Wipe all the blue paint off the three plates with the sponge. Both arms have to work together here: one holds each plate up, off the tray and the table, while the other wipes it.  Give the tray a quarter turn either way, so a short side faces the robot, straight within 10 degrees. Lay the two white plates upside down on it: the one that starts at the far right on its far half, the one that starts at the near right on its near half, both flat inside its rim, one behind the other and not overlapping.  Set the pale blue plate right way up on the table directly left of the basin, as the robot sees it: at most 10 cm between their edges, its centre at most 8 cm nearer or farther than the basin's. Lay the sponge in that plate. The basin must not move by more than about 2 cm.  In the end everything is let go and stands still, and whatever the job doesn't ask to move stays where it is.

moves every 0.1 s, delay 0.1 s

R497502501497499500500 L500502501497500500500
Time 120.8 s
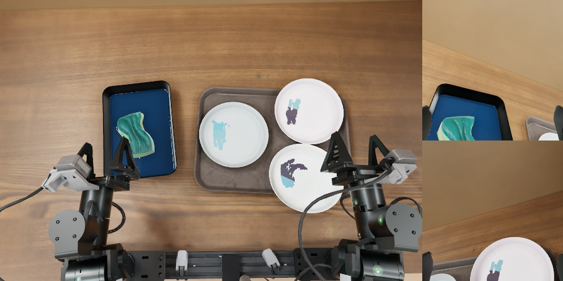C572 R570648300495504600595532503095 L444649298502505600592461500095

R495504503494498500500 L500504503494500500500
R489508506487496501492 L500508506487500500500
R483505508484493501492 L500506509482499501500
R480498510483493501489 L501497511481499502495
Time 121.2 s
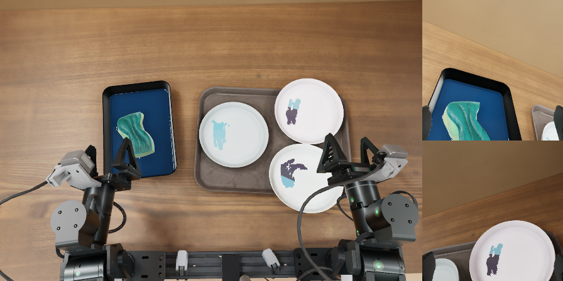C572 R568655301491518598594533502089 L444656299502520598591460506095

R481494512484493501493 L500492513482500503495
R481495513483493501490 L498493514483499504500
R481496513483493501493 L499494515482500504500
R479495514483493501491 L500495515482500504500
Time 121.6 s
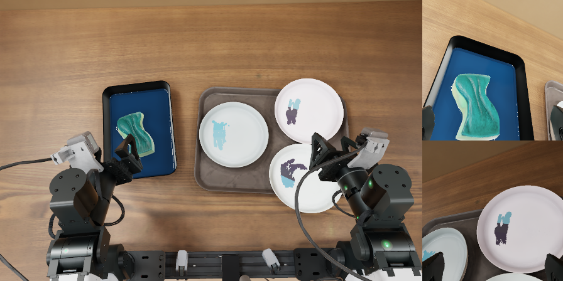C572 R561661303482543588594535502076 L445661301502547588591463518090

R478495516483492502493 L499493517483500504500
R477495517483492502490 L499494518483500503494
R476496517484492503493 L499494519483500503494
R474496517484491504491 L500495520483500503495
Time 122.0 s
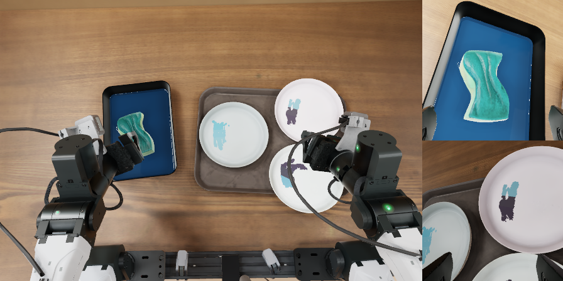C572 R556666306477566571594535498063 L445666304502571570592470527086

R474496517483491504493 L500495521483500503500
R473496519483490504490 L500496522483500502500
R472497520484490505493 L500496523483500502500
R471498520484490505491 L501498523482500502500
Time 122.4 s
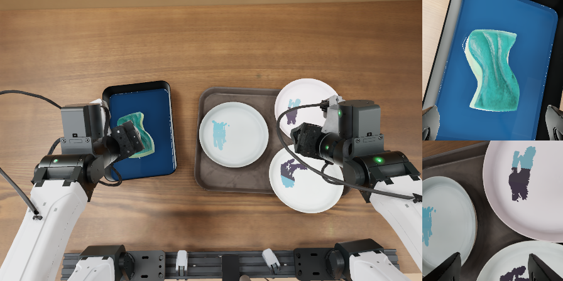C572 R550671308471583548593536495051 L445671306501588547592481534083

R470499519483490505493 L501499523482500502500
R471499519484490505490 L501499523484500501495
R474498518487490505493 L501499522487499501495
R477497517491491504500 L501497521490499501500
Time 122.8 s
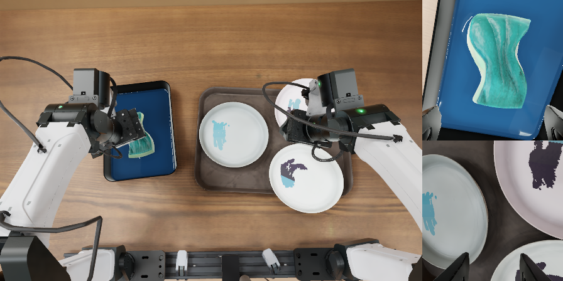C572 R542675312465592520593537491037 L445675310501598518592492538078

R480495515494492504495 L501497519493500501500
R482495514495492504495 L501497517495500502500
R484495513496493504500 L501497515496500502500
R484496513497493503500 L501497515496500502500
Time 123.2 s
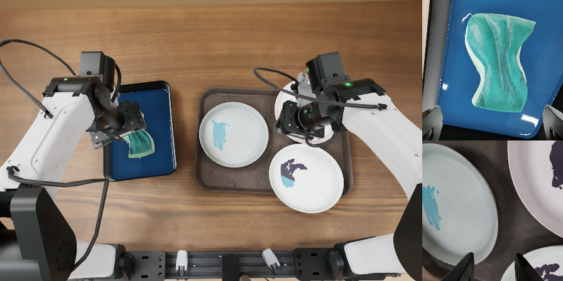C572 R539677314463593508592537491032 L446676312501600508592496538078

R485495511498494503500 L501496515497500501500
R486495511498494503500 L501496514497500501500
R486496511498494503500 L501497514497500501500
R488495511500495503500 L501496513
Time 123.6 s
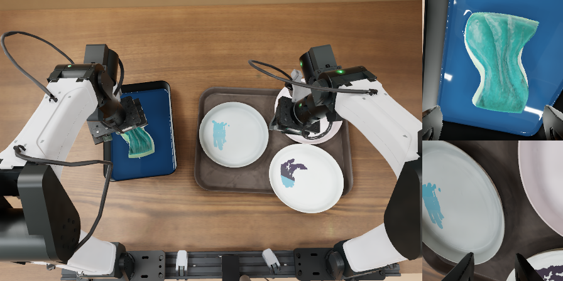C572 R537677315462593500592538491032 L446677313501600500592499538078

R490494509502496503500 L501496512
R491493508503496503500 L501494510
R492493508503496502500 L501494511
R492493508503496502500 L501494510
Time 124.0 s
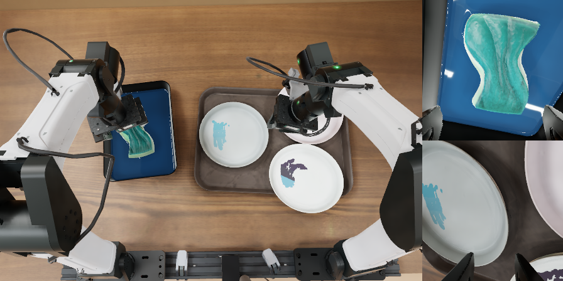C572 R536678316462592499592538491032 L446677314501600498592500538078

R492493508503497502500 L501494510
R494495506503497502500 L501496508
R496498503 L500498504
R498499502
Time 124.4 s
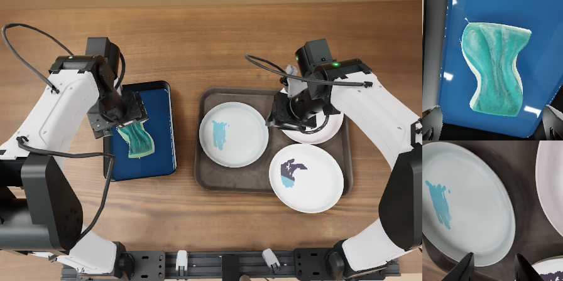C572 R535676317460592499592539494032 L446676316500600500592500538078

R499499502
hold
hold
hold
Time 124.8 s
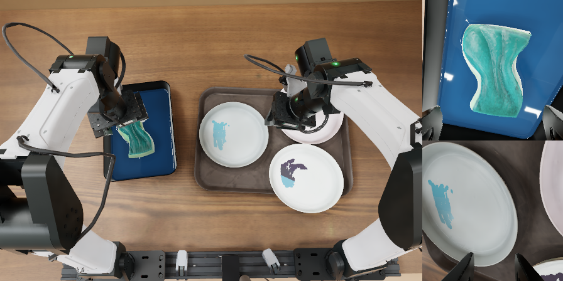C572 R535676317460592499592540495032 L446676317500600500592500538078

hold
R500508499 L501508500
R500516497 L501516499500499500500
R502531490500501500500 L502530496499498500494
R504545480498501499500 L503543489497497500494
R505541476495501499500 L503541484495497500500
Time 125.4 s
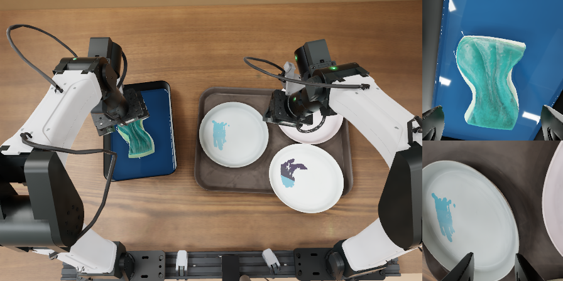C572 R534680320458591507591542499032 L446680319500600504592499539074

R502534479494501499500 L501536484495498500500
R499530484495501499500 L500532488497499500500
R497528485495501499500 L500530488497499500500
R498527484494501499500 L500528486496500500500
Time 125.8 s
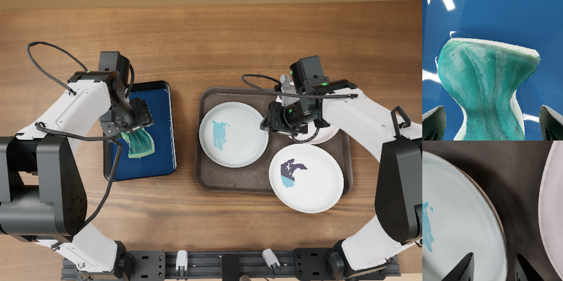C572 R533689319458591507591542500032 L447690318500600503591499541073

R500519485494502499500 L499519487496500500500
R502514485494502499500 L499512488496500500500
R503510485495502499488 L499509489497500500500
R504510486495502499488 L499508489
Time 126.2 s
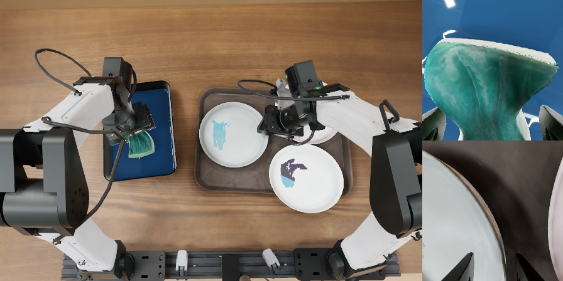C572 R532692318458591506591542500029 L447694318500600502591500541073

R503510486495502499494 L499508489
R503509486495502499500 L499508489
R503507489496502499500 L499506491
R502504494498502499500 L500503495
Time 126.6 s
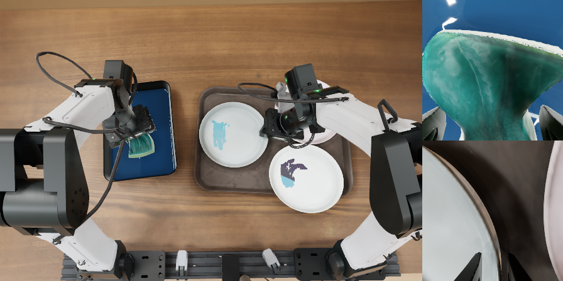C572 R533694316459591504591541498020 L447695316500600500591500541073

R501502497 L499501498
hold
R501499500500500499480 L500500500500500500460
R501499501500500499480 L500500500500500500460
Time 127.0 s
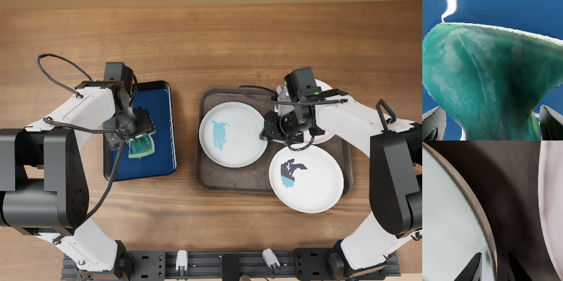C572 R533695314459591502591541496012 L447696315500600499591501541063

L500500500500500500460
R501499501 L500500500500500500460
R501499502 L500500500500500500460
R501499502 L500500500500500500460
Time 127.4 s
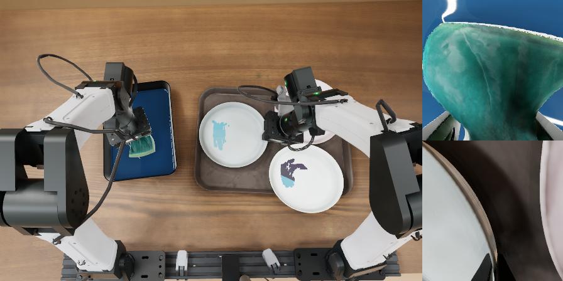C572 R533695314459591502591541496004 L447696315500600499591501541050

R501499501
R500498502
R499491503 L500492500
R497483503 L500485500
R494465505 L500465502
R491447508503500501497 L500445506
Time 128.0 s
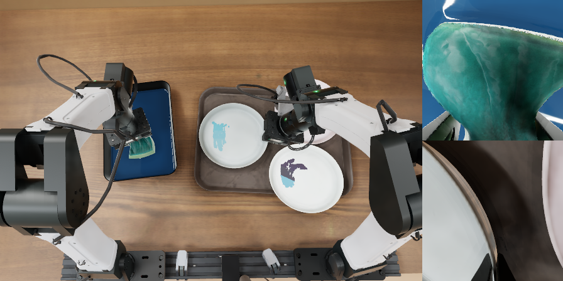C572 R533693313460592499592540495004 L447695313499600496591502541050

R478442516506500503497 L503434515507503500490
R466444524508500505497 L505430523511505499490
R457461522506501505497 L511441520510511499490
R455475518503502505497 L515452517508517499490
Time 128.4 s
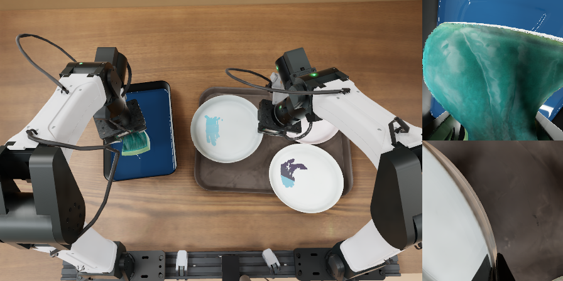C572 R526680315461592499592539497004 L447680313499600493592503539050

R468488513500502504497 L514465514507516499490
R478496509498503503497 L515466514507518499490
R484497508499503502497 L517463513506521499490
R487495508500502503497 L521460514506525499490
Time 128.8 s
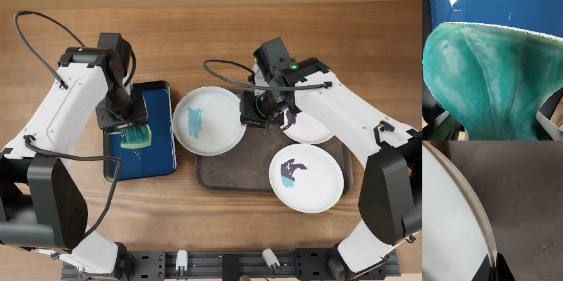C572 R517676318460592500592540497004 L451671314499600494597502525050

R491494507501501503497 L523461515506526499490
R495495506 L530469515506525499490
R495495506 L538477515505523499490
R495495506 L543488514503520499490
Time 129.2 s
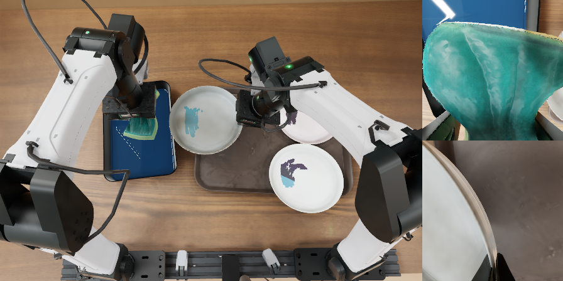C572 R515676318460592499592540496004 L459662317499600498600501501050

R495495506 L544493513502516499490
R496496505 L540494512502512499490
R497497503 L528493509502508499490
R497498502 L524493509502506499490
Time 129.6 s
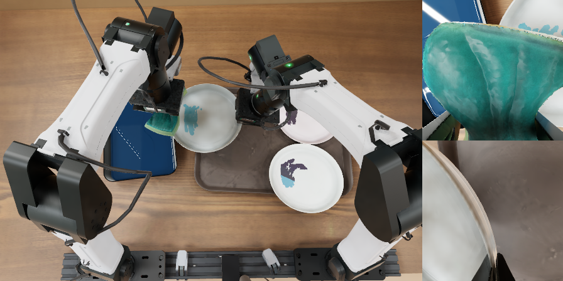C572 R514675319459591500591541496004 L472662320499600498599501484050

R498498502 L522492508502505499490
R499499502 L523493509502505499490
L521493507502504499490
L517493507502503499490
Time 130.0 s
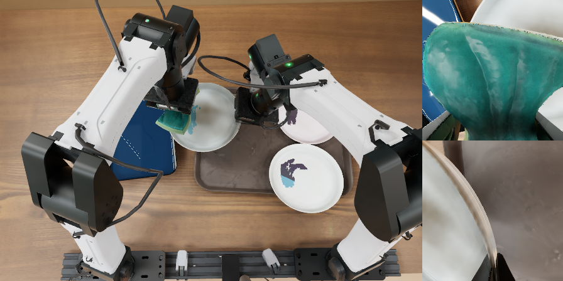C572 R514675319458591500591542496004 L478662321499600498598501478050

L515493506502503499490
L511493506503502498490
L511493505503501498490
L512492505502502499490
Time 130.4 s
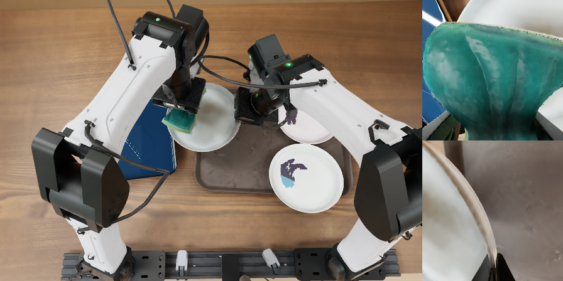C572 R513675319458591500590542496004 L481662322499600498597501475050

L514493505502502499490
L514493506502502499490
L510493505
L507492505
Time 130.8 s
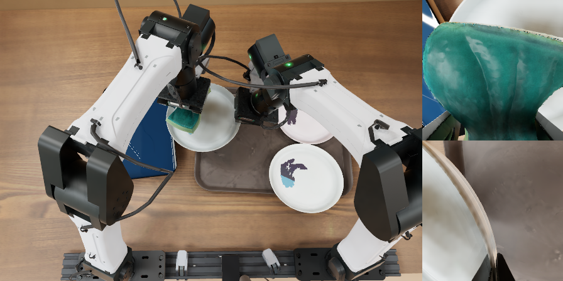C572 R513675319458591500590542496004 L484662322499600498596501473050

L506492505
L506492504
L505493504
L505493504
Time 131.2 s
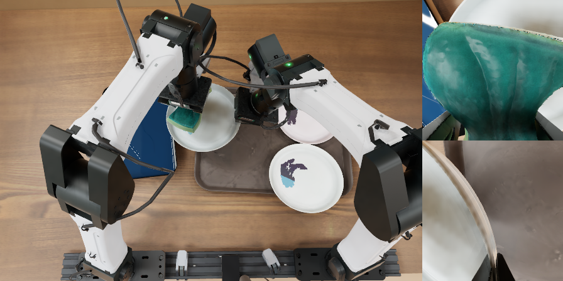C572 R513675319458591500590542496004 L484662323499600498596501473050

L504494503
L503497502
L502499501
hold
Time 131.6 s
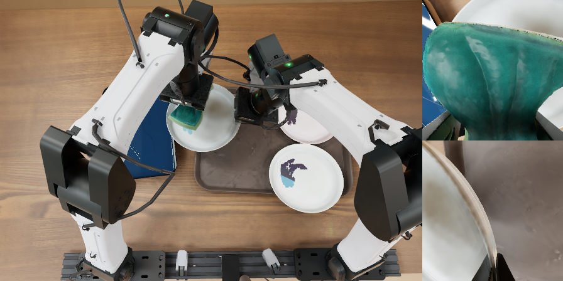C572 R513675319458591500590542496004 L485660323499600500596501473050

hold
hold
hold
L502514499501500497506
L504529498501500495500
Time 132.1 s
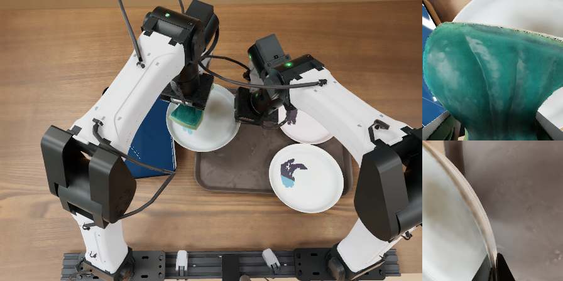C572 R513675319458591500590542496004 L486661324500600501596500473050

L502533492499500495500
L499528487497500497500
L500524491499500497500
L499524493
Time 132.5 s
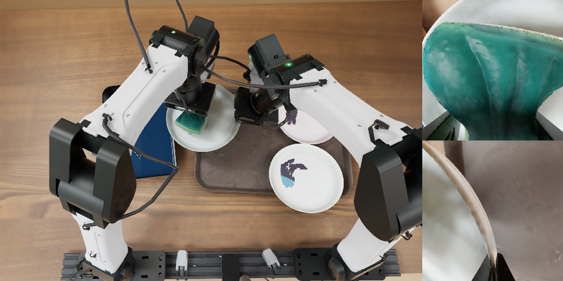C572 R513675319458591500590542496004 L487672324502600501596498473051

L499525492
L494517487
R499497499 L489511483
R497494499 L481506490
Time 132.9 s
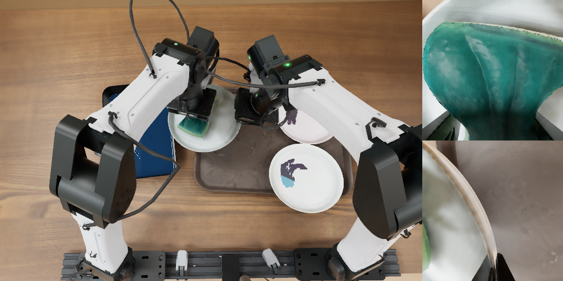C572 R514677320460591500591540495004 L488678324505600503596496473051

R497493499 L475503500
R497493499 L486503510
R497494499 L496502519
R498494500 L510503519
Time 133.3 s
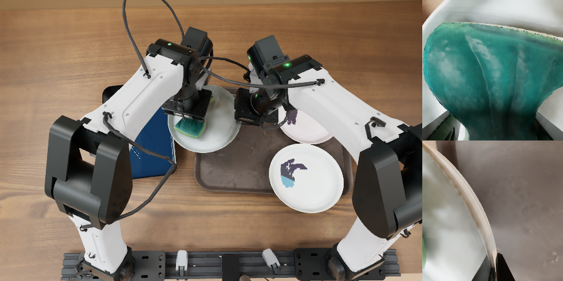C572 R514677320459591500591541495004 L486678324505600500596495473051

R499494499 L519502516
R498495497 L521502504
R496495495500496502497 L524501494
R495495495500496502497 L519502483
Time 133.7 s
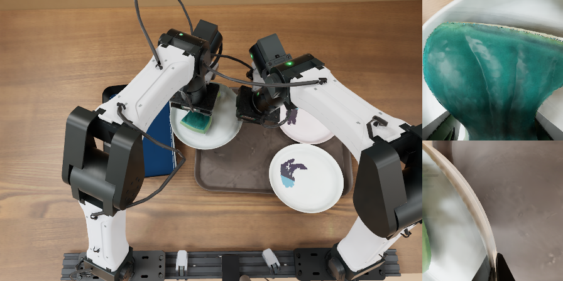C572 R515677321460592501591540492004 L490678327503600499596496473051

R494495497501497502497 L513502474
R493494499501498503497 L497502468
R494494501 L487502463
R498495503501502502497 L478503470
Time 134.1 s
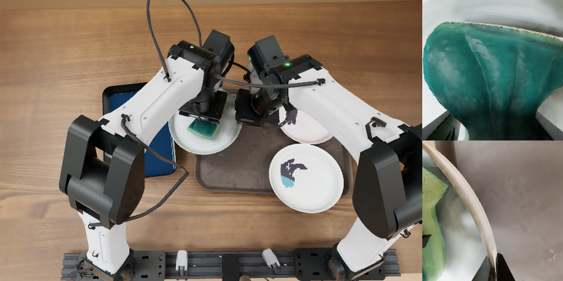C572 R514676319459591498591541498004 L494678322504600503596497473051

R502496505501504500497 L472506476496500500500
R504498506501505499497 L468509490496501500500
R504499506501504499497 L465510500496501501500
R504500504500503498497 L470511511496501502500
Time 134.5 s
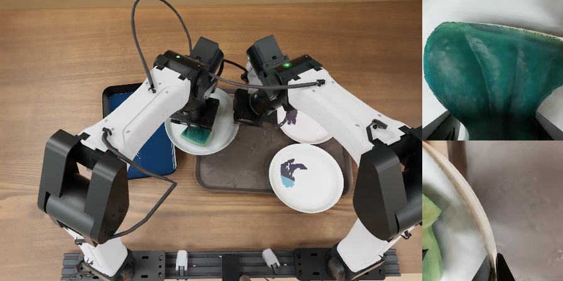C572 R513675319457590499590543498004 L489676319506600504596495474051

R503500502 L476510519497502503500
R503501501 L490509525498502503500
R502501499 L499509527498502503500
R501501498 L510507521
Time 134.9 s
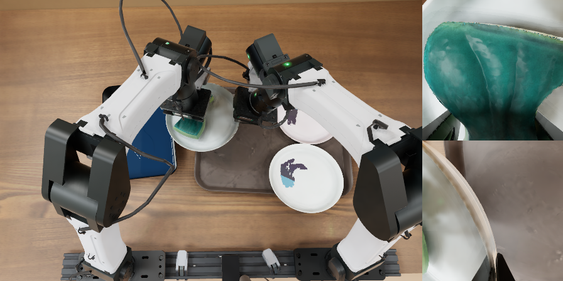C572 R513675320458591501591542495004 L486677324506600500596494473051

R500501497 L518506515
R498501496499497501497 L520505502
R495502494499496501497 L524504492
R493501494500496502497 L520503482
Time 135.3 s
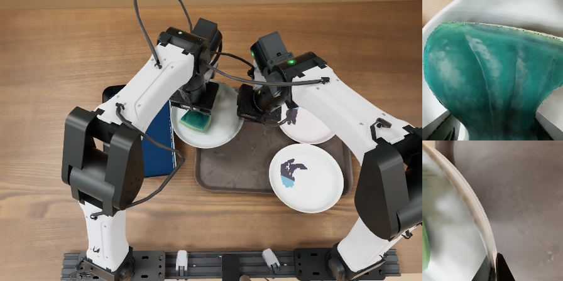C572 R516675321460592502591540492004 L490677327503600499596497473051

R493500496500496503497 L514503474
R493501497500497503497 L499504469
R494500498 L487504467
R499501500499503501497 L481507479497500499500
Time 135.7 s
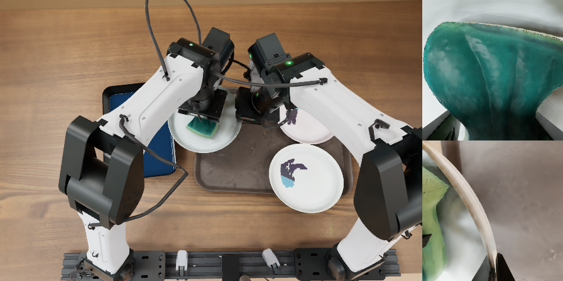C572 R514675319459591499591541498004 L493676323503600504596498473051

R503502503499505500497 L478508490496500499500
R506503504499505499497 L492503496495500499500
R507504503499505498497 L505497497495501500500
R506504501499504497497 L508498498497501500500
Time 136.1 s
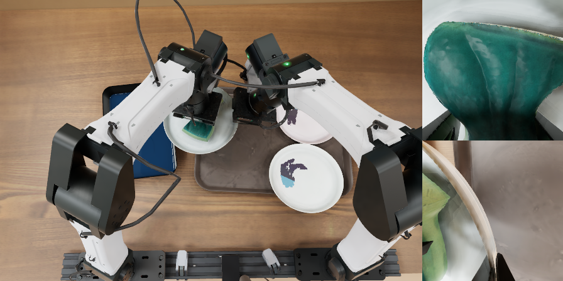C572 R512674319455590499590545499004 L491675321504600504596497473051

R508505500499503496497 L507502501
R508507499499501496497 L505504498
R508507499500501496497 L504504498
R508506499500500496497 L503504498498500500518
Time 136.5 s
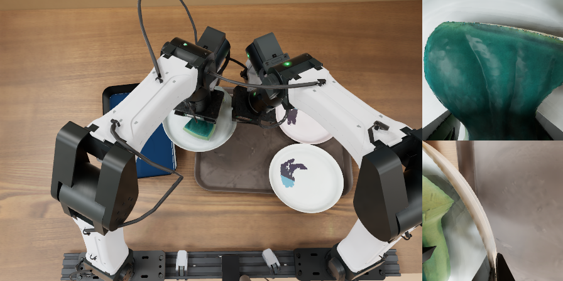C572 R511674319455589500589545497004 L492674322504600503596497473051

R507506500500500496497 L502503498498500500518
R506506500500500497497 L501502499499500499510
R505506500500500497497
R504505499
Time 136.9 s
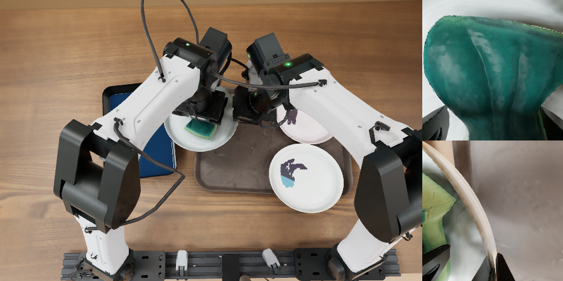C572 R512674320456590501590544496004 L493675321503600502596497473067

R503504499 L500501498
R501503499 L499493498
R501502499 L499486498
L495473501500499498500
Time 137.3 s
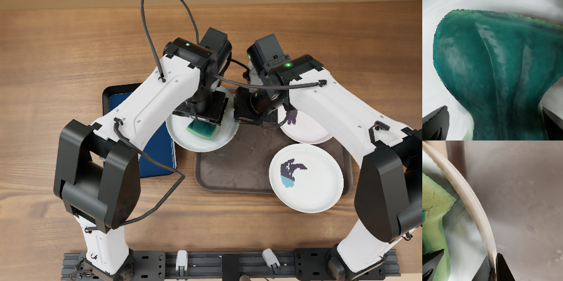C572 R513675319458591501590542496004 L493674320503600500596497473067

L493462505501498495500
L482469508501496489495
L470477511501494483495
L462483509500494480492
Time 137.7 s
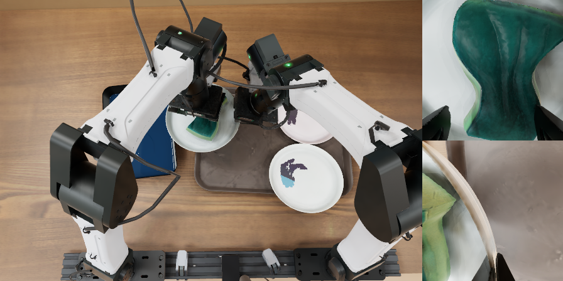C572 R513675319458591501591542496004 L490668321508600497597491476064

L466488503499496481492
L475492498498499482492
L487493496500501487492
L489493496501502489492
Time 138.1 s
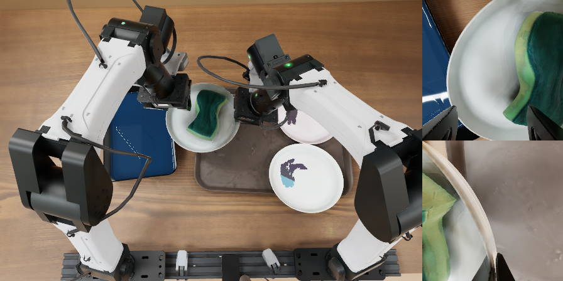C572 R513675319458591501591542496004 L478666324525597495596475486052

L490492497501501490492
L488492498501500490492
L487493497501500492492
L489494496501500493492
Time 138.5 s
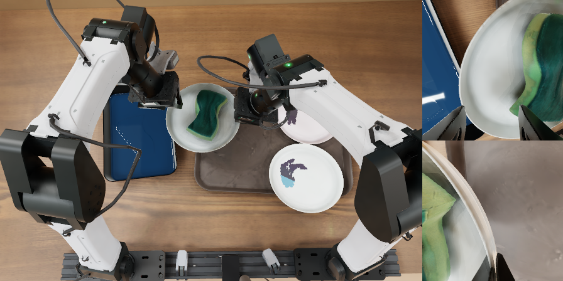C572 R513675319458591501591542496004 L475665325533594495593466487040

L491494495501501494494
L491494495501500494494
L491495496501500494500
L491495495500500494500
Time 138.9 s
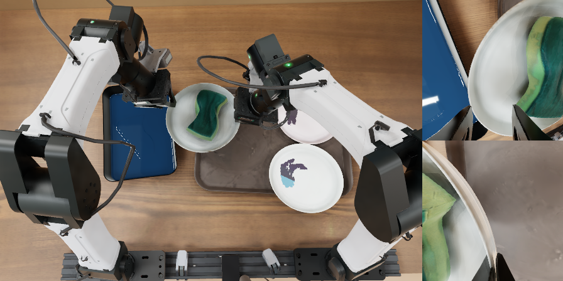C572 R513675319458591501591542496004 L473665325538592495592462488031

L493495495500500496500
L496496494500501497500
L498497495
L497497495
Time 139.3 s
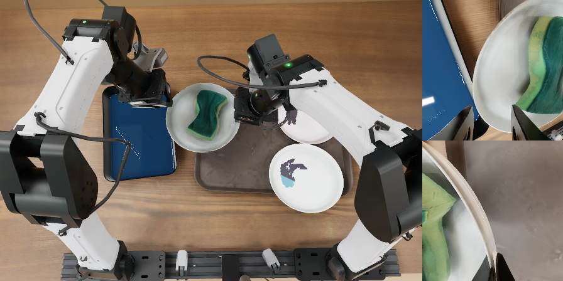C572 R513675319458591501591542496004 L471664325541591495590459489030

L497497495
L497497495
L497497495
L498496497
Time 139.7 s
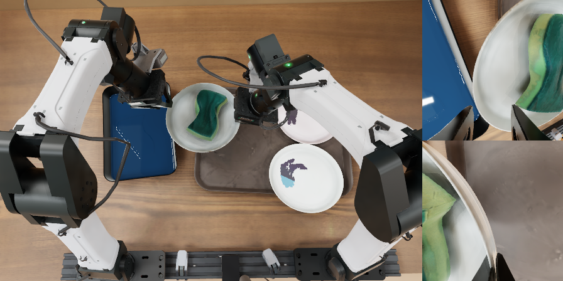C572 R513675319458591501591542496004 L471664325542591495590458489030

L499496499
L500497499
L500499499
hold
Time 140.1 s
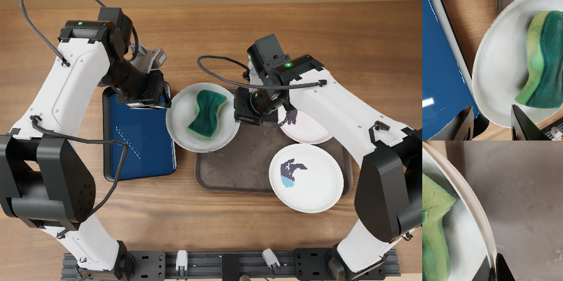C572 R513675319458591501591542496004 L471663324542591495590457488030

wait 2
L499507500
L499514501500500499500
L499521501499500498500
L500524502499500497500
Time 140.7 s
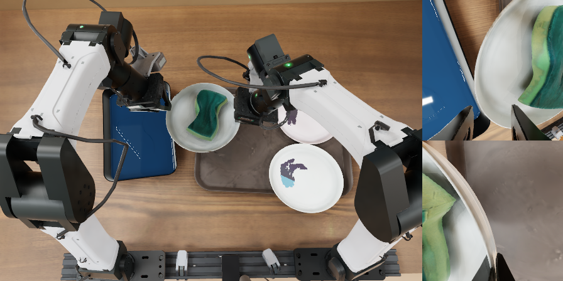C572 R513675319458591501591542496004 L470666323543590495590457488030

L500524502498500497500
L501521501498500498500
L503521501
L505521500497501499500
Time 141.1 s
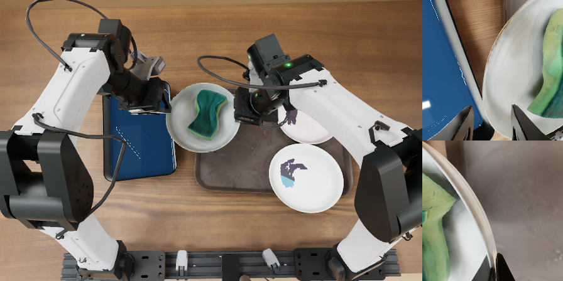C572 R513675319458591501591542496004 L470670323545589496589455488030

L506520500497501499500
L506520501497501499500
L507521500496500500500
L508522499496500500500
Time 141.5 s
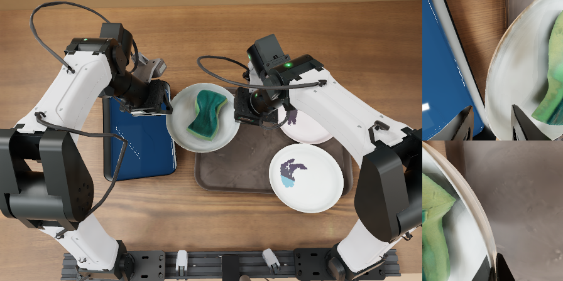C572 R513675319458591501591542496004 L470672324546589497588454488030

L507521499496500500500
L506519499496500500500
L506516499496500500500
L506514499496500500490
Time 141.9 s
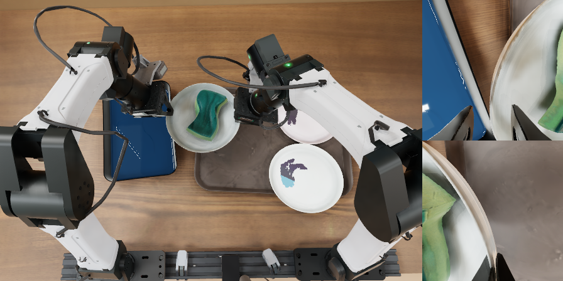C572 R513675319458591500591542496004 L470674324546589497588454488030

L506514499496500500490
L506514499496500500495
L506513499496500500500
L505511498496500500500
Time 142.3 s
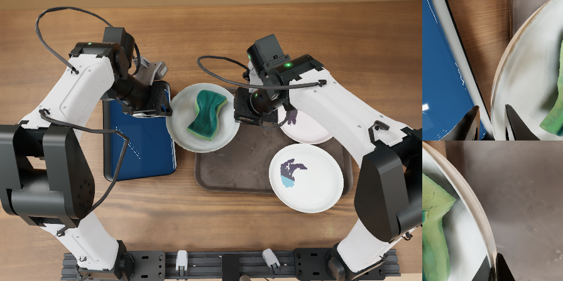C572 R513675319458591500591542496004 L471676324546589496588454488020

L504506499
L502502501
hold
L500500501500500500479
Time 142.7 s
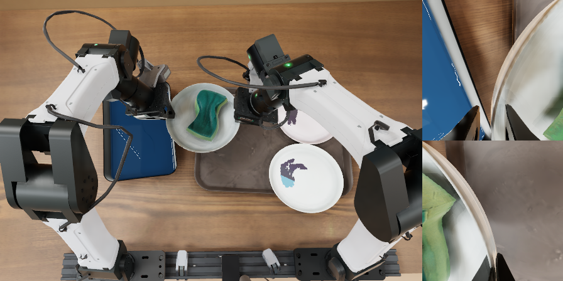C572 R513675319458591500591542496004 L472678323546589494588454490020

L500499501501500500479
hold
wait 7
R499500500500500500527
R499500500500500500527
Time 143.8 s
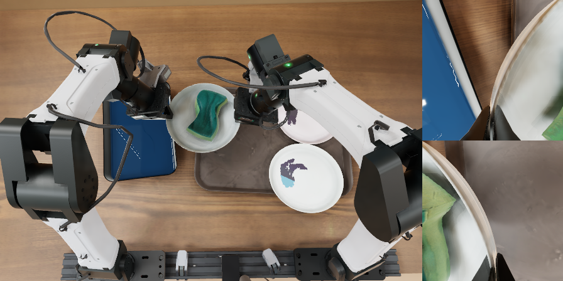C572 R513675319458591500591542496008 L472678323546588494588453490003

R500500500500500500516
L501498498
L501498498
L501498499
R504493501 L501498499
R508485500 L501497500
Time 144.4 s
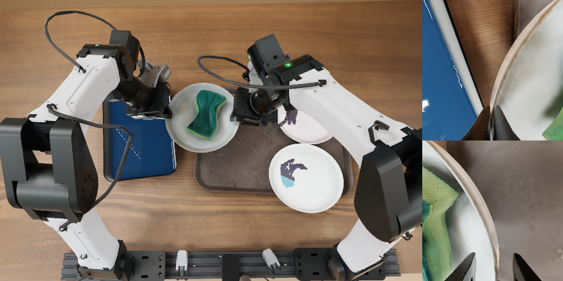C572 R513675319457590499590542496029 L472679324545589494588454490003

R519476502501502500500 L501498500
R527466508505503501500 L501498501
R522464511508502502500 L501498500
R530472512510505500500 L493499500
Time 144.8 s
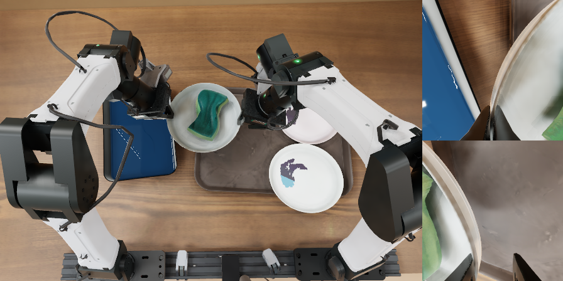C572 R518673316457590495590542490029 L473678323547588494587453489003

R538483512510507499500 L486500499500498502497
R545493507508509499500 L482499499500497502497
R534496503507506499500 L485499498500497502497
R533498501506505498500 L477498496501496502497
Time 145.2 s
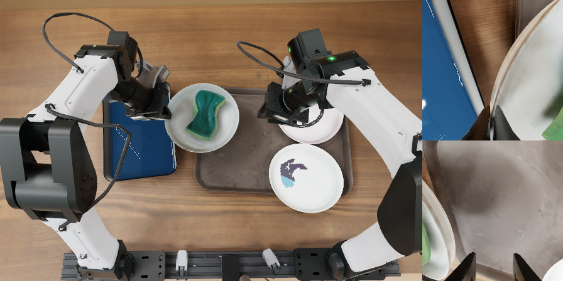C572 R530670319457590503589543483029 L471679323546588494588453491003

R535498501507506498500 L469497494501494501497
R543499502507508498500 L460496494502493501497
R534497502507506498500 L468496496502495502497
R533497502506505498500 L469496495502495502497
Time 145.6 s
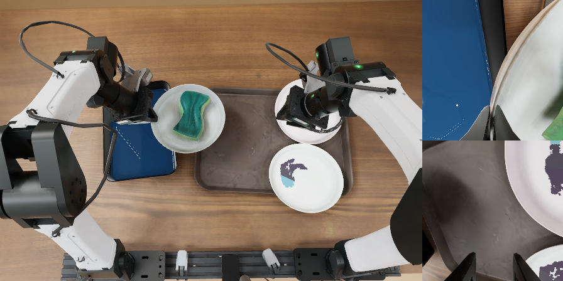C572 R542672319458590509587543475029 L461679321546589497589454498003

R536498502507505498500 L466497493501495501497
R543500502507507498500 L459497492500493501497
R533498501506505499500 L467498494501494501497
R532497501506505499500 L468498493501495502497
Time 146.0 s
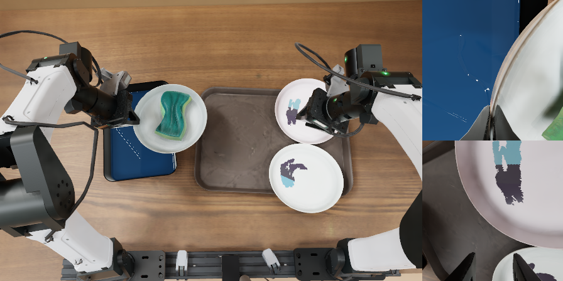C572 R554674319460591515585542468029 L450679320546589501589454505003

R534498501507506499500 L466497492501495502497
R540499501507507499500 L459497492501493502497
R530497501506505499500 L467498493501495502497
R527497501506504499500 L467498493501495502497
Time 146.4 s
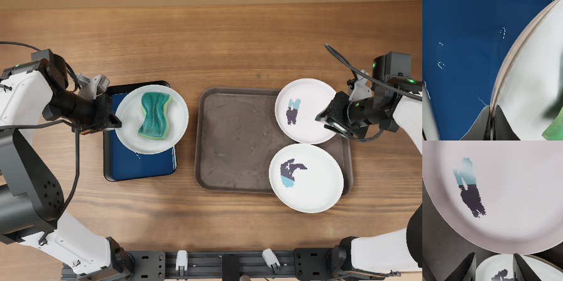C572 R567677319463590521581543460029 L439679317545589504589455513003

R528498501506504499500 L465497492501495502497
R533499501505505499500 L457497492501493502497
R523498501505503499500 L467497495501495502497
R514498502504501499500 L466497498502495502497
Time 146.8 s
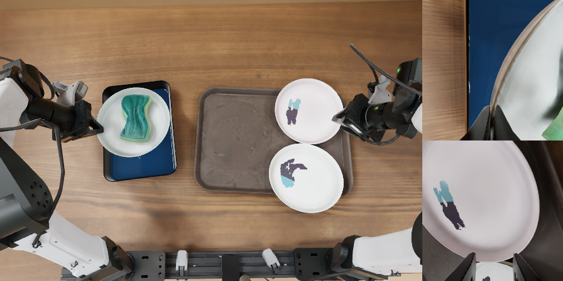C572 R577677319465590526578544455029 L428679314544590507587456520003

R509499501503500499500 L462496499502495502497
R511500501503501500500 L454496499502493502497
R509500501 L464499501501495502497
R504500500 L465503500500495502497
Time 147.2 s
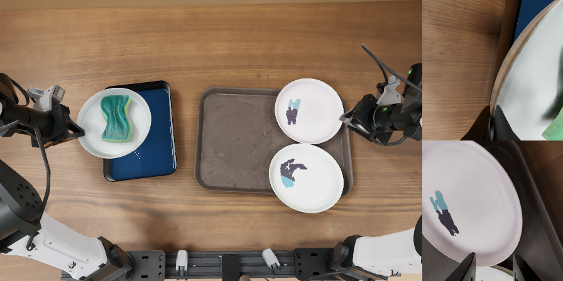C572 R581677319466590529577544454029 L417677312542590512586457527003

L462504498499494501497
L453503497500492502497
L463503498500495502497
L464502498500495502497
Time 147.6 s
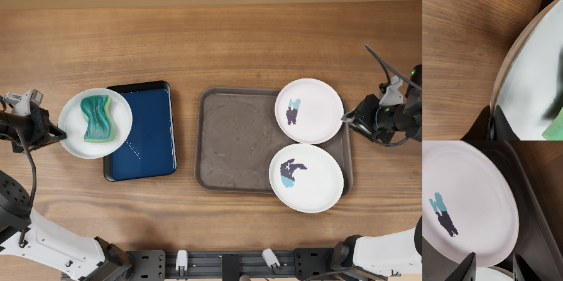C572 R581677319466589529577545454029 L406677310540590515584457534003

L461502498500495501497
L453503497500493501497
L463504497500494501497
L464506496499495501497
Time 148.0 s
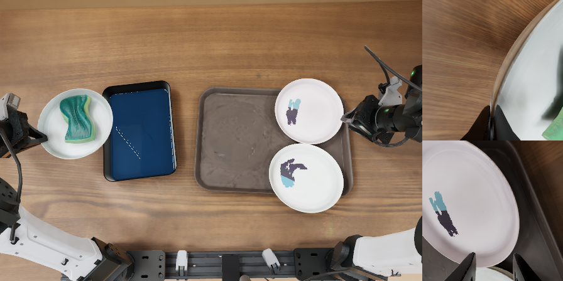C572 R581678319466589530577545455029 L394677308538591518582458540003

L461507496499494501497
L455508496500493502497
L458520494499494501497
L464529495499496501497
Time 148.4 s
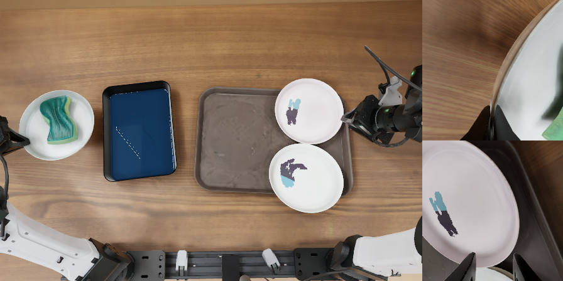C572 R581678319465589530577545455029 L383678306536591521579459546003

L471533497499497500497
L476536498
L478536499
L484532499
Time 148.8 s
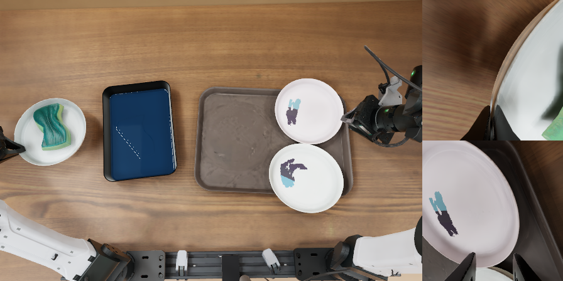C572 R581678319465589530577545455029 L376688304536591521576458549003

L489527499
L493518499
L496513498
L497511497
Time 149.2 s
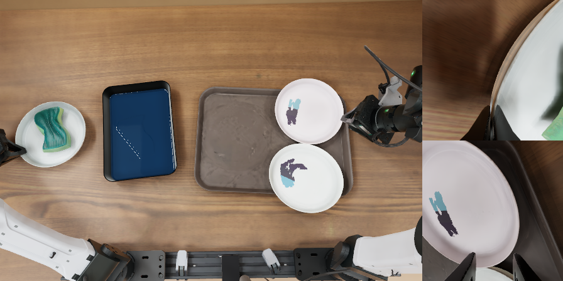C572 R581678319465589530577545455029 L374693305534591522577459549003

L497511497
L497511497499500500527
L497509497499499500527
L498505497499499500516
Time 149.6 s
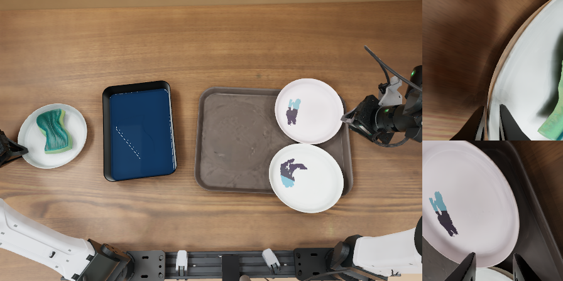C572 R581678319465589530577545455029 L373695305534591522577459549020

L500504498
L501504498
L501503499
L497493497
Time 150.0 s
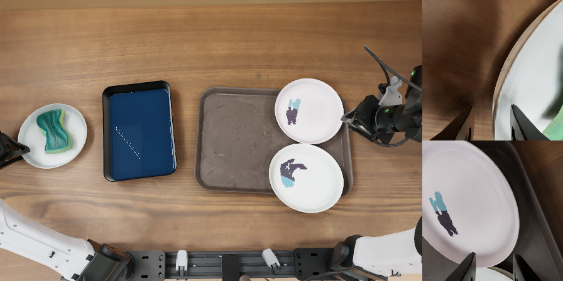C572 R581678319465589530577545455029 L373696305534591522577459549029

L495485495
L490471494499501501500
L484458497500501505500
L484465501501502506500
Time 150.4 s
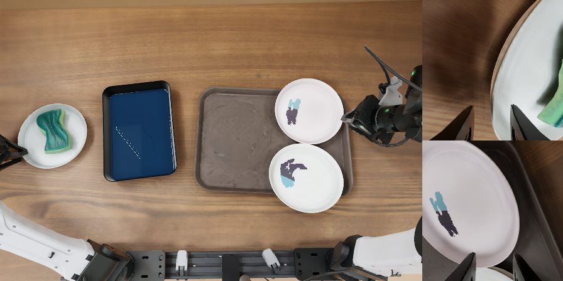C572 R581677319466589530577545455029 L373692302537591519575458551029

L500472510499504512515
L514474518496506517515
L527471522494507520523
L533468525493507520516
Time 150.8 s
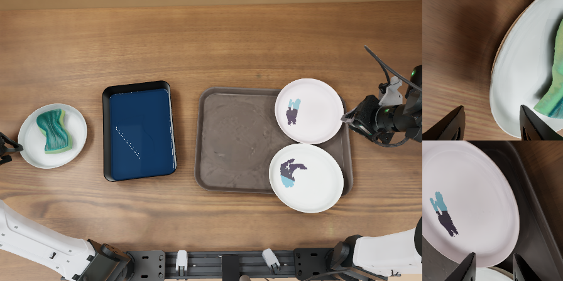C572 R581677319466589530577545455029 L373688304530594515581467549047

L528473520493504518507
L521479512493501516513
L515482508494500514513
L512482507496500512506
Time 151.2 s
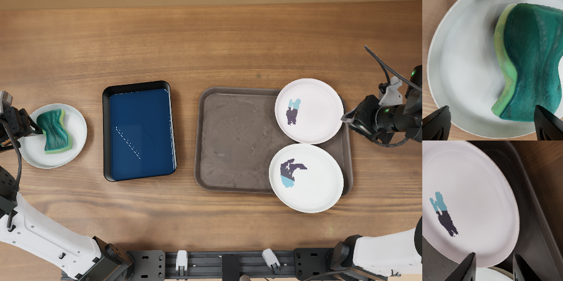C572 R581677319466589530577545455029 L383683311517598505589483543068

L509481507498500511500
L508481506499500510500
L508482506499500509500
L508482506500500509500
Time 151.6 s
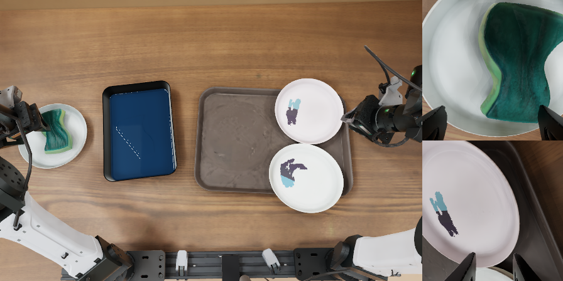C572 R581677319466589530577545455029 L387682313509600500590492542071

L508482506500500508500
L508482506500500508500
L506482505501500507500
L504482504502500506500
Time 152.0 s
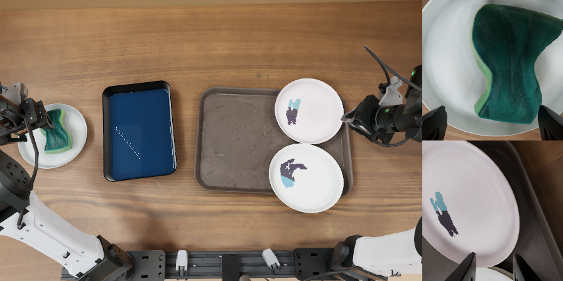C572 R581677319466589530577545455029 L389682314506600498591496541071

L502482502502500505500
L502483502503500505500
L502484502503500504500
L502484502503500504500
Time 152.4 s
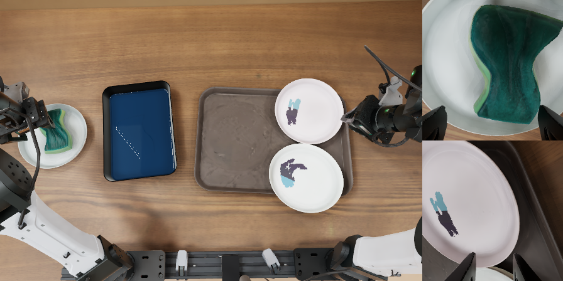C572 R581677319466589530577545455029 L389681314504600497591498541071

L502486503502500503500
L501492501
L501498500
hold
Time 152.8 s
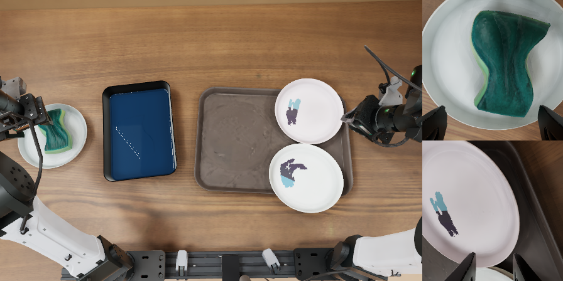C572 R581677319466589530577545455029 L390678315501600500591500541071

hold
R501508500 L501506503
R502515501501500500500 L503513505
R502529499501500501500 L507526507
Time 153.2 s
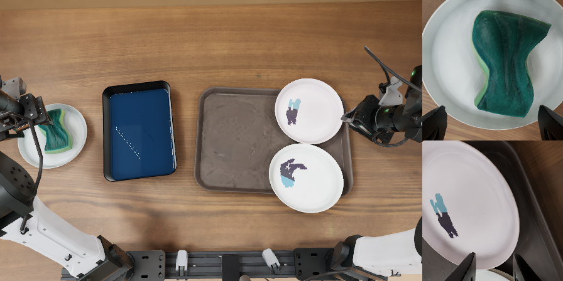C572 R582678320466589532578545456029 L389678316500600500591500541071

R502541497501499502500 L510538507499501499500
R499535494498499503500 L509534502497501498500
R494531494495498503500 L507535497495500497500
R492525500497498502500 L504537496496500497500
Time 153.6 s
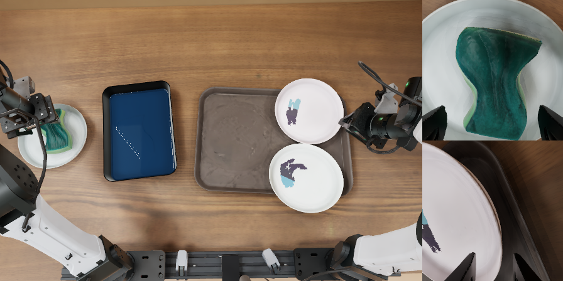C572 R583686320467588535577547457029 L391683319498600503592501540071

R491525503498498502500 L503537495496500497500
R489526499496498503500 L505535493495500496500
R489519498496498503500 L504527494495500497500
R489514497496498503500 L503521495496500497500
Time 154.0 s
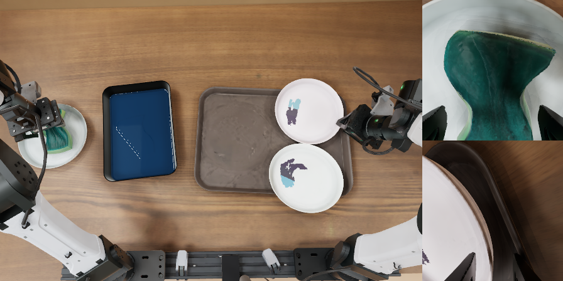C572 R583691322467587537577547458029 L391689319498600503592501540071

R491511497496499502491 L503518495496500497500
R491511497496499502491 L503517496496500497500
R491511497496498502495 L503517495496500497500
R494509497497499501500 L503517496496500497500
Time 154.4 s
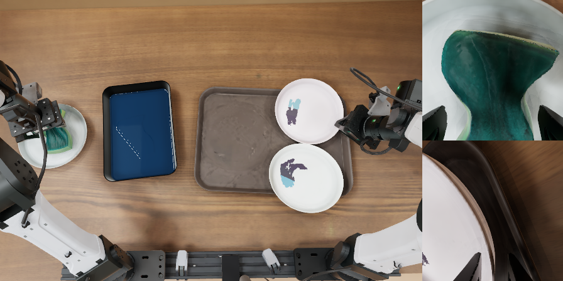C572 R582693321466587535577547457021 L391690319498600502592501540071

R496504498 L502514496497500498500
R498501499 L501507498
L501503499
hold
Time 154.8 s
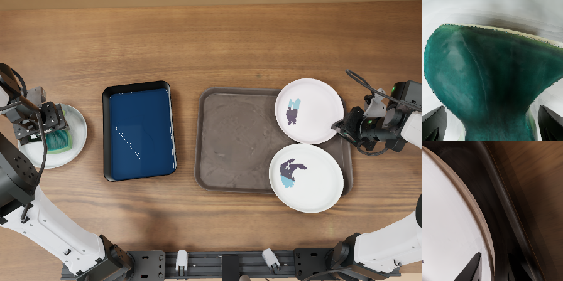C572 R581694321465588533577547457020 L392694318500600499592500540071

R501500500500500500480 L500501500500500500460
R500500500500500500480 L500501500500500500460
R500500501 L500501500500500500460
L500500500500500500460
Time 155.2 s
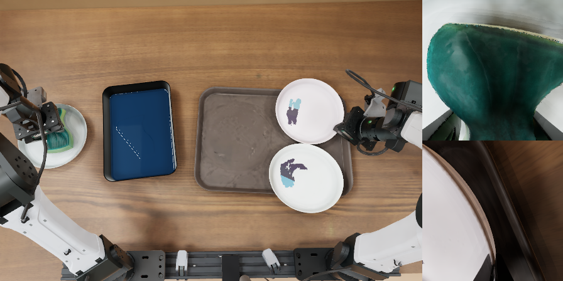C572 R581694321465588533577547457002 L392694318500600499592500540049

L500500500500500500460
L500500500500500500460
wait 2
R500492501500498500499 L501492500
R499484502 L501484500
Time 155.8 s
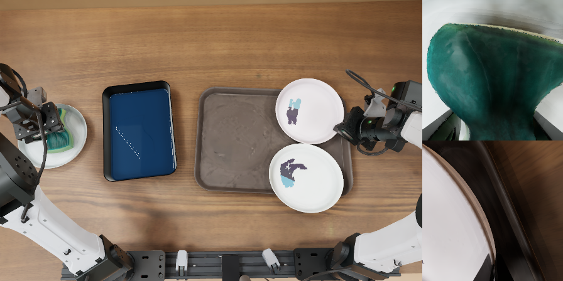C572 R581694321465588533577547457002 L392694318500600499592500540049

R498463506500494499499 L501463501
R498442513502491498499 L501443504
R490439521507489496499 L503434512506500503490
R481445524511487495499 L506430518510500506490
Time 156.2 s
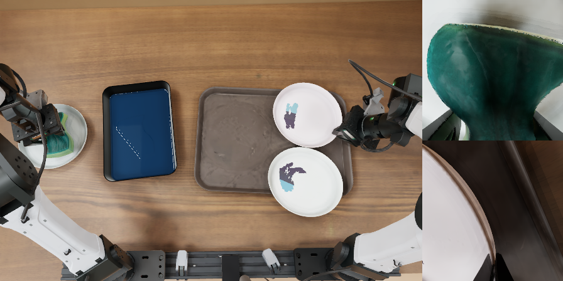C572 R578688318460589522577545455002 L395689314505599491591499540049

R479460516508489496499 L508440517510500506490
R474473510505490497499 L517453513509499505490
R470479509505490497499 L525464510507499504490
R463479509505490498499 L534467507506499503490
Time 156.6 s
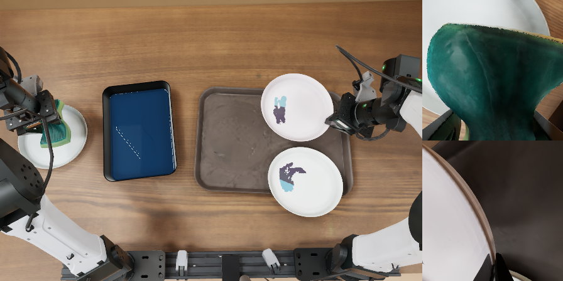C572 R569680320459589518583545466002 L400677317502600495592500539049

R474479509505494499499 L527474503504498502490
R475479510505495499499 L528477500503498502490
R471480510504494499499 L531479499503497502490
R461480509504492499499 L539477498503498501490
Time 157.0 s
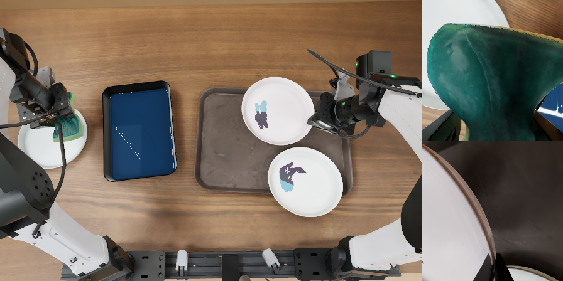C572 R556680320458590513586544475002 L411672319501600496592501539049

R472482509504494499498 L529477499504498501490
R473485509503495499499 L529477499504497501490
R470486509502495499499 L532479498504497501490
R461488508501492499499 L540478498504497501490
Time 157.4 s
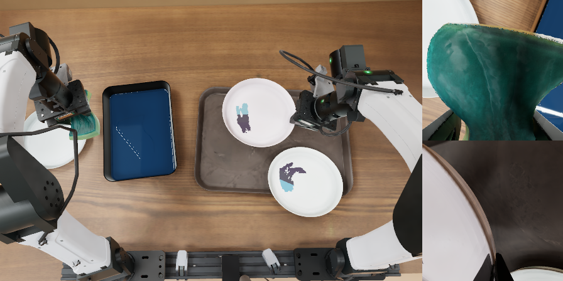C572 R546678320458590510588544483002 L420670319500600497592501539049

R471490507501495500499 L530479499504497501490
R472490508501495500499 L529479498504496501490
R469489508501495499499 L532479498503497501490
R459489509501492500499 L539478498503497500490
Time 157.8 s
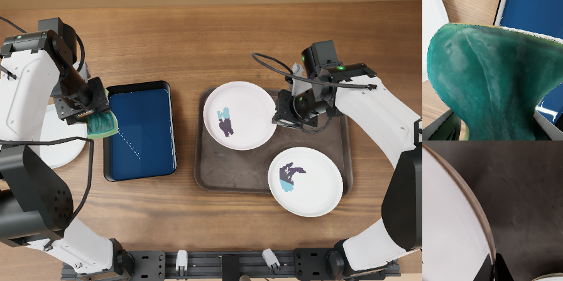C572 R535678320457590504590543490002 L432667319500600497592501539049

R470490508501494500499 L529479499504497500490
R474490508501496500499 L528478501505496500490
R474489508501496500499 L532476502506497500490
R466489508502494500499 L541475503506498500490
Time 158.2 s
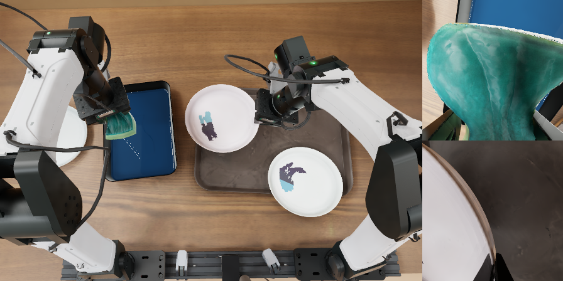C572 R524678320458591499591542497002 L443666318499600494592503539049

R476490507502496501499 L529475505507497500490
R485490507502498500499 L529475507508496500490
R490490508502499500499 L532477507508496499490
R488489509502498501499 L541477506507497499490
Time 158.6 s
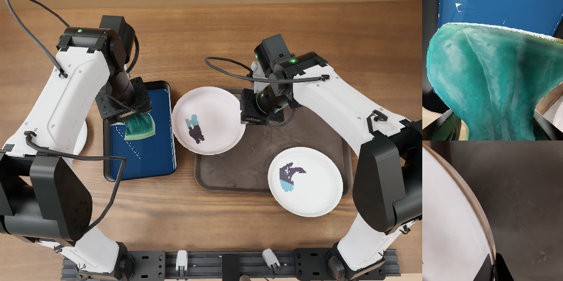C572 R517678320458591496591542501002 L454665317499600494592504539049

R490490508 L529479506506497499490
R494490507 L530482507506496499490
R497489507 L534487506505496499490
R497489507 L540489506504498499490
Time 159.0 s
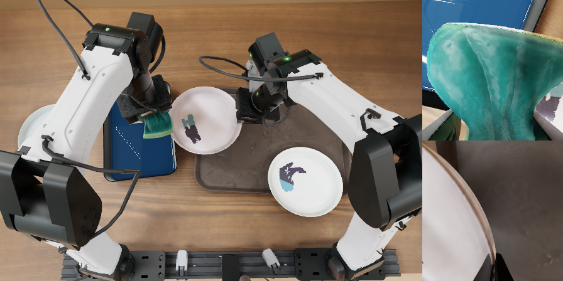C572 R515678320459591495591542502002 L465662318499600497592502540049

R497489507 L530491506503498499490
R497489507 L524491506503497499490
R497491506 L521490506503497499490
R499495503 L523489506503498499490
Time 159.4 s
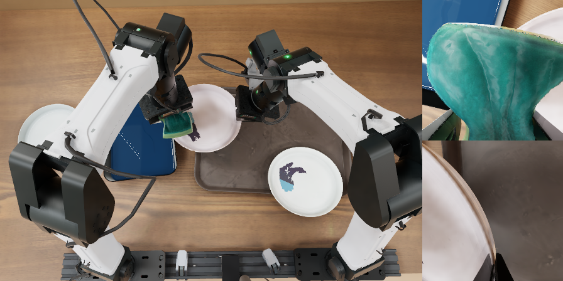C572 R514676321458591496591542503002 L475663318498600498592503540049

R499497501 L520490505503498499490
L516490505503498499490
L513490505503498499490
L510489506503498498490
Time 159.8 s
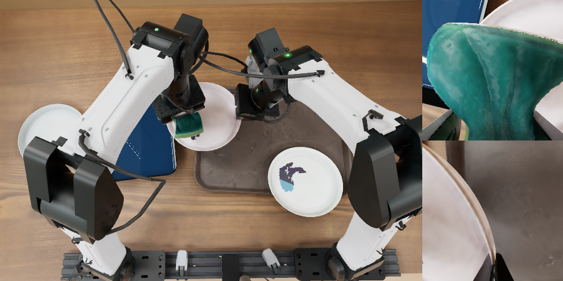C572 R514675322458591496591542503002 L481663318498600498591503541049

L509489506503499498490
L510489505503499498490
L512490505503500499490
L513490504
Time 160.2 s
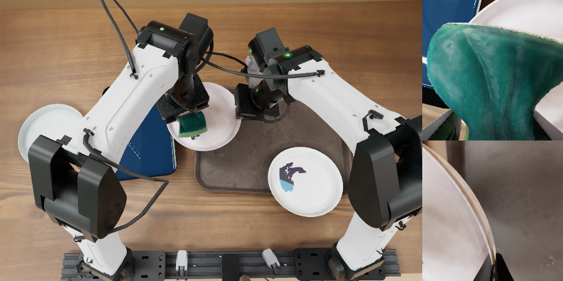C572 R514675322458591496591542503002 L483663318498600498591503541049

L509490505
L506490505503499499490
L503489505503499498490
L503489505503500498490
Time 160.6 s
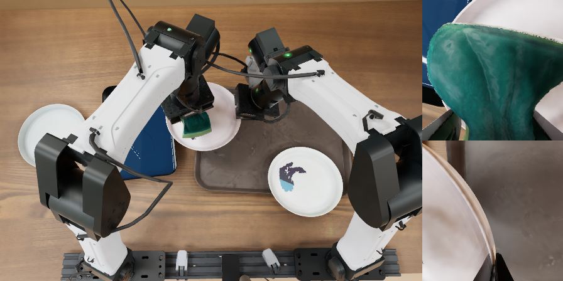C572 R514675322458591496591542503002 L485663318498600498591503542049

L503489505503500498490
L503489505503500498490
L503491504
L502494502
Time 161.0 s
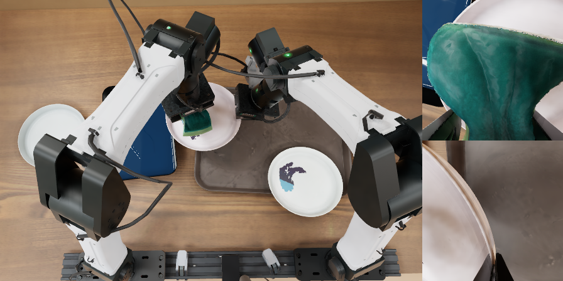C572 R514675322458591496591542503002 L485662319499600499591502542049

L501496501
L501497500
L501498500
L500498500
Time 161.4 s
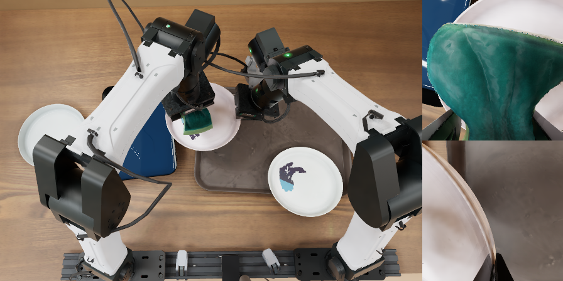C572 R514675322458591496590542503002 L486661319499600500591501542049

L500498500
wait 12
L503513500499500500506
L505527500497500499500
L504538497496500500500
L500547491494500501500
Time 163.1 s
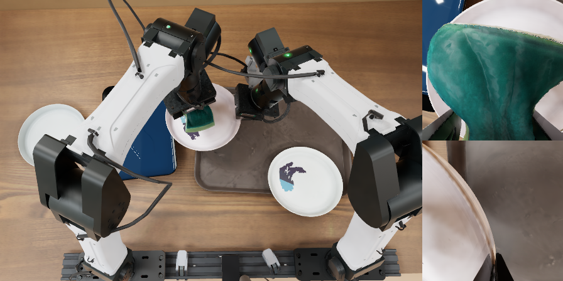C572 R514675322458591496590542503002 L487662321501600503591498542049

L498549489493500502500
L497547488493500503500
L497537483493500503500
L496529478493500503500
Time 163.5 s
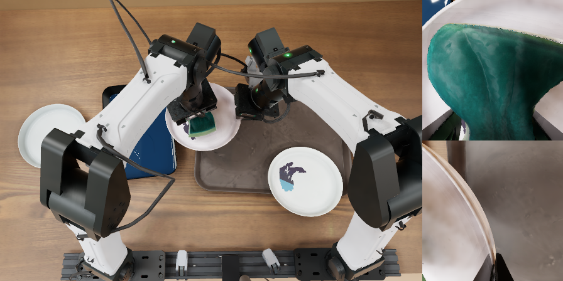C572 R514675322458591496590542503002 L488671321502600503591497542049

L486522481494500503500
L475517485495500503500
R500498502 L477515499495500503500
R500498502 L481516513494500503500
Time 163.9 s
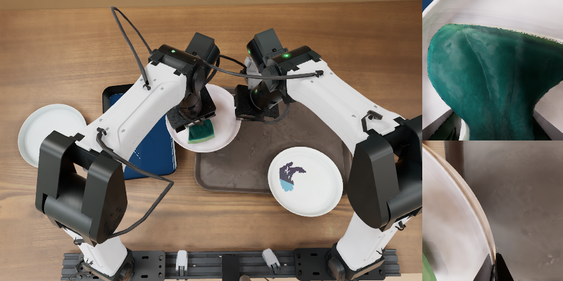C572 R514676321459591496591541504002 L487674318503600502591497541049

R500499502 L493516521495500503500
L503518527497500503500
L512518519497500504500
L518518511497500504500
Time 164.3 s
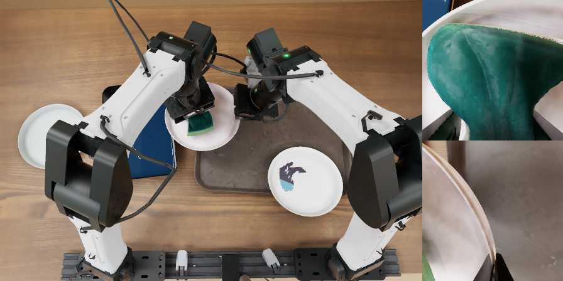C572 R513675322458591497591542502002 L487673323504600499591497541049

R499499498 L521517499498500504500
R499499498 L522517487498500504500
L514517476497499504500
L505516470497498504500
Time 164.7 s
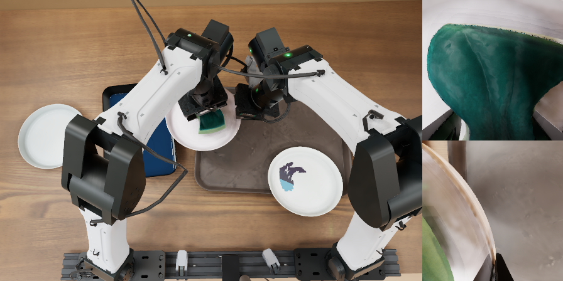C572 R514675322458590496590543504002 L495673323503600500592497540049

L489515466496497504500
L479513465496498503500
L470515474496498504500
R500500502 L463516482495499504500
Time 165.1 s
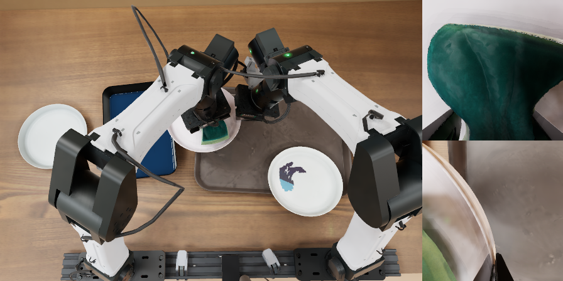C572 R513675321457590495590543505002 L495673316504600503591495540049

R502500503 L462518495494499505500
R502500503 L461519505494500505500
R502501501 L469519514494501505500
L476519521494502506500
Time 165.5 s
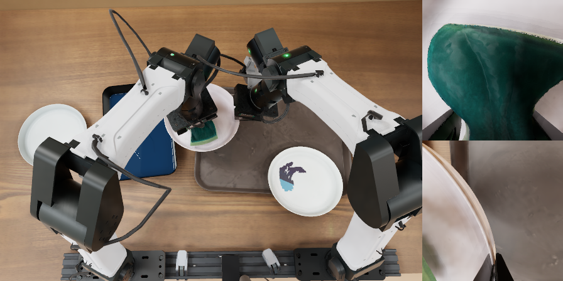C572 R513675321457590496590543503002 L487672317505600503590494543049

L493519525495502505500
L504519526496502505500
L513517519498501504500
L519517511498501504500
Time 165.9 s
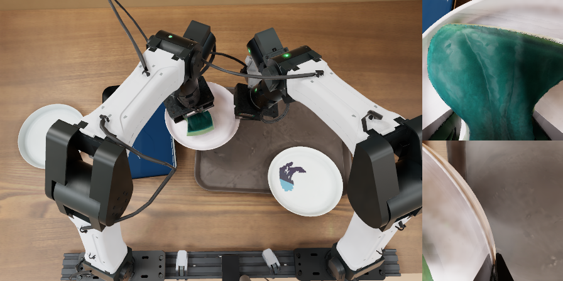C572 R513675322458591497591542502002 L487673323504600499591497542049

R500499498 L521516498498500504500
R500499498 L522516487498500504500
L510516478497499504500
L498516472497498504500
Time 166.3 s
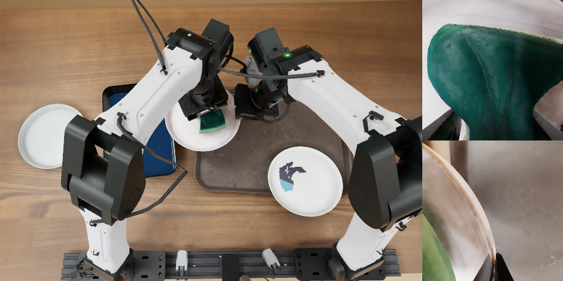C572 R513675321458590496590543504002 L495673323503600500592497540049

L482514475497497504500
R499501502 L474513480496498504500
R499501502 L480507495496499504500
R500501502 L488500506496499504500
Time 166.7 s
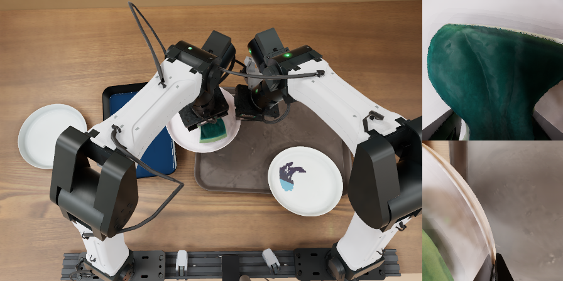C572 R513675321458590496590543505002 L494673318504600501591496541049

L491486509497500504500
L495478512
L490478506498500503500
L486481504498500503500
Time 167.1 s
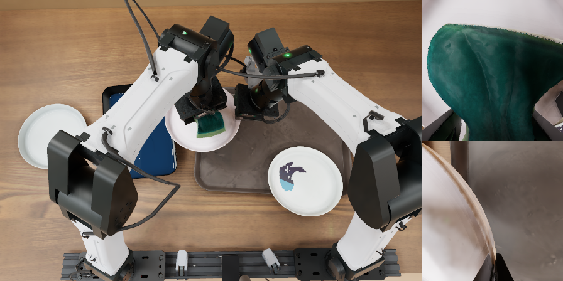C572 R513675321457590496590543504002 L493663319503600500591498541049

L487494504498500503500
L490503506
L493509504499500503500
L493509504498500503500
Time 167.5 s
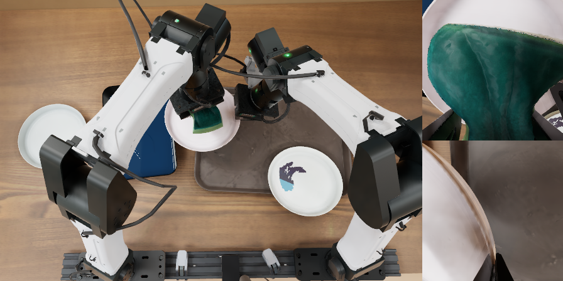C572 R513675321457590496590543504002 L491657319503600499591498541049

L493509504498500503500
L493509504498500503500
L493510504498500503500
L495509502498500502500
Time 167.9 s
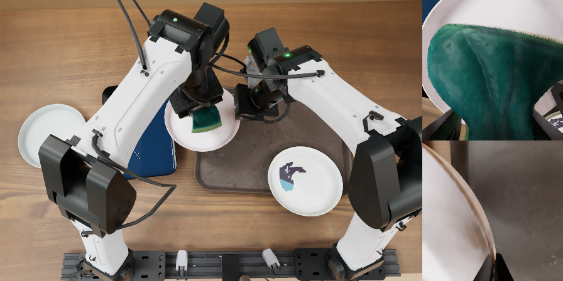C572 R513675321457590496590543504002 L490657319502600499591498541049

L498507501
L499504500
L500502500
L500502499
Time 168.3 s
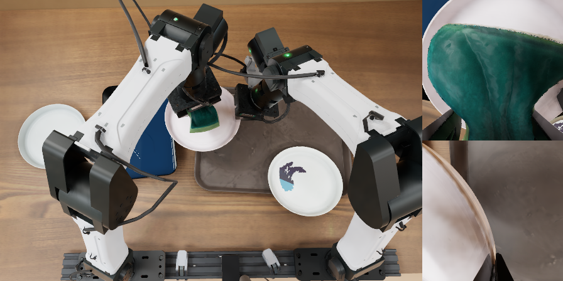C572 R513675321457590496590543504002 L489659320501600498591500541049

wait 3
L493501497
L486501496
R500497501504498495499 L472500491
R500493501508495491499 L463495489
R501491502510494490499 L464489488503501499500
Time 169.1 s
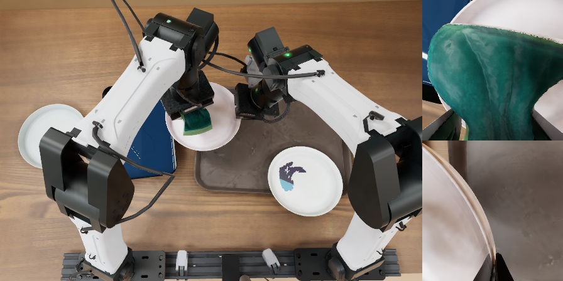C572 R514675322459591498591541505002 L484662319499600494591503542049

R500488500511492489499 L464486489504502499500
R502484500512491488499 L463488487504502499500
R503481501514491488499 L461492487503502499500
R503480501515490487499 L459492487502503499500
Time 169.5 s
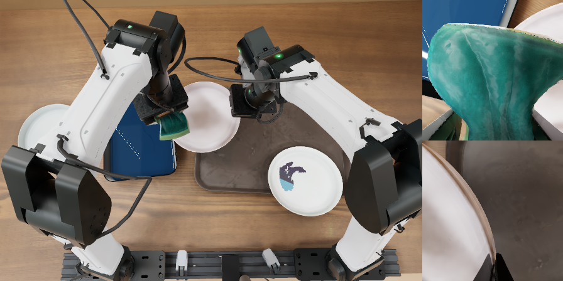C572 R513673323469595504595530513002 L471661316500600495590502543049

R503481501514490486499 L459492487502503499500
R504482501514491486499 L461493487502504500500
R504481502515490485499 L462493486503504500500
R506478503517489483499 L462493486503504500500
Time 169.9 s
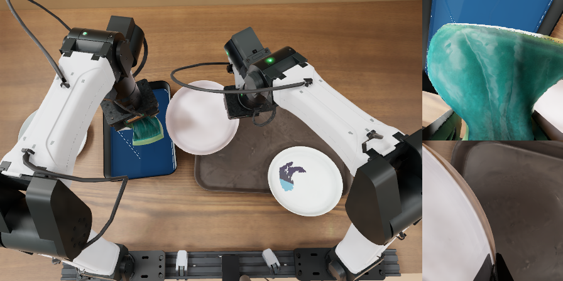C572 R513670323480597514596516524002 L456660313500600494590502544049

R505476503519488481499 L469493488503504500500
R506475504520487480499 L478494491503504500500
R507474505520488479499 L491495493502504499500
R508474506521488479499 L497496495502503499500
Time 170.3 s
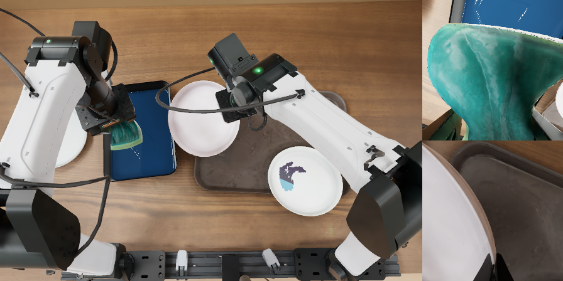C572 R512665324493596528593496536002 L446659310500600495590502543049

R508474507521488479498 L500496495502502499500
R509474506521488479498 L501496495
R511478503520489478499 L501496495
R512483501519489476498 L501495496
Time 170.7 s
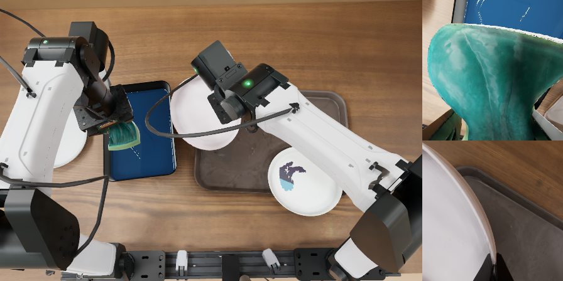C572 R511657327503588548586473544002 L446659310500600495591502541049

R514487498517489475499 L501495497
R515488499517490474499 L501497498
R515488499517490474499
R515489498518490474499
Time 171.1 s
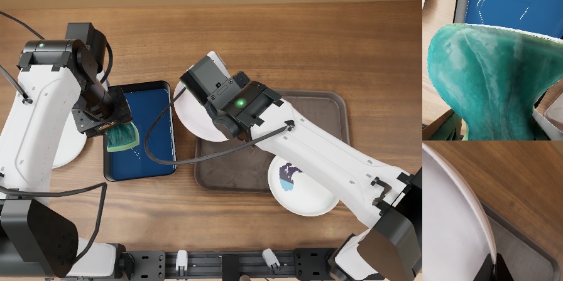C572 R511652329512573567572447545002 L446658309500600497591501541049

R515492497517490473499
R516495496517490472499
R516497496516491471499
R517499494515491470499
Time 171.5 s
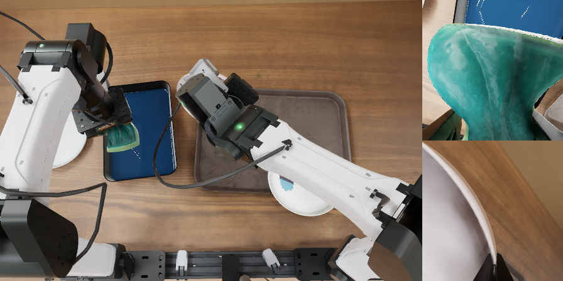C572 R510650331514557581560430539002 L446658309500600497591501541049

R516499494515492470499
R516500493514492469499
R515501493513492468499
R515504492512492467499
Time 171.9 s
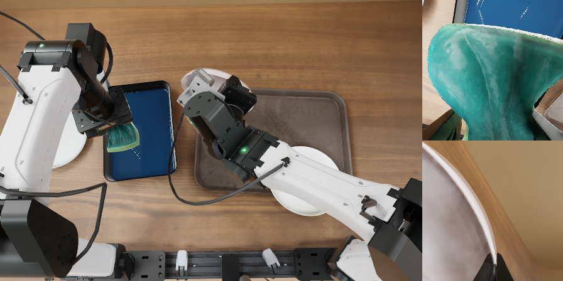C572 R510647333513534593544414526002 L446658309500600497591501541048

R514506491512492466499
R512509491511493465499
R510514492509493463499
R508523493507493462499
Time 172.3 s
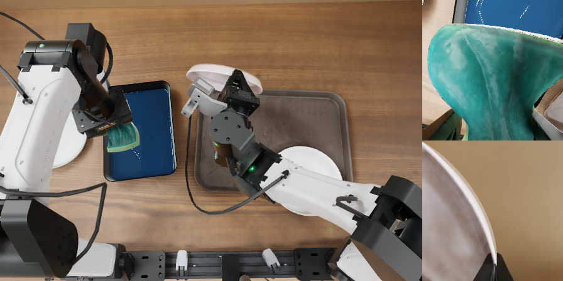C572 R512641333509508599529404505002 L446658309501600497591501541048

R506536494501495467499
R502541496496497474499
R503539497494498482499
R504533497495499488499
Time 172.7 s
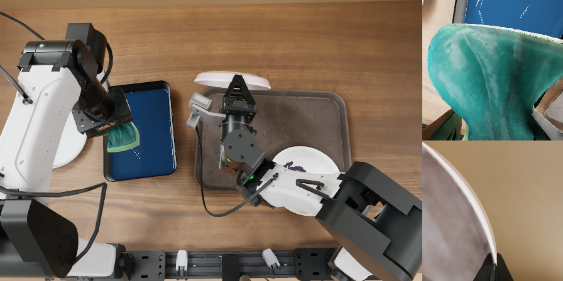C572 R512645332506499600507400498002 L446658309501600497591501541048

R506528497496499492499
R506529497496500492499
R507529496496500493499
R507526496496500493499
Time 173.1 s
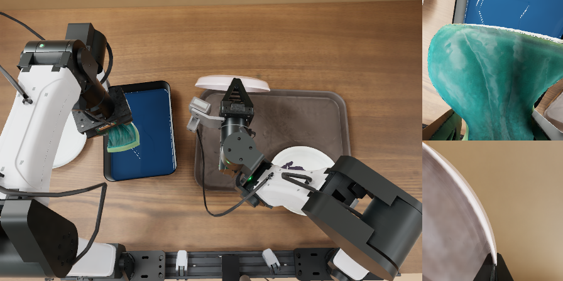C572 R511648332505498600504400498002 L446658309501600497591501541048

R507525496495500493499
R507524496496500494499
R507523496496500494499
R507523496495500493499
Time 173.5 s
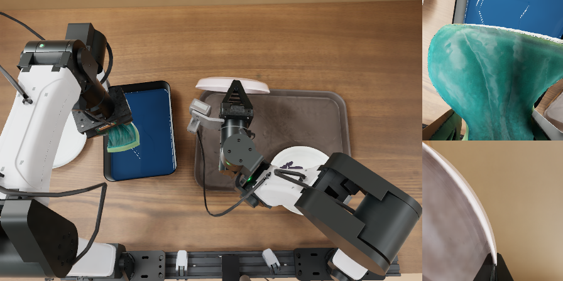C572 R512650332505498600504400498002 L446658309501600497591501541048

R507520496496500493499
R507519496496500494499
R507519496496500494499
R507519496496500494499
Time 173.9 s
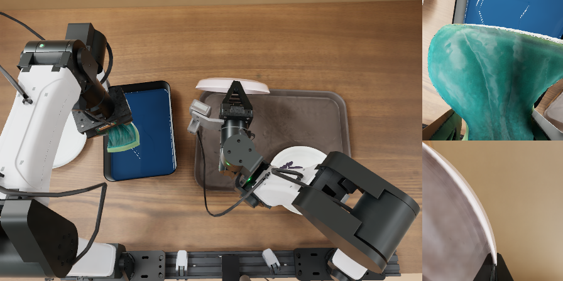C572 R512651332505499600503400499002 L446658309501600497591501541048

R505515498496500495499
R504508499498500497499
R502504500
R501502500
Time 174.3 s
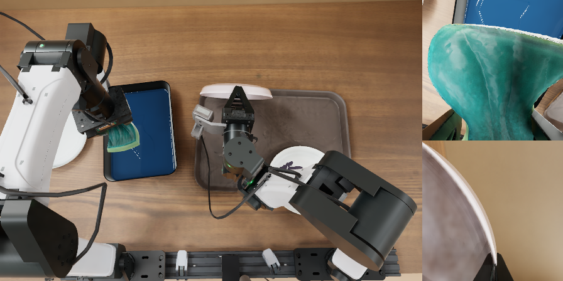C572 R513655331505501600499400502002 L446658309501600497591501541048

R501502500
hold
R501502500500500500514
R501502500500500500512
R501501500500500499507
hold
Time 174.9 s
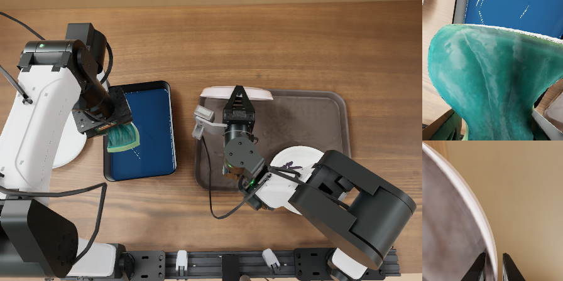C572 R513656331505502600498400502014 L446658309501600497591501541048

hold
hold
hold
hold
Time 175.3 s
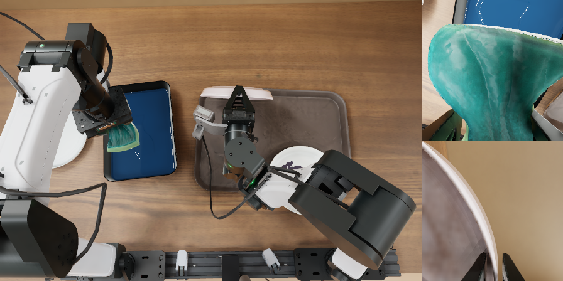C572 R513656331505502600497400502013 L446658309501600497591501541048

R499499494
R499499488
R498503483498500501505
R497505479496500501505
R497509475493501503507
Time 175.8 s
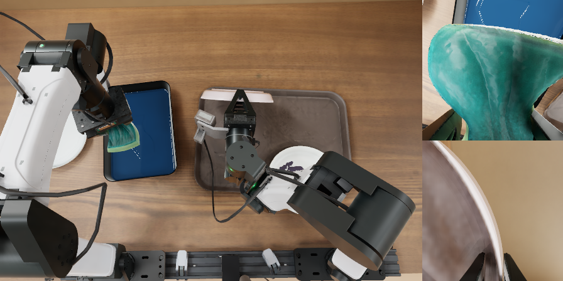C572 R514659328504504600495400504016 L446658309501600497591501541048

R498508473492502506500
R499509473491503508507
R500510474491503510505
R500511476491504512509
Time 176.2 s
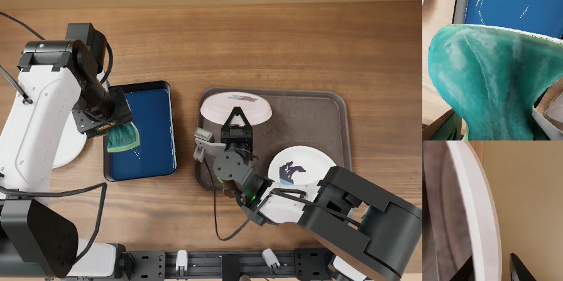C572 R513667320504519598488403519025 L446658309501600497591501541048

R499513478491504513507
R497514480490505513510
R495514482489505513507
R490511487489504515510
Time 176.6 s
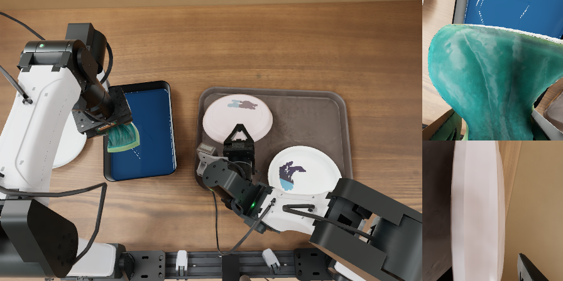C572 R516679312508537593486408538038 L446658309501600497591501541048

R483506492490504518508
R481504495489503518511
R481505496487502516507
R481505497488502514508
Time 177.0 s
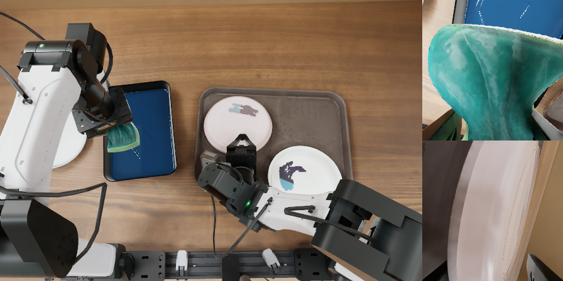C572 R517687307510553584491416554052 L446658309501600497591501541048

R481504498490502513506
R484501501493502511505
R487500502494502508500
R489498497493502507500
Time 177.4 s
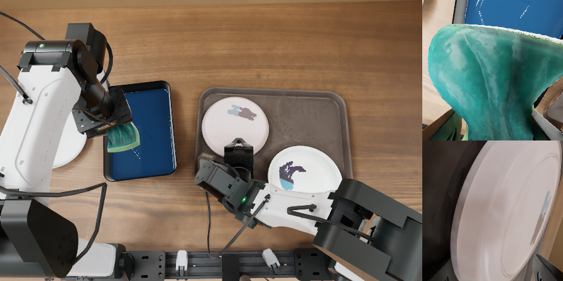C572 R515690305507563577496423564060 L446658309501600497591501541048

R489497491492502506500
R489494485489501506500
R489489481486501507500
R487483485489503510500
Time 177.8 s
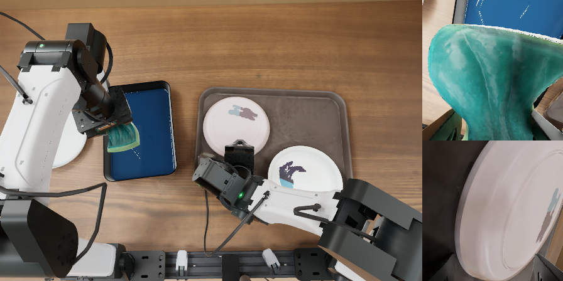C572 R516691303510570570497430571060 L446658309501600497591501541048

R483476490493505512500
R482461493494511515500
R482448493494515518500
R487448495495520522500
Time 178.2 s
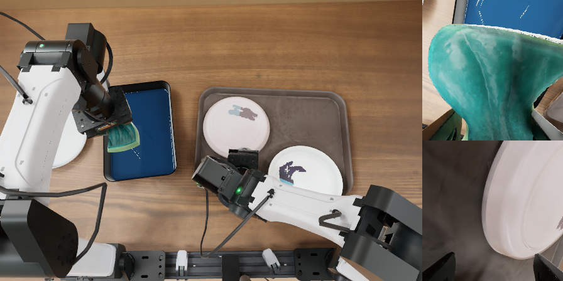C572 R518687297514581557502442581060 L446658309501600497591501541048

R494455496495522523500
R508469496493523521500
R517478499491524520500
R521481499491524519500
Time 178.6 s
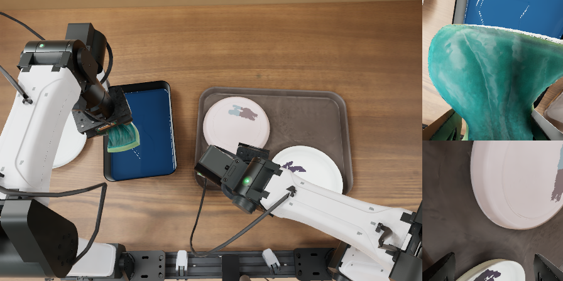C572 R521678294513588546527452583060 L446658309501600497591501541048

R523484498490523518500
R524486496490522517500
R526488494489521516500
R527491492488520516500
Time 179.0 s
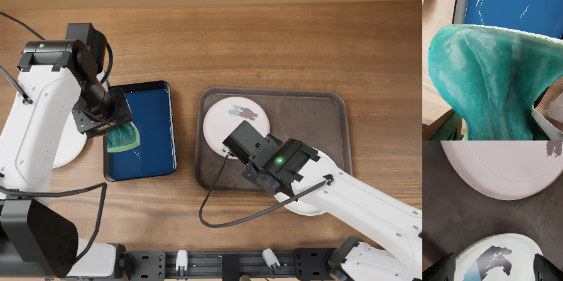C572 R531674294509594533554467577060 L446658309501600497591501541048

R528493490488520515500
R528496489487520514500
R528497488487519514500
R527498488488519514494
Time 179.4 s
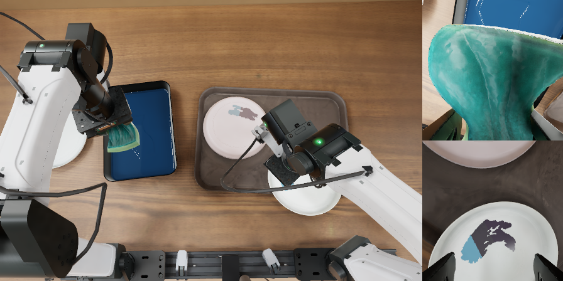C572 R543673293504598519575485565060 L446658309501600497591501541048

R526497487488518515494
R525498488488518515493
R525498488488517514500
R524499488488516514493
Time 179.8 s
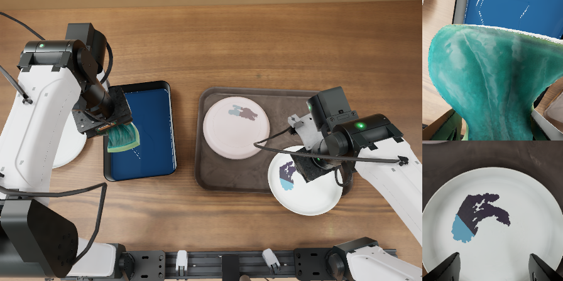C572 R555673291494600505590503544052 L446658309501600497591501541048

R524500488488515514494
R524502490488515514492
R524501492489515514494
R522499495491513513492
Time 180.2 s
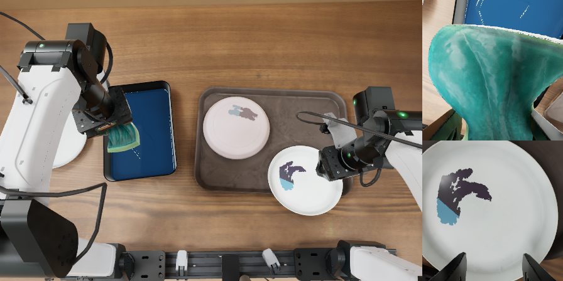C572 R566675287481598493596520520042 L446658309501600497591501541048

R519496499494511512494
R515494503496509510500
R513493505498507508495
R511493506499505506500
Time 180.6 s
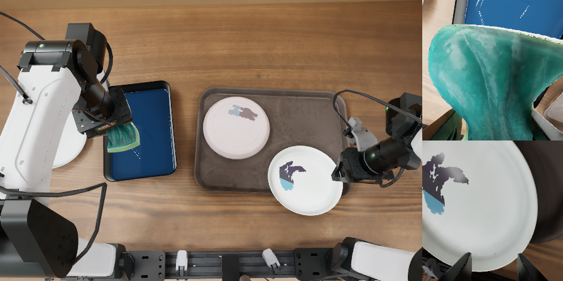C572 R573677283468594485595533501034 L446658309501600497591501541048

R509493506500504505500
R508492506500504504500
R508493505500504504500
R506493507501502502500
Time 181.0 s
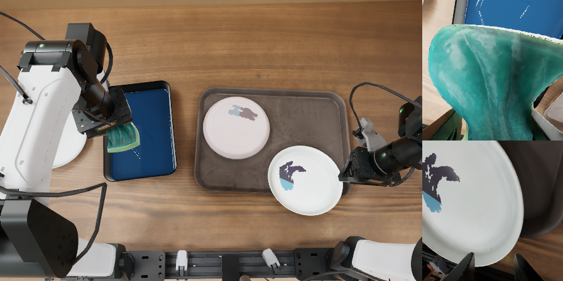C572 R576677283462591484593537493031 L446658309501600497591501541048

R506493506500502502500
R507493506500503503500
R507493506500502502500
R504493506
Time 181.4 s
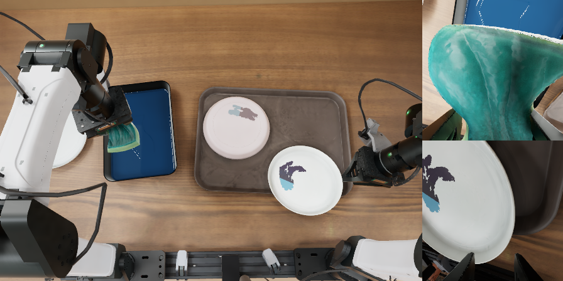C572 R578677282459590483591539489031 L446658309501600497591501541048

R502492507
R502493507
R502493507
R501493506
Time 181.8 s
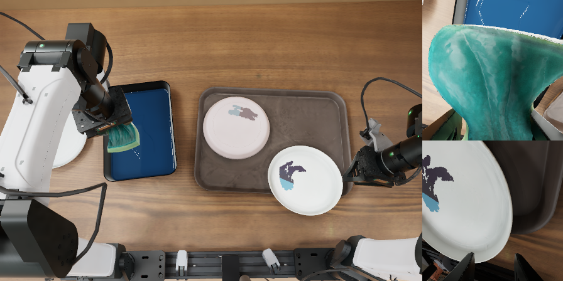C572 R579677283459590483591539488031 L446658309501600497591501541048

R501495505
R500497503
R500498502
hold
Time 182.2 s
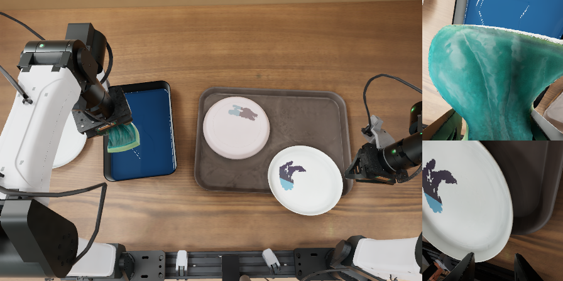C572 R579676284459590484591540489031 L446658309501600497591501541048

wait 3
R499507500
R499514500501500500500
R499528499
R496539494
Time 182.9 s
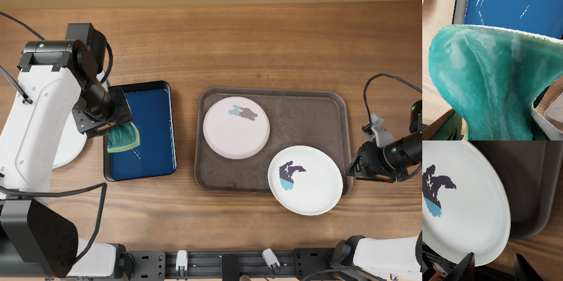C572 R580677286460591487592539490031 L446658309501600497591501541048

R491538488496500503500
R488531486496500503500
R488523488497500502500
R488519488497501502500
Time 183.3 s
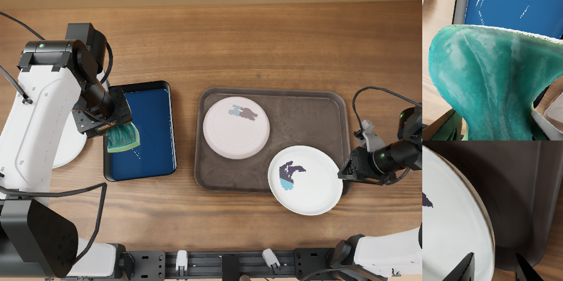C572 R579688286459590487591540490031 L446658309501600497591501541048

R490514489497501501500
R491509489497501501500
R492507491497500501489
R492506491497500501489
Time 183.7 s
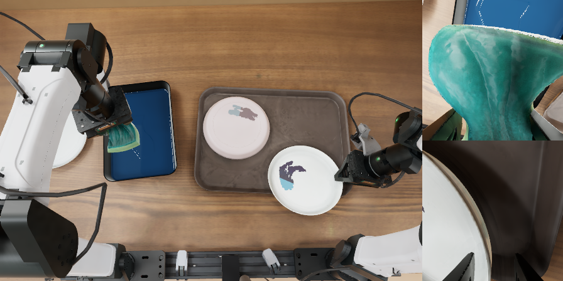C572 R578690285459590488591540490025 L446658309501600497591501541048

R493506492497500501495
R493506492497501501500
R494504493
R496502495
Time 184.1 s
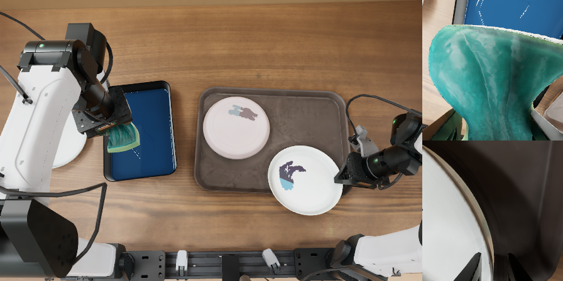C572 R577691284458590486591541490021 L446658309501600497591501541048

R498501498
hold
R500500500500500500479
R500500500500500500480
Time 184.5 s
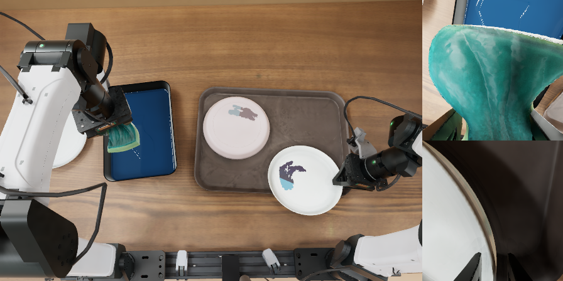C572 R577692283458589486591541489013 L446658309501600497591501541048

hold
hold
hold
hold
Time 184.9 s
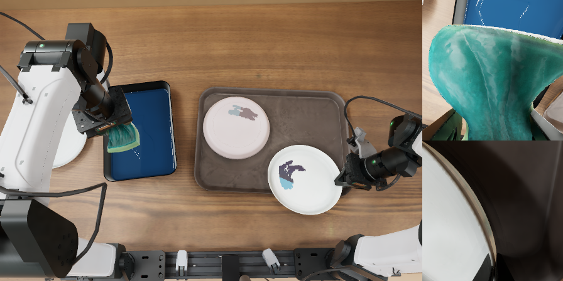C572 R576692283457589486590542488003 L446658309501600497591501541048

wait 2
R500491500
R499482501500498499498
R497469504502498499498
R499457512506498497498
R501452519509499496498
R490460525509499497498 L504501501500502500500
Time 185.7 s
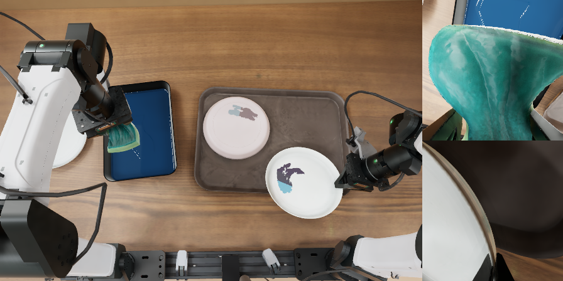C572 R573684281456588482590542488003 L446658309501600497591501541048

R479469528508499498498 L507501503500504500500
R475476527507500500498 L509501503500505500500
R472481527506502500498 L514501506500509500500
R469485529506503500498 L521501509501513500500
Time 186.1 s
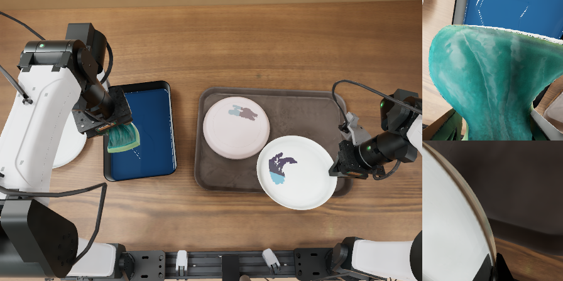C572 R567677287459590484591541494003 L446658309501600497591501540048

R465487533507503500498 L525502511501515500500
R474488529506504501498 L521501512501513500500
R473490528505504502498 L521500513501513500500
R470492529504503501498 L524500514501515500500
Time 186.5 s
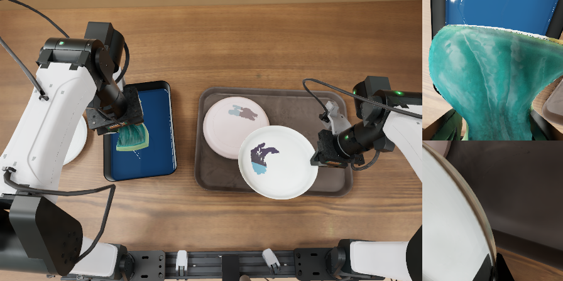C572 R556676293459590487591541497003 L452659310500600497596501529048

R464492532505502501498 L528500514501517500500
R472491527504503502498 L523501512501514500500
R472491528504503502498 L522500512501514500500
R469492530504503501498 L524500513501515500500
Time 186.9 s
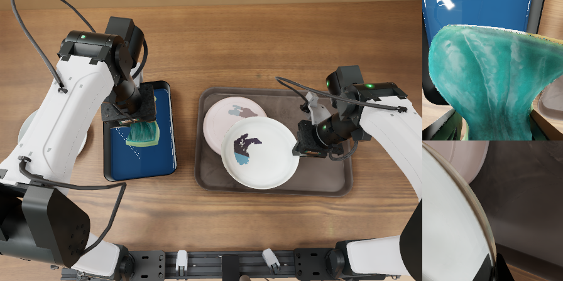C572 R546676299459591488591541498003 L459659313500600497599500516048

R462491534505501502498 L528500514501517500500
R470491527504502502498 L523501510501514500500
R471491528504502502498 L523501510501514500500
R468491530505502501498 L524501511501515500500
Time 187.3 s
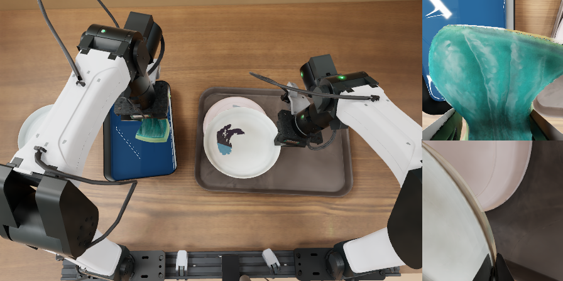C572 R536677305459591490591541500003 L465659315500600498600500503048

R462491534506501501498 L528501513501517501500
R470491528505501501498 L523502510500514501500
R473492527504502501498 L524502510500515501500
R475492528505502501498 L524501511501515501500
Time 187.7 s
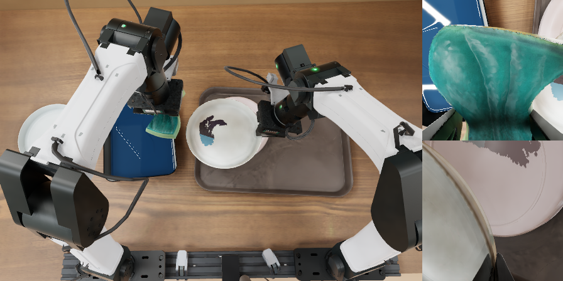C572 R525677311458591491591542502003 L472659318501600499599499490047

R474491528506501501498 L525501510501516501500
R477491525505501500498 L522502508500514501500
R483491522505501500498 L519502508500513501500
R488492520505501500498 L518502507500512501500
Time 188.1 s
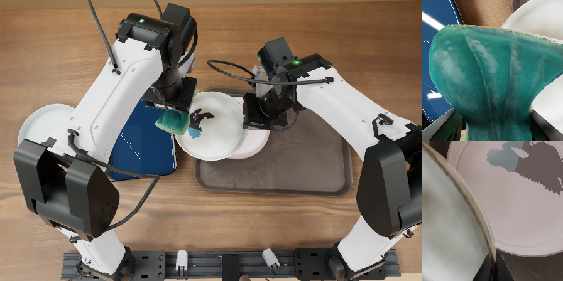C572 R517677316458590492590543502003 L478660321501600500597499477047

R492492517505501500498 L517502506500511501500
R493492517505501500498 L516501505500510501500
R492491517505501500498 L515501505500509501500
R493491516505501500498 L512502504500508501500
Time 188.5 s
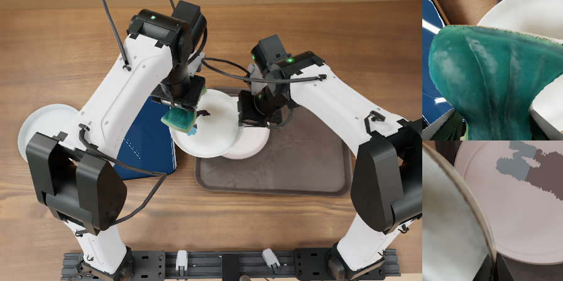C572 R515677318458590492591542502003 L482660322501600500595499469047

R495491515505500500498 L512502504500508501500
R497491514505500500498 L513502505500508501500
R498492514505500500498 L513502505500507501500
R498492513505500500498 L510502503500506501500
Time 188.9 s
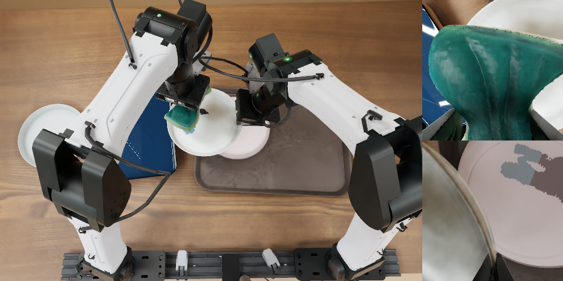C572 R514677318458590493591542502003 L484660323501600500593499465047

R498492513505500500498 L507502501500504501500
R499493510504500500498 L506502501500503501500
R500496507 L506502501500503501500
R500499503 L506502501500503501500
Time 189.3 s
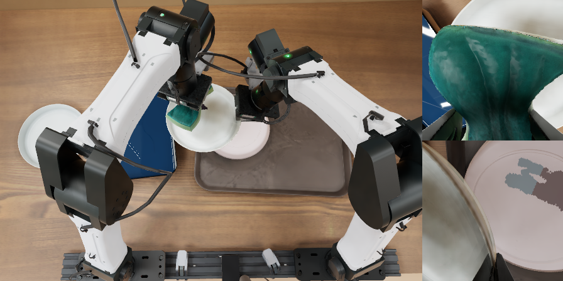C572 R514675321458591496591542503003 L485660324501600500593499463047

L505502502500503501500
L503501501
hold
hold
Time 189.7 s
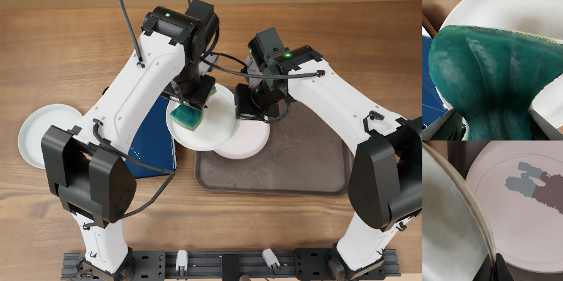C572 R514675321458591496591542503003 L486660324501600500592499461047

hold
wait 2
L503513500
L505526500501500498500
L504537497
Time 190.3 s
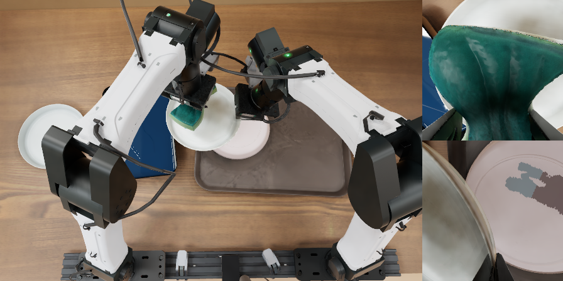C572 R514675322458591497591542503003 L487661325501600502592500460047

L498540490496499501500
L498535490497499500500
L498534492
L493525486496499500500
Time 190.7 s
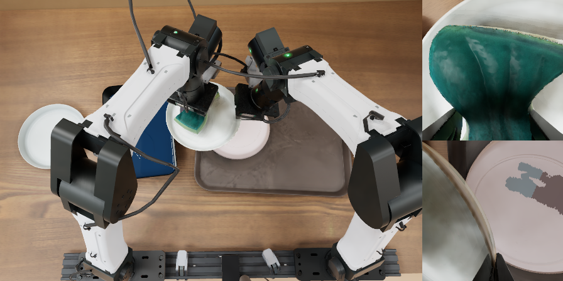C572 R514675322458591497591542503003 L488672326502600504591500460047

L489516483496499501500
R498496499 L482510492496499501500
R498494499 L478505503497499500500
R498493500 L489503511
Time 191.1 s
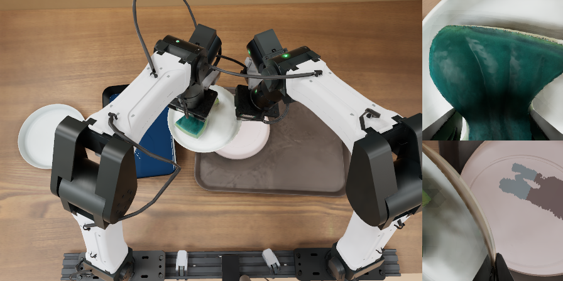C572 R514677322460592496592540504003 L488676325502600503591499459047

R498493499 L499502519
R498494500 L512504517
R498494500 L521504512
R497494497 L521503500502497500500
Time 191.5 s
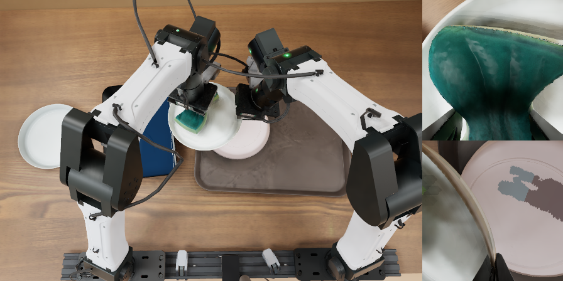C572 R515677322460592497592540501003 L488676328501600499591498458047

R495494496500497503498 L523502490502497499500
R493494496501497503498 L518502479501498498500
R493494497501497503498 L512502470500498498500
R493494498501498503498 L498502465499498498500
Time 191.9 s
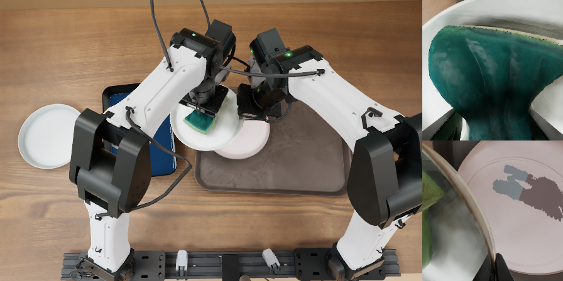C572 R515677322461592496592540502003 L493676326499600503591502458047

R495494500 L488503464497497498500
R499495502500503502498 L478504472496497498500
R503496505501504500498 L471506479496497499500
R505497506501504499498 L471508492495498499500
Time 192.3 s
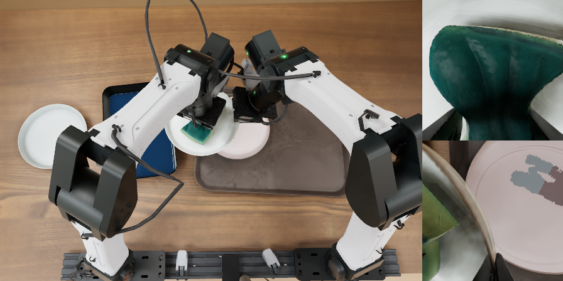C572 R512676320457590494590543506003 L491674320500600506591502458047

R505498505501504499498 L467509503495498500500
R505499504501503498498 L474510514495498500500
R505499503 L481509522496499501500
R504500502 L496510525497499501500
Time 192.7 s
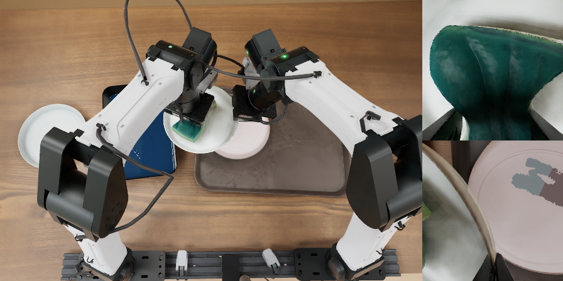C572 R512675321457590496590543503003 L486673322503600504591499459047

R503502501 L505510525497499502500
L514509517
R497501497500497501498 L521508510
R496500496500496501498 L520507498
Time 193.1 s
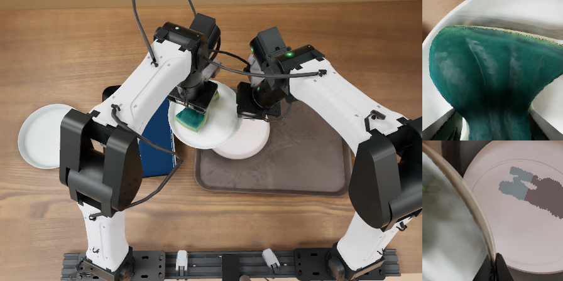C572 R515675323459591498591541500003 L488674328501600500591499458047

R493500495500495502498 L522505488
R492500495499496502498 L518505477500498498500
R492500496499497502498 L513505468500498497500
R491499496499498503498 L500505466498498497500
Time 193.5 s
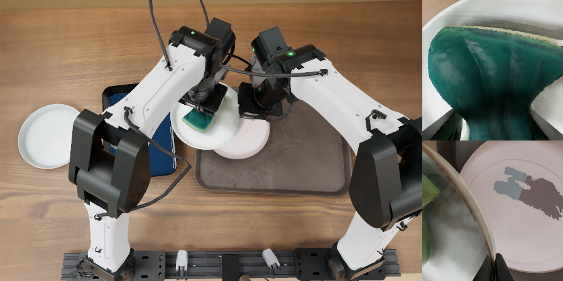C572 R516675322461592497592540502003 L493675327498600503591503459047

R493499499 L489505468496498497500
R499500502499503502498 L484506482496498497500
R503501505499504500498 L481508493495498498500
R506502506500505499498 L491501498494498498500
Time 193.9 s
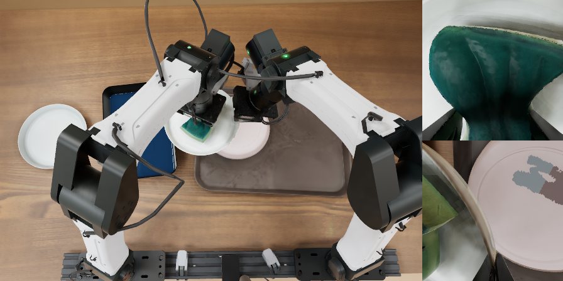C572 R512675320457590495590543507003 L492673322500600506591503458047

R506502505500504498498 L499493501495498499500
R506503504500503497498 L501481502496498499500
R509505503500503495498 L502472502498498498500
R510506503501502494498 L497465504500498497500
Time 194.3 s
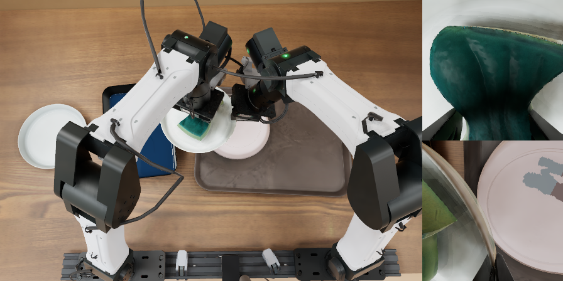C572 R511673320453588495588547505003 L490669322498600501591502458047

R511507502501501494498 L494463507501498496500
R510507502501501494498 L495476505501498497500
R508507501501500495498 L496489505501498497500
R506505500500500496498 L496498502500498498500
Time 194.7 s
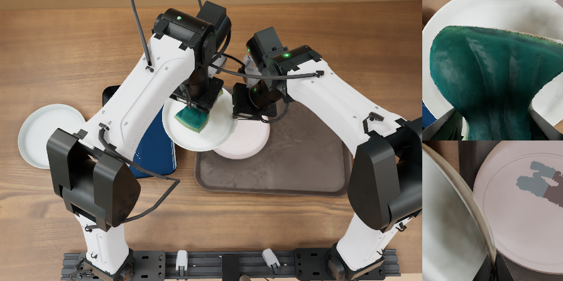C572 R512674321456590496590544504003 L490659323499600502591502458047

R504504499 L496499501
R502504498 L496499501
R501503498 L496499501499498498500
R500502498 L497499500
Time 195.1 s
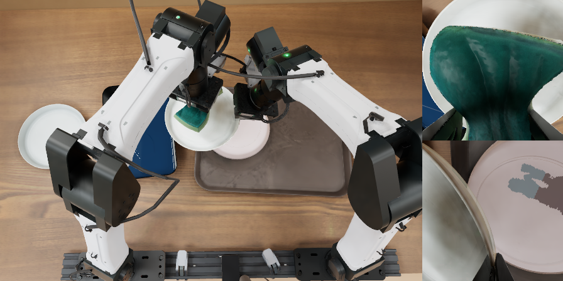C572 R513674322458591497591542503003 L490659323500600502591501459047

R500502498
R500502498
R499502499
R499502499
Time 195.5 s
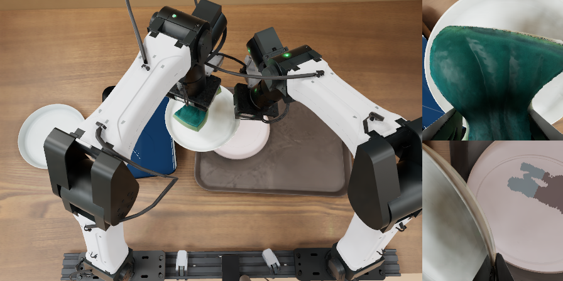C572 R513674321458591497591542504003 L489659323501600502592500460047

R499502499
R499502499
R500502499
R500502499
R499502499
R500502499
R500502499
R500502499
R499502499
R500502499
R500502499
R499502499
hold
R500502499
L491499498
L483499496
R505498500503498497498 L470498495
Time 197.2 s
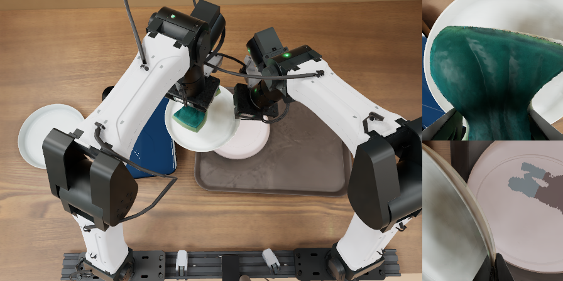C572 R513675321458591497591542504003 L488659322501600501592500460047

R509494500507496493498 L463497494
R514490501510494490498 L460497494
R513489501509495491498 L475498497
R514484502512495491498 L475499497501503499500
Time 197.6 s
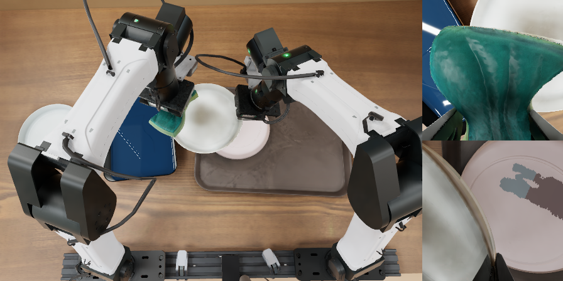C572 R515675322463593498592537507003 L475658319501600500593499462047

R514480502514494490498 L471501496
R516477501515493488498 L462501495501501500500
R512481500513493490498 L472500497
R513483499512493489498 L473502498501500500500
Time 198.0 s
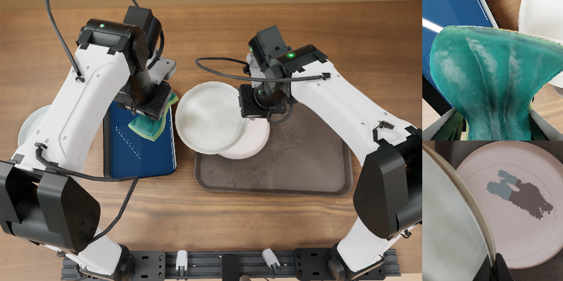C572 R519672323470595505595529515003 L463658317501600500593499463047

R514483498513493488498 L469505499501499500500
R516481498514492487498 L460507499500496500500
R513481499513494490498 L471505500
R514481500513494490498 L472507501501497500500
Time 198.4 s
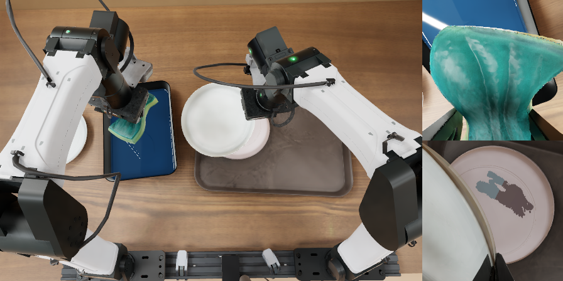C572 R522670322479597511595518524003 L452659316501600500595499468047

R515482500513494488498 L470510502501495500500
R515481501515493487498 L462512501500491500500
R512482501513494490498 L471509501500493500500
R513481502514494490498 L472510502500493500500
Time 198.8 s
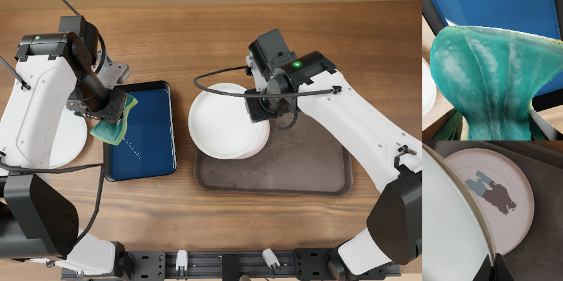C572 R526667322486597518595507531003 L440661316501600500597499476047

R514480502514494489498 L469512503500492500500
R515479502515493487498 L462515502500490500500
R513480502514494489498 L471515501499493500500
R514480502514494489498 L472518501497493500500
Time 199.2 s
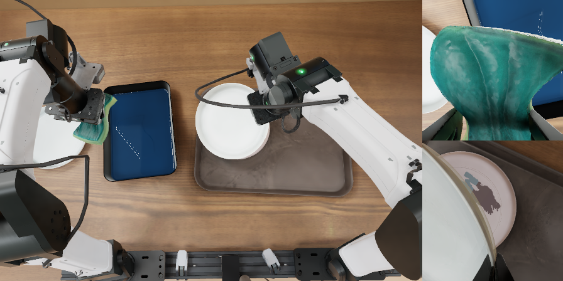C572 R529664322493596527593496537003 L429662316501600503599500487047

R515480502514494488498 L469520502497492500500
R516479502515493487498 L461523503497490500500
R513481502513495489498 L469520503497492500500
R514480501514495489498 L469519504497492500500
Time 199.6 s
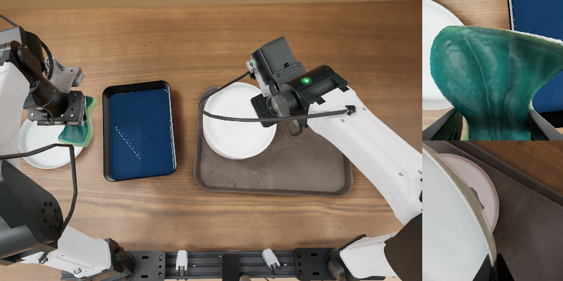C572 R532662323500593536589484542003 L418666315501600502600499498047

R515480502515494488498 L465518507498492500500
R517478501515494487498 L457518508499490501500
R514480501513495489498 L465513510500492501500
R516479501514495488498 L466511510501492501500
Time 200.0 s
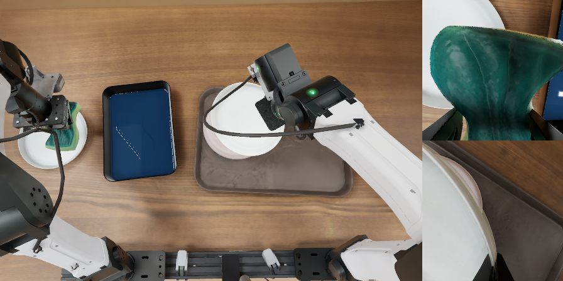C572 R536658323506588546584470546003 L406671313502600499599498511047

R517478501516494486498 L462512512501491502500
R518478500515494486498 L462513511500491502500
R520476500517493484498 L468513509500493501500
R523475500519492482498 L475511509500494501500
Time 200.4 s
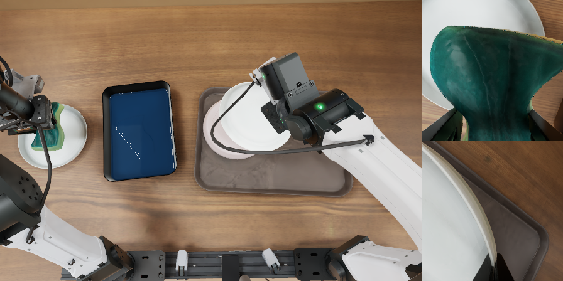C572 R539656324510582556578458547003 L397673314502600499598499519047

R526474499520491479498 L483508510500496501500
R527473499520491478498 L488507510
R528476498519491477498 L493506509
R530480497518491476498 L494506508
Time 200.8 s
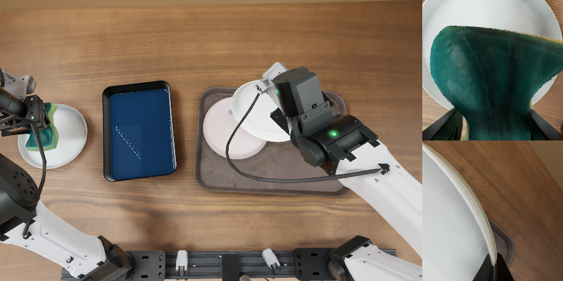C572 R545649325513565575563436544003 L393674314501600499597499522047

R531487497518492476498 L494506508
R533494497517493476498 L494506508
R533500496516494475498 L496505505
R531504495515493475498 L497503503
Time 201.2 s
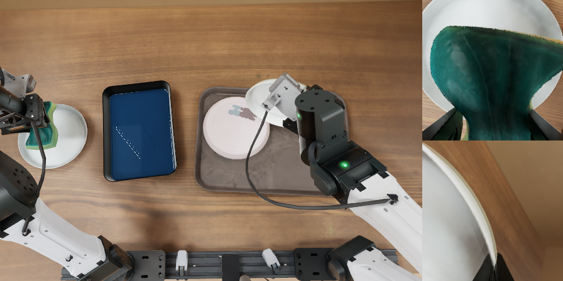C572 R551648326514546588547419535003 L393675315502600499597499523047

R529505495515493475498 L498501503
R526506495514492476498 L499500502
R522507495513491476498
R518509495512490477498
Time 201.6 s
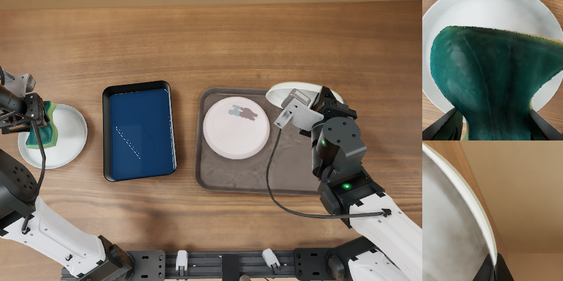C572 R560648326515522596527405518003 L392676316501600499597499523047

R510512496505492482498
R502514496505491482498
R498508498511490483498
R499512498507493487498
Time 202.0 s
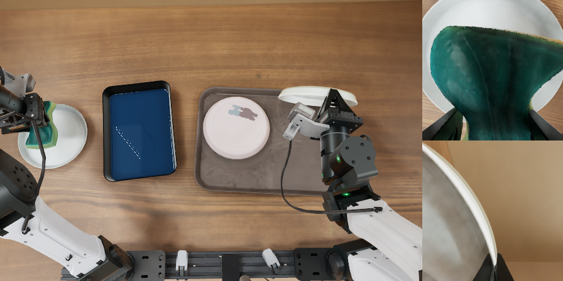C572 R564649326509505599509401505003 L392676316501600499597499524047

R499521496498497490498
R500513496499499495498
R502503497
R503505497
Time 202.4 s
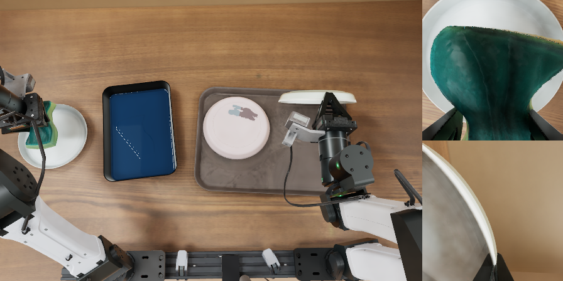C572 R563654326504503600499400503003 L392676316501600499597499524047

R504505496
R504503496
R504502496
R504502496
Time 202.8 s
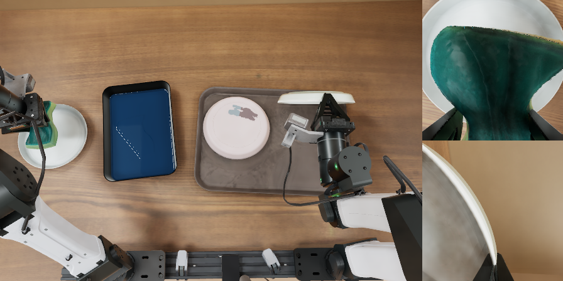C572 R563656326503502600498400502003 L392676316501600499597499524047

R504502496
R504502496
R504502496
R504502497
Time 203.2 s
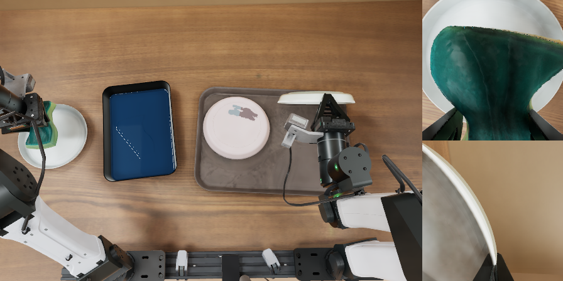C572 R563656326503502600498400502003 L392676316501600499597499524047

R503501498
R503501498
R503501499
R503501499499501501514 L499506500
R502501499499501501511 L499513500
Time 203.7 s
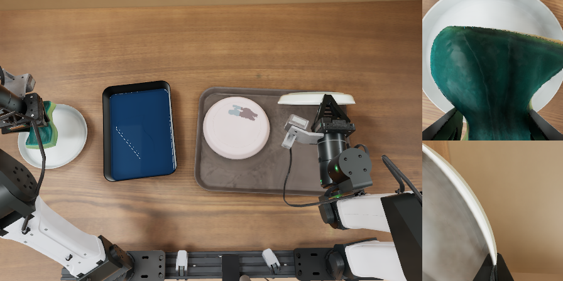C572 R563656326503502600498400502004 L392676316501600500597499524047

R502499499500501501507 L500527498
R501492501503501501500 L502540494
R500492496503500501500 L505544489496501497500
R499493490 L506541487495501497500
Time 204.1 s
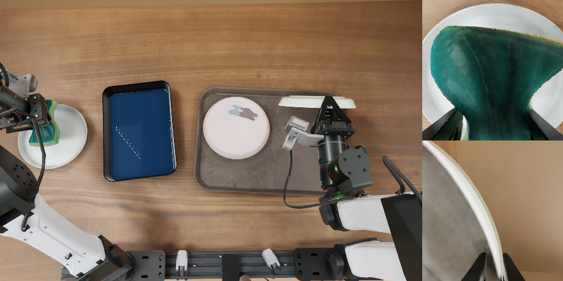C572 R563658325505504600498400504014 L390683319498600503597501524047

R498500485494500501507 L505530488496501498500
R497507483485500502507 L504523489497501498500
R496505480486500503508 L504515490497501498500
R494503480490499504505 L504510489497500498500
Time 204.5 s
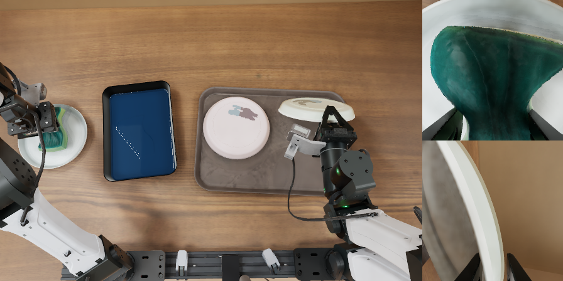C572 R565662319507520598497402520021 L390691319499600502597500523047

R493511482490499504508 L504507490497500498500
R493516482489499503506 L504507490497500498500
R493522482488499503509 L503506490497500498524
R494524482488499503506 L503506490497500498524
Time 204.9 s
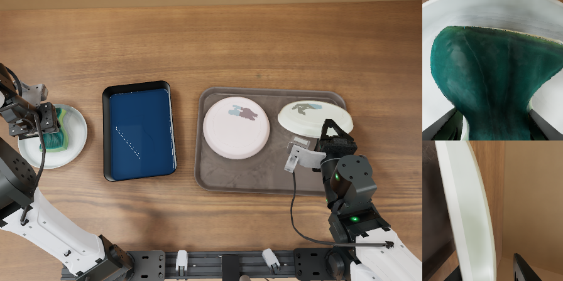C572 R565667312507535593499406535031 L391692318499600502597500523052

R494528484487499503510 L503497492498500499513
R494531485485499503508 L502486494
R494528488485498502511 L501471496
R493525490486498502507 L499456499
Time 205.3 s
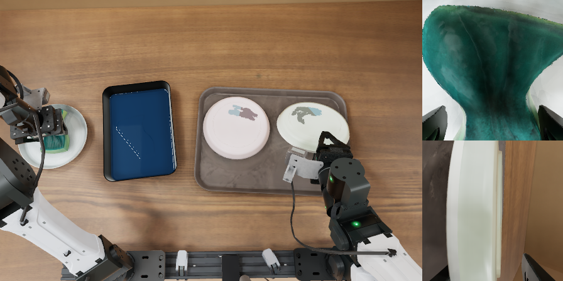C572 R565676306507550586501413550045 L392693315502600497597498524070

R491519494489497503500 L494446507506500504500
R491516497490497503507 L493441503512496508500
R490515498490497503507 L496442493515492510500
R491510500493497503500 L500455488513492508500
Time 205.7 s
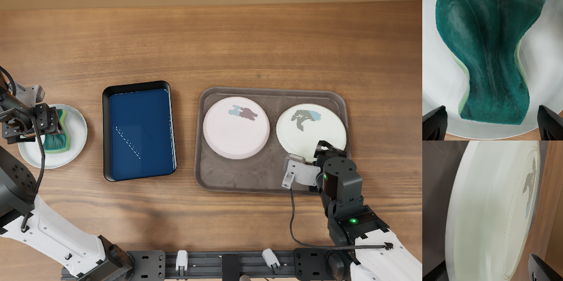C572 R565686302509562578502422562054 L393682313502600498597499525070

R490504503496497504505 L504467479512489507507
R490503504497497504500 L508476472512487507507
R490503505497497503500 L509478470511488506500
R490501505499497503500 L508473471513487507505
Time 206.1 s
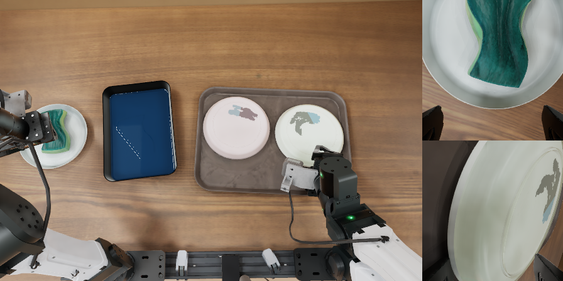C572 R565690299508568572502427569060 L395674305494599509594503534077

R491498506501497503500 L508473470514486508505
R491499504501497503500 L509477471512487506500
R492499499499497502500 L509477471513486507505
R492500493498498502500 L509478469514485507505
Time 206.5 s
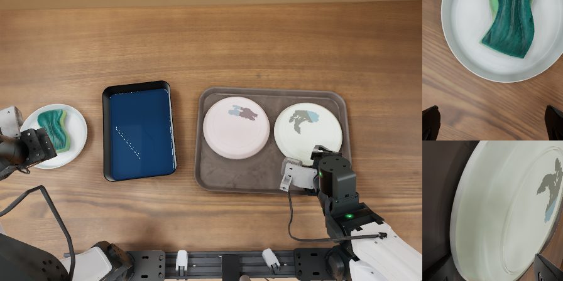C572 R565691300507568573503427568060 L398667294484597520589505546083

R492499492498498502500 L509480471512486506500
R492495490495497502500 L508478472513486507500
R493495487491498502500 L508479470514486507500
R491490492493497503500 L508482471512487506500
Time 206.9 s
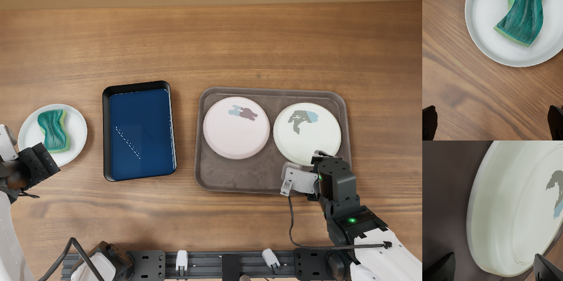C572 R565691295507573568503431573060 L401662284474592529581505558086

R489486499495497503500 L508480471513487506507
R489483502496497504500 L511483469512487506507
R487477500492497504488 L510486474511489505505
R486472497488497505488 L508488483509492503500
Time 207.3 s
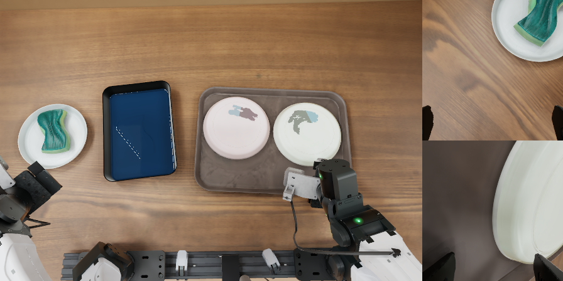C572 R566691290509581559503441581058 L403656273461585535571504570093

R483473492486497506487 L505494492506496500500
R481479488485497507493 L505499497503499499500
R480487484484498507491 L505499500503500499500
R480490486486498507494 L505499501
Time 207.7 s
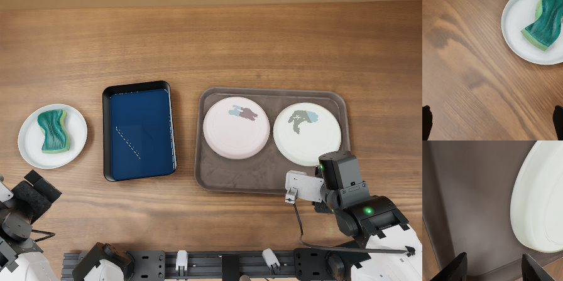C572 R565686284508591541504458591041 L403653269456582537567503574094

R481492489488498507500 L505499501
R483491495493498506500 L504499501
R484492497495498505495 L503499501
R485492496495498505495 L502500501
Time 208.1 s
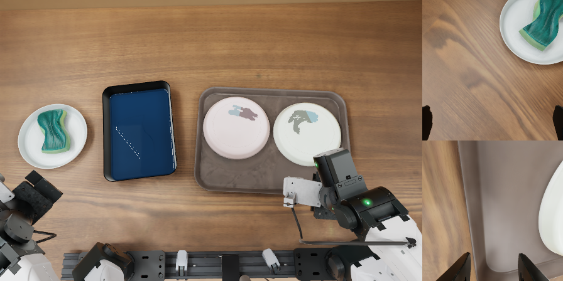C572 R563686278506596528505472596036 L404653269457582538567502574094

R486492496494498505500
R486492497495498505500
R486492498495497505500
R486493497495497504500
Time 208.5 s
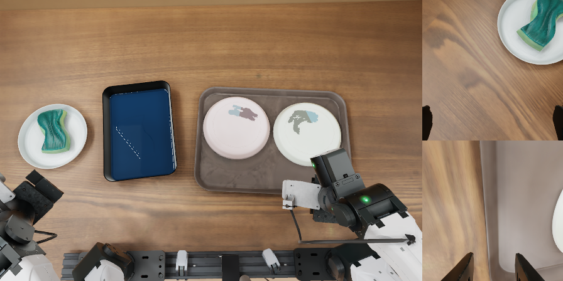C572 R562686275506598521506479597033 L404653270457582539568500574094

R486493498495497504500
R487493500497497504500
R488492503499498504500
R488492504500497504500
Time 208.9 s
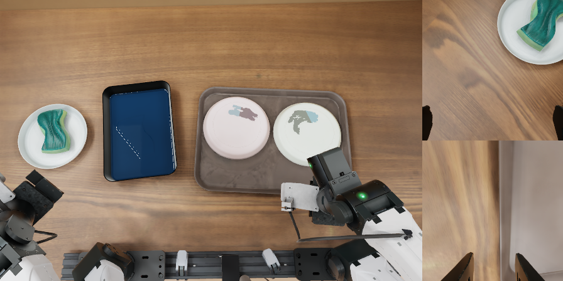C572 R561686273506599516506484598032 L405653270457582539567500574094

R489492505500497504500
R489492504500497504500
R490492504500497504500
R491494504500497503500
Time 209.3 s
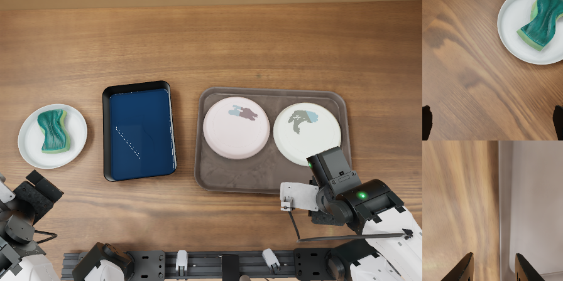C572 R560685273504599516506484599032 L405653270457582539567500574094

R495497502
R497499500
hold
hold
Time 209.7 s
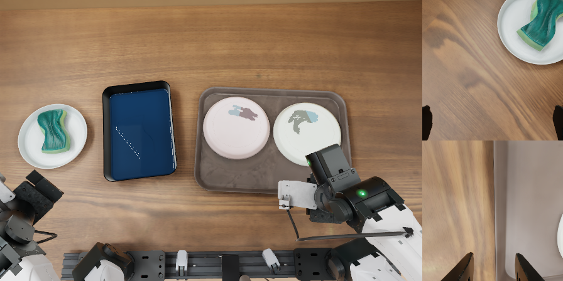C572 R558684274502599516505484599032 L405653270457582539567500574094

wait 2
R501507503
R501514505
R502526506
R504537502
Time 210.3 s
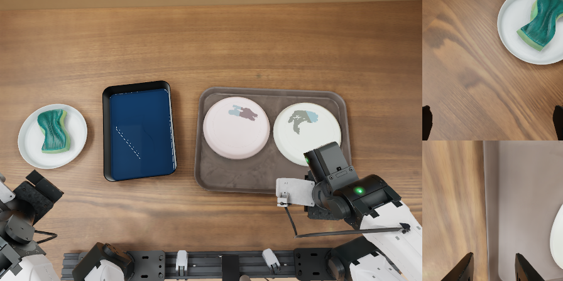C572 R557685277500598518504482598032 L405653270457582539567500574094

R508538494495501498500
R509532490494502498500
R509521490496502498500
R500500500500500500500
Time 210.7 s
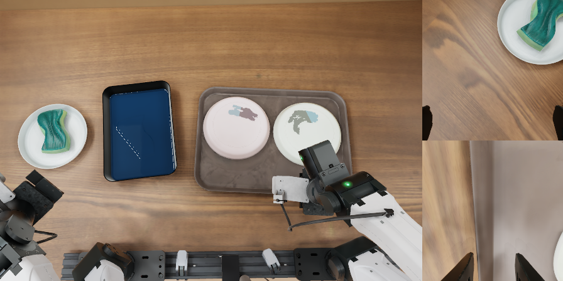C572 R556691279500598518503482598032 L405653270457582539567500574094

R500500500500500500500
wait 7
R503500496499501500500
R505499491498501499500
R507500487497502499505
R509500487497502499505
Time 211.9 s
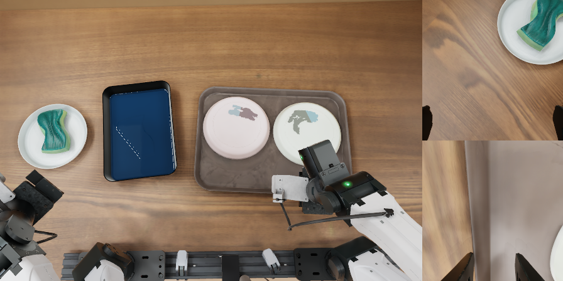C572 R556691279500598518503482598033 L405653270457582539567500574094

R507506490
R506511493
R505516494
R506520493497501498500
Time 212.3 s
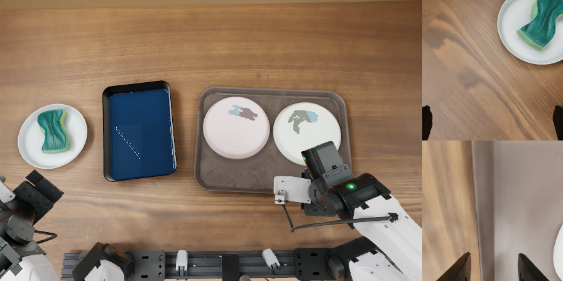C572 R557691279500598519504481598037 L405653270457582539567500574094

R506520491496501498495
R506519491496501498495
R506515491496501498500
R507512489496501498500
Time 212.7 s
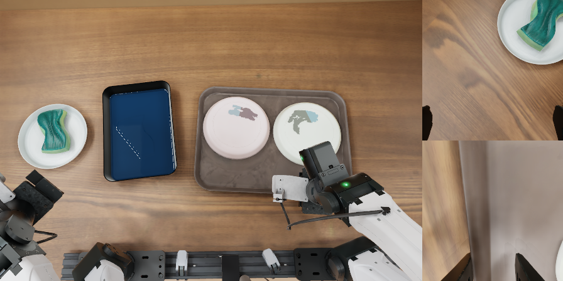C572 R557694280500598518504482598032 L405653270457582539567500574094

R507510489497501498500
R506509490497500498500
R506509490497500499468
R506509490497500499468
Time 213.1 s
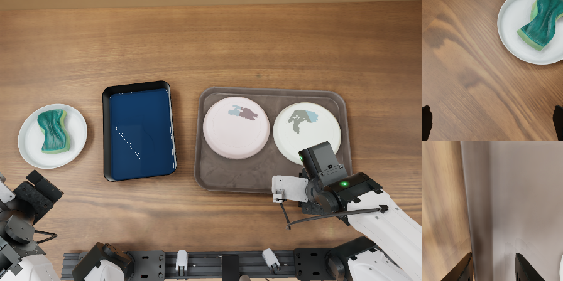C572 R557695279500599517504483598021 L405653270457582539567500574094

R505506494498501499490
R504506492497502499493
R504506492497502499493
R504506492497502499493
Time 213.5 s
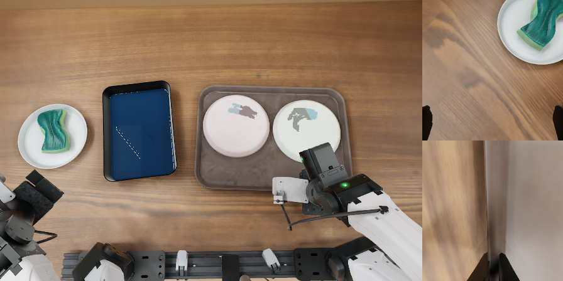C572 R557695279500598518503482598008 L405653270457582539567500574094

R500505491497505499493
R497505489497507499493
R488504486497515499493
R480504482497522500493
R473503483497528501493
R470502484497532502493
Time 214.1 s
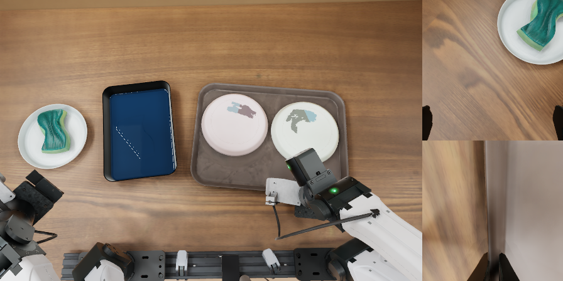C572 R553695277504598520510480597008 L405653270457582539567500574094

R467502487497535503493
R466502488497537504493
R465503488496539505493
R463503489496540506493
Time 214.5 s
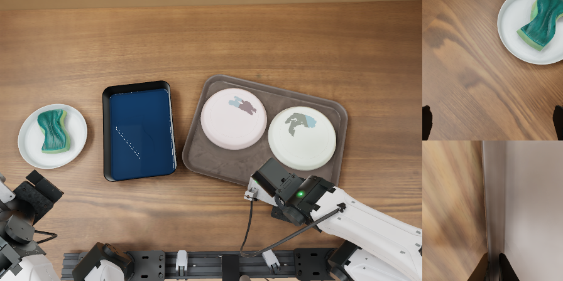C572 R543695276511597520530478593008 L405653270457582539567500574094

R461503492496540507493
R460503493496540507493
R458503496496540508493
R456503498497539509493
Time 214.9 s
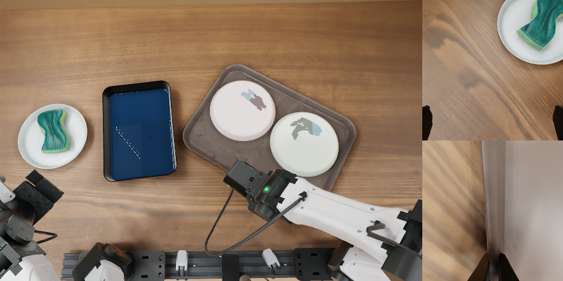C572 R534695276518597517554476581008 L405653270457582539567500574094

R455503501497539509493
R453502503497538510493
R453502505497538510493
R453502507498537510494
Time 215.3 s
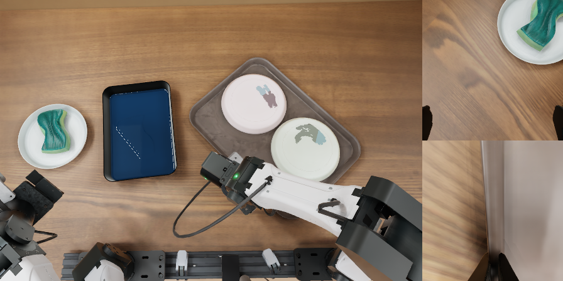C572 R525695280523596513574474562008 L405653270457582539567500574094

R453502510498537510494
R456502511498536510494
R464502508499529510494
R468502507499526509494
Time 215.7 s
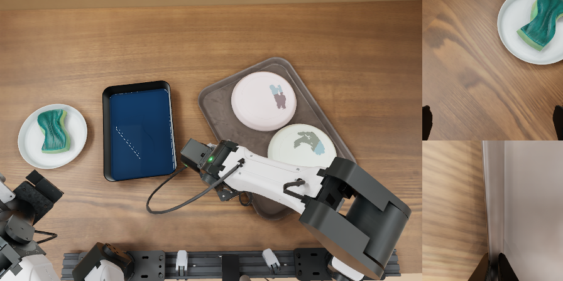C572 R515695285524597508589475539007 L405653270457582539567500574094

R470502508498525509494
R471502509498524508494
R475502509499522508494
R478502506499519508494
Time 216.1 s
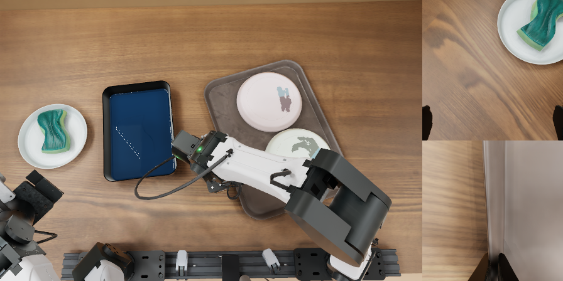C572 R511695287524597505593476528007 L405653270457582539567500574094

R480502506499518507494
R480502506499517507494
R480502507499518507494
R480502508499518506494
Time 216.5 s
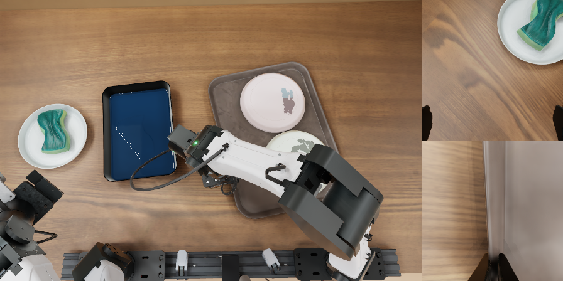C572 R509695289523597503595477520007 L405653270457582539567500574094

R481502507499516506494
R483502505499514506494
R485502503500512506494
R486502502500511506494
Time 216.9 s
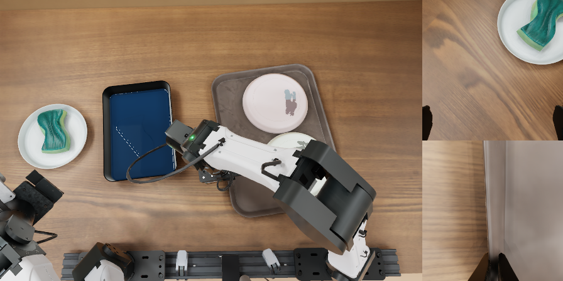C572 R508695290523597502596477514007 L405653270457582539567500574094

R486502502500511506494
R487502502500510506494
R487502502499510506494
R487502501499510506494
R487502501499510505494
R489502500499508504494
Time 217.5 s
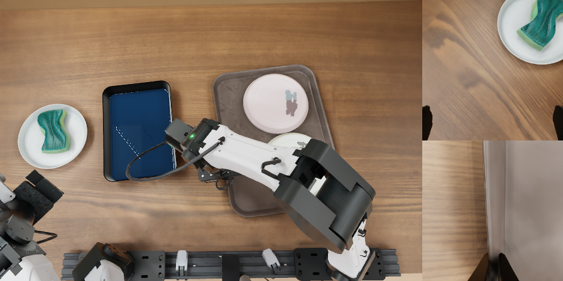C572 R507695291521598501597479512008 L405653270457582539567500574094

R492502499499506503493
R495502498499504502493
R497502498499503502493
R497502498499503501493
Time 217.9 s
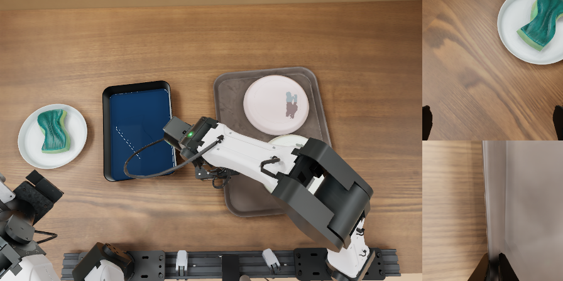C572 R505695291520598501598481508008 L405653270457582539567500574094

R497502498499503501493
R497502498499503501522
R498502498499503501522
R500502498500500500515
R505498500501496497500
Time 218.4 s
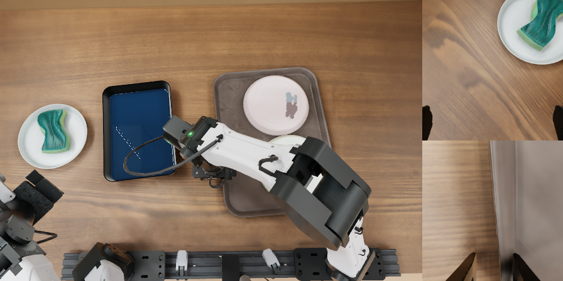C572 R503696291515599498599485501028 L405653270457582539567500574094

R505498501501495497500
R505498501502495497500
R503490501502495498500
R501483501501496498500
R501465502503496499500
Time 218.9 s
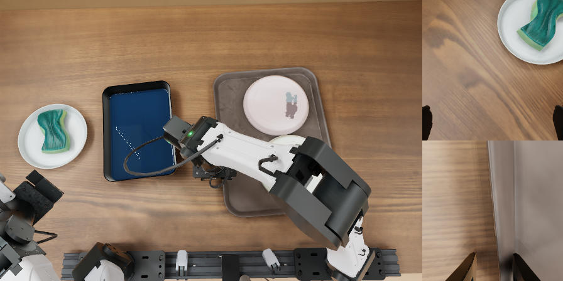C572 R504695290517599496599483502028 L405653270457582539567500574094

R496449504506496502500
R506443501512493507511
R515442498517489512510
R532448491520487512514
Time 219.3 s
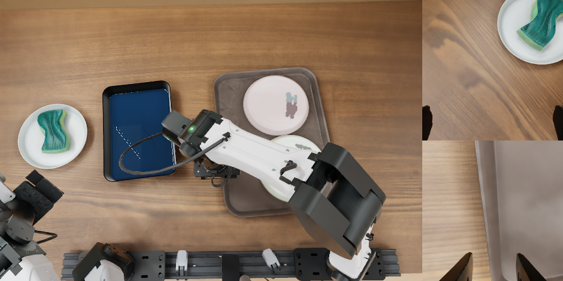C572 R505684289514599500599486504036 L405653270457582539567500574094

R541457487520486509510
R548465489520487506515
R551468494521488505510
R551474500520492503515
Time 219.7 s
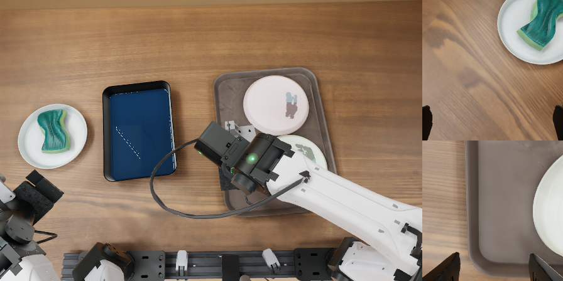C572 R516669285497598520599501514055 L405653270457582539567500574094

R551480506519495501511
R547486509517497498505
R548489509517499497511
R548490510517500497511
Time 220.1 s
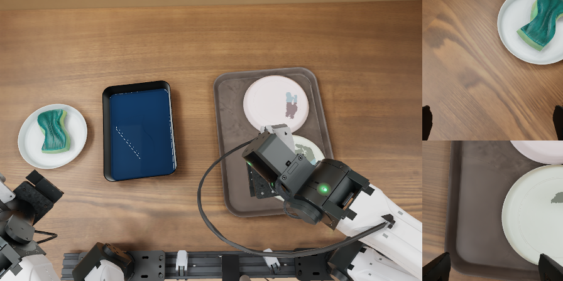C572 R529661285489592537598505518071 L405653270457582539567500574094

R550490511517501497505
R537494507512500495500
R536496506511499495510
R536497506511500495510
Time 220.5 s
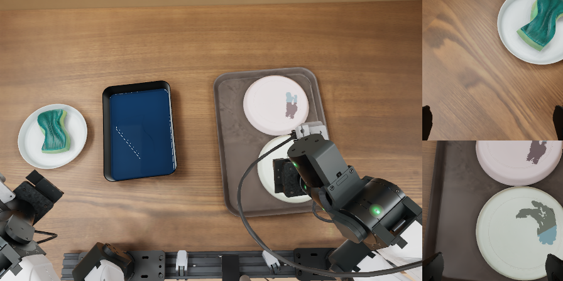C572 R542657289488585551599505516081 L405653270457582539567500574094

R537496505511500497505
R528497503510498497500
R522501501507497497505
R518503500505497497505
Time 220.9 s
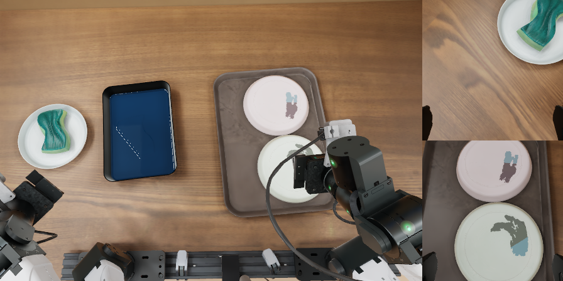C572 R552654291490578562599503512089 L405653270457582539567500574094

R515503499504497497500
R512504499503497498500
R510504499503498498500
R509504499502498498500
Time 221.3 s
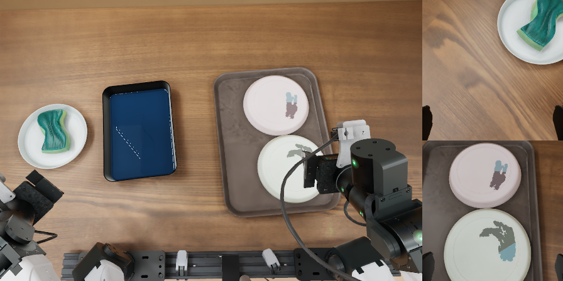C572 R557652292490574567599502513092 L405653270457582539567500574094

R508505499502498498500
R509505499502499499500
R508505498
R505505498
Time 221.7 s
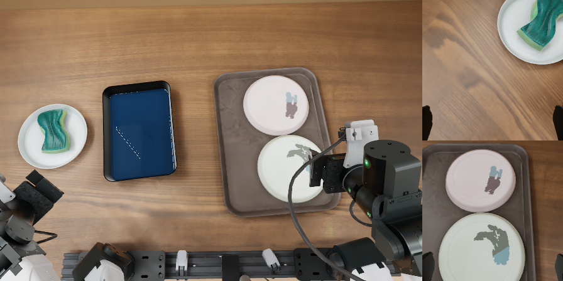C572 R560652293490572569599502512092 L405653270457582539567500574094

R502506498
R501506498
R502506497
R503506497
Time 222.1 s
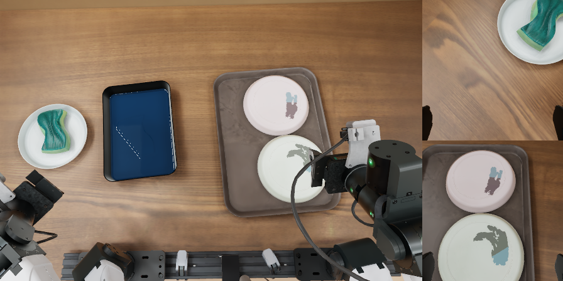C572 R560652293489572569599502513092 L405653270457582539567500574094

R502505498
R502503499
hold
hold
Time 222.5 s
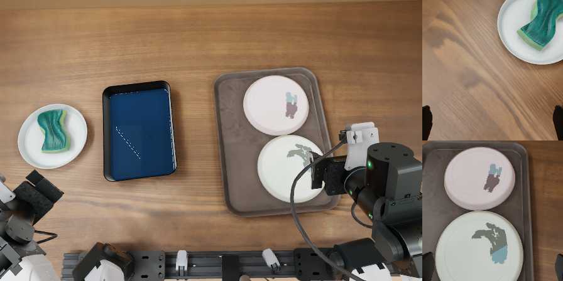C572 R560653292490572569599501514092 L405653270457582539567500574094

hold
hold
hold
hold
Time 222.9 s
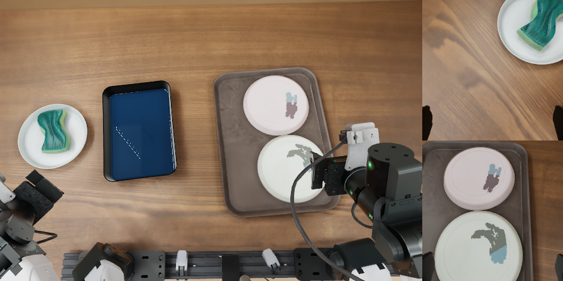C572 R560653292490572569599501514092 L405653270457582539567500574094

hold
hold
hold
hold
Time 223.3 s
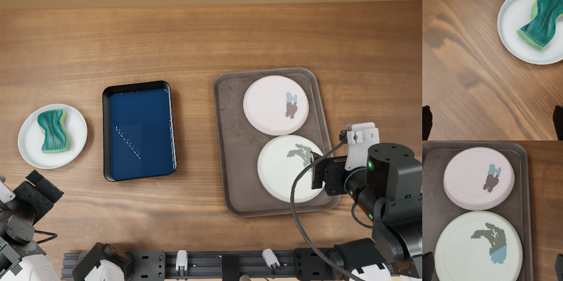C572 R560653292490572569599501514092 L405653270457582539567500574094

hold
hold
hold
hold
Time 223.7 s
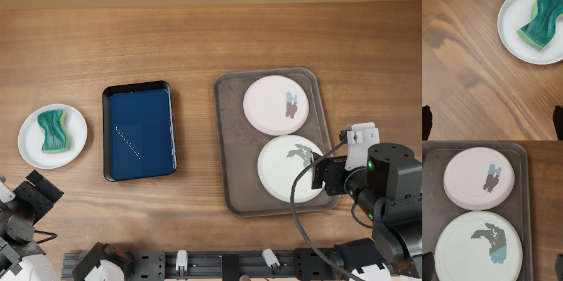C572 R560653292490572569599501514092 L405653270457582539567500574094

done
